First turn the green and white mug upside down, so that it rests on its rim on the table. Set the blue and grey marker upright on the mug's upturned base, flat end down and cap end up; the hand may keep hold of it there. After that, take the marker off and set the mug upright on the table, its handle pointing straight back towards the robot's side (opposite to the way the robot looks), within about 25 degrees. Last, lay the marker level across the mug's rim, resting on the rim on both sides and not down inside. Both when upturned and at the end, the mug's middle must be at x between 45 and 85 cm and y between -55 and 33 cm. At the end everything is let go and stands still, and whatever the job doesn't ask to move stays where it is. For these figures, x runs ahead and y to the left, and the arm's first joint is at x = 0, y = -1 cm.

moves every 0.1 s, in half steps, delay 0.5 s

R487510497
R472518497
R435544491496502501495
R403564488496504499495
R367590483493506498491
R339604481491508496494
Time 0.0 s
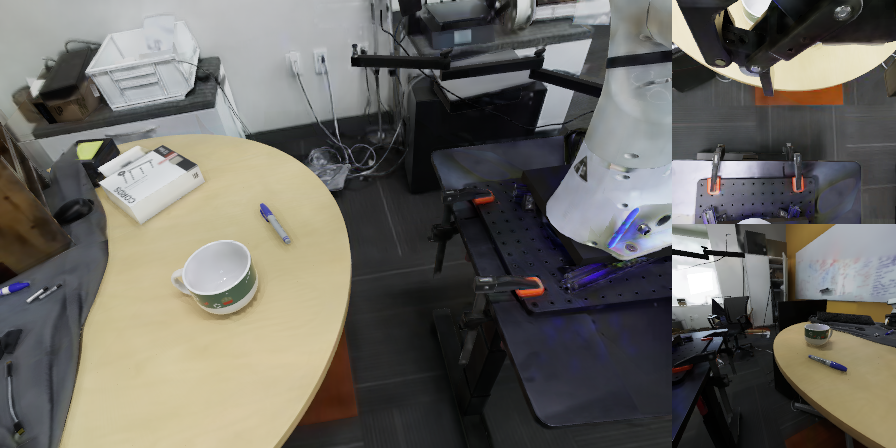C545 R516538374522595520508519402088e619465369

R319614478488510495490
R311616476488512495495
R307616477488512495491
R304616476488512495495
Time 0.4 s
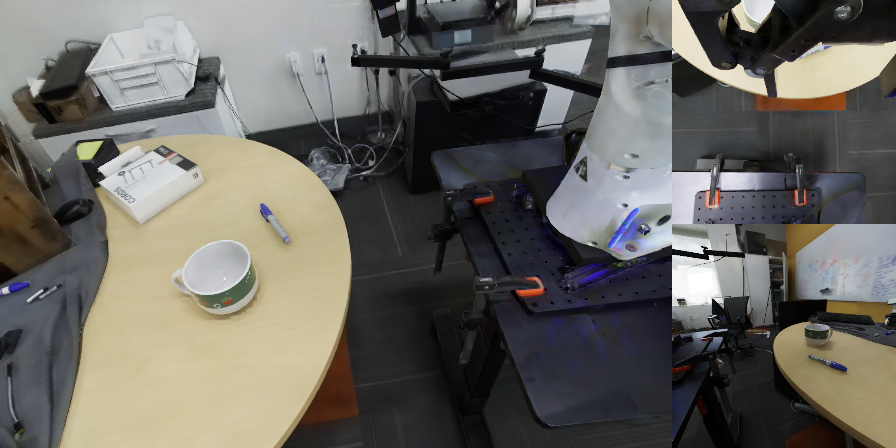C545 R506545373521596519509518402082e608463369

R304614476486512496490
R302614476487512497495
R300614477487512497490
R300616477487512497494
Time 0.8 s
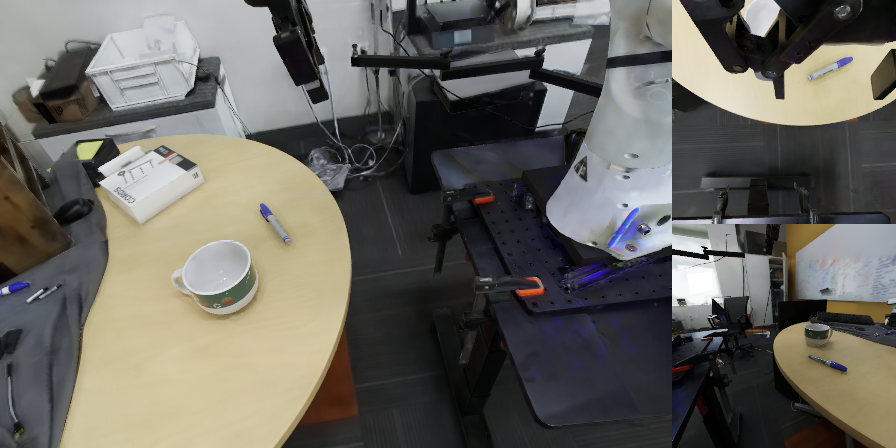C545 R483563370522596515507514401072e582463368

R298616475487512497490
R298618475489510497495
R315610477488510495493
R332596478490510494500
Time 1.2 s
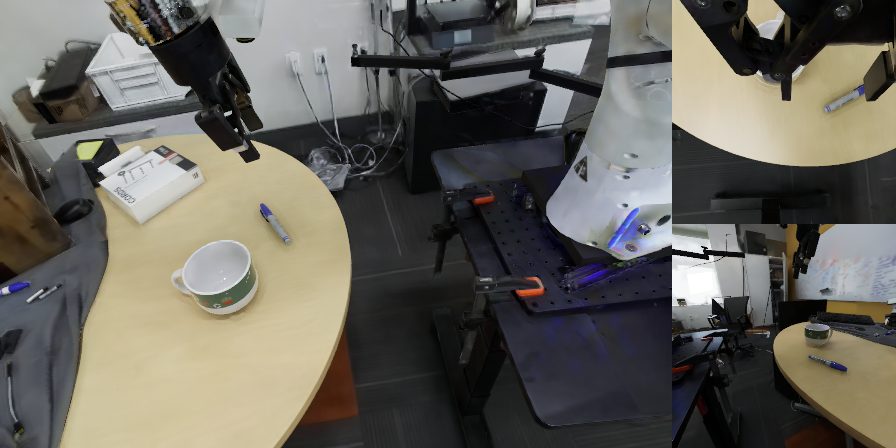C545 R461578367524597510504509401061e557470368

R366556481492508500500
R375518485492506508500
R390484485493506510500
R430478486493506504500
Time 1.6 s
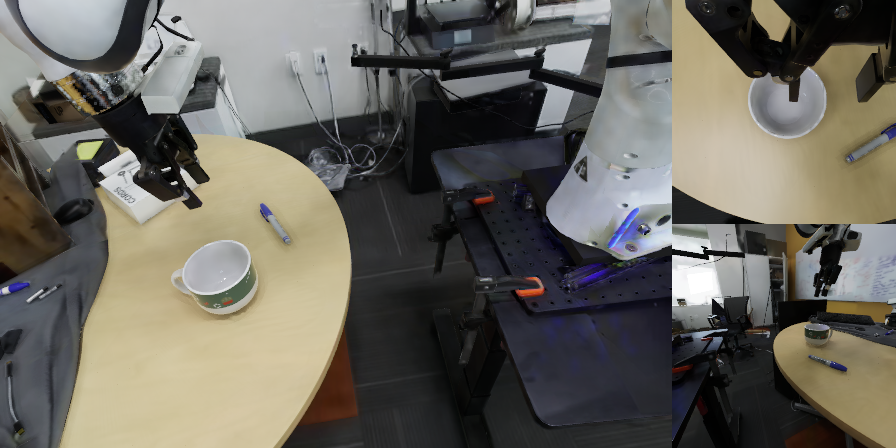C545 R436596364525597505500505400051e533489368

R457492487494504502500
R476502490
R487502489
R493496490
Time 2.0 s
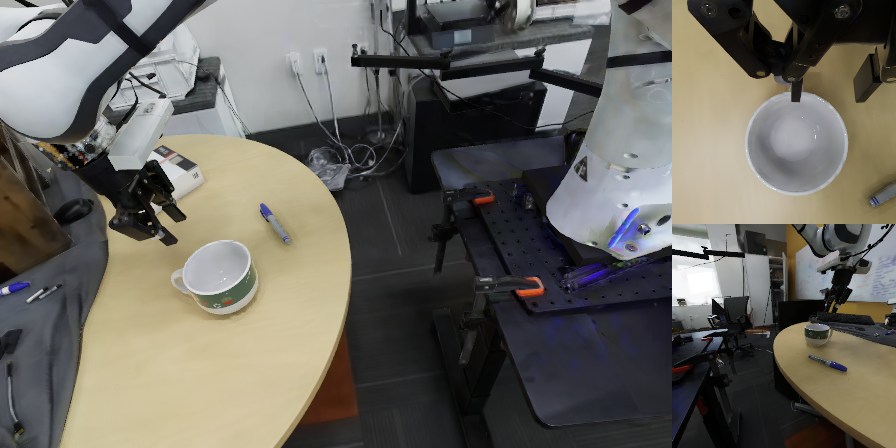C545 R419609363527596502498502400047e517514367

R495492491
R494490493
R495492495
R495496497
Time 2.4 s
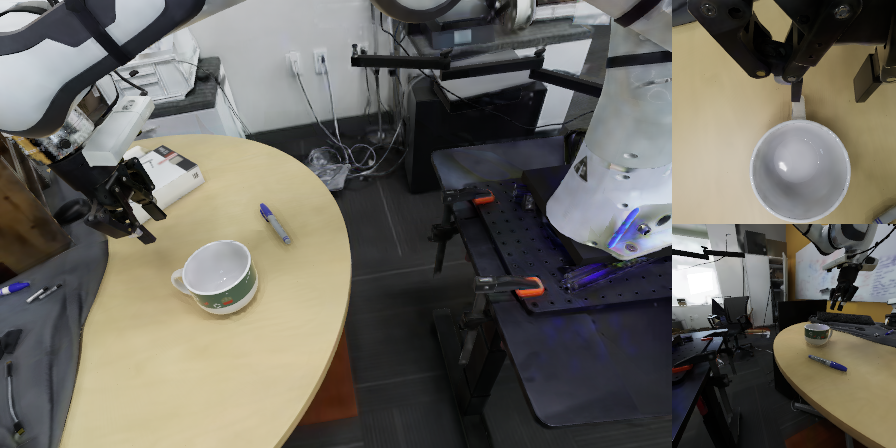C545 R414609363526597501497501400047e515523367

hold
hold
hold
hold
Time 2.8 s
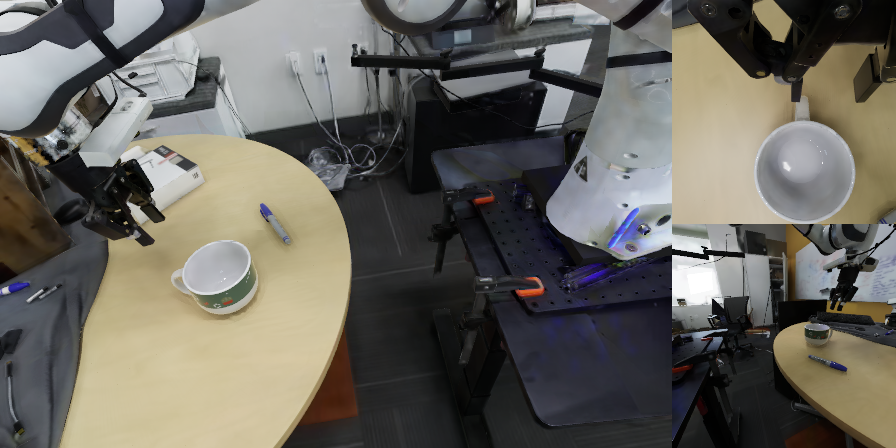C545 R414608362526596499497500400047e514525367

hold
hold
hold
R502510499501500504500
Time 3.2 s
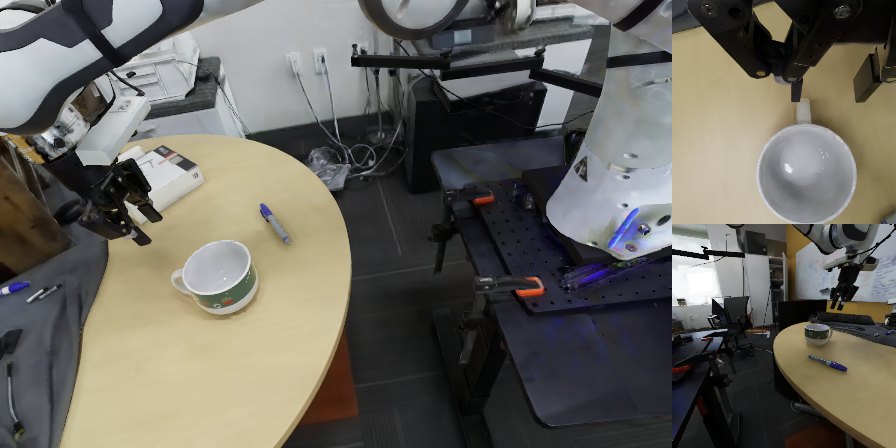C545 R413608361526597499496500400047e514526367

R501524498502500506500
R500556494502498514500
R506582490502498520500
R515602487502496522500
R528610488502496522500
R536600494502496516500
R537586500503496510500
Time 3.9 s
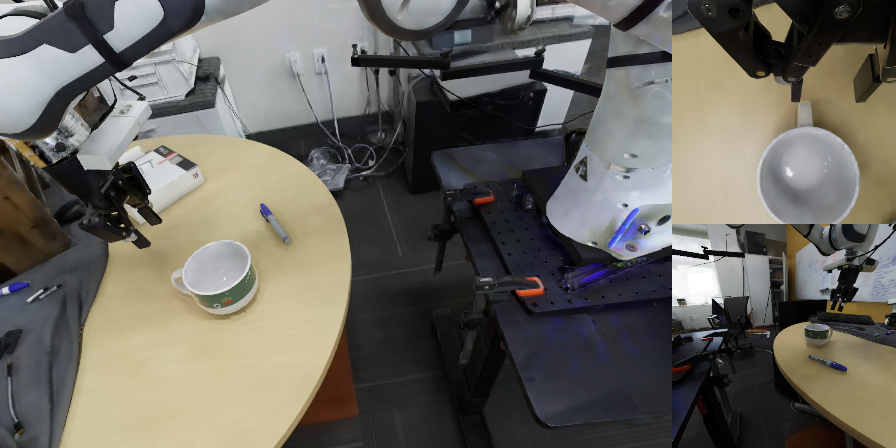C545 R411612361523597499496499400047e514525367

R535562505504498505500
R527546507505498503500
R519530507505498503500
R513522509505496503500
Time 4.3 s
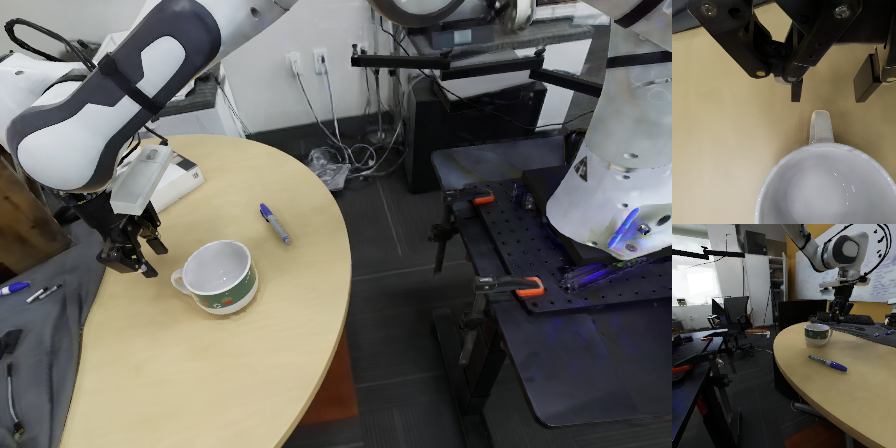C545 R409628358512599498497498400047e515523367

R508514508505496505500
R507508509505496505500
R507504509505496503500
R507502509505496503500
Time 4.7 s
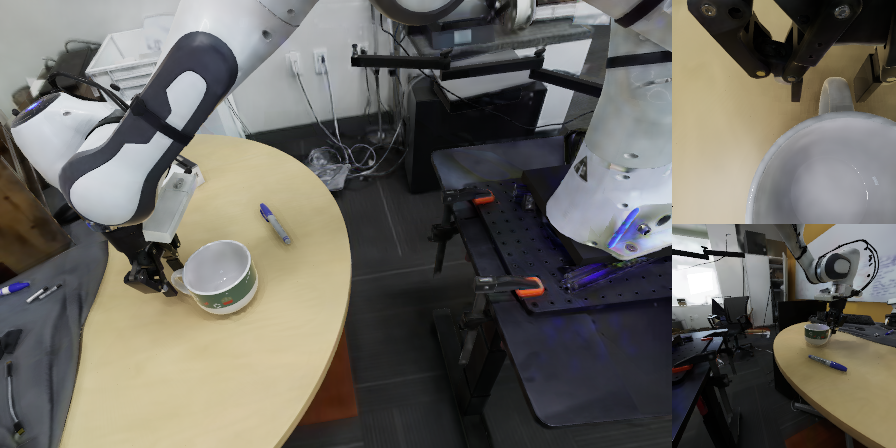C545 R413639357511599498496498400047e515523366

R507502509505496503500
R507502509505496503500
R508498508504496501460
R507494504502498499460
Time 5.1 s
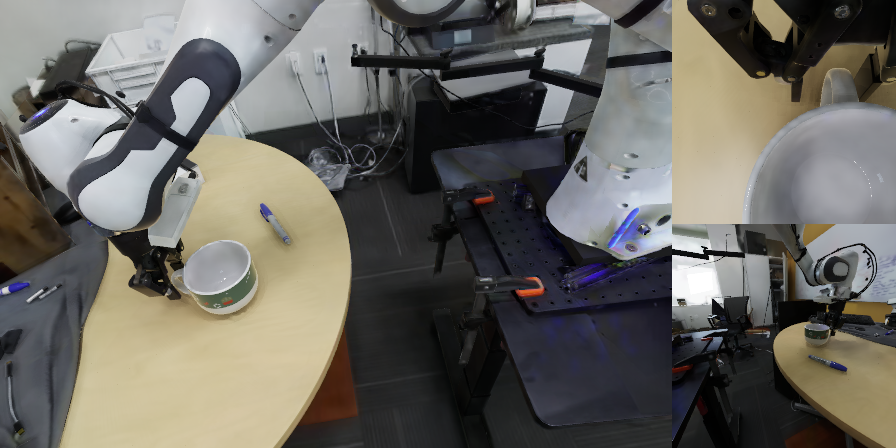C545 R413641357510599498496498400047e515523366

R505490503502500499460
R502490501500500500466
R502494501500500500476
R502498499500500500485
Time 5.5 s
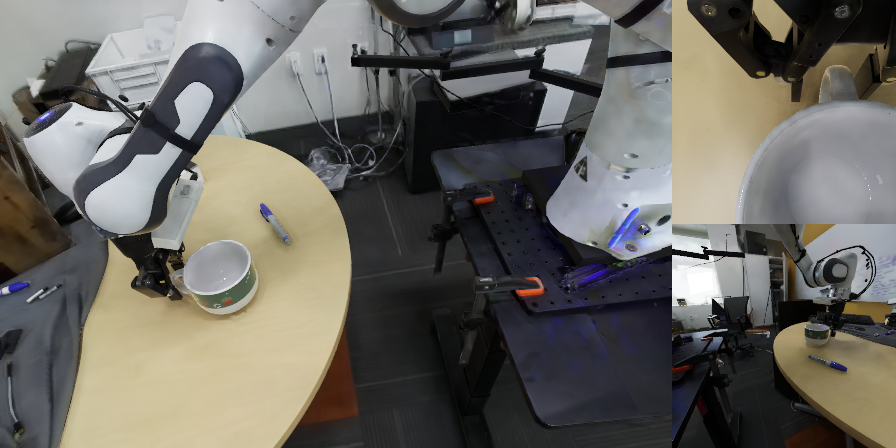C545 R413642358509600499498499400045e515523366

R501490498500498500485
R501482498500498500485
R503466482500482500490
R506448469500466500490
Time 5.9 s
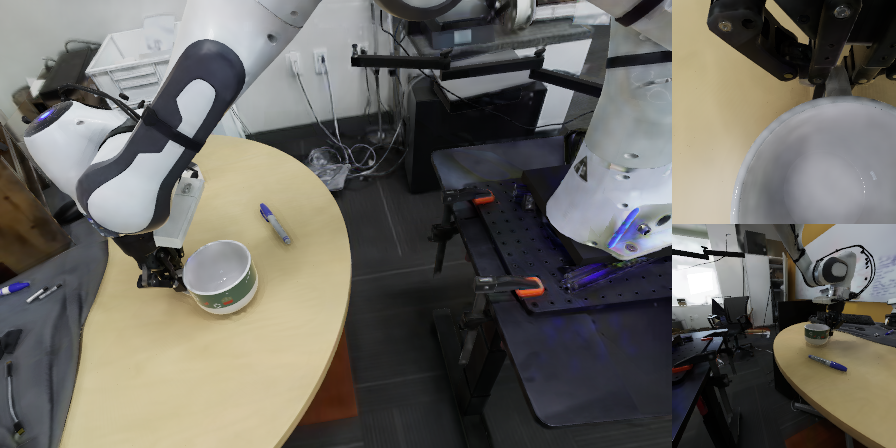C545 R414641358509600500498500400015e515521366

R515436442498436501490
R526432422498412499490
R543442409498392499490
R555452406498380499490
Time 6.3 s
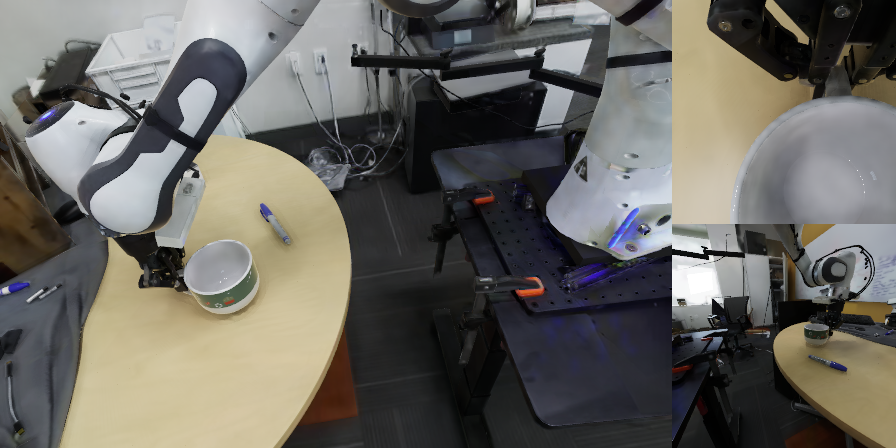C545 R415641358509600501500501400015e516520366

R569466414498374499490
R578474424498372499490
R585480441499372498490
R588482452499374498490
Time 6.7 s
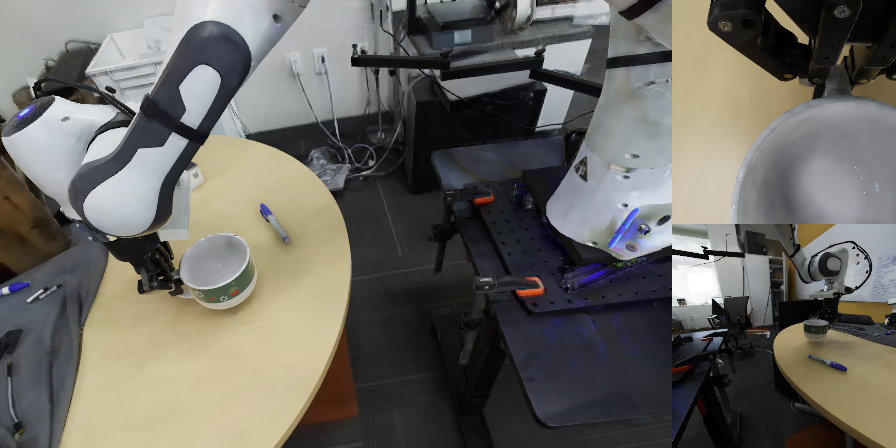C545 R417633349507600504536501407015e518514364

R586486466498384499490
R581488477496392499490
R564494491496410501490
R549500499496424501490
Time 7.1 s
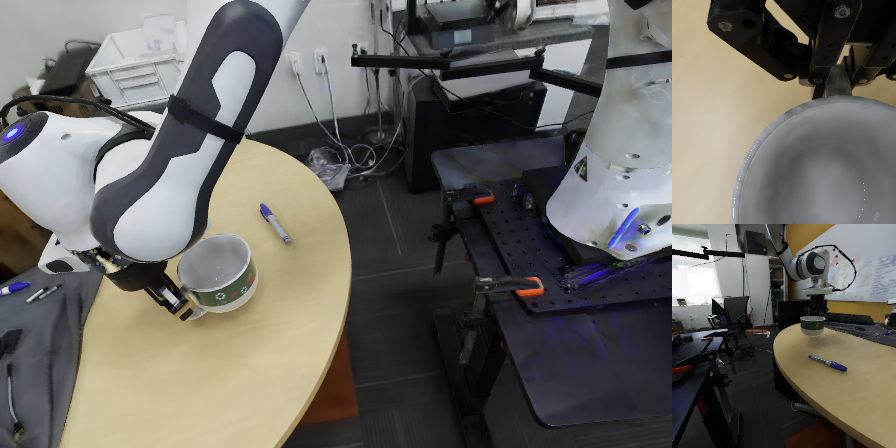C545 R427631335505600508585501447015e522505362

R530508502496446501490
R513514503497462503490
R496516501497478503490
R484518500497488503490
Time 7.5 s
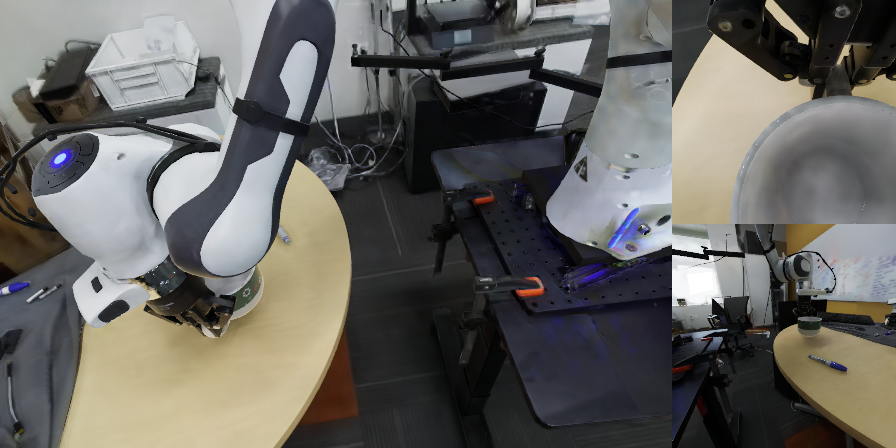C545 R441633329501599510600499500015e526498362

R475516499497494503490
R468516498495496504490
R466514497495496504490
R464510498495498505490
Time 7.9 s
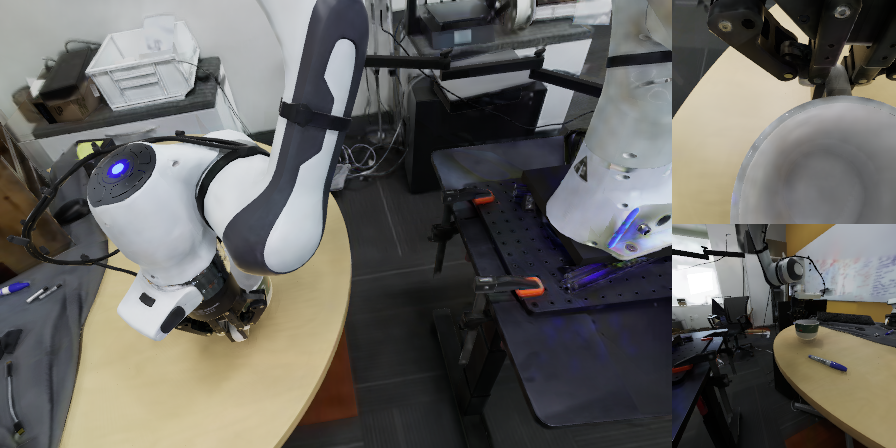C545 R448637329500599510598498521015e527496364

R464504498497498505490
R463500496
R463498496
R463496496
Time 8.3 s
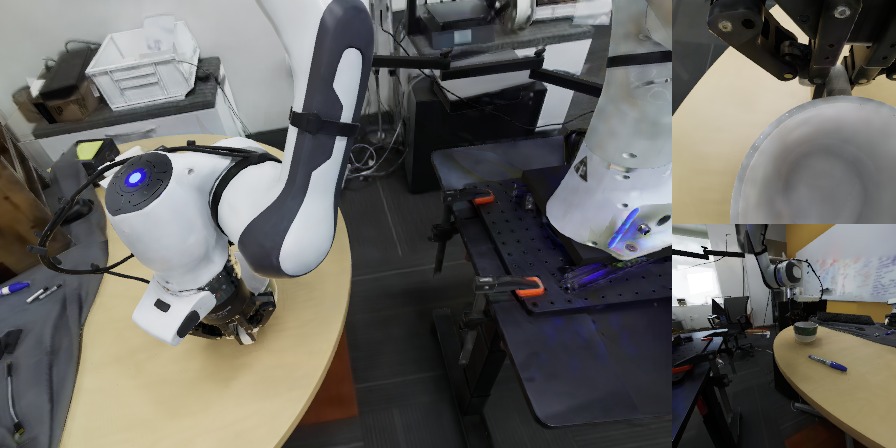C545 R449640330500599510597498525015e527496364

R463496496497500503540
R465498495497500503540
R472500497497498503540
R487508497498498499540
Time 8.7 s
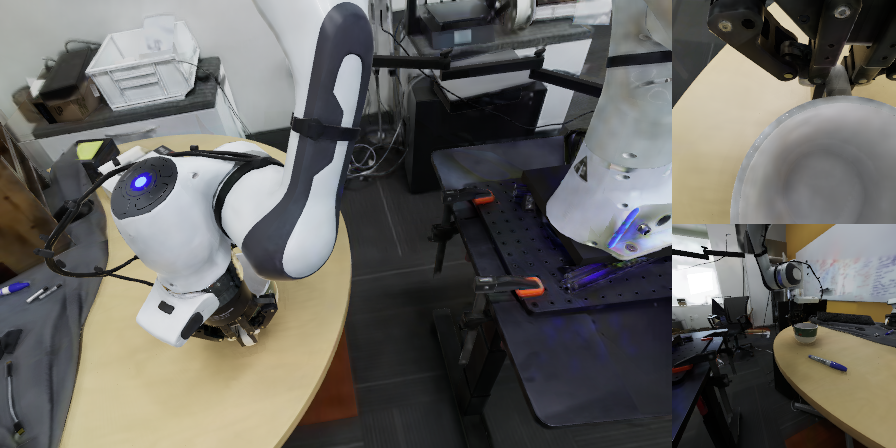C545 R449641330500600510597498525015e526497364

R499514498499500496535
R506514498499500496525
R508510498506500498516
R506502498511500501506
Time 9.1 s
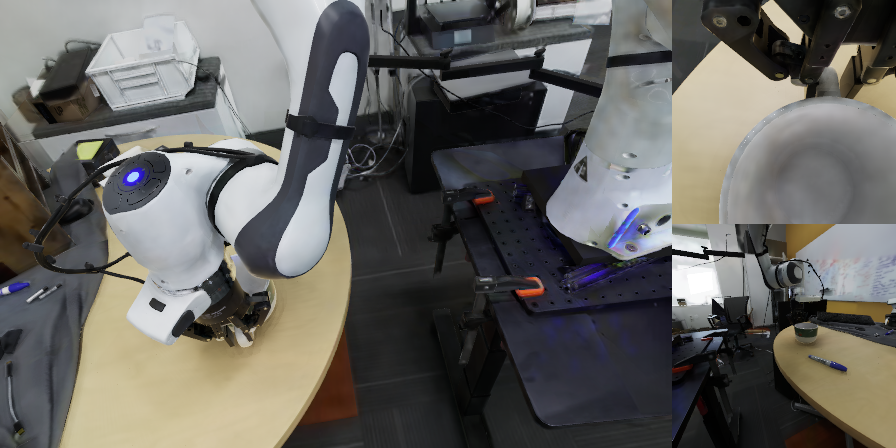C545 R446639329497600509597500525030e526497364

R504494501527500507500
R502490501543502511500
R502486499559504517500
R501482498570504520500
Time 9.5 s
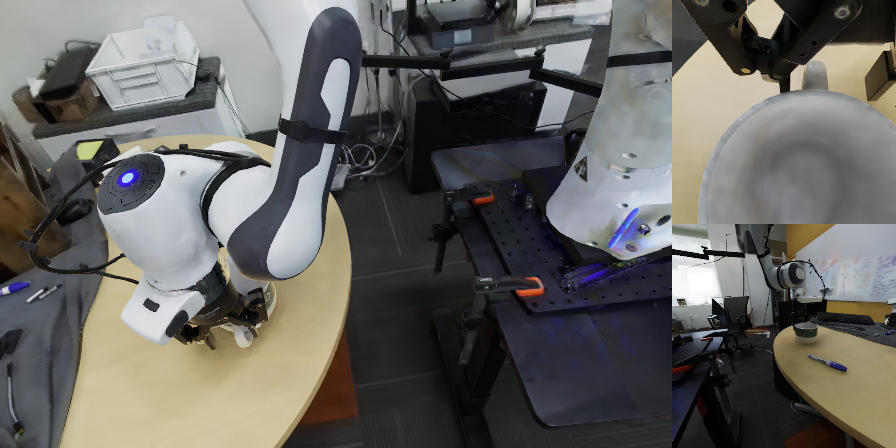C545 R444641329497600509597500526070e525499364

R497478497575504523500
R492478500576504527500
R487480504576504528500
R484484509576504528500
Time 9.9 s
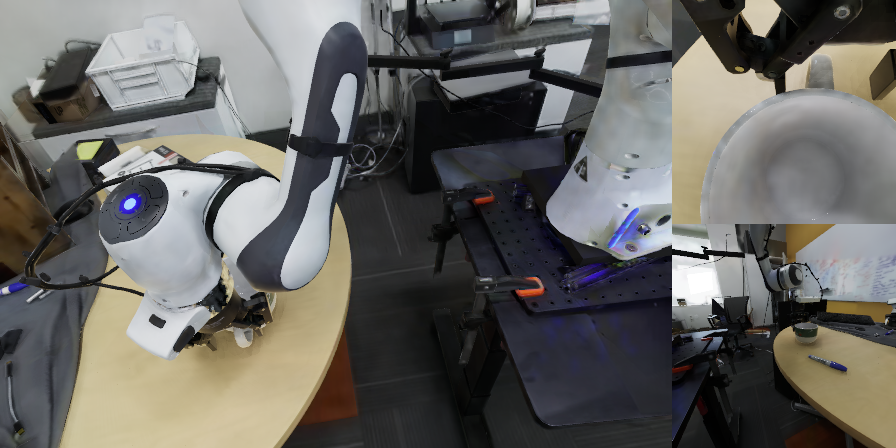C545 R445642330495598520596499528070e525500359

R483486507575504529500
R481486505572504528500
R480486502561502526485
R479486498552502523485
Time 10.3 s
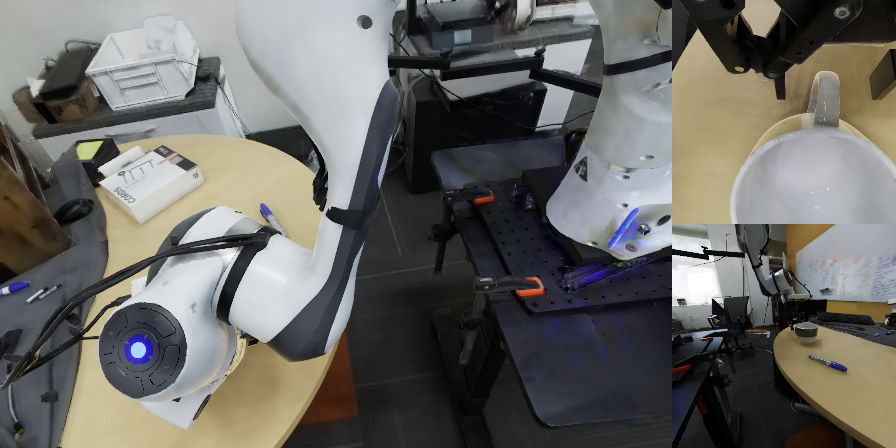C545 R447640330486580558596497528070e528505340

R481486497534502519479
R481484497523502514489
R483482499511502511491
R485478498507502510500
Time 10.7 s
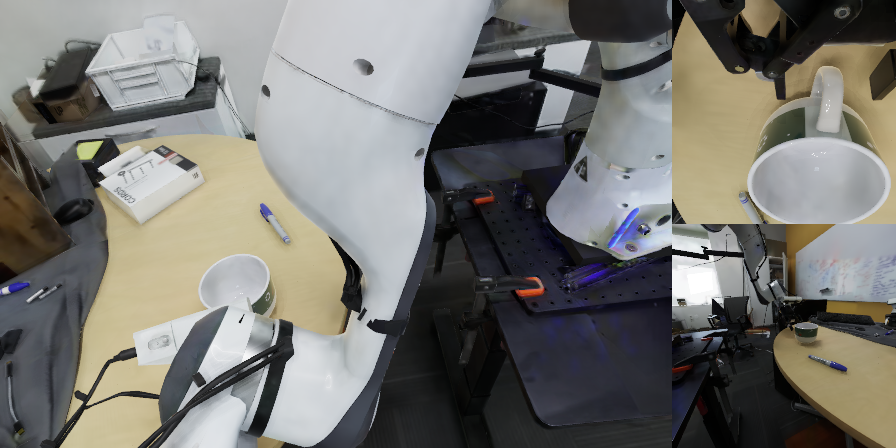C545 R447639331480553582596496526067e530517325

R489478497505502509500
R493478496504500507500
R499484496502500506500
R501490498
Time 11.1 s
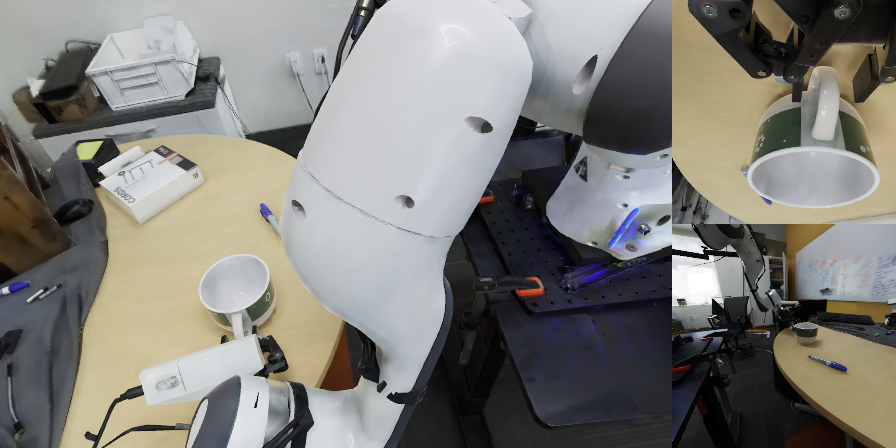C545 R446640331477540589596497526046e531527319

R504494499
R504496501
R505498503
R503500503
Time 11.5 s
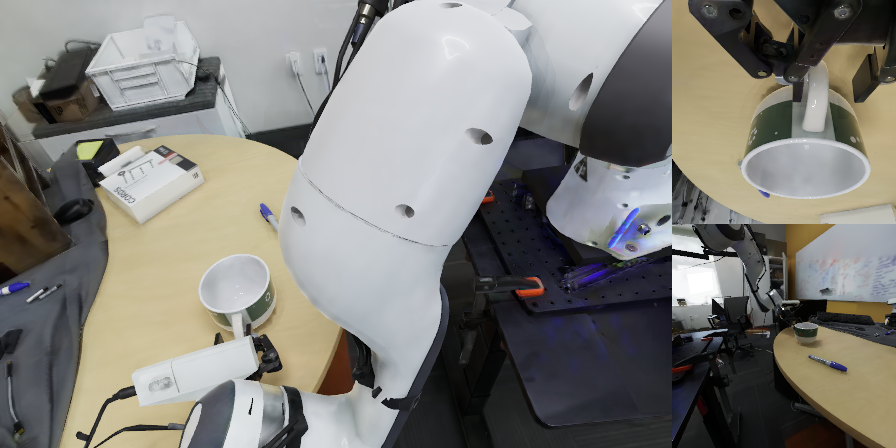C545 R444638331477538589597499526046e531528319

R503500503
R505500503
R505500503
R505500503
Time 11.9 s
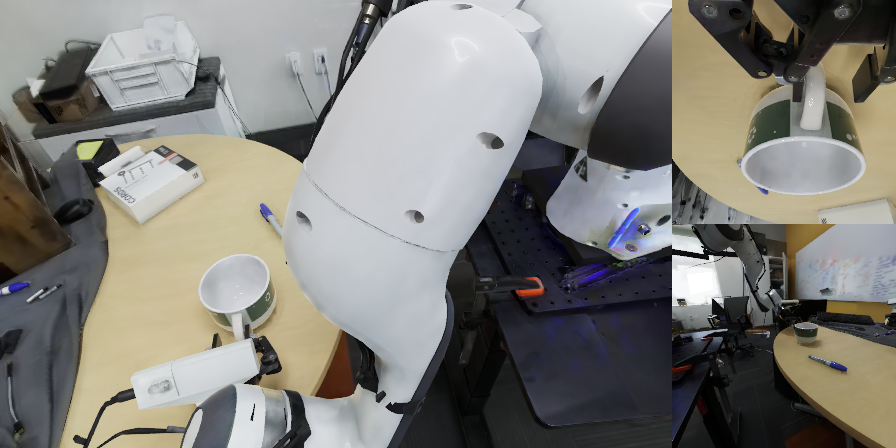C545 R444637331476537590597500526046e532528318

R505500503
R504500501
hold
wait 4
R499504498
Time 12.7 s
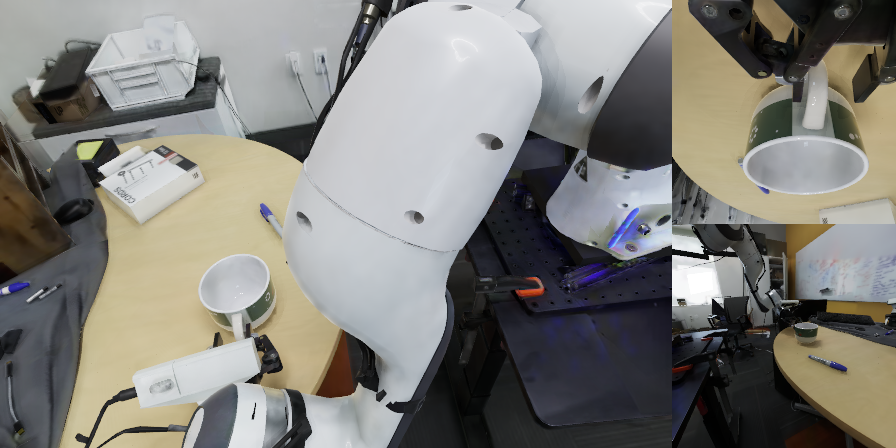C545 R444637331476537590597500526046e532528318

R499504498
R499504498
hold
hold
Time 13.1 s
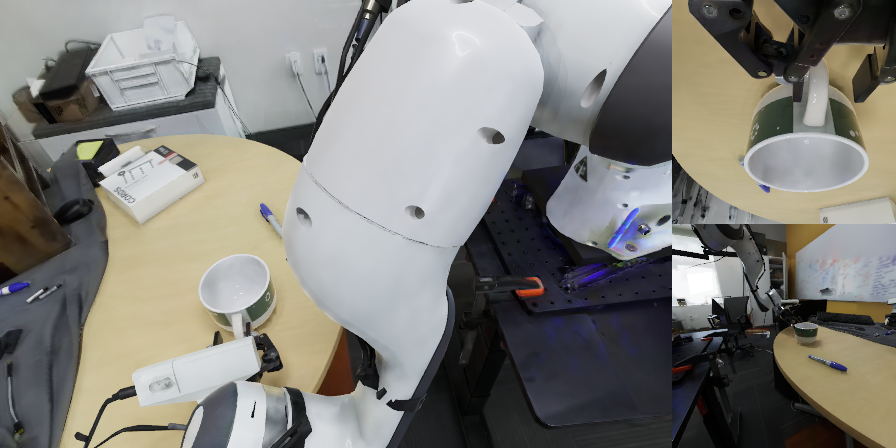C545 R444636331476537590597500526046e532527318

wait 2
R501502502500500500460
R501502502500500500460
R501502502500500500460
R500500500500500500467
R498500501500500500478
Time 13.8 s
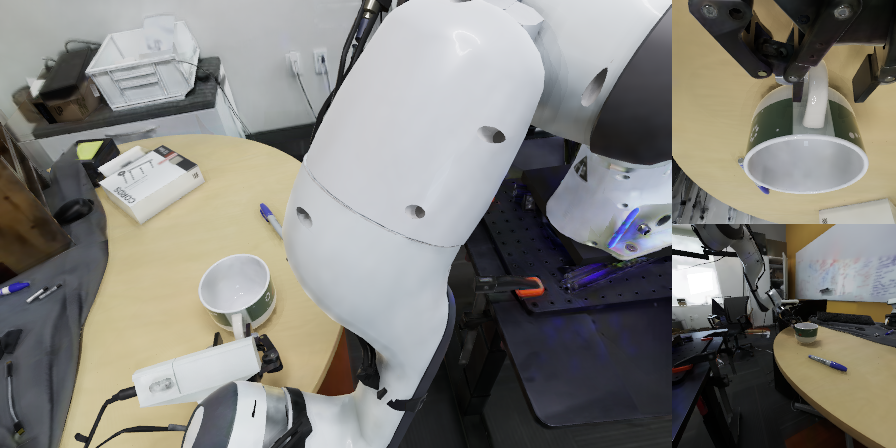C545 R444637331476538590597500526046e532527318

R498500501500500500484
R498488501493500498484
R498476499486500496484
R495446497467502493490
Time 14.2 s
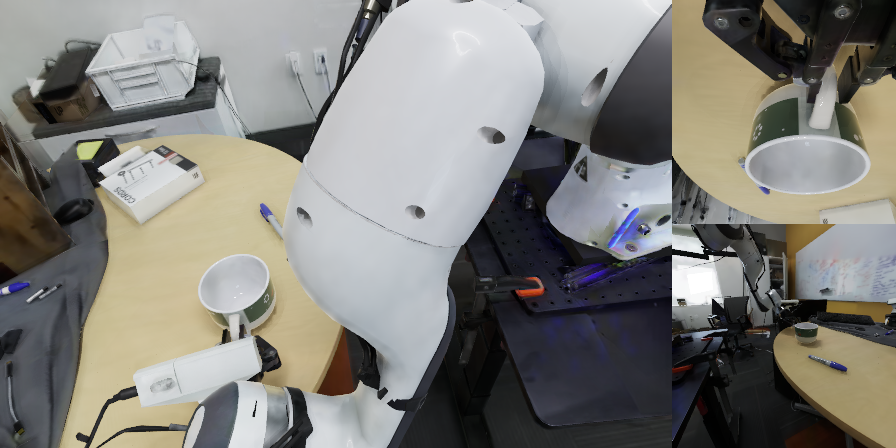C545 R445637331476538590597500526019e532527318

R497418497451506487490
R497394497431510484490
R500376500419512479490
R503380503415514478490
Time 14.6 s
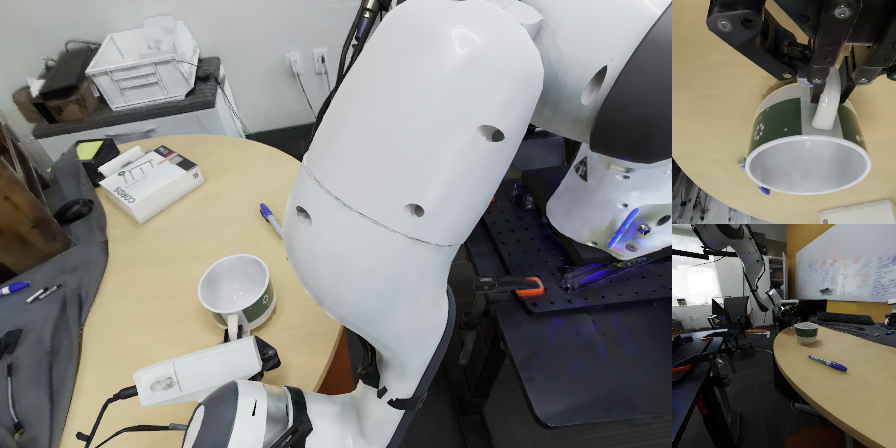C545 R444637331476539589597500526016e532524320

R507394504414514481490
R509418502412514483490
R508440498413514485490
R503458495412514489490
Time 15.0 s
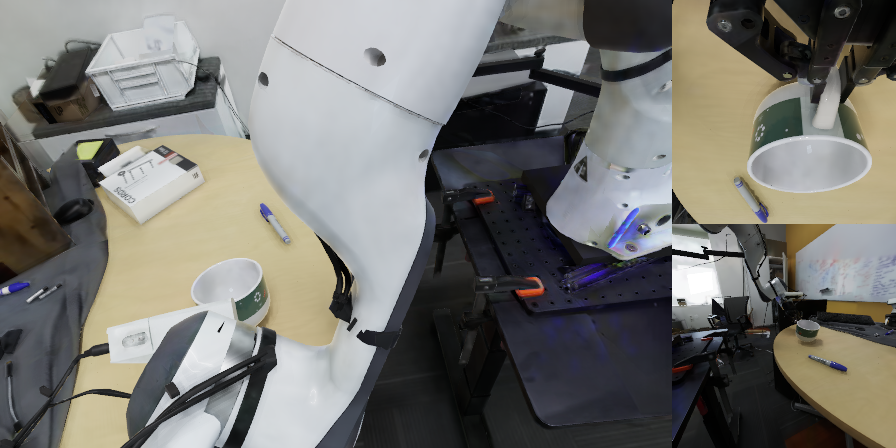C545 R441628329483565574598503520016e531509331

R496470493413514493490
R492478492412514498490
R490484493411514500490
R490488494412514504490
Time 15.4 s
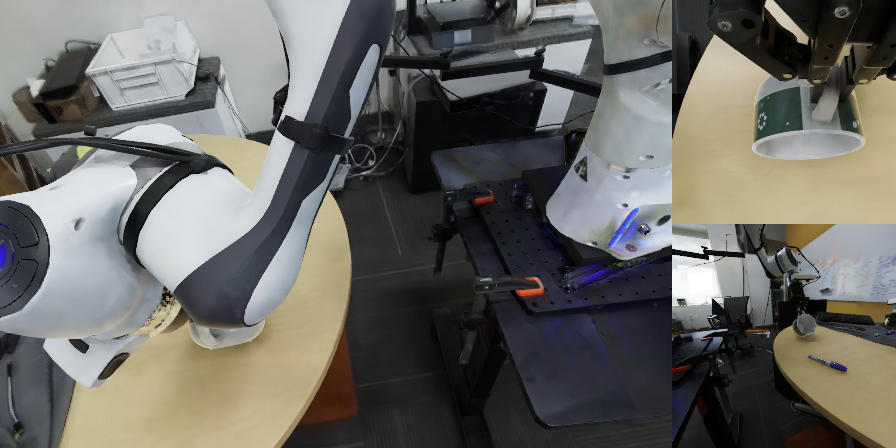C545 R440615328495593536600502509016e534491350

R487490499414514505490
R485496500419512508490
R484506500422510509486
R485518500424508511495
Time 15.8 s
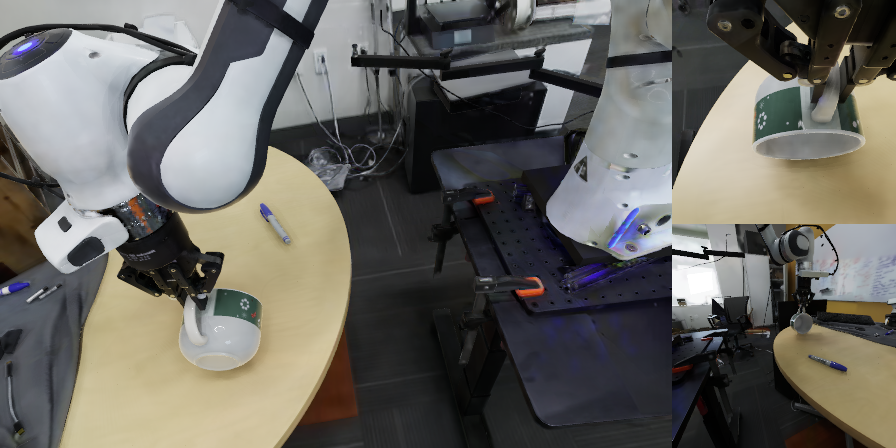C545 R439612328500599490600500497016e536486368

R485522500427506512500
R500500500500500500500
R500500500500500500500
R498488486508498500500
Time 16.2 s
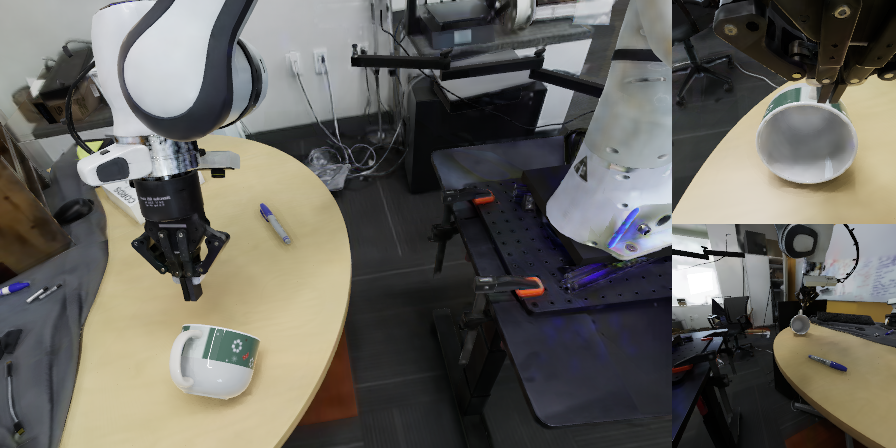C545 R439609329495587451599499488001e536488386

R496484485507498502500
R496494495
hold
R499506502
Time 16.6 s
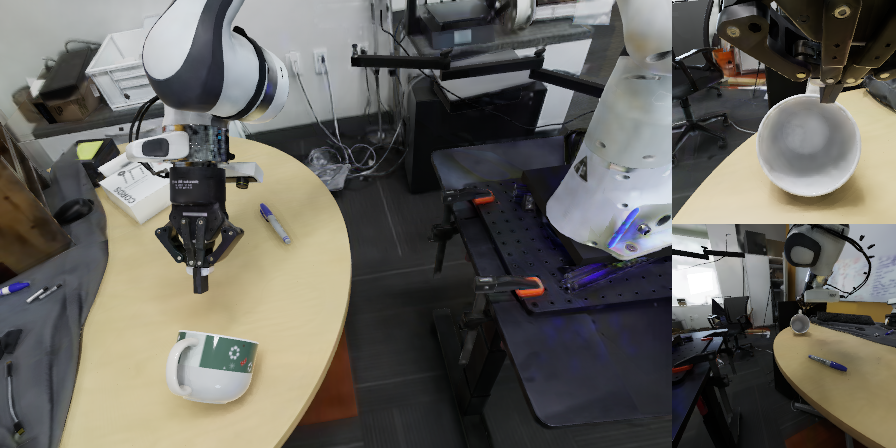C545 R440612333493576435599497485000e536493399

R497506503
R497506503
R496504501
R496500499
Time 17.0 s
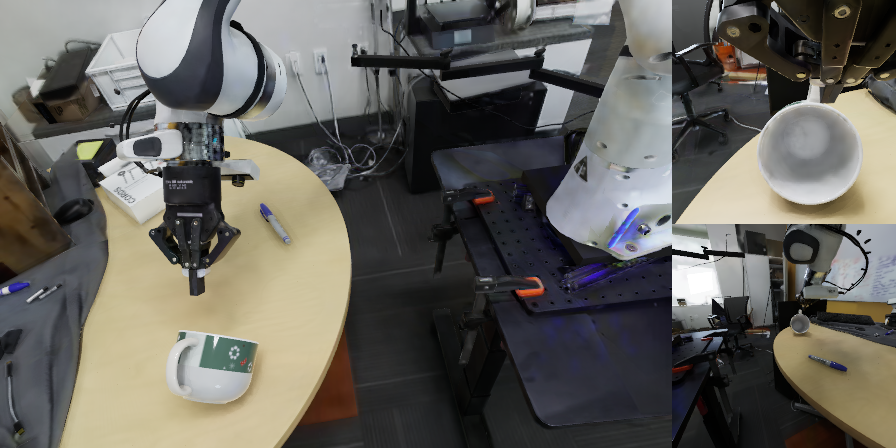C545 R440609330492577436599498486000e537491397

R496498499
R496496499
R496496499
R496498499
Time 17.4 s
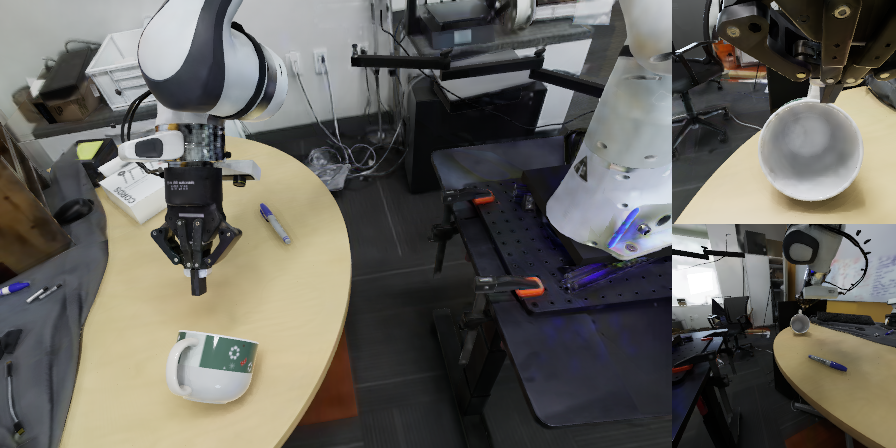C545 R440610331493577437599498486000e537491396

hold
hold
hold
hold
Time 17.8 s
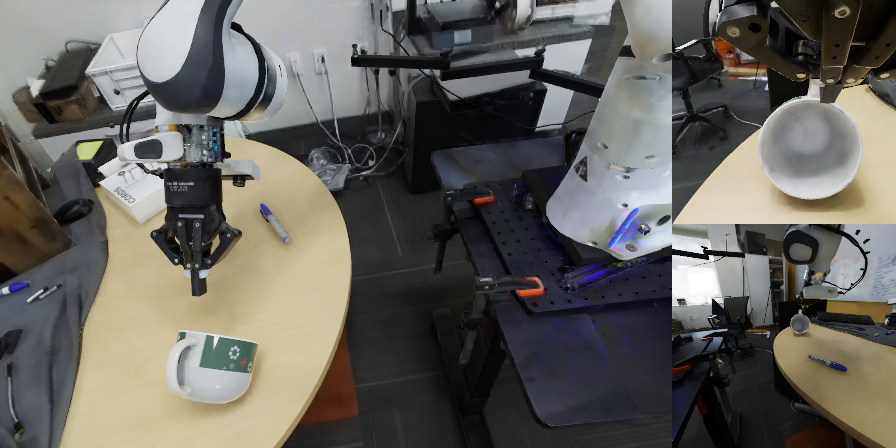C545 R440610331492578438599498486000e537491395

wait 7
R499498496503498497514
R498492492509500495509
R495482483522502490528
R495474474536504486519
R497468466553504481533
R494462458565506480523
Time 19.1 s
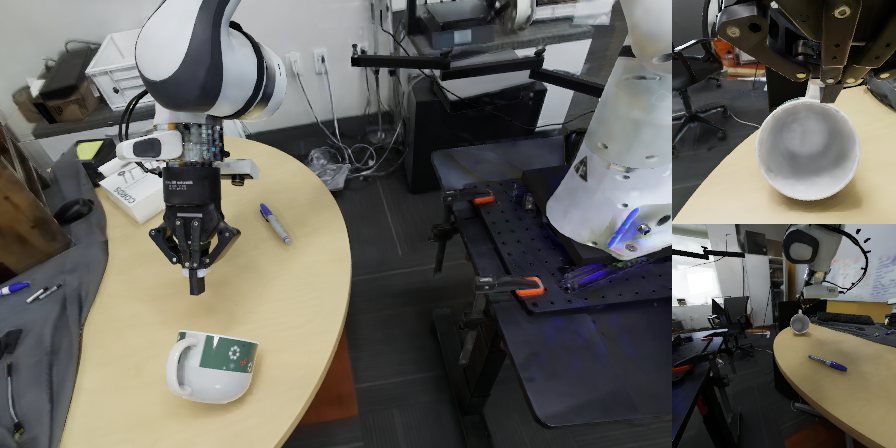C545 R439610331492578437599498486003e536490394

R491466455571508478514
R490474455573510480505
R485486461568512483500
R480498466565514486500
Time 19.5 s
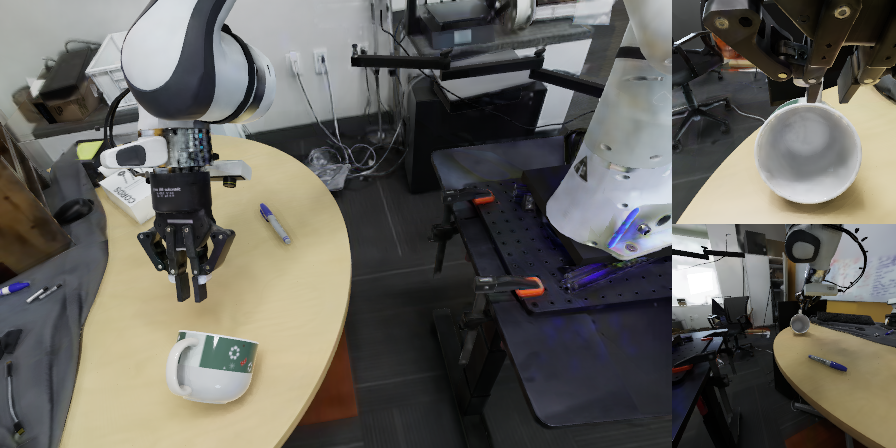C545 R438609326497584446599494486032e535489386

R476508473551512490500
R471518477540510493500
R470524490526510497500
R471524502516508500500
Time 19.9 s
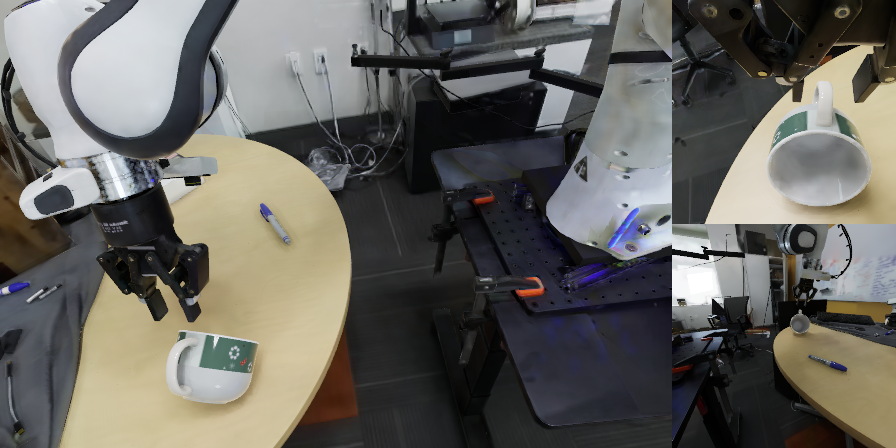C545 R438604316507597477598489482046e534487368

R476520511512508499500
R482514517508506500500
R484510517509506502500
R488508516509506502500
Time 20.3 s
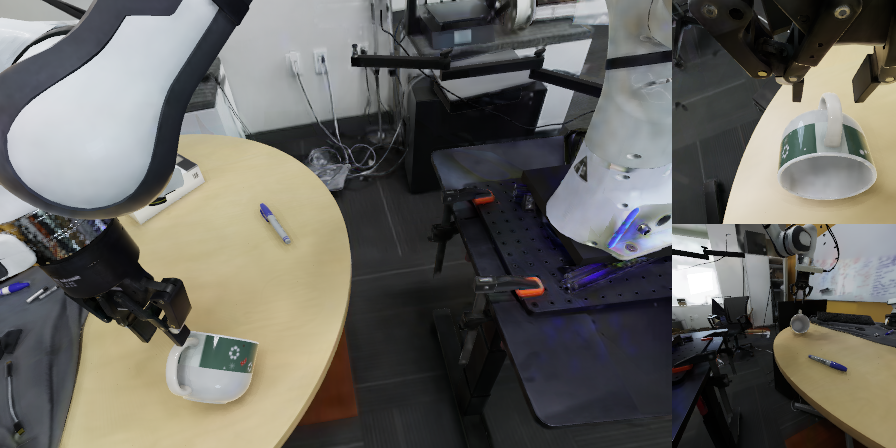C545 R438603309512599496597488478046e532491357

R492508515509504502500
R491508513509504502500
R494510510505504503500
R497508503
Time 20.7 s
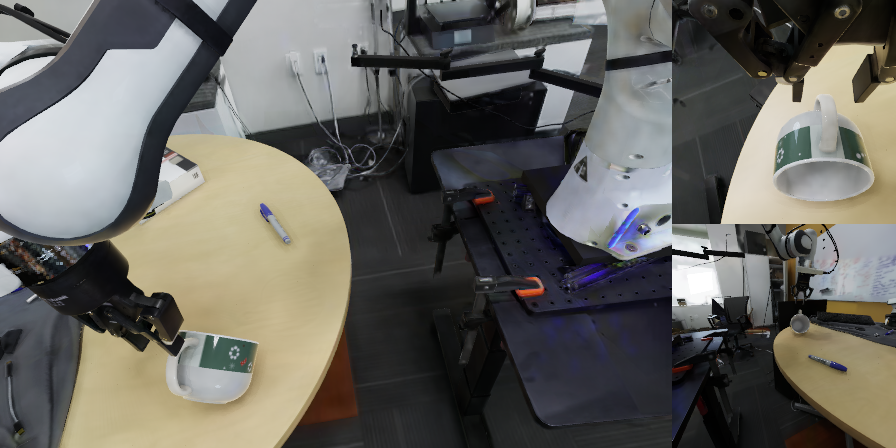C545 R436605308513599498596487476046e530494355

R498504501
hold
R497498497
hold
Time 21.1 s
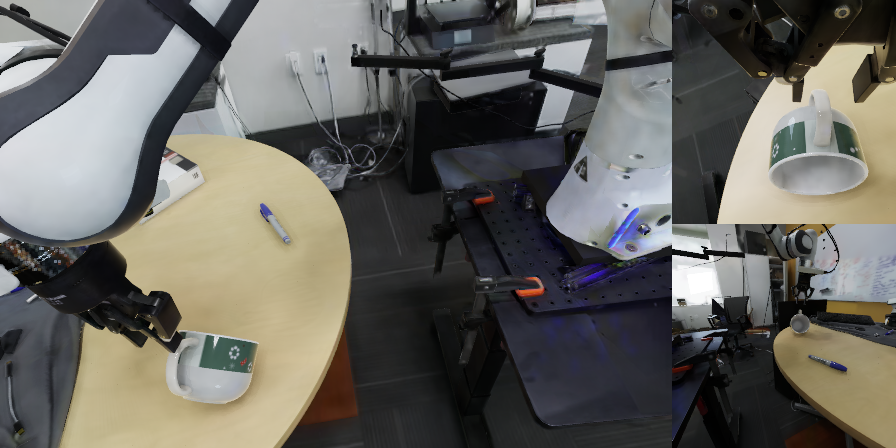C545 R435605310512599501596489475046e529495355

hold
hold
hold
hold
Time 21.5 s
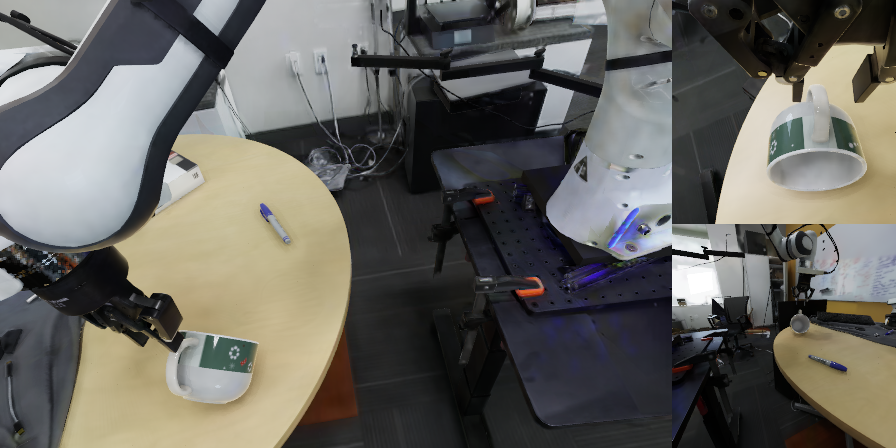C545 R435606310512599502596489474046e529495355

hold
hold
R504502501
R504502501
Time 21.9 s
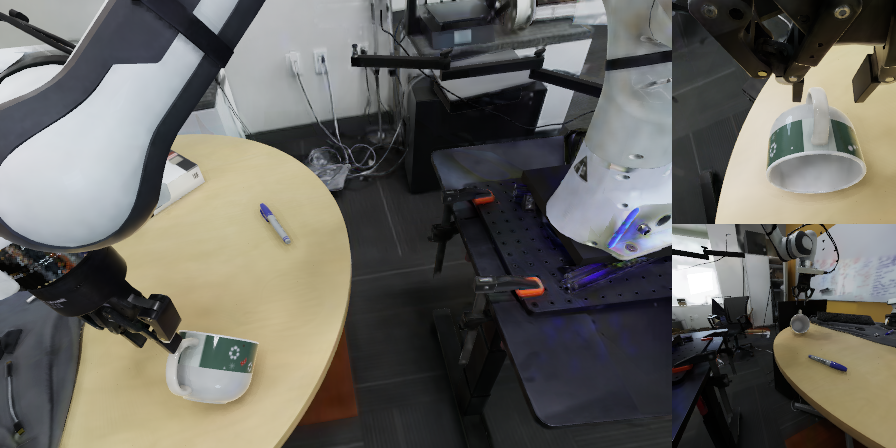C545 R434606310512599501596489474046e529495355

R504502501
hold
R505506503
R505512503
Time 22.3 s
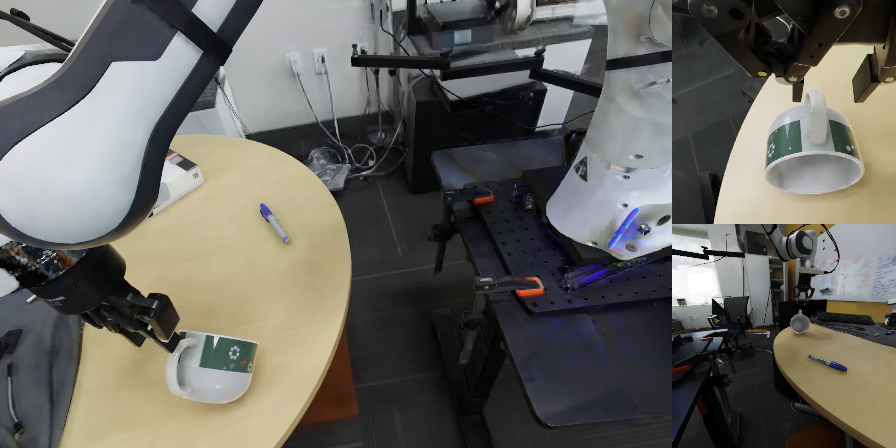C545 R434606310511599501596489474046e529495356

R505526503
R507538504499498498500
R507552504
R508558506
R505554505498498501500
R505546505
R504530505
R504516505
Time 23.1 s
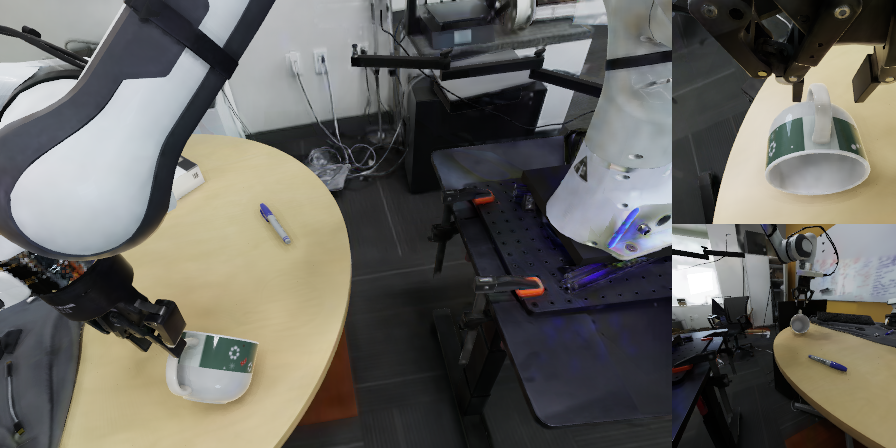C545 R435609310512599500596489474046e528496356

R502506506
R500500506
R500498506
R500498506
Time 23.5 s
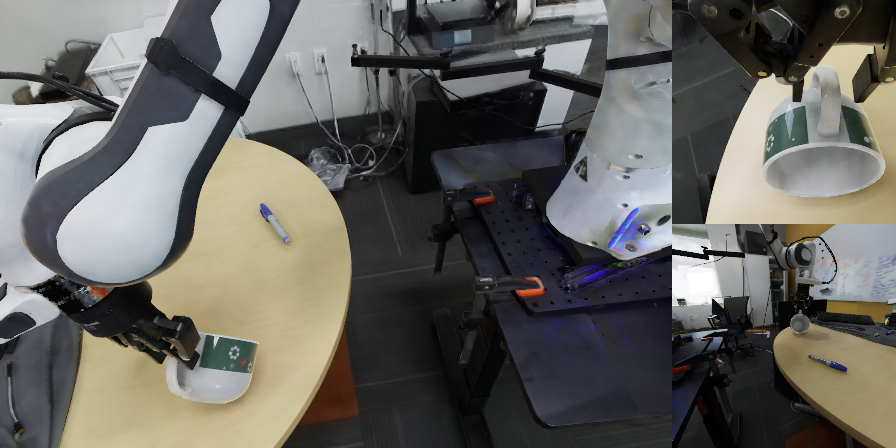C545 R436618310512599499596488474046e526499356

R500498506
R501498504
R501498504500498500460
R501498502500498500460
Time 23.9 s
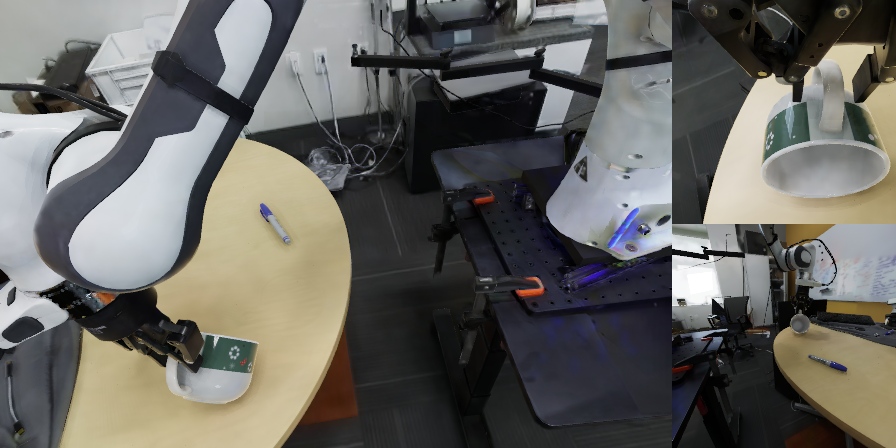C545 R436619310512599499596488474046e526500356

R502498501500498500460
R502498501500500500467
R502498499500500500478
R502498499500500500484
R502498499500500500484
R502498499500500500484
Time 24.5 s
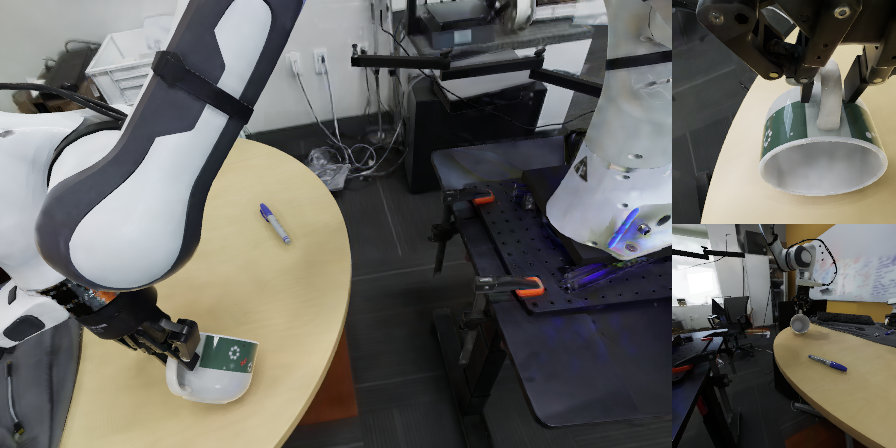C545 R436619311512599499596488475022e526500356

R502494501494500502490
R501490504488500501490
R501482510472500506490
R502472514458500507490
R504466522441498512490
R506462529432498517490
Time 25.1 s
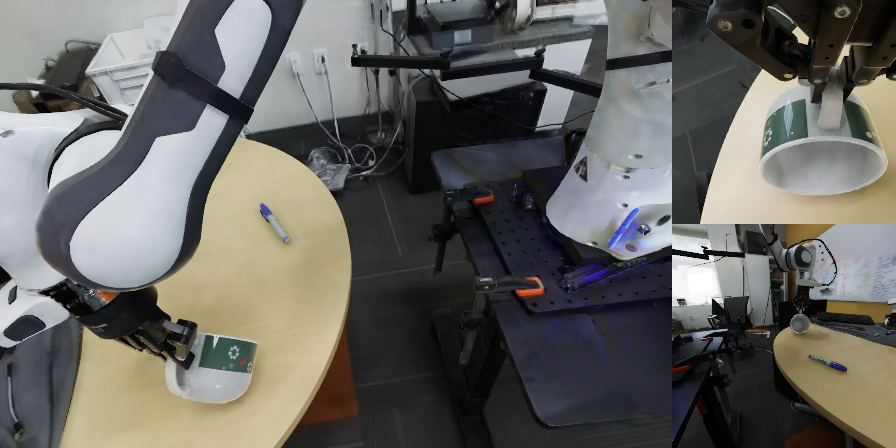C545 R436619311512599499596489475016e526499357

R510464537426498519490
R511464540425498521490
R510468543425498523490
R504472543423500523490
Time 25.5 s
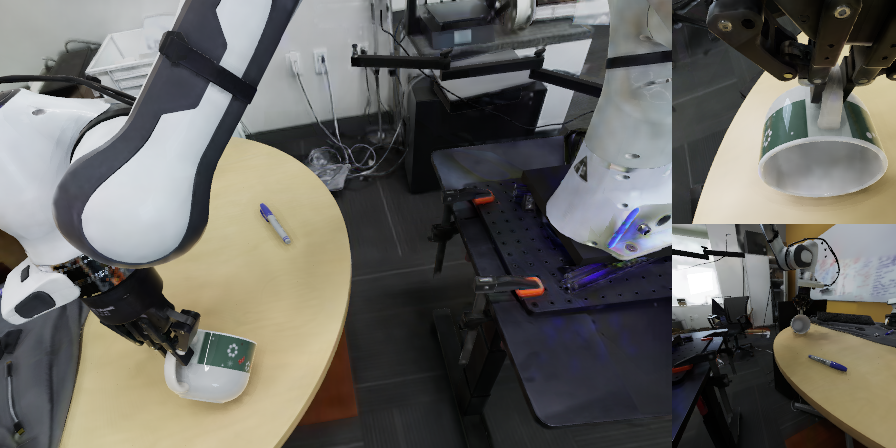C545 R435619312508599488597489478016e527497362

R495478543425500523490
R485480544426502525490
R482488547439504519490
R479494550449504516490
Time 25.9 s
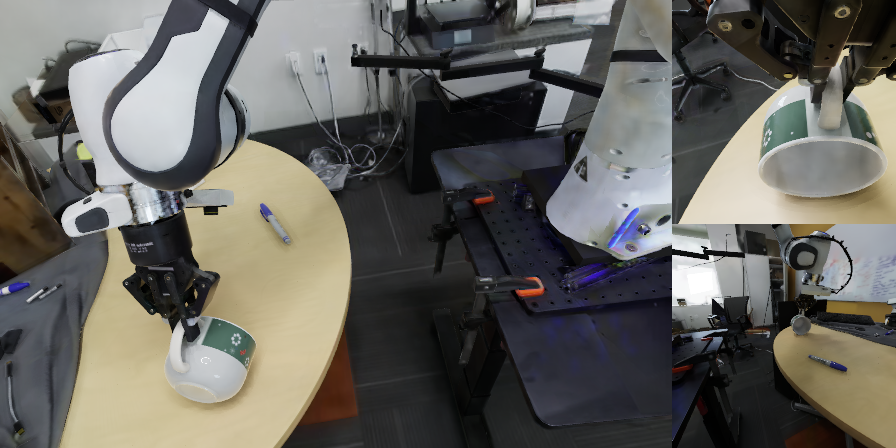C545 R438617321500587451598491484016e530495385

R480500553464502512490
R481506557475502507490
R482512563485502504490
R483518567488502503490
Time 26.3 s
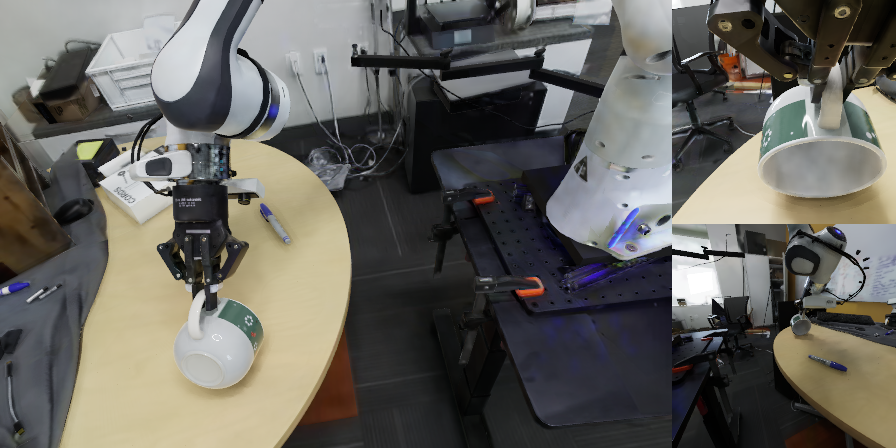C545 R440616330494571429599496487016e534500405

R484528577494500502490
R486538585
R487552587500498500490
R487562587504498501490
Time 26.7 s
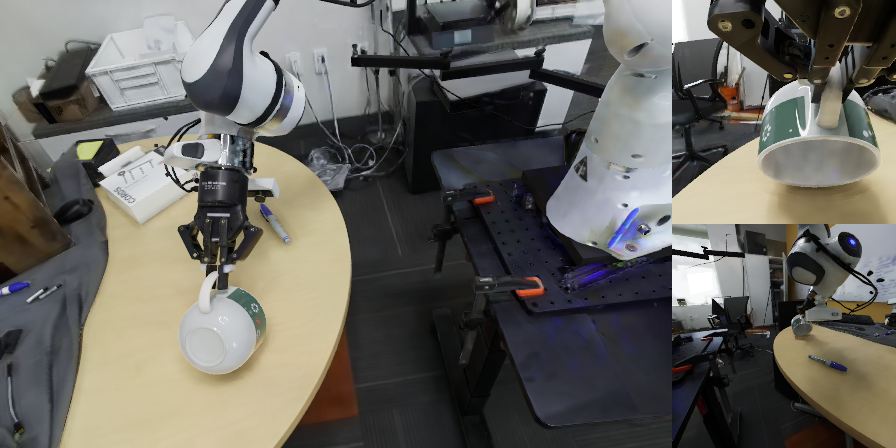C545 R442619340490559420599499486016e538509418

R484572577504498501490
R484576569506498500490
R480574553504498501490
R477572544504498501490
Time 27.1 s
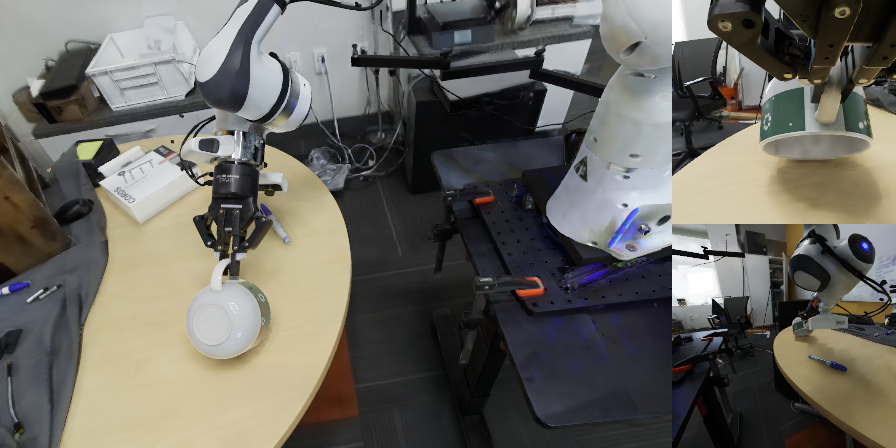C545 R443625351489560421599499486016e540511422

R473560530504498501490
R473552522
R471536514502500501490
R470526511
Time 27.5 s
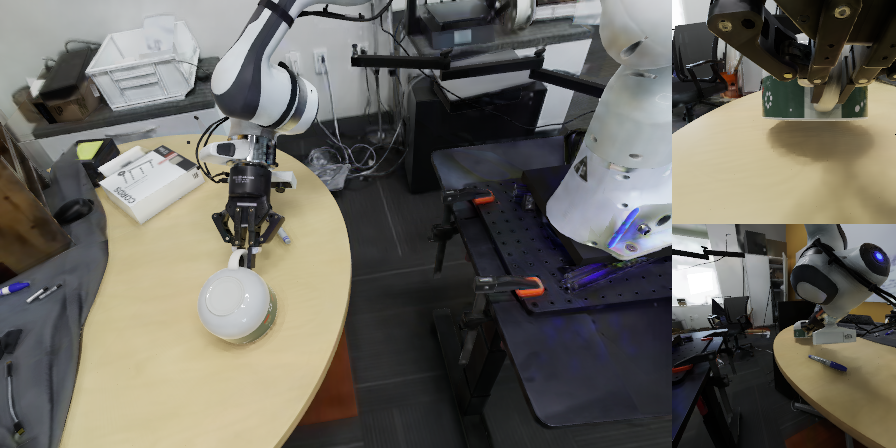C545 R445636362490564424599499486016e540515423

R471516508
R471510506
R471508506
R471508506
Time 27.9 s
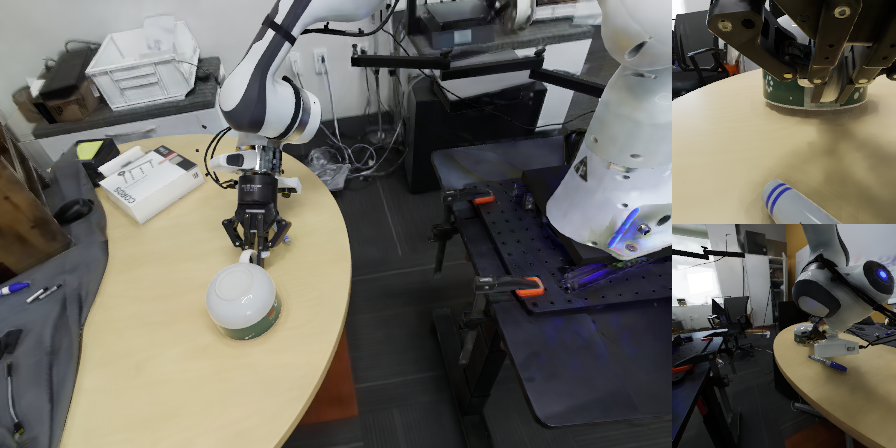C545 R446644366491566425599499486016e538519424

R471508506
R471508506
R476508505
R481508505
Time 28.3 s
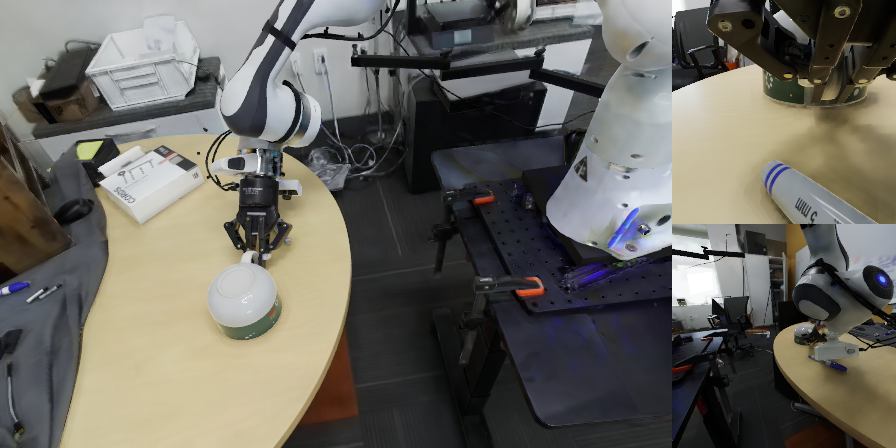C545 R446645366491566426599499487016e538520424

R487508504
R493508504
R497508503
R497508503
R499508502
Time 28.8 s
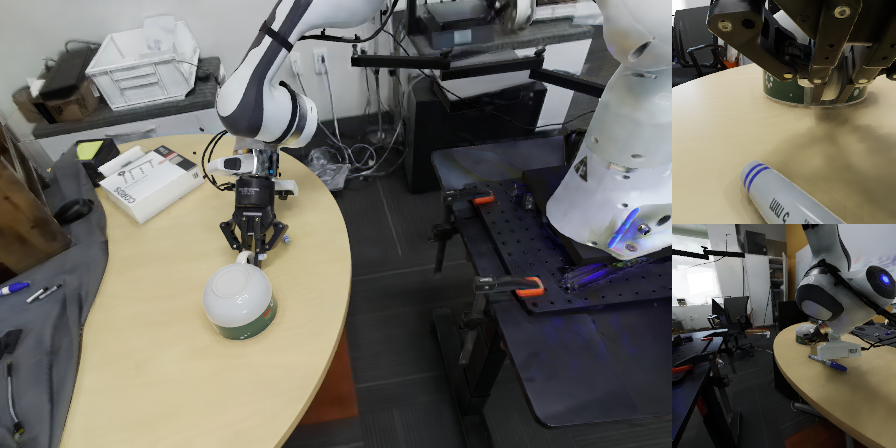C545 R444645366490566426599500487016e537521423

R499508502
R499508502502500499525
R499508502502500499525
R499508502502500499524
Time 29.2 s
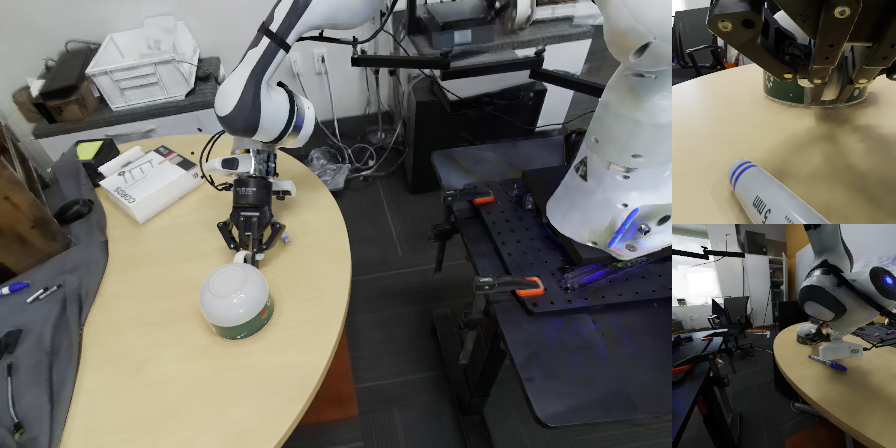C545 R443645366490566425599500487016e536522423

R500502500499502498515
R501490504499502498506
R503478510
R505456524
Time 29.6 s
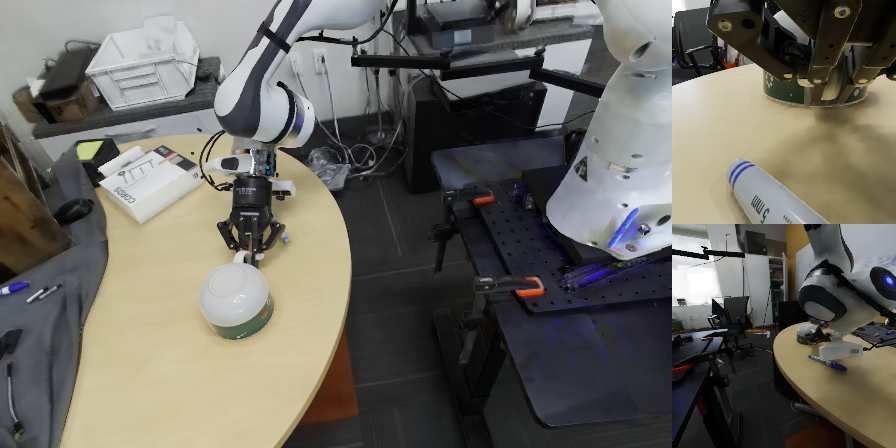C545 R442646367490566426599500487025e536523423

R509434533
R514406544500504492500
R520384550500508484500
R526388555501524460506
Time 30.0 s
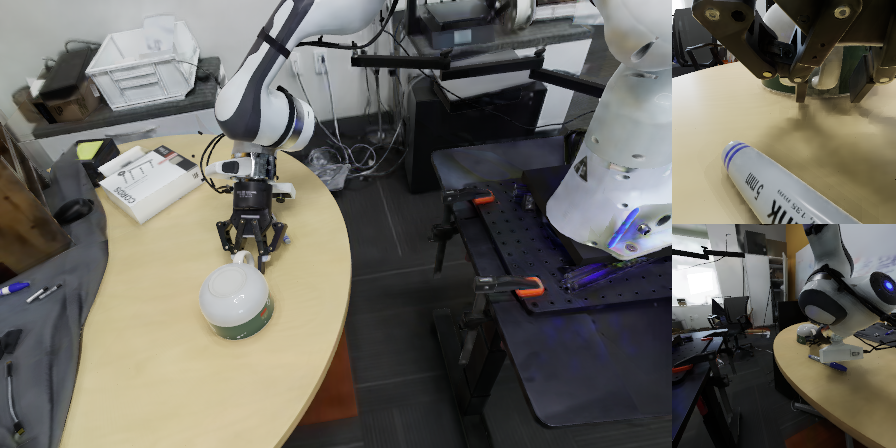C545 R442647367490566426599500487040e536524423

R531400558502540441506
R531430560505562415500
R530458562509578398500
R522476562513590390500
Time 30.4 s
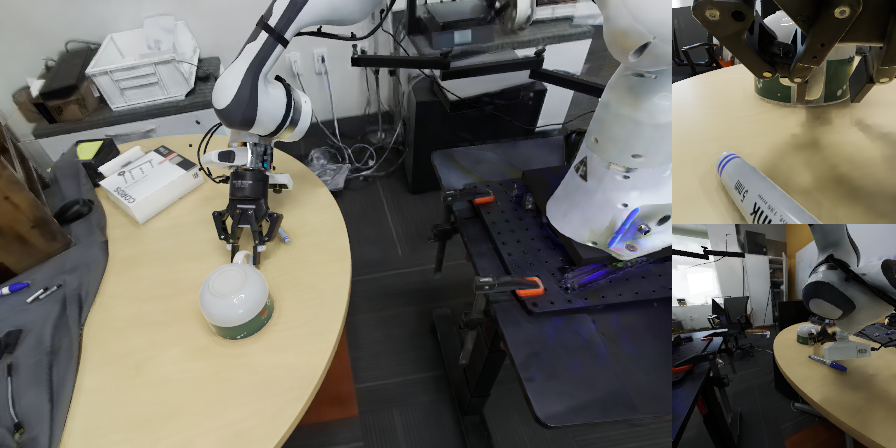C545 R440641373489567427599499484040e537520423

R513484561516598387500
R509484562519604389500
R508484564521608390500
R508484566525610395500
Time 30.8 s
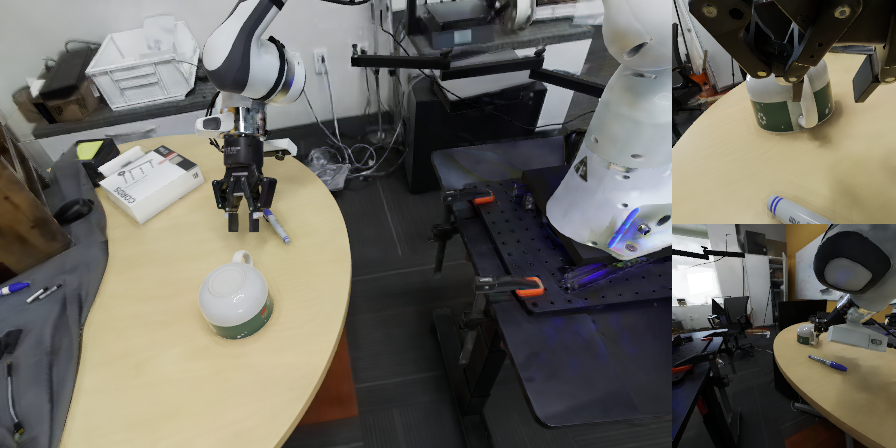C545 R442632382493571430589472464046e539511421

R508486566526614399500
R508486564529616403500
R505490563531618404500
R503494557532612414500
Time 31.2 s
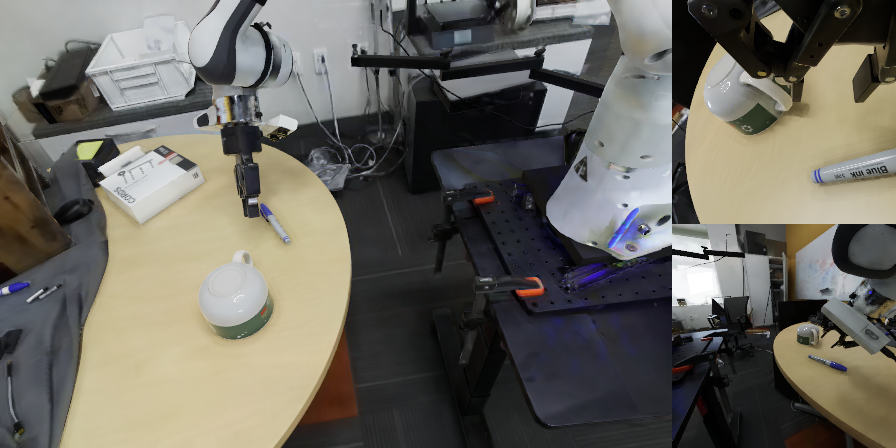C545 R443633393504579439536442427046e534508412

R499502550530604423500
R501504535523580442500
R501506525515562458500
R503502512505538474500
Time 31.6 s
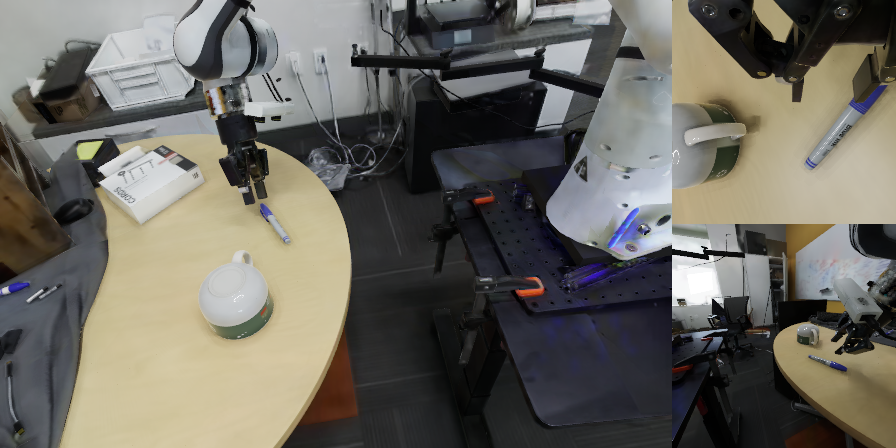C545 R444633404514585449462457418046e529509405

R505498503500524484500
R505496496495514491500
R507494494494510493500
R509492493492508494500
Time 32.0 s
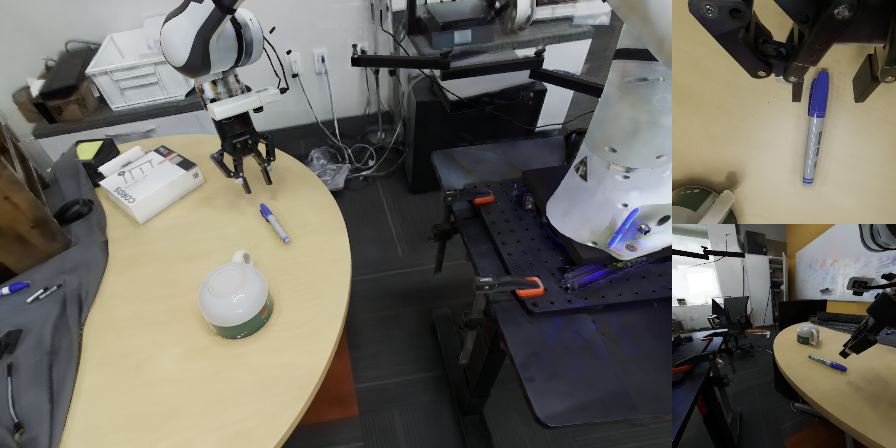C545 R444633413522588458417494445046e525513400

R510492493493508496500
R507494494493506498500
R505496495494504500500
R503498495
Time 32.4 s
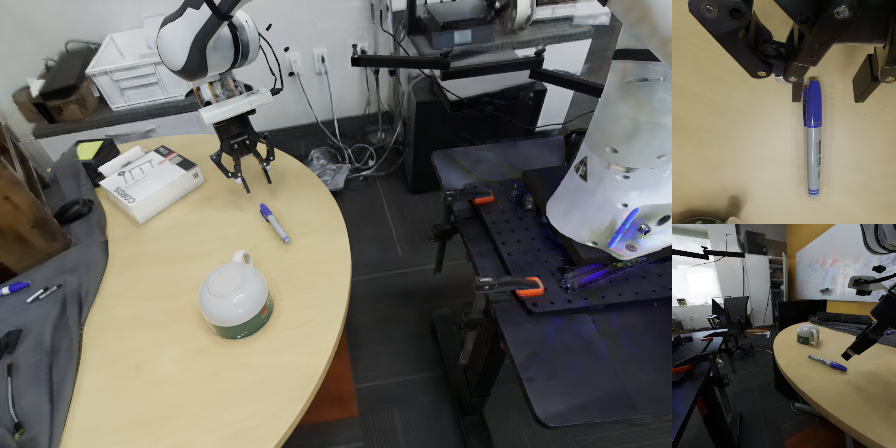C545 R443634415523588459413500451046e523515399

hold
hold
hold
hold
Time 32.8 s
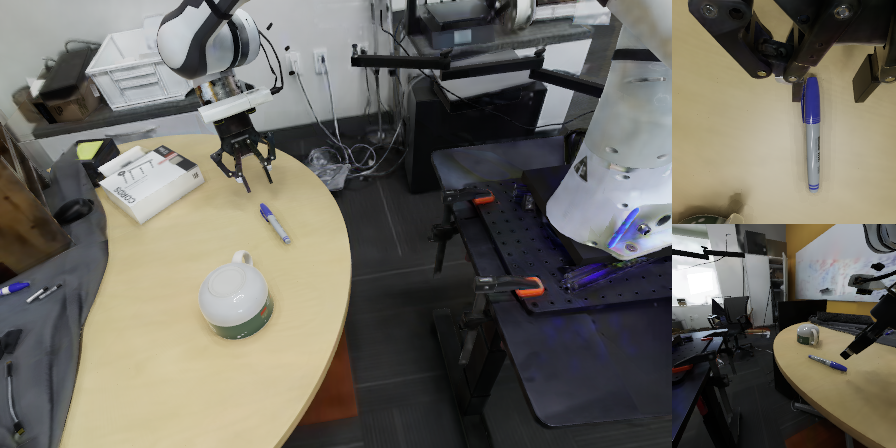C545 R444633414524587456412501453046e523515400

hold
hold
hold
hold
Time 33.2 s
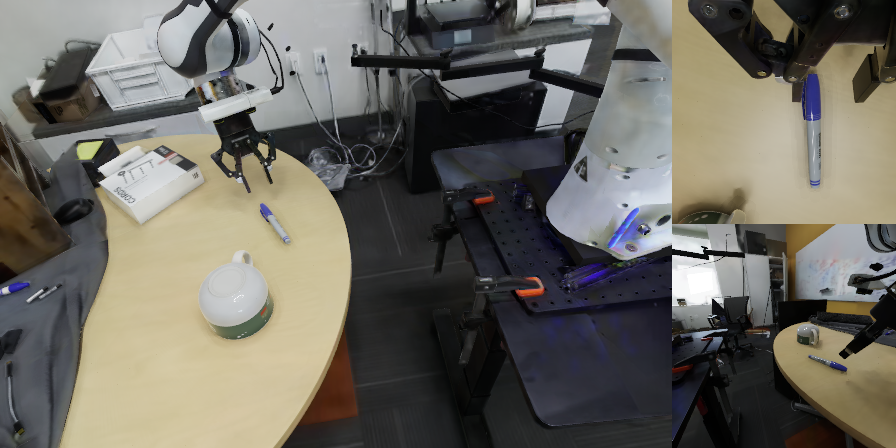C545 R445633414524586455411500454046e523515400

hold
hold
hold
hold
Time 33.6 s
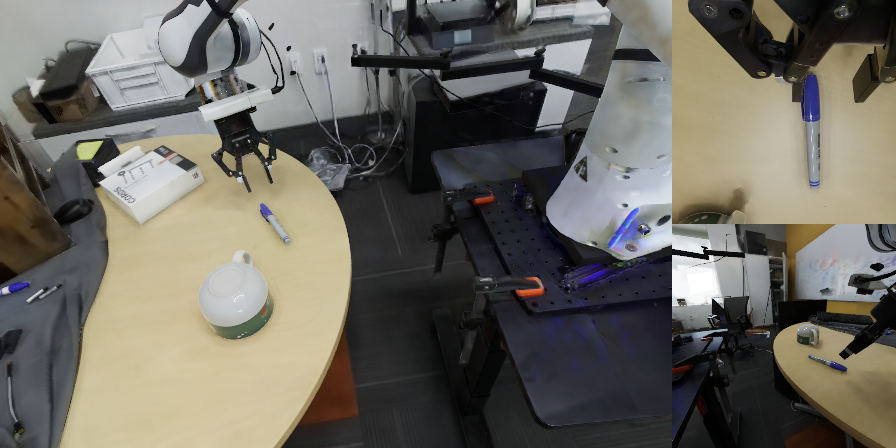C545 R445633414523586455411500454046e524515400

R506506492
R512512482502498499500
R522530461502494499500
R530544444502492499500
R536558436504492501500
R539566433504492501500
R535558447504494501500
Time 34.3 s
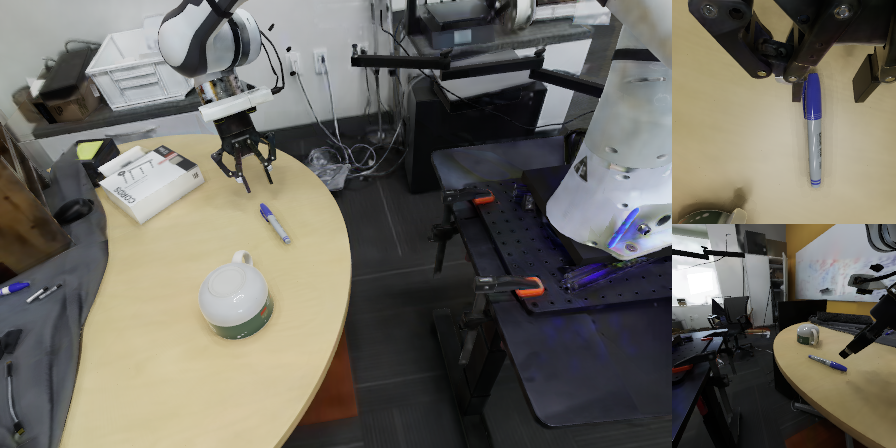C545 R445633413524586454411500454046e523515400

R529548463505496503500
R519532480505498503500
R512520490
R505510496
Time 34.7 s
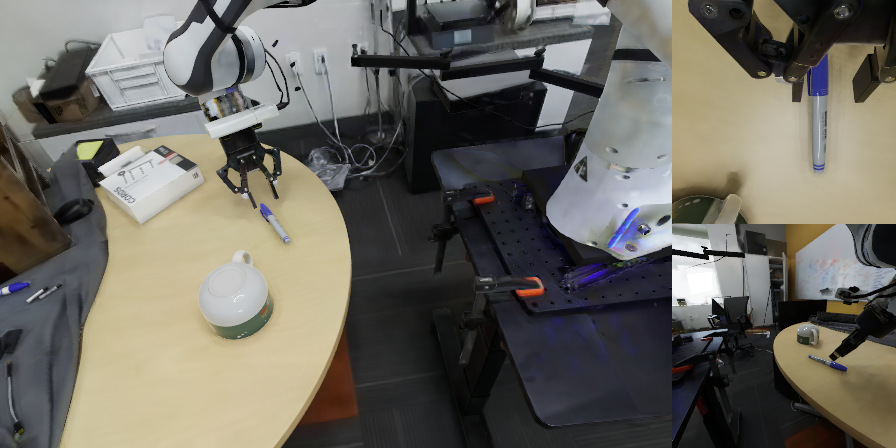C545 R448641404526585454413500451046e523515398

R501506498
hold
hold
hold
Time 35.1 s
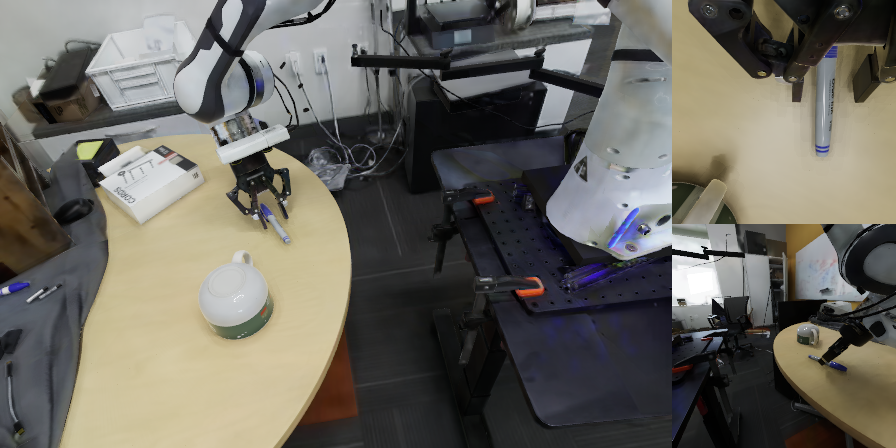C545 R452647399527585455414500449046e522515397

hold
R501502498504500501460
R502498499504500501460
R503494503502500501460
R503494503502500499467
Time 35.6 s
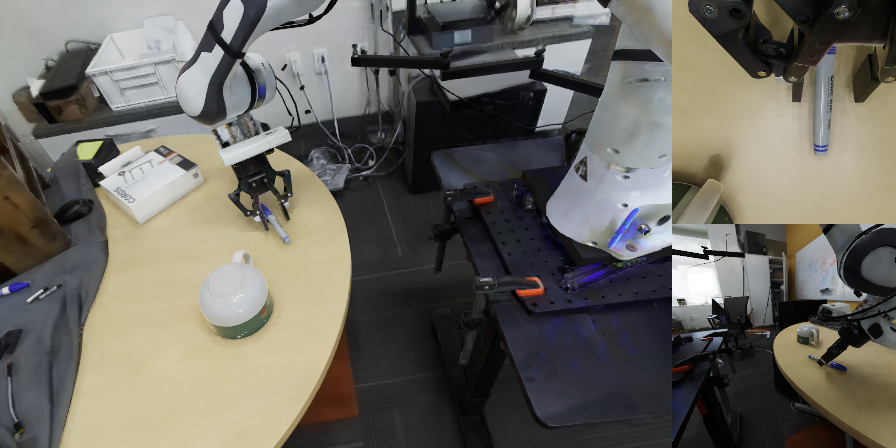C545 R452648399527585455414500449046e522515396

R505494503500500500477
R504496501500500500484
R502496501500500500484
R500496500500500500484
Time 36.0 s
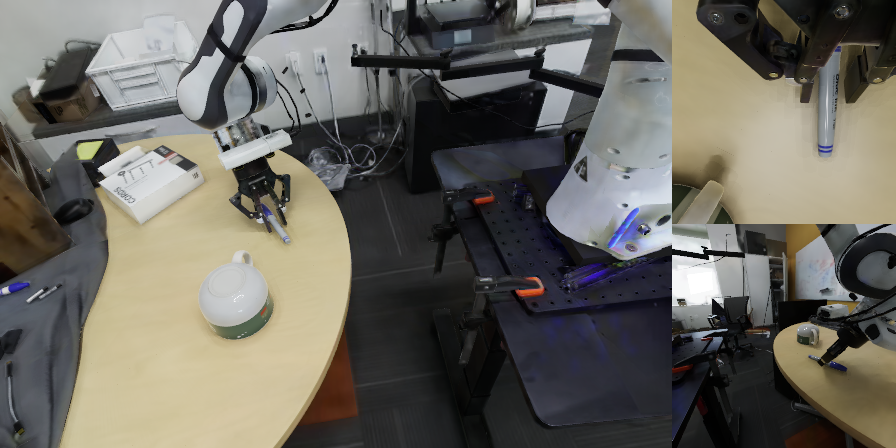C545 R452649399526586456414500449022e522515396

R500488500
R499480498
R498448494508502498490
R499420488518504497490
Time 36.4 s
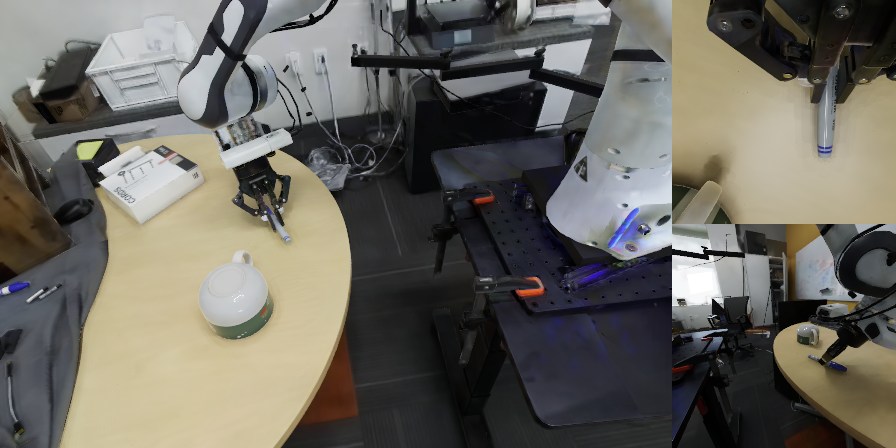C545 R452648399526586456414500449016e522514395

R497378474536510496490
R497346461552516494490
R499332444571520493490
R502332431584524495490
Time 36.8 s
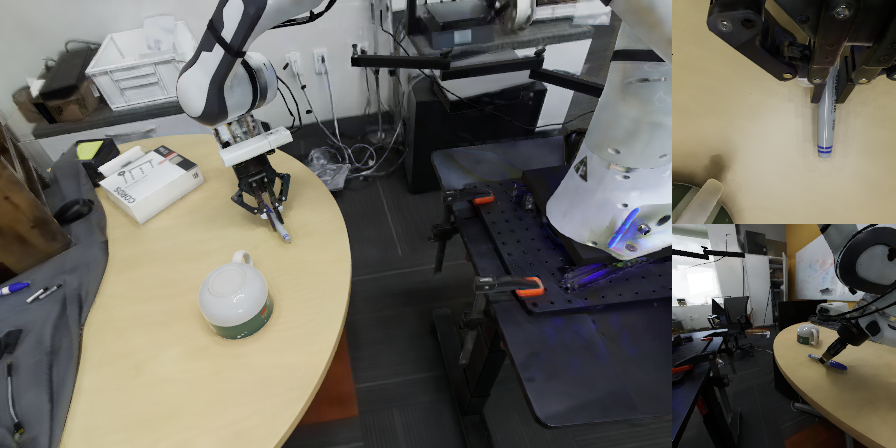C545 R452646399525586457414500449016e523511393

R499366409593526499490
R495400391597530504490
R486448375603532511490
R475480366606532516490
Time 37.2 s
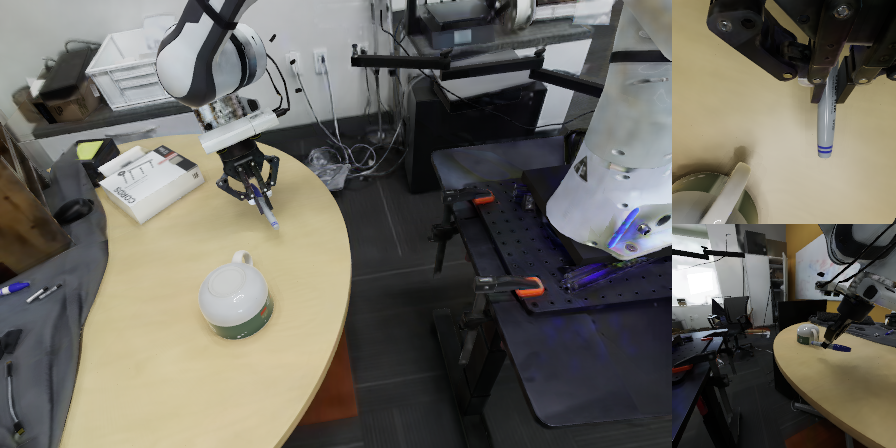C545 R449627395525593472411510456016e528499383

R469498376610532521490
R461502388611530525490
R447502415611526531490
R436502435607524534490
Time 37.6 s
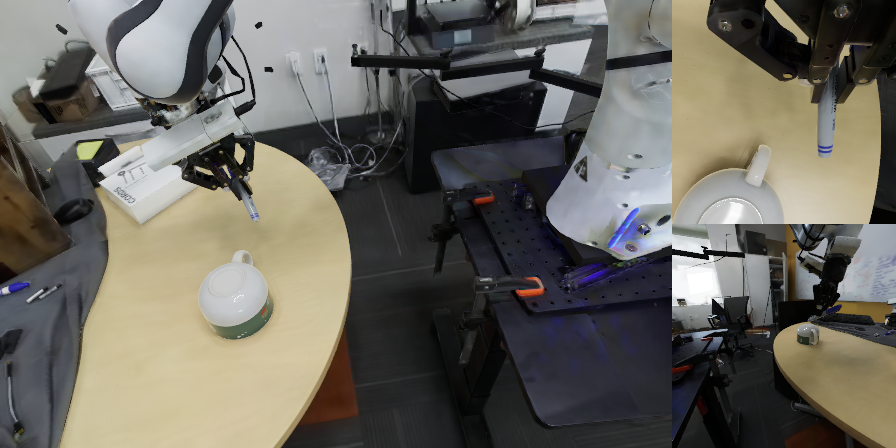C545 R448609380524597508407525473016e535486365

R436508458592518532490
R438512472576512528490
R445518488552506521490
R452520499535504515490
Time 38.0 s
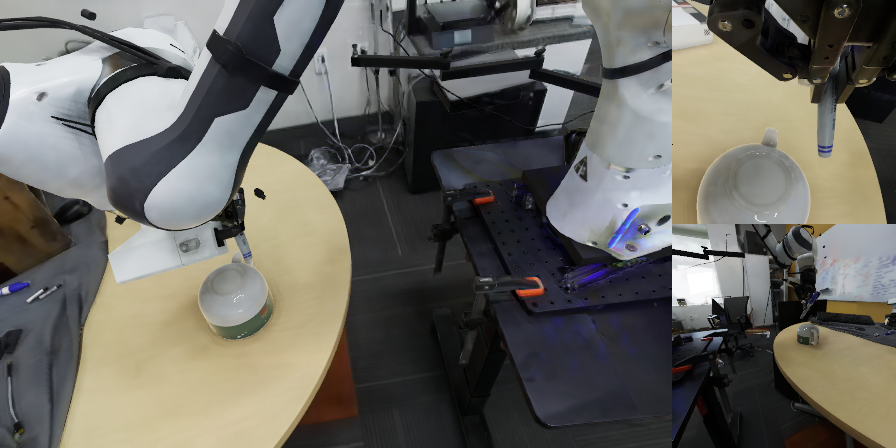C545 R449606355520581556402522503016e537493340

R458518506522502511490
R464516506517502508490
R472514504512500505490
R475518501511500503490
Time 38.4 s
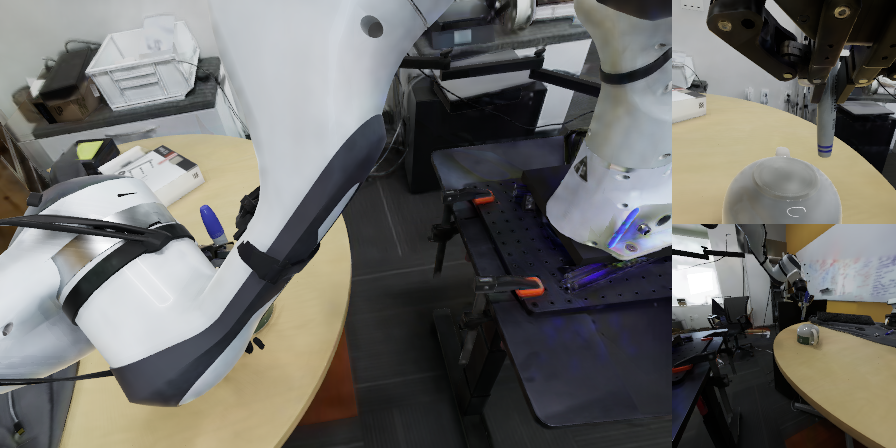C545 R446608348516558580401507515016e535508325

R479520500509500504490
R480522502509500504490
R480522502509502504490
R480522502507502504490
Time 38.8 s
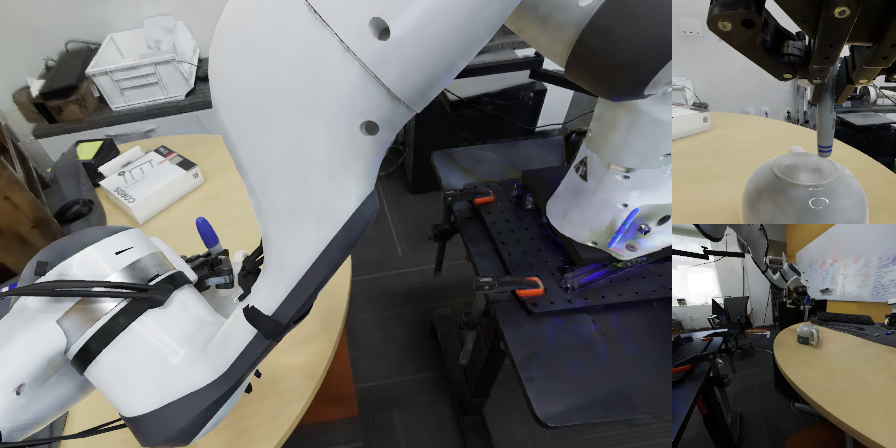C545 R444611348516554583401503517016e533515322

R479520500507500504490
R481518499507500504490
R481514499505500505490
R481512499505500505490
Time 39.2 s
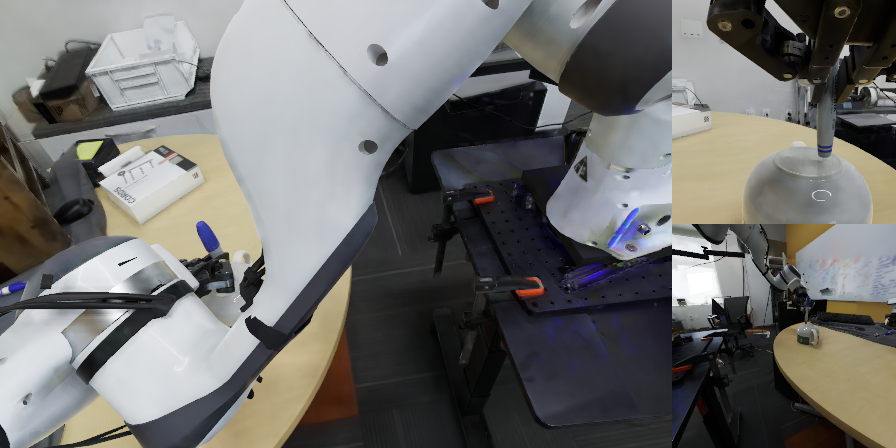C545 R443613348515553583401503516016e532517322

R481512497505500503490
R481512497505500503490
R481512497
R482512497
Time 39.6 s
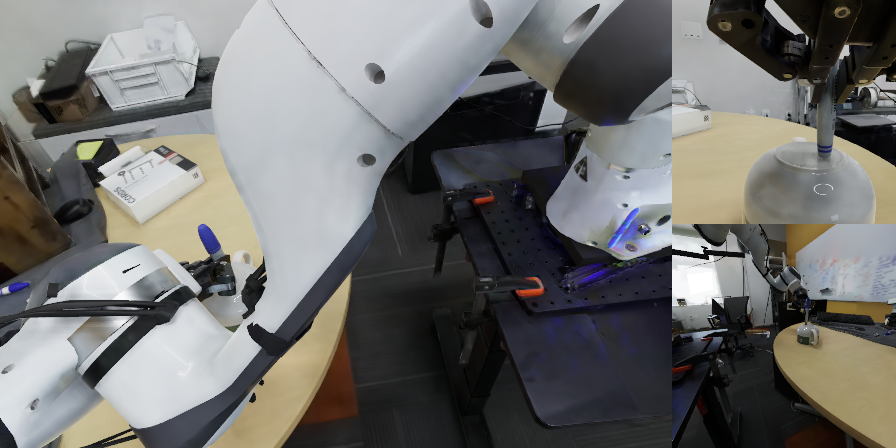C545 R443614349516552584401503517016e532518322

R484512494
R488512493
R492512492
R493512491
R493512491
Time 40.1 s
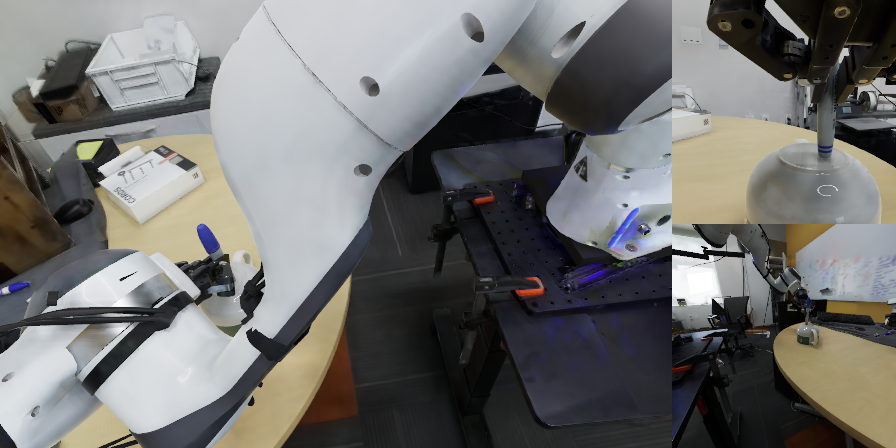C545 R442614349516550585402502517016e531520322

R493512491
R493512491
R493512491
R493502491
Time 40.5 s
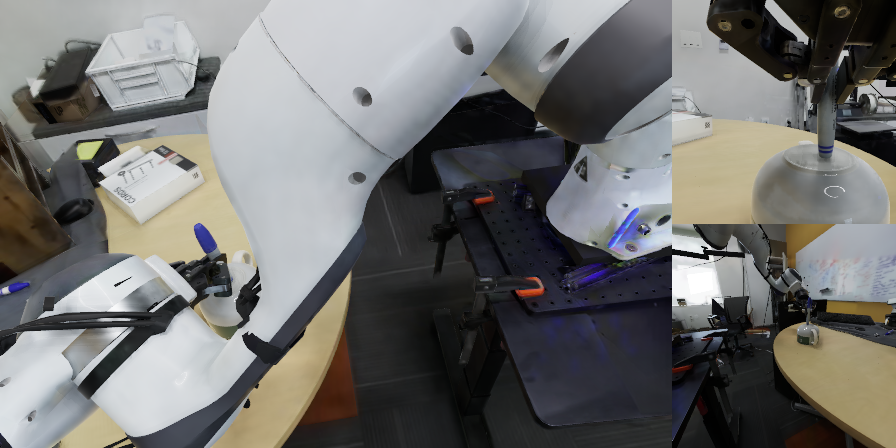C545 R442614350516549586402501517016e530521322

R495494491
R498478494485498500490
R503462497477498498490
R514452504453494494490
R528442513431492490490
R556444524409490486490
R581448531396488483490
R606460539388484486490
R624470544387482488490
R633488544388478494490
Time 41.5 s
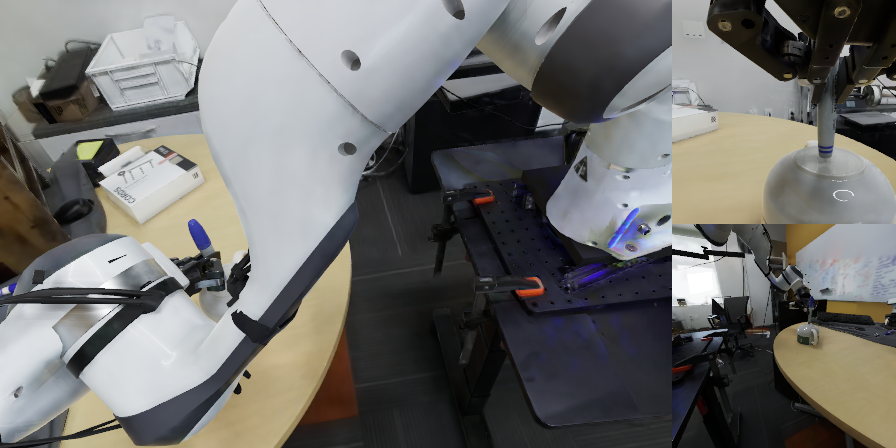C545 R438612351514559580401503515016e531513328

R634504541391478497490
R621542531397478504490
R604574523403480508490
R583612514412482512490
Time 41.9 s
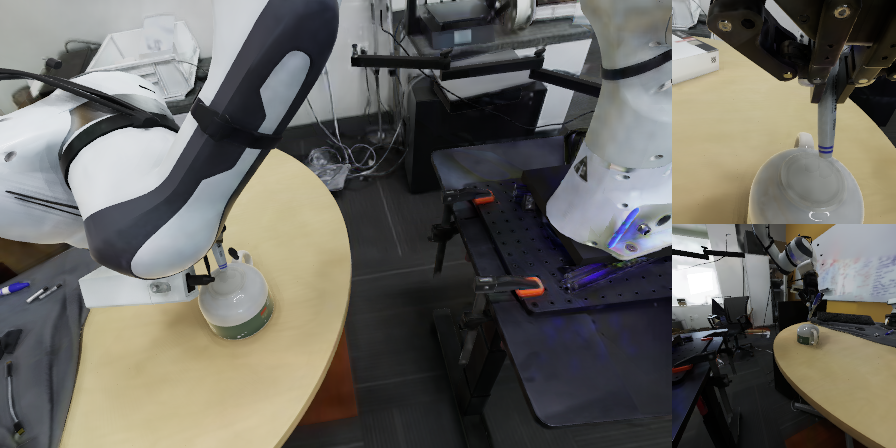C545 R443608359517589543401516505016e536492345

R565638509419484514490
R543638505435486514490
R525630501450490514490
R509600495468494511490
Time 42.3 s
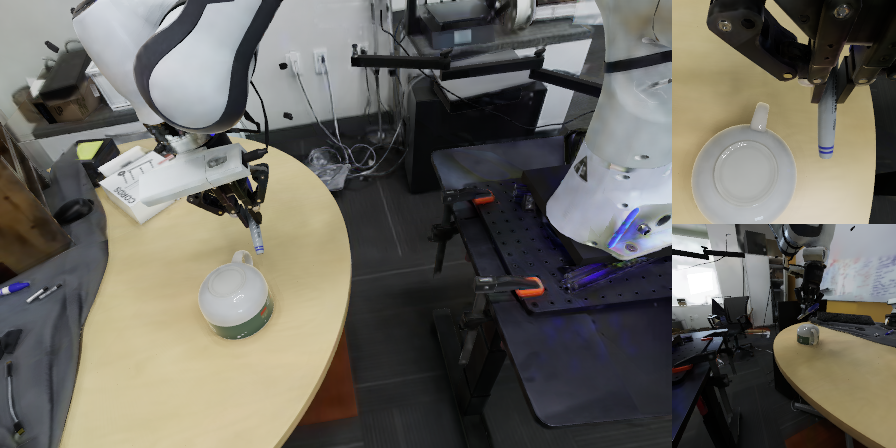C545 R458614367518598492402517486016e541481365

R495570491482496509490
R487546489492498508490
R485530490498500507490
R488522493500502506490
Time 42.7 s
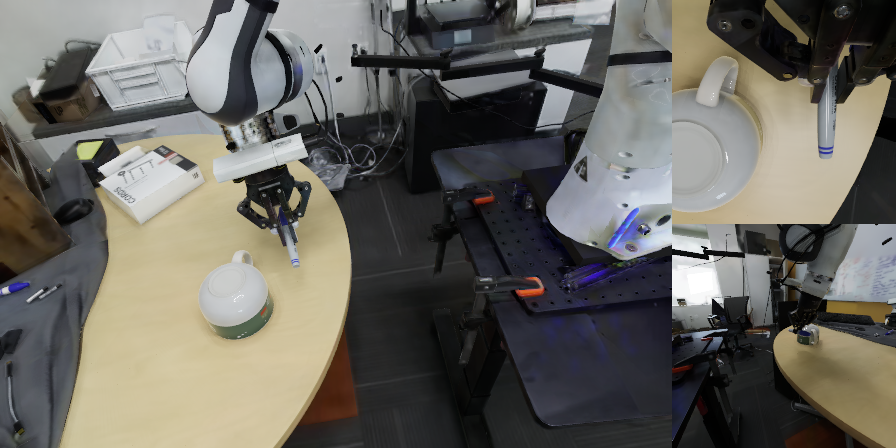C545 R467634370517589458403506475016e535487378

R493518498
R496514501
R497510503
R497504503
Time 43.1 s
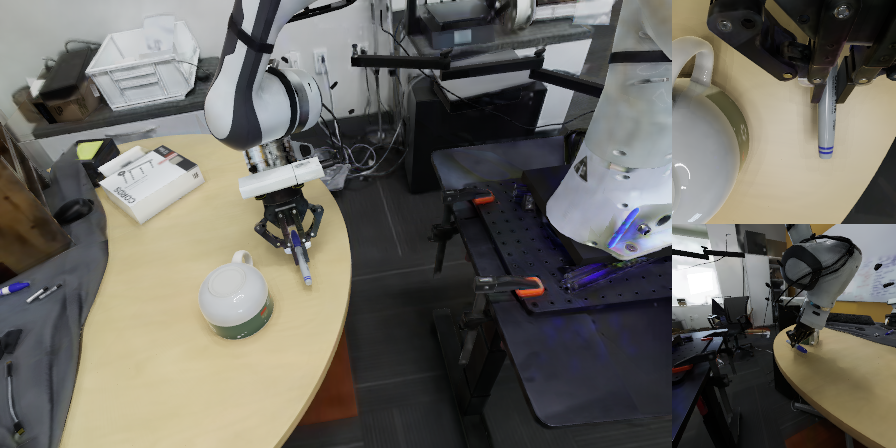C545 R468645369516586451404503473016e529495383

hold
hold
R498496501
hold
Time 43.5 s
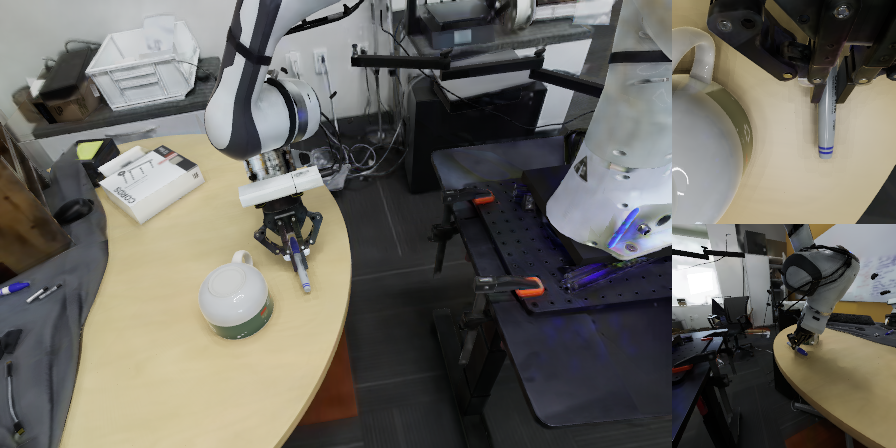C545 R467647368516586451404502473016e528497383

R504496501
R509498502
R511498501
R511496501
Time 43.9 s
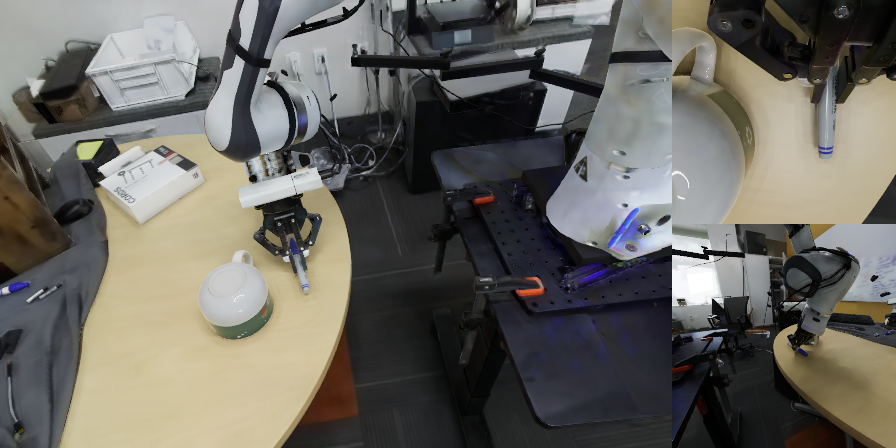C545 R466648368514586451404501474016e527497383

R508496500
R504494499
R502492499
R502492499
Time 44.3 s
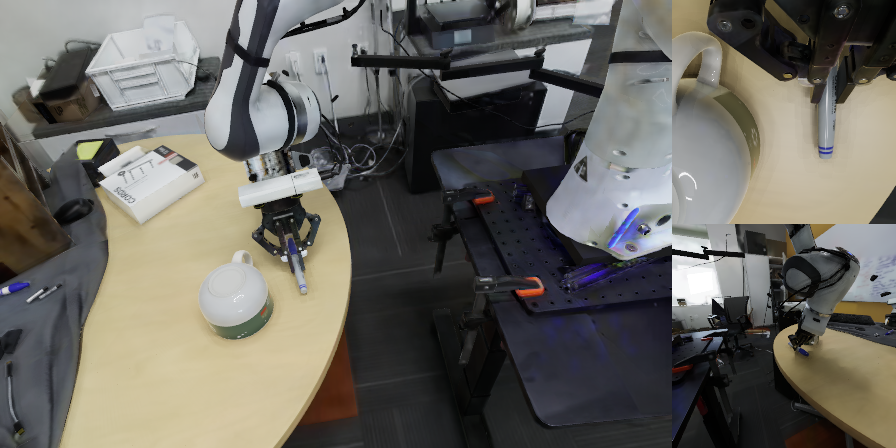C545 R466648368513586451403500474016e527497383

R501494502
hold
hold
hold
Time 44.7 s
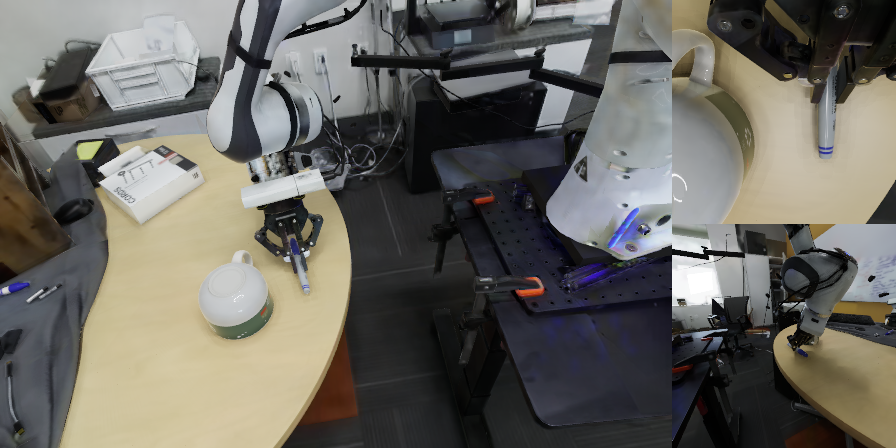C545 R467648368513586451403500474016e528497383

hold
hold
R499502498498500499525
R499502498498500499525
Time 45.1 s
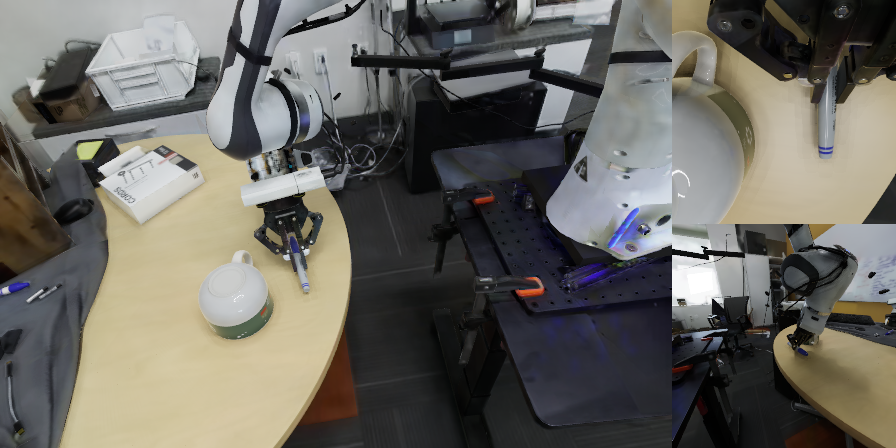C545 R467647369513586451403500474016e528496382

R499502498498500499525
R499502498498500499515
R498492501498500499506
R498482501
R488462510492504500500
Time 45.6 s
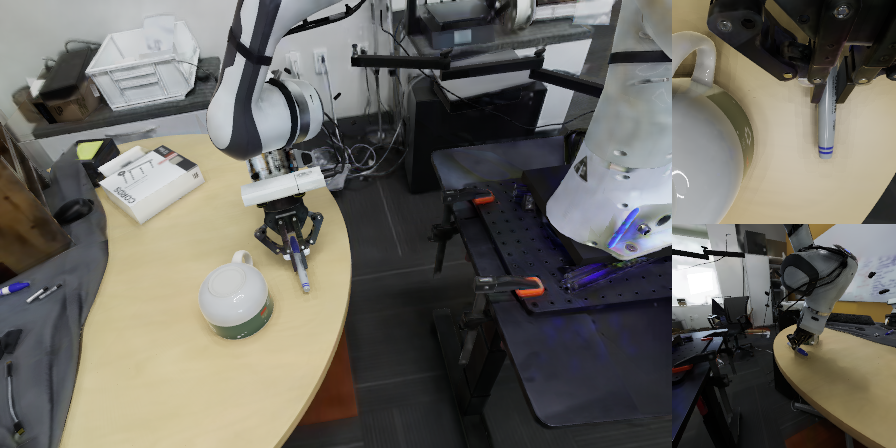C545 R467647369513586451403500474020e528496382

R481444520486510502500
R458428537467522501500
R442420552451530503500
R421426566432538502500
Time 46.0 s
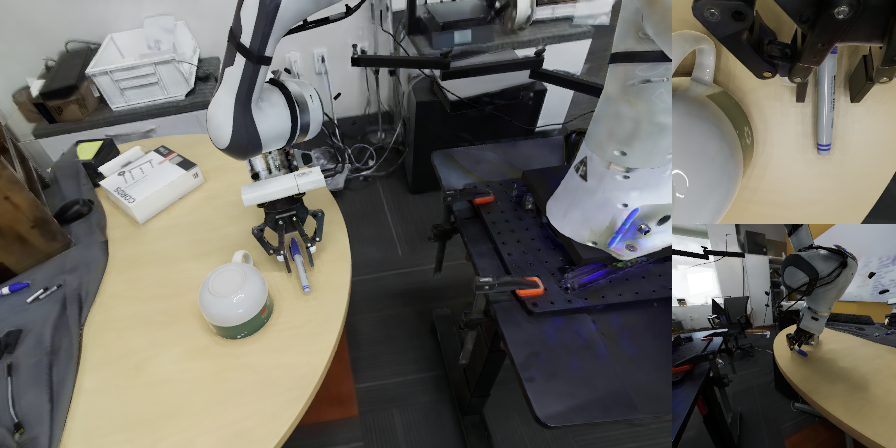C545 R467647368514586451403500474040e529496383

R409436575419544502500
R406454572418540498505
R406474566420534495505
R419492545437522497505
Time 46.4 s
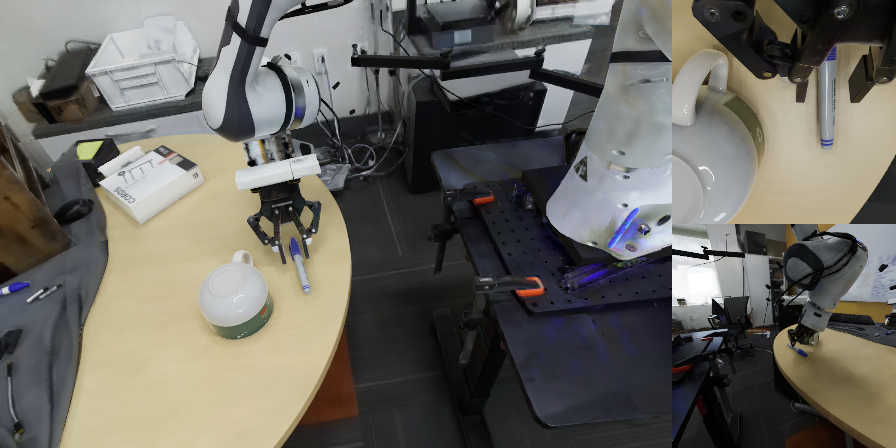C545 R464639371509580441402499482040e530495388

R431502528453516494500
R449508510472508495500
R463508500484504494500
R475504499493500496500
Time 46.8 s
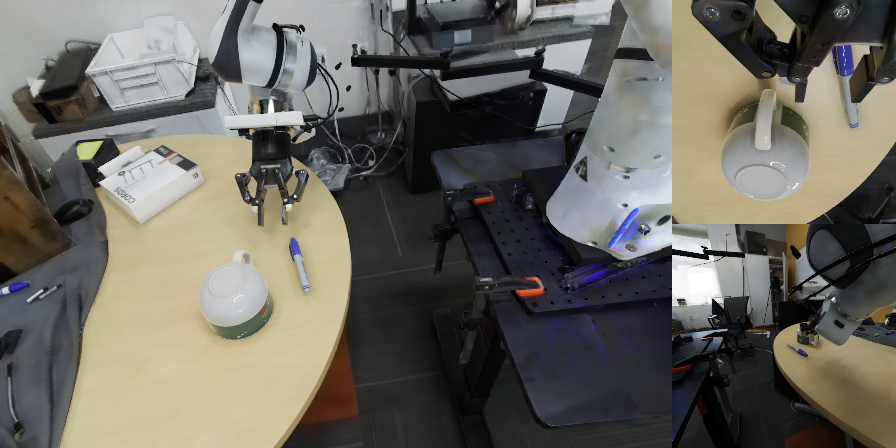C545 R455627381495556417400496503043e532501401

R482502501496500495500
R487504504
R491506505
R495508504
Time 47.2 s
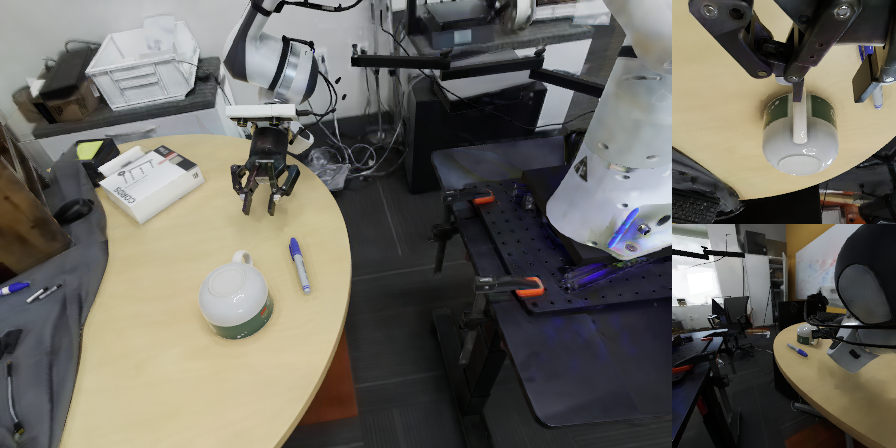C545 R448626386488535407401498512046e531514412

R499508502
R501506502
R502504501
hold
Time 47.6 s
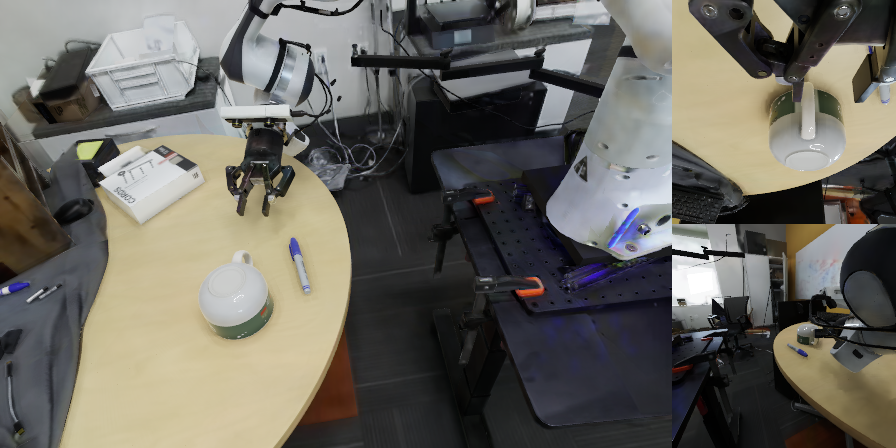C545 R446625385488534407401499513046e530517412

R504498501
R504498501
R504498501
R504498501
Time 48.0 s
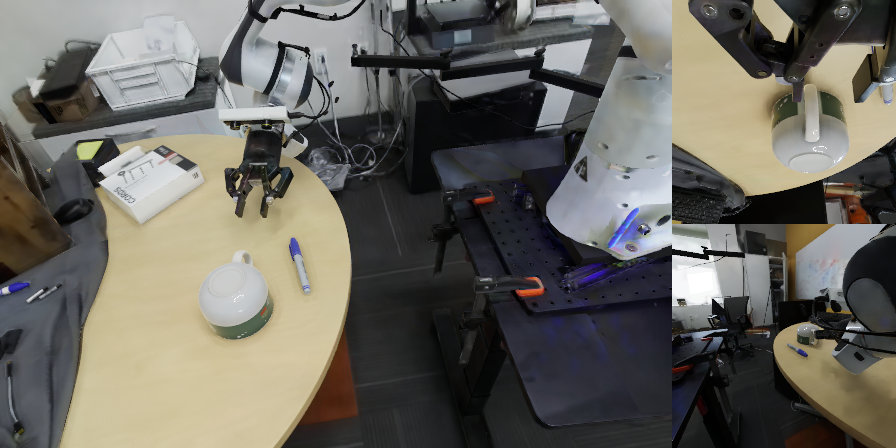C545 R445626385488533406401501513046e529518413

R504498501
hold
hold
hold
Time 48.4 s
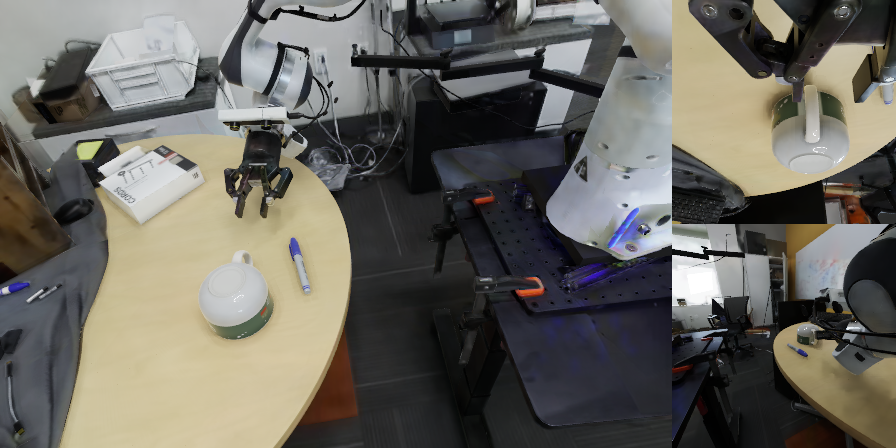C545 R445627385489533406401501512046e529519413

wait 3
R500504492
R500512485
R495532468500496500500
R493552452500494500500
R488570435502492499500
R483582424502492501500
R478578427505494503500
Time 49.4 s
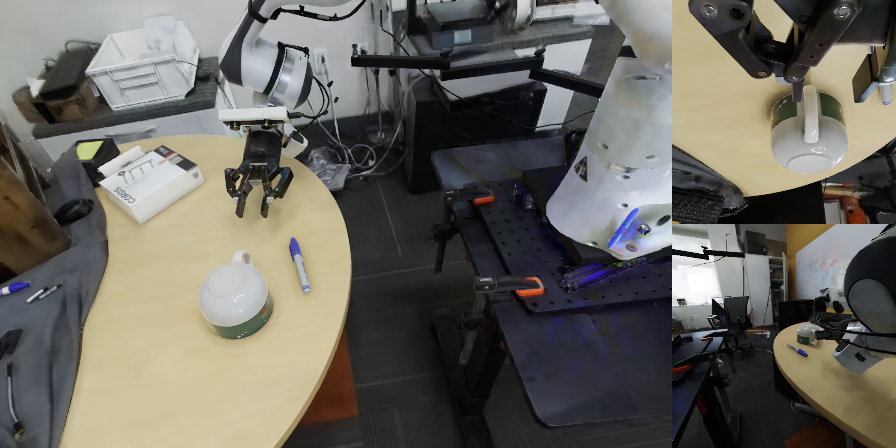C545 R445626385489533406401501512046e529519413

R477568434505496505500
R477554448505498505500
R479542460504500505500
R480532474504502505500
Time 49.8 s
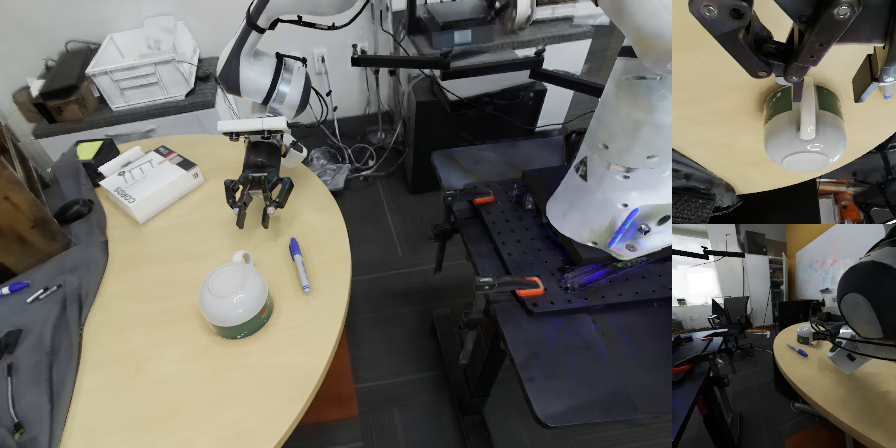C545 R446631377492531405400503509046e527522411

R481526484504504505500
R481524493504504507500
R482522497502504506500
R482520497502504506500
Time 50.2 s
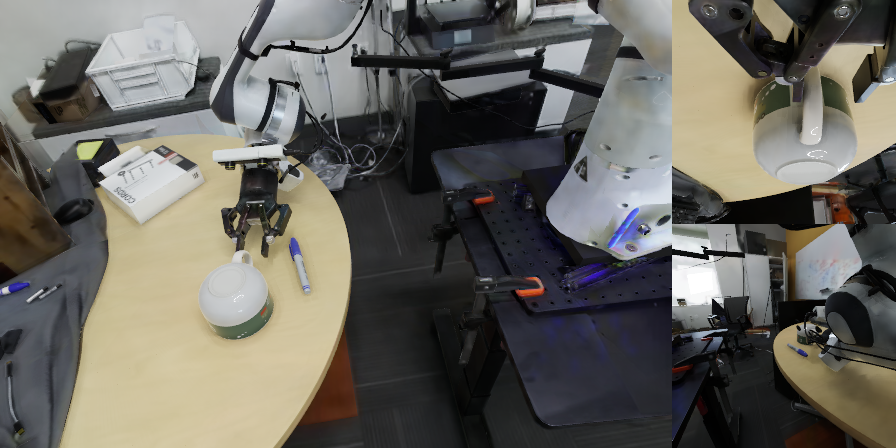C545 R445638367496532405400503506046e525526408

R484520496502504506500
R482520497502504506500
R484518496502504506500
R487514497501502504460
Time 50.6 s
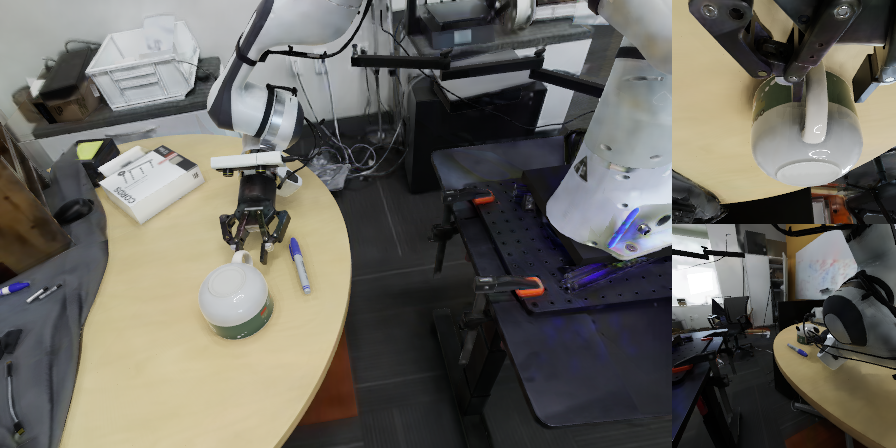C545 R445638366496533406400503506046e524526408

R492508500501502502460
R497502503502500499460
R499500504502500499468
R501498504502500499478
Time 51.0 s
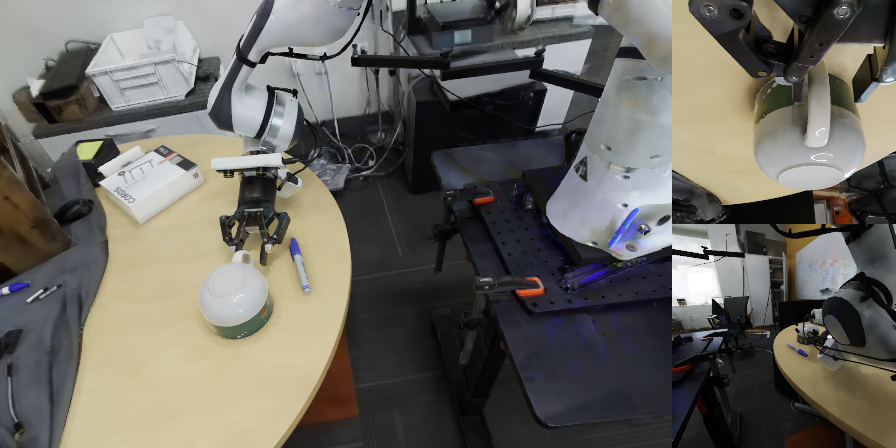C545 R444640365494533406400501507046e524527407

R502498501500500500485
R502498501500500500484
R502498501500500500484
R500484500506500498490
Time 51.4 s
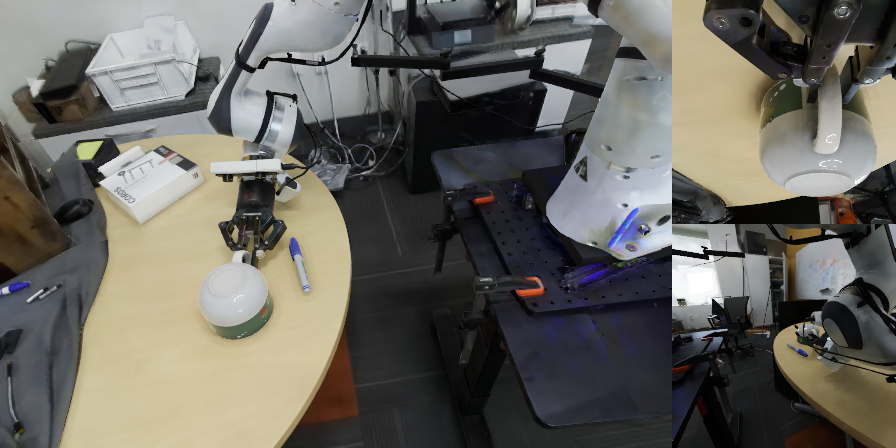C545 R442641365493533406400500507015e523528407

R496472499512498499490
R489444497529492498490
R481416493541486499490
R479392485554472500490
R482378480560460500490
R481384478563450501490
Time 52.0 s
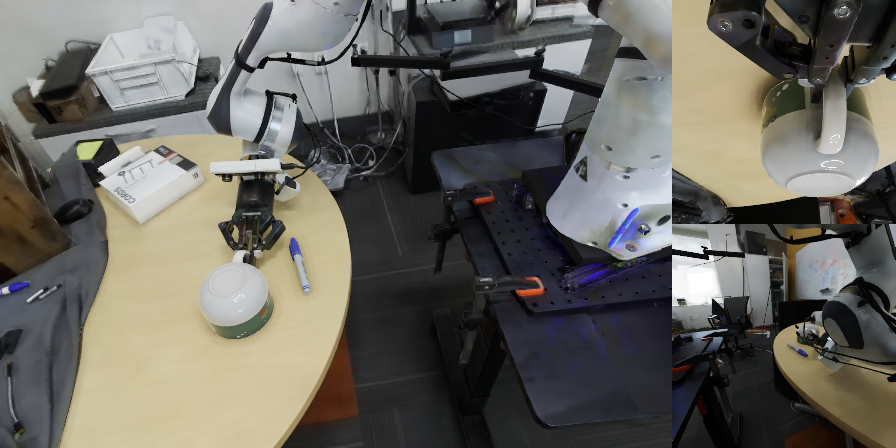C545 R442641365493534406400500507016e523526405

R478400481561444504490
R465422485561442510490
R456438490560438512490
R445450490559436519490
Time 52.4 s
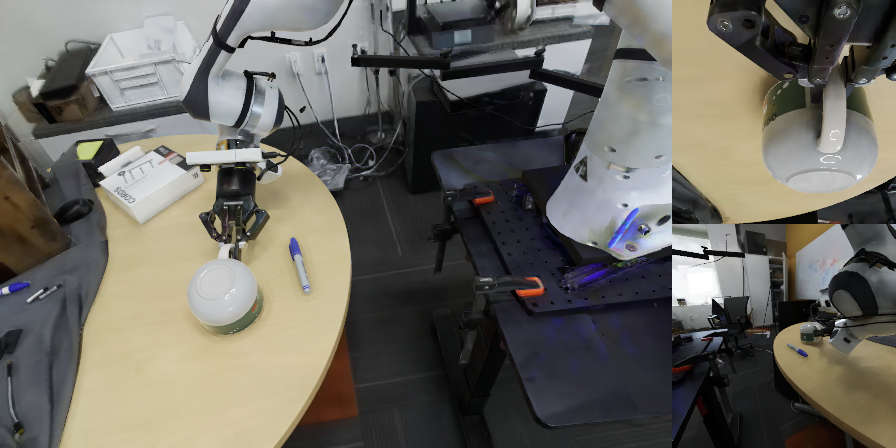C545 R436631365501553415400497496016e522517397

R436454493558434523490
R425462490556432530490
R416470490553428535490
R408484490550424544490
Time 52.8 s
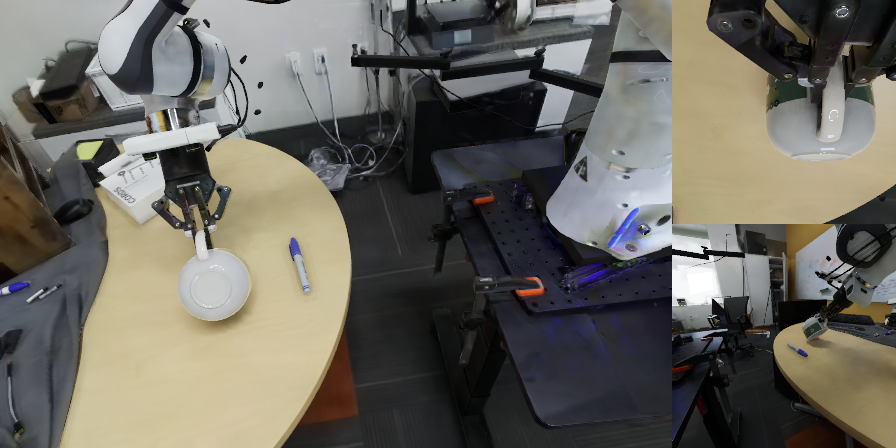C545 R429618360518578440406495466016e521508383

R403494494547424551490
R405498495541422557490
R414498497538422560490
R436500501531424560490
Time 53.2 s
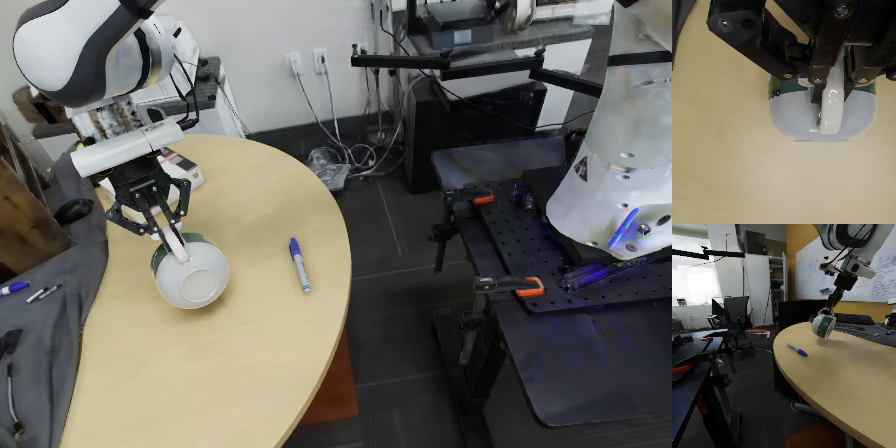C545 R421612356520592468421496439016e520508372

R459496503527426559490
R485492504521432559490
R505488505516438558490
R523488502511448555490
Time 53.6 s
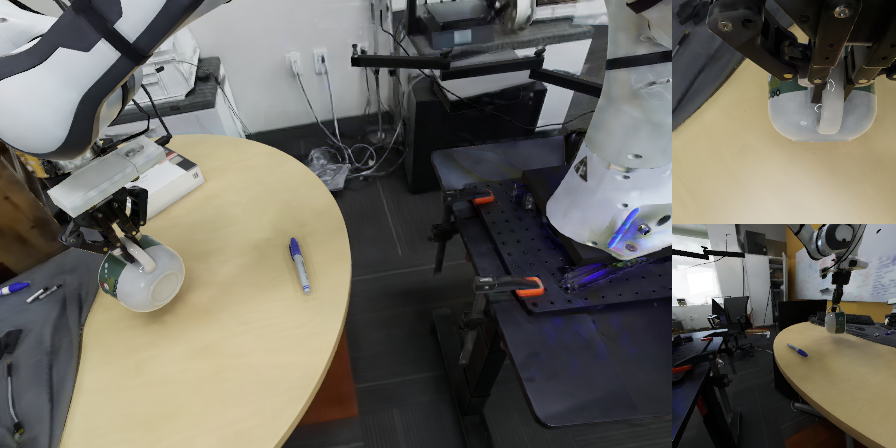C545 R405612351500600494451495413016e520509362

R535490500507456556490
R547492497504468551490
R557494497500476546490
R569496495499484534490
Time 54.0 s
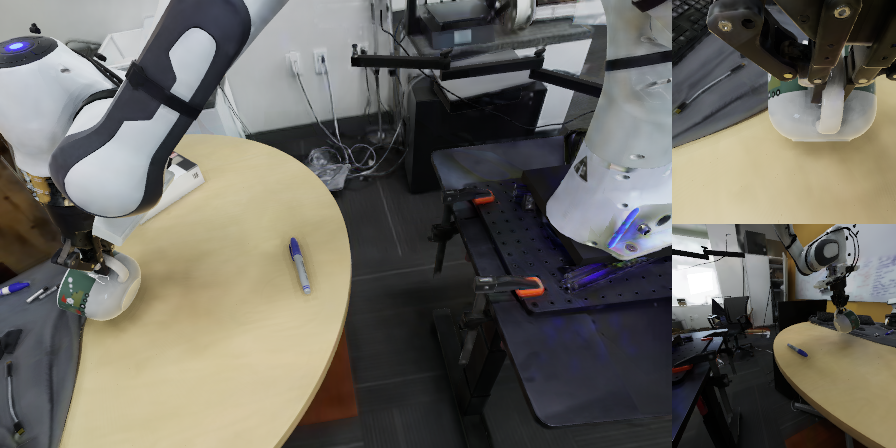C545 R393615350464593501488496401016e521506360

R575494494500488523490
R581494494501492512490
R590498494501492504490
R600506495501494496490
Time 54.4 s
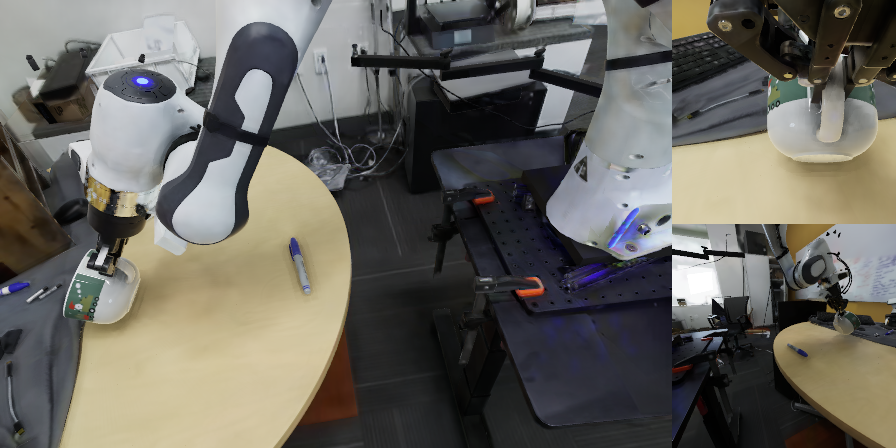C545 R395618351440580496504499400016e522504361

R609512497500494492490
R615524497502496485490
R622534497501496481490
R624544497501494475490
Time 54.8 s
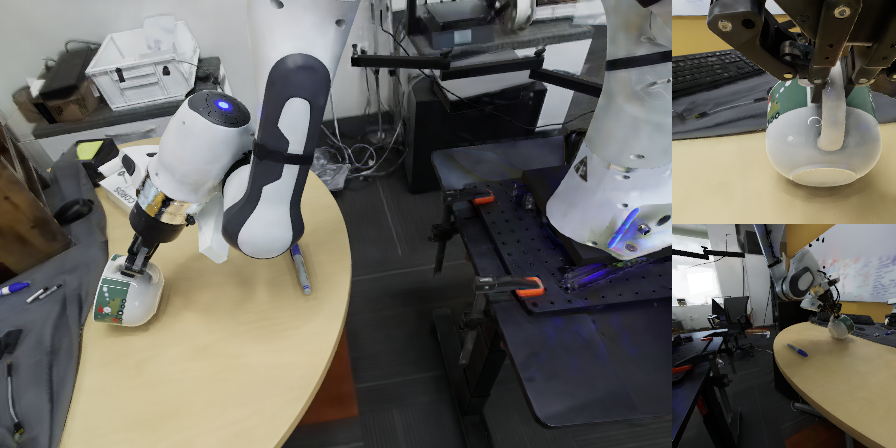C545 R403620352432573495507499400016e523503360

R624552497501496473490
R617558496502494470490
R612564494502494468490
R601564490502494470490
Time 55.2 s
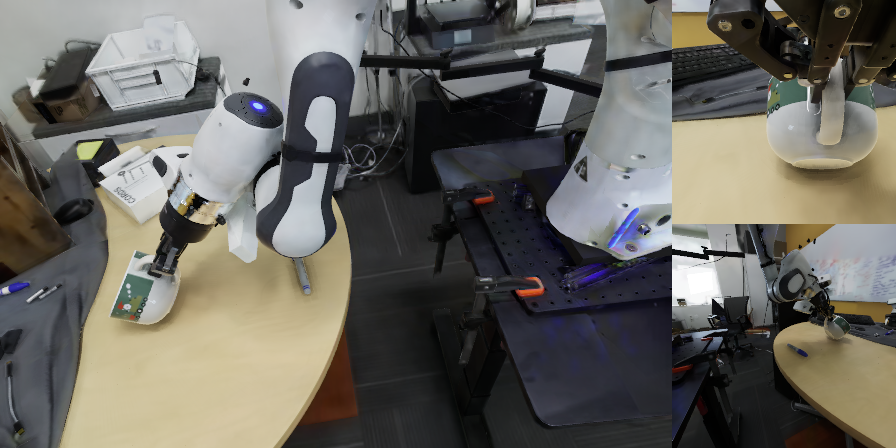C545 R414623353435575495507499400016e525500360

R590560489502494470490
R573552488501492475490
R563546487500492477490
R550536486499492482490
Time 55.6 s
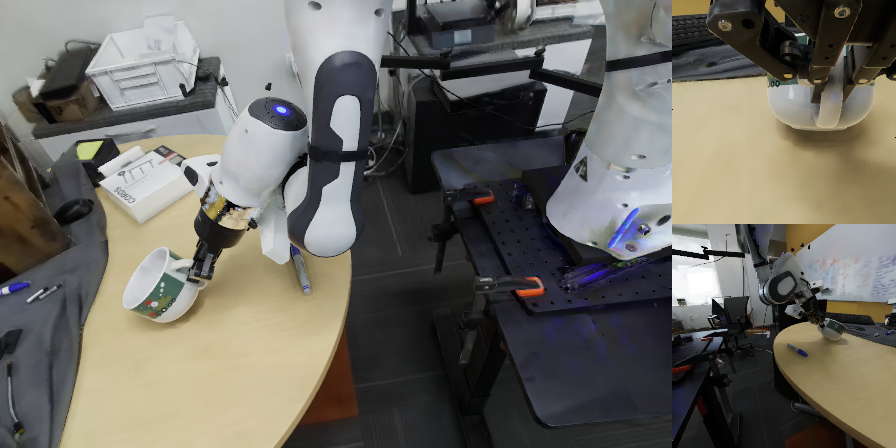C545 R427632355443582496506500400016e526498360

R544532486498492486490
R537526485499492488490
R535522484497492490490
R533520485497492490490
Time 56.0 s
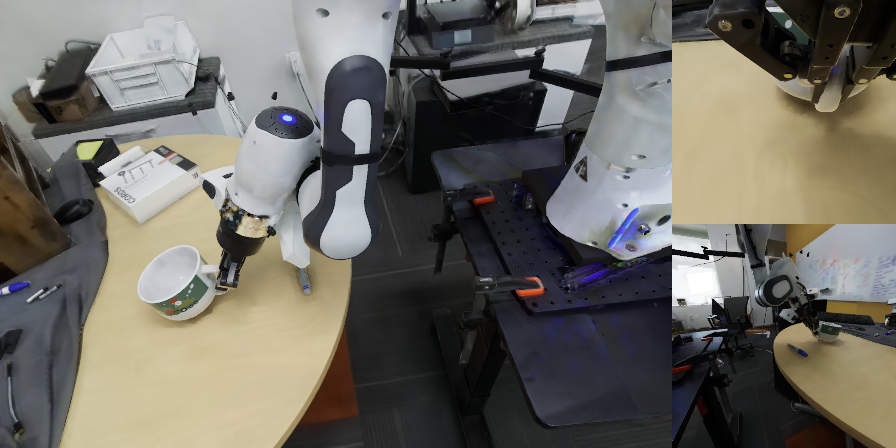C545 R435639356451587497506500400016e526498360

R533518485497492490490
R533518485497492490490
R533518485497492490490
R529514486498494492490
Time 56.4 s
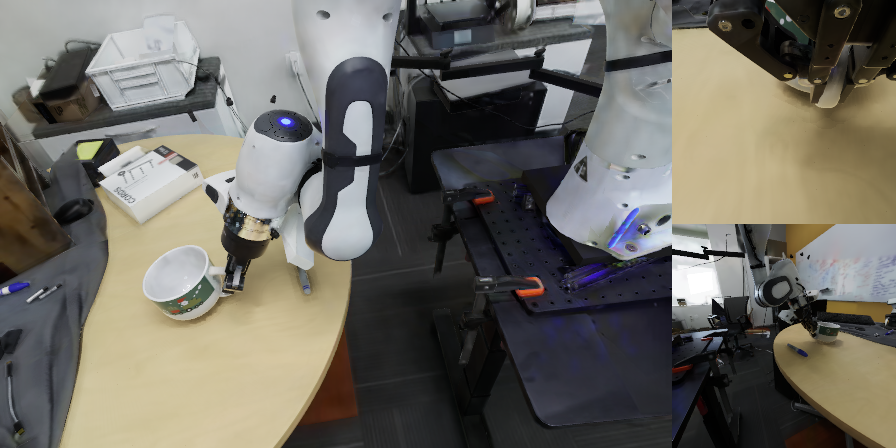C545 R436641356453588498506501400016e526499360

R523512487498496494490
R523510487498496494490
R520508488498496494490
R512504492
R506500498
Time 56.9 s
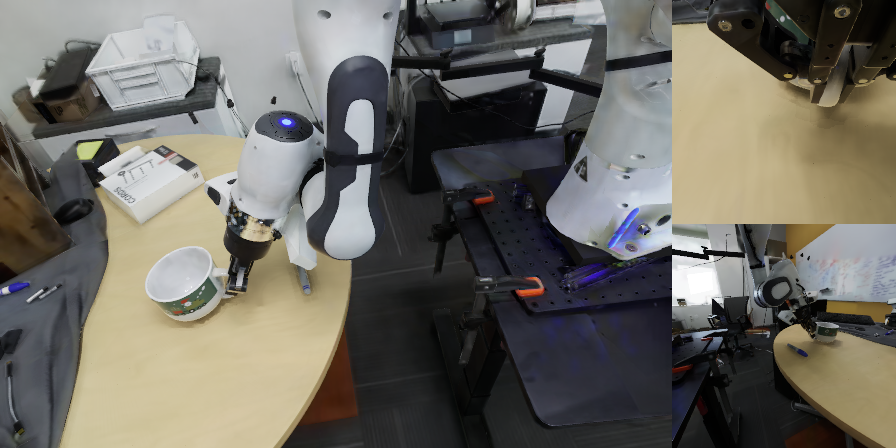C545 R437642355454589496507500400016e526499361

hold
hold
hold
hold
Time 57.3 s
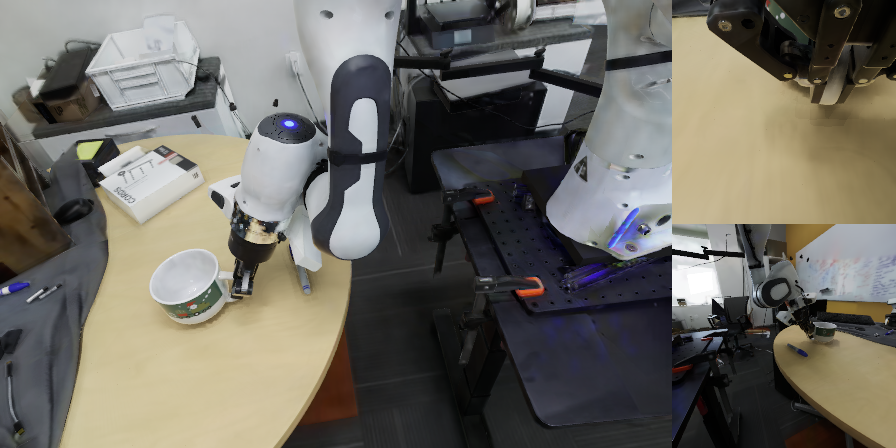C545 R440643354456590495509499400016e526499362

hold
hold
R501498502500502500525
R501498502500502500525
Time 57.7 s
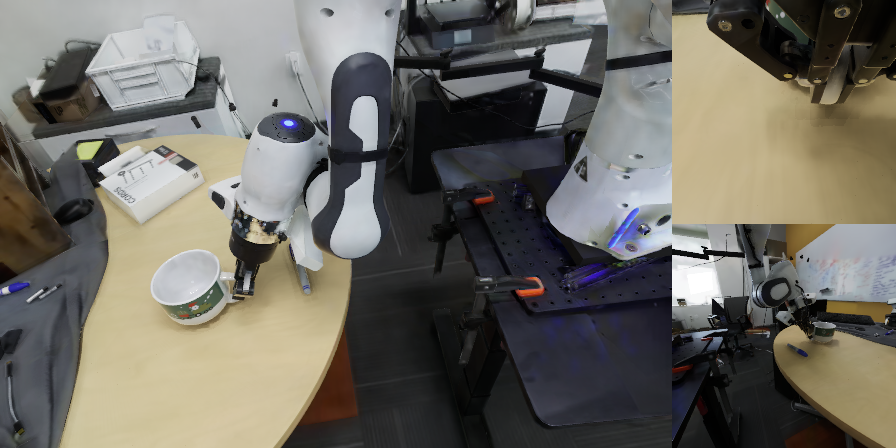C545 R440643354457590495510499400016e526498362

R499498502500502500524
R488488503501502504515
R485478504502502506506
R487470506502502506500
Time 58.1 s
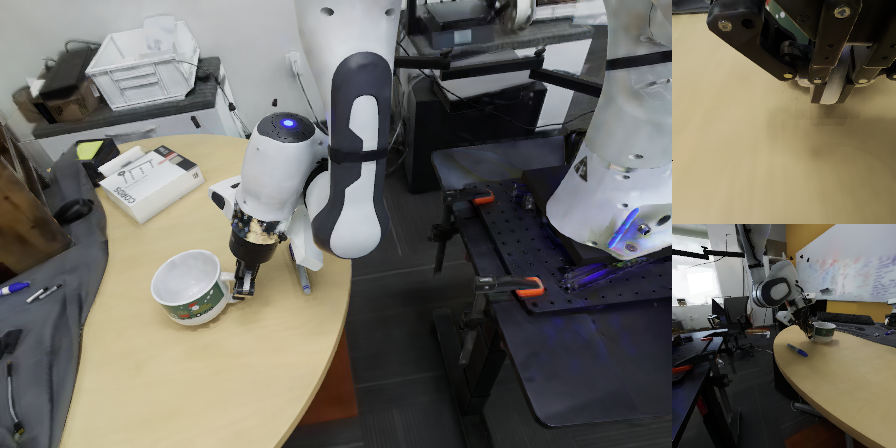C545 R440643354457590495510499400016e526498362

R497448505
R510430506
R521406509504496501500
R532390510508488498500
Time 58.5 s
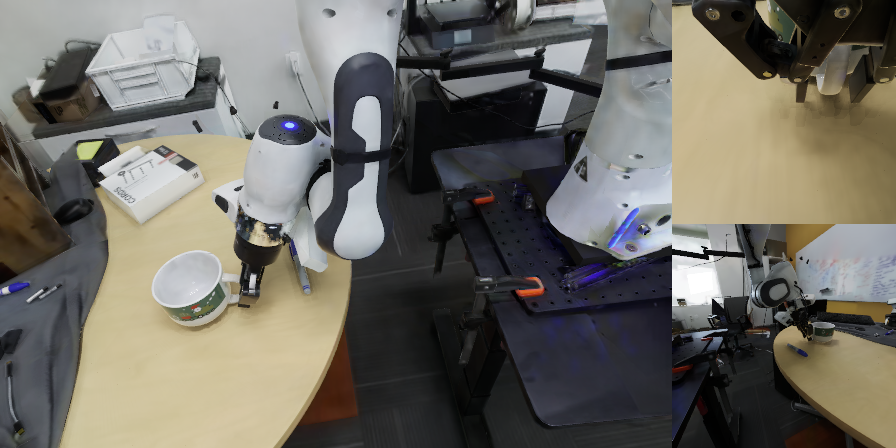C545 R442645353459591495510499401040e526498362

R542396515519464493506
R548410522528444488506
R557444532536414482500
R560474535542394478500
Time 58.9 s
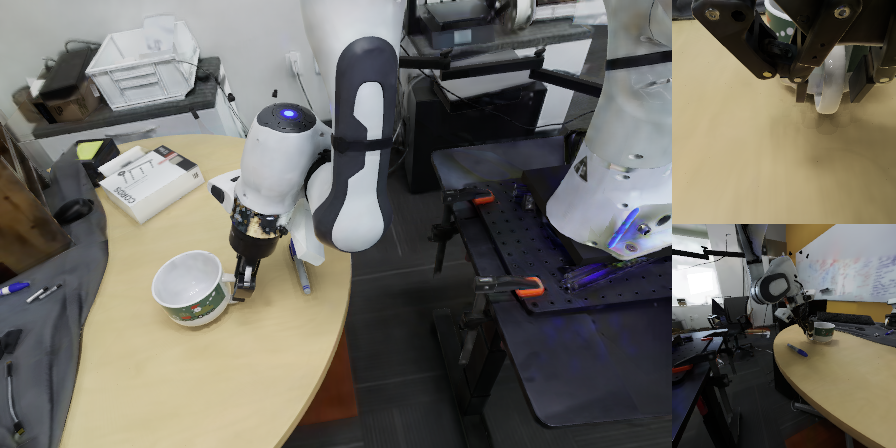C545 R442637353457590495510499400040e530492363

R560496537539378475500
R556506538536370473500
R553510533530364473500
R547510528524360473500
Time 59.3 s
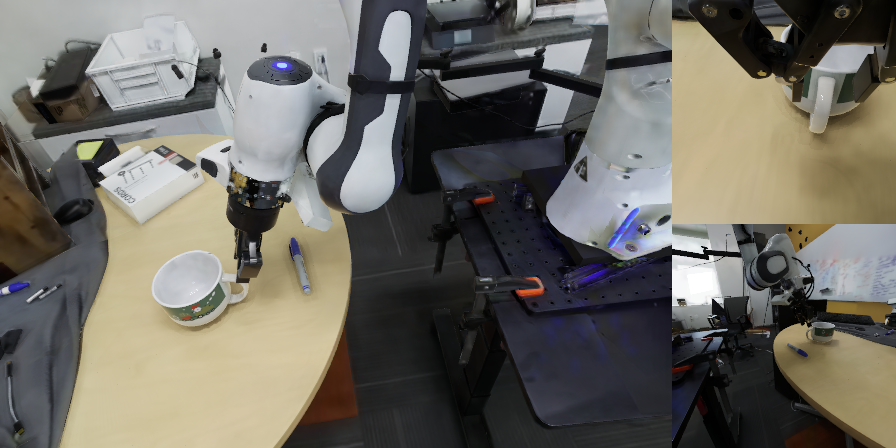C545 R448625355465593496534509406046e539482368

R537508523516370475500
R528508517508380477500
R509508510502410485500
R497508503497432490500
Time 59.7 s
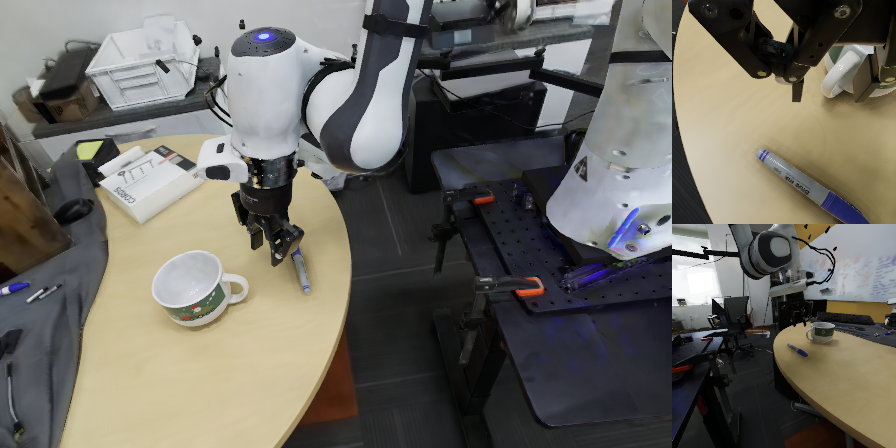C545 R458625360480598498580515441046e544478378

R482510495495460495500
R475510491496478499500
R468508488494490502500
R468506488495496504500
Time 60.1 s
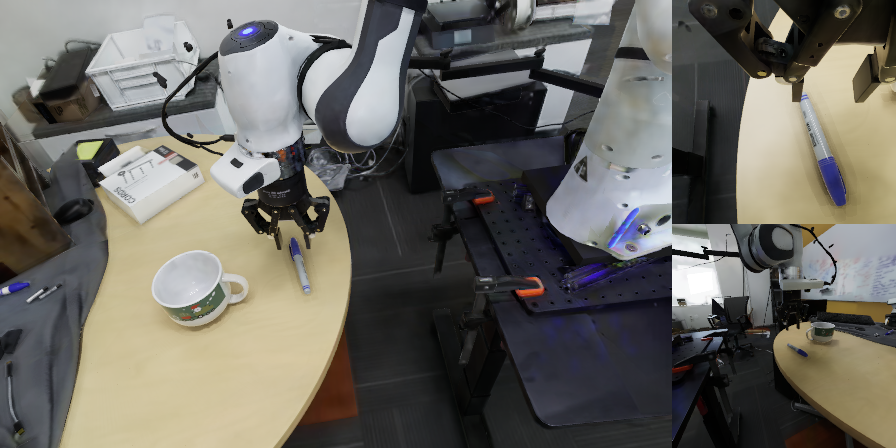C545 R470626366499600501600501509046e547478386

R468506488495498504500
R468506490495500504500
R471506492495500504500
R479506493
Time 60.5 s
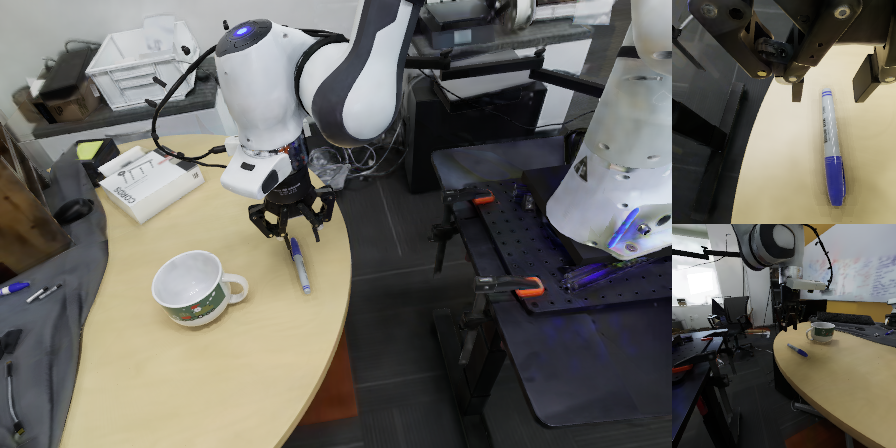C545 R472627366502600502597498526046e548478388

R488506495
R495502497
hold
hold
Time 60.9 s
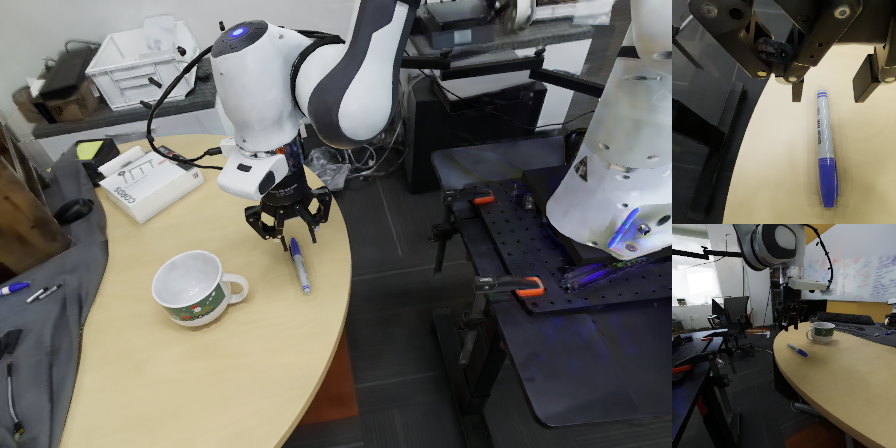C545 R469627365501600500596499526046e547479389

hold
hold
hold
R502498501
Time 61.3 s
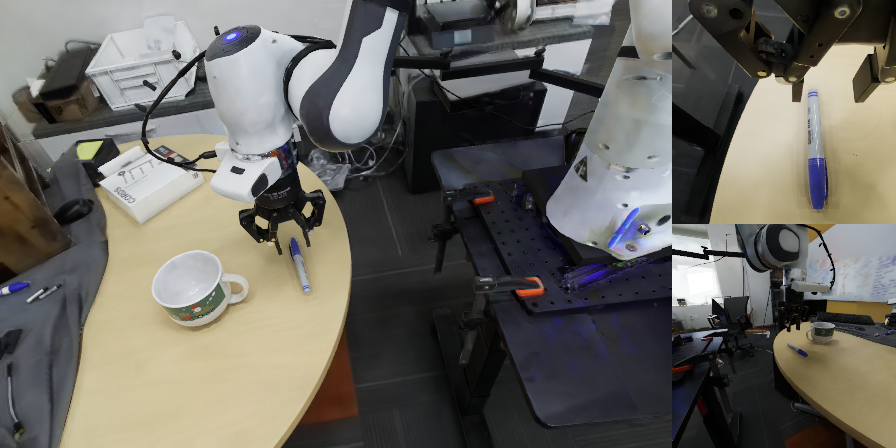C545 R467628365501600499596499526046e545480390

R504498501
R505498503
R505498503
R505498503
R505498503
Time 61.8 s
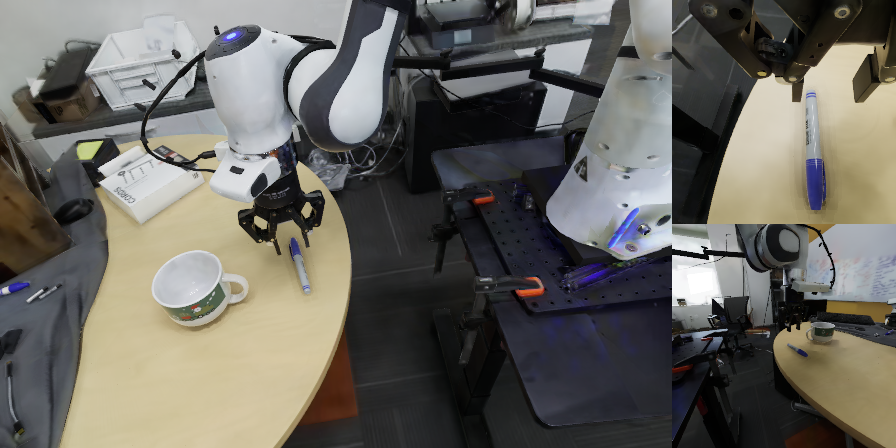C545 R467628365500600499596500526046e545480390

R505498503
R504498501
R502498501
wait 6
R500512506
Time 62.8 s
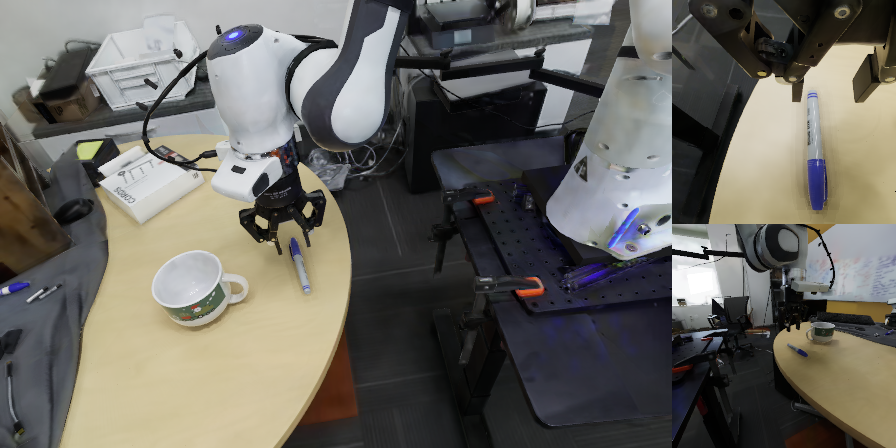C545 R468628365500600499596500527046e546480390

R499522511
R496548522
R492574525
R489596522
R488612516
R483602505
R478590496
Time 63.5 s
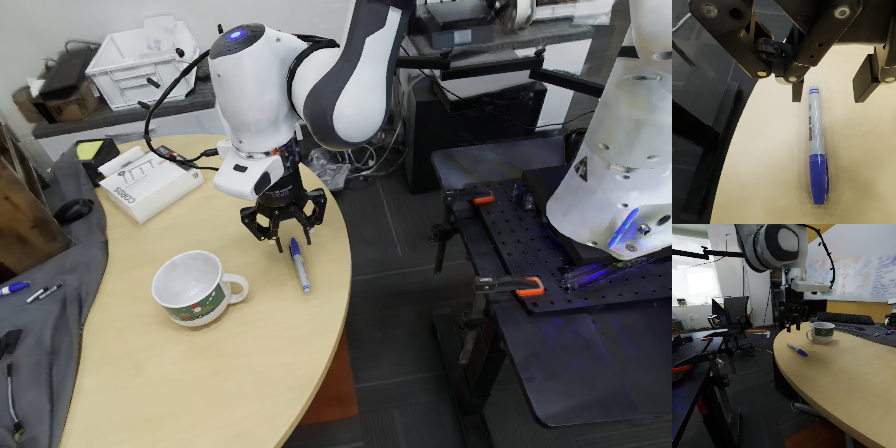C545 R468629367500600500596500527046e545481391

R476568490
R476550490
R477534492
R479524493
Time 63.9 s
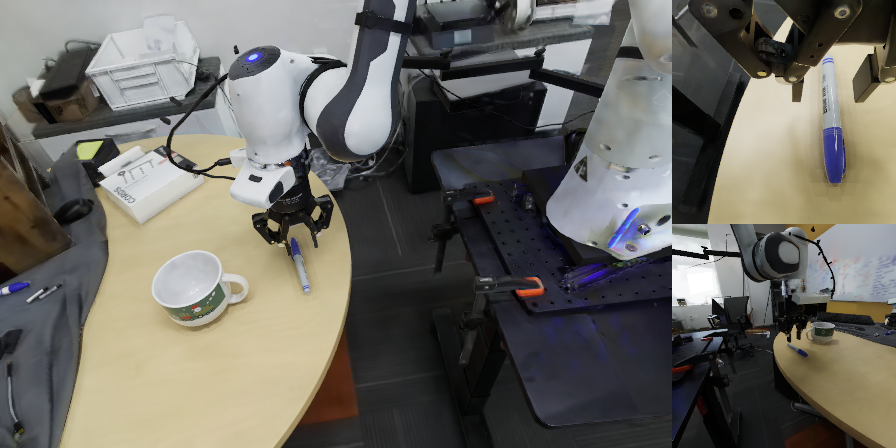C545 R469640372500600500596500528046e540486393

R482520495
R484518494
R486518494
R488518493
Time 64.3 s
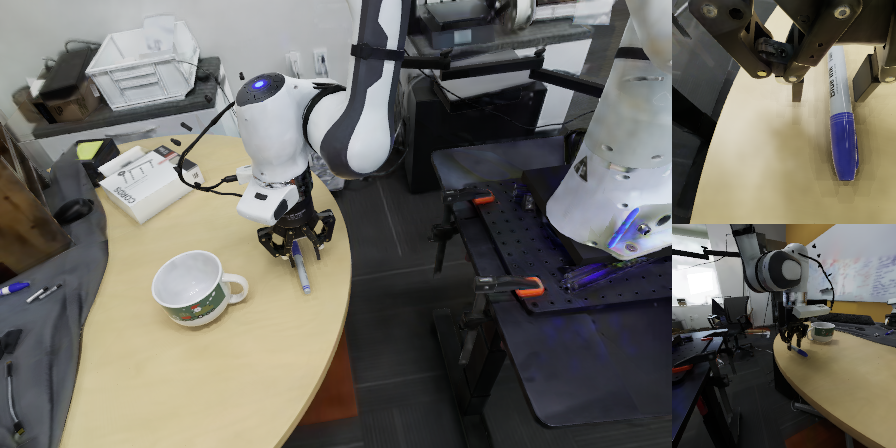C545 R469646372500600499596500528046e536491394

R491514496499500498460
R496508499499500498460
R499502502502500499460
R501498504502500499467
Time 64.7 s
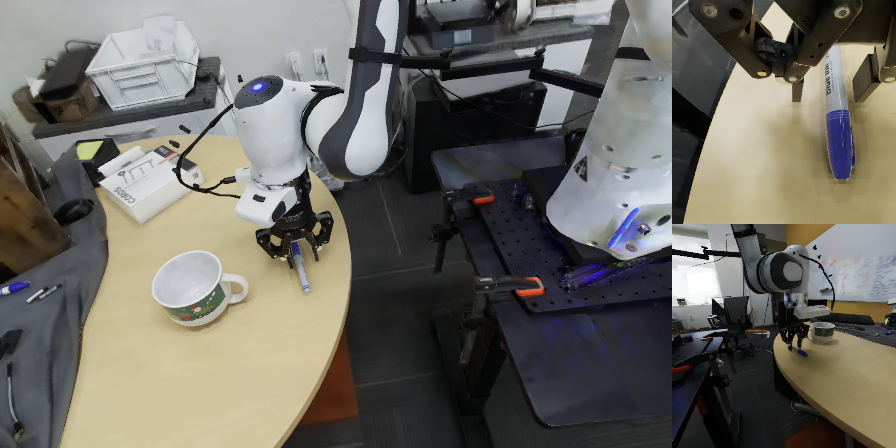C545 R468647372500600499596500527046e535492394

R503496503502500499477
R505496503502500499484
R505496503502500499484
R505496503501500498484
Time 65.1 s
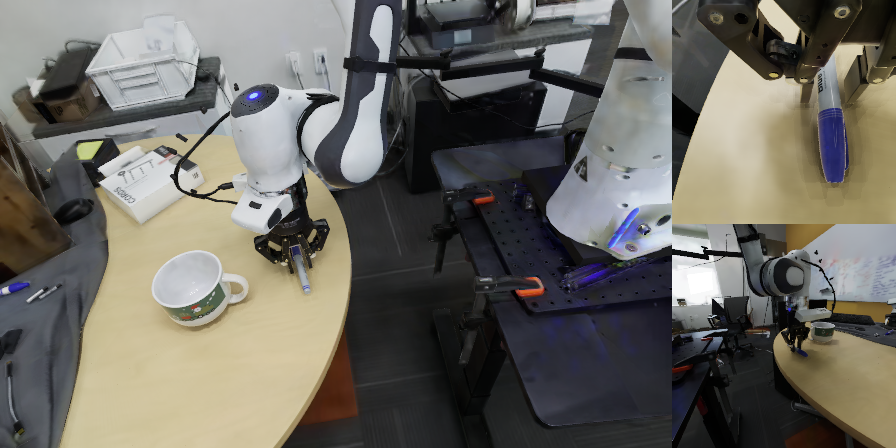C545 R466649371500600498596500527022e533494394

R504480501
R504464501
R498424499
R495388495
R477356486
R467340480
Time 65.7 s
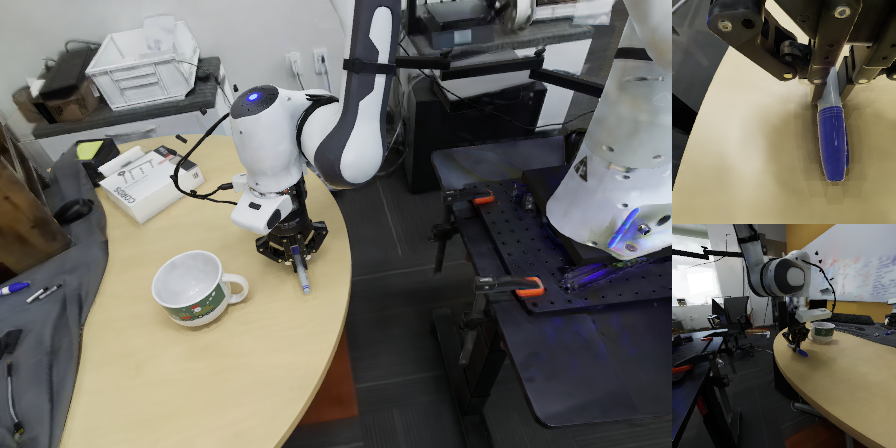C545 R466649371500600499596500527016e533494394

R438356465
R412380452
R378424434496496499490
R356460422493496498490
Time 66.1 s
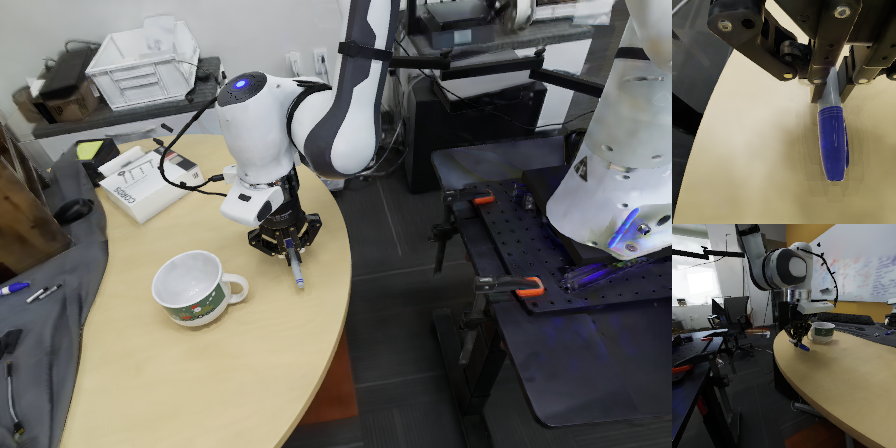C545 R462639370500600501597500526016e537489393

R348498416491498496490
R343528415488500495490
R367548433488502495490
R390558448488502495490
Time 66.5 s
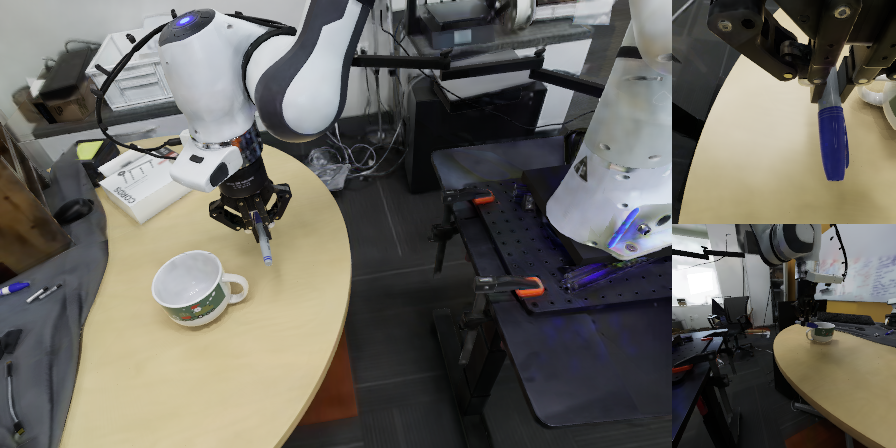C545 R451618366499600503597500526016e541484389

R427552469490502494490
R454542484493502496490
R473526493493500498490
R482514497493500498490
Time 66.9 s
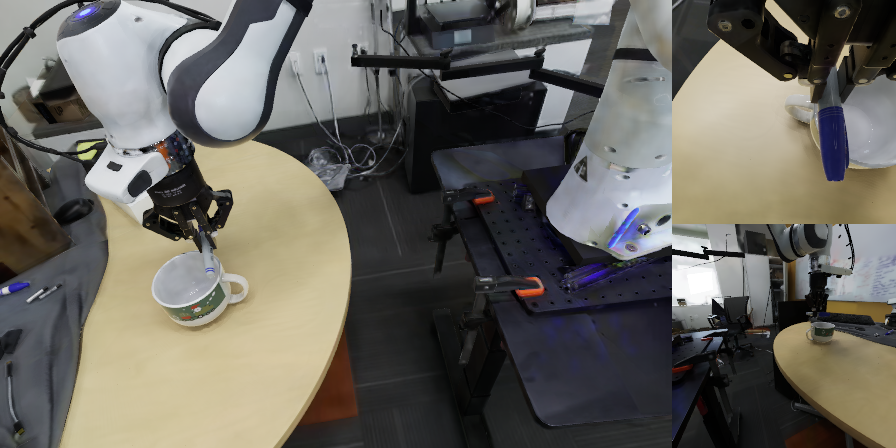C545 R433615356498600504596501528016e533490385

R489506497
R491502498
R495502495
R496504495
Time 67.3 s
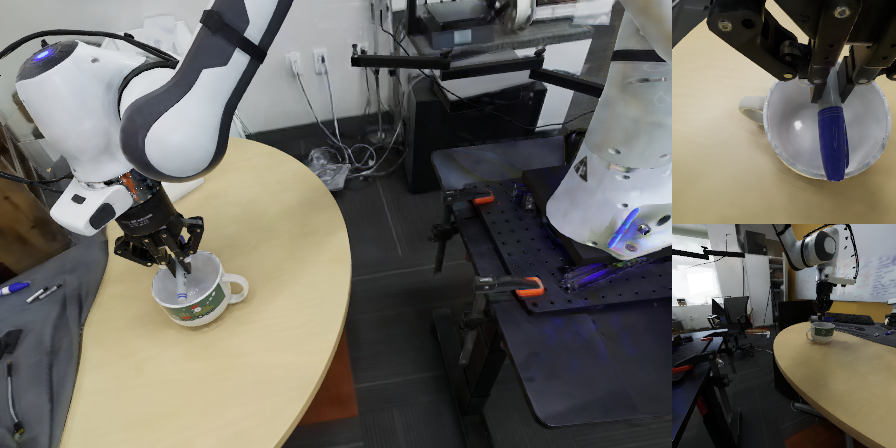C545 R423622351500600501596500526016e525502383

R496504495
R498504494
R498502494
R501500496
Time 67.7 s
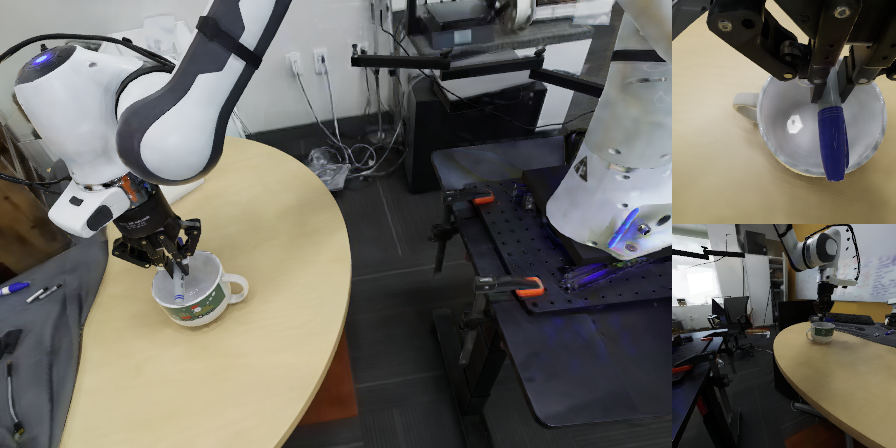C545 R422622351500600501597500526016e524503383

hold
hold
hold
hold
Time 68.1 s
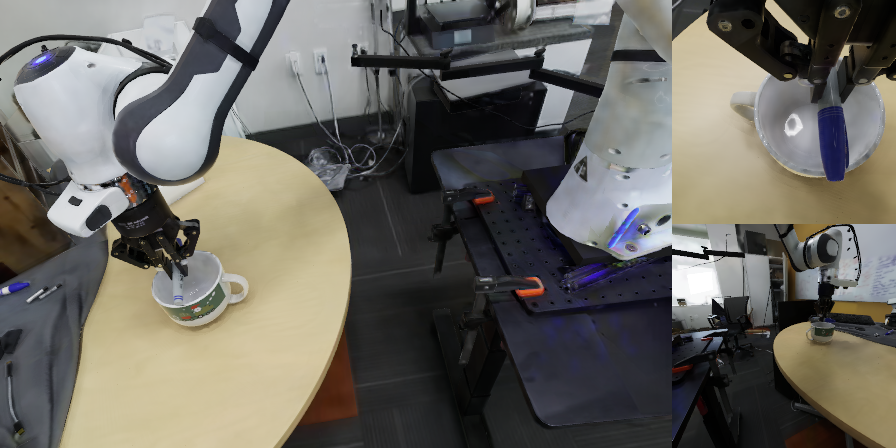C545 R421623351501600499596499527016e523504383

R502500501
R504502505
R506508507
R507514510
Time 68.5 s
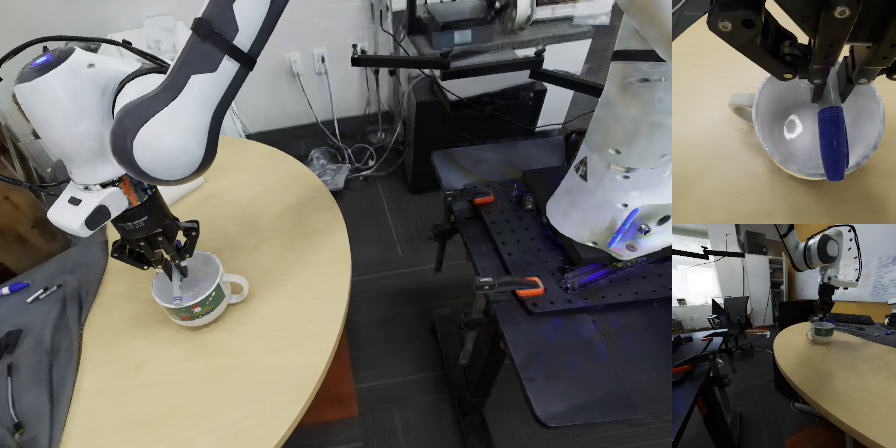C545 R422624350501600499596499527016e523505383

R508520512
R508524514
R506522513
R503518510
R500512508
R500508506
R498506507
R498506507
R498506507
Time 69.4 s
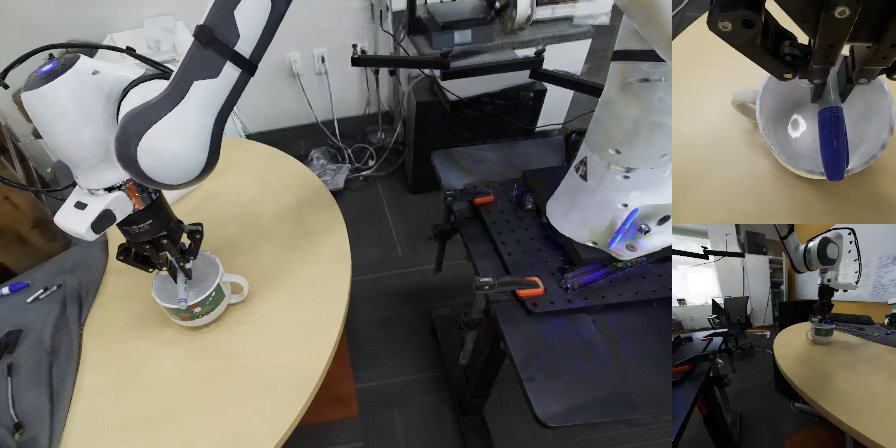C545 R423626351503600499596498527016e523505383

R500506506
R503504503501498504520
R503502503502498501520
R503500503502498501520
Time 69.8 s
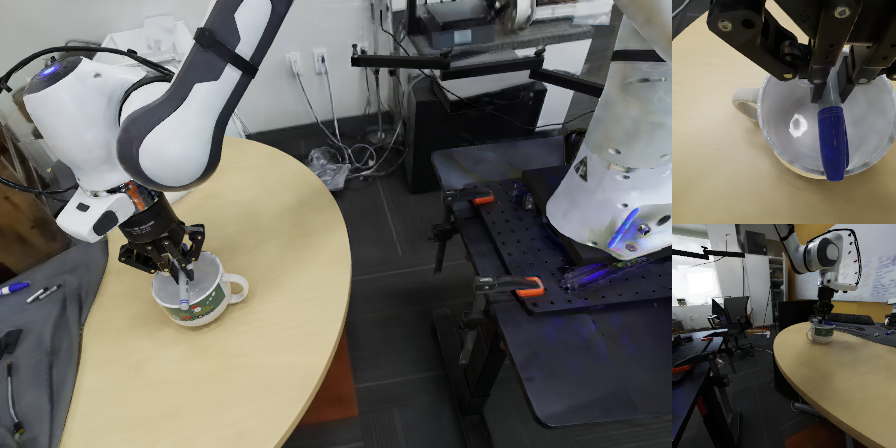C545 R423626351502600499596498526016e523506383

R503496503502500501512
R503486503
R503478503
R505444503502500499507
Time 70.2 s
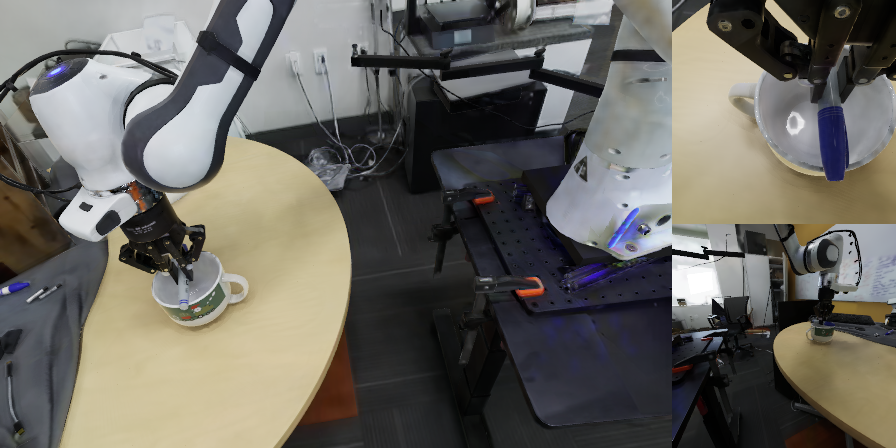C545 R422628352501600498596500527024e523506384

R509412502502500499506
R517380501501500498516
R528360503501500496511
R534374501500502494515
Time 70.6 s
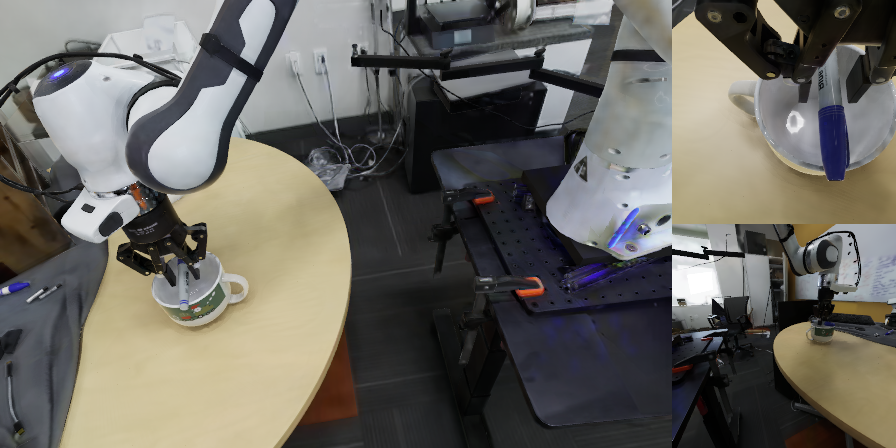C545 R422627352500600498596500527036e523505384

R537396500498502494506
R535436499498502492505
R530468496498500492500
R526488495496500493500
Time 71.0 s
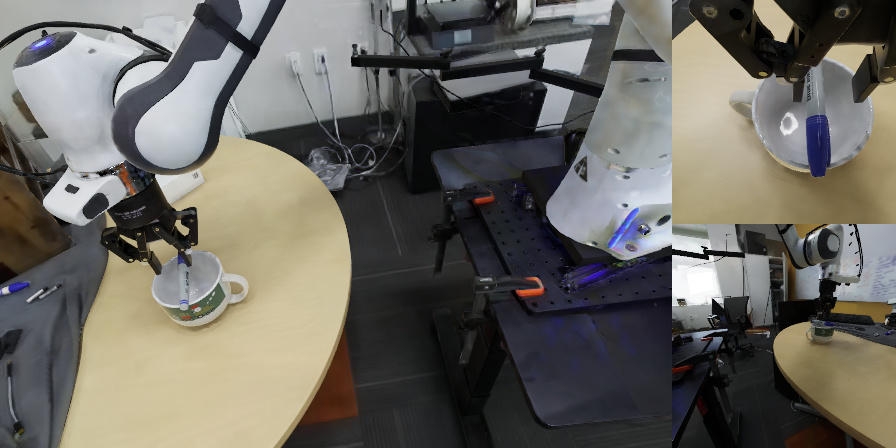C545 R420615352498600500596502528054e526500384

R521496492496500493500
R519494493496502493500
R514490492496502493500
R513490494496502495500
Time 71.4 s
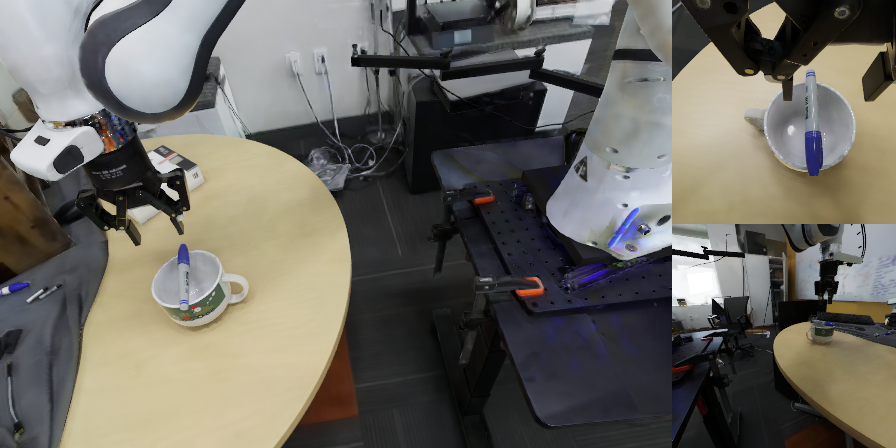C545 R422602353497600501596502527060e531493383

R507490496
R504492499
hold
hold
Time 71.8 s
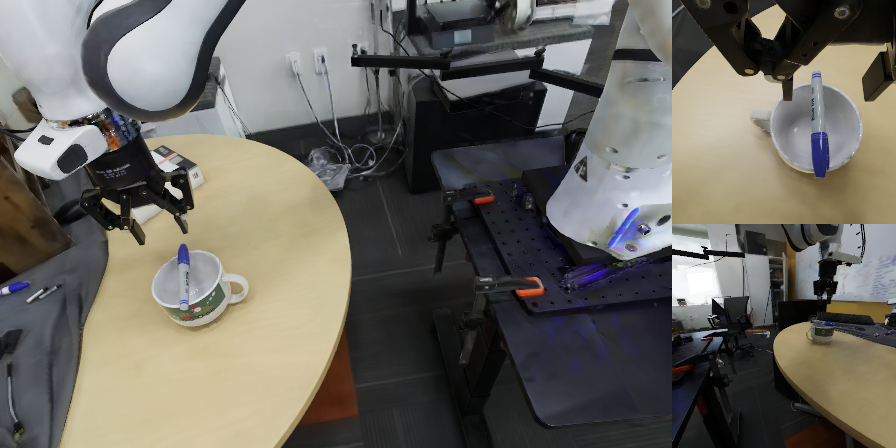C545 R424603353499600500596501527060e531492383

hold
hold
hold
hold
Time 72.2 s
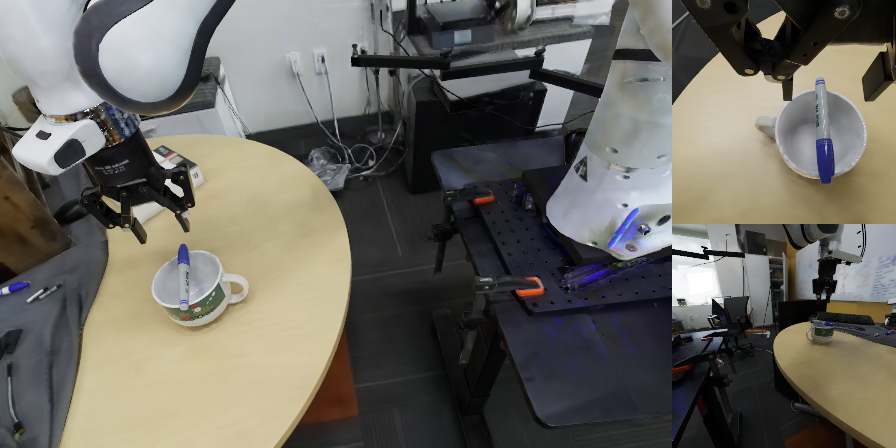C545 R425602353500600499596500527060e532491383

hold
hold
hold
hold
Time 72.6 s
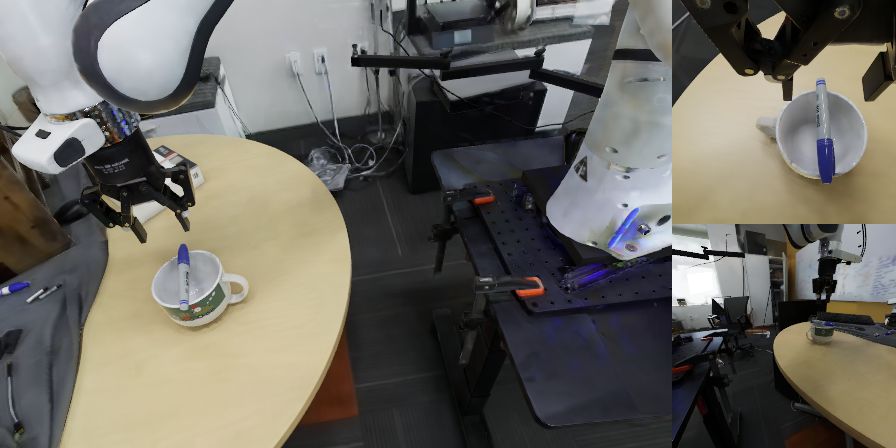C545 R425602353501600499596500527060e532491383

hold
hold
hold
hold
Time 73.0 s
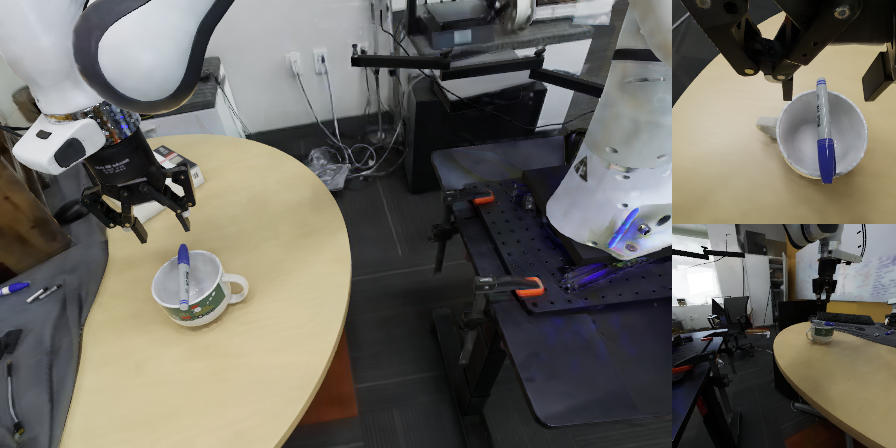C545 R425602353501600499596499527060e532491383

done
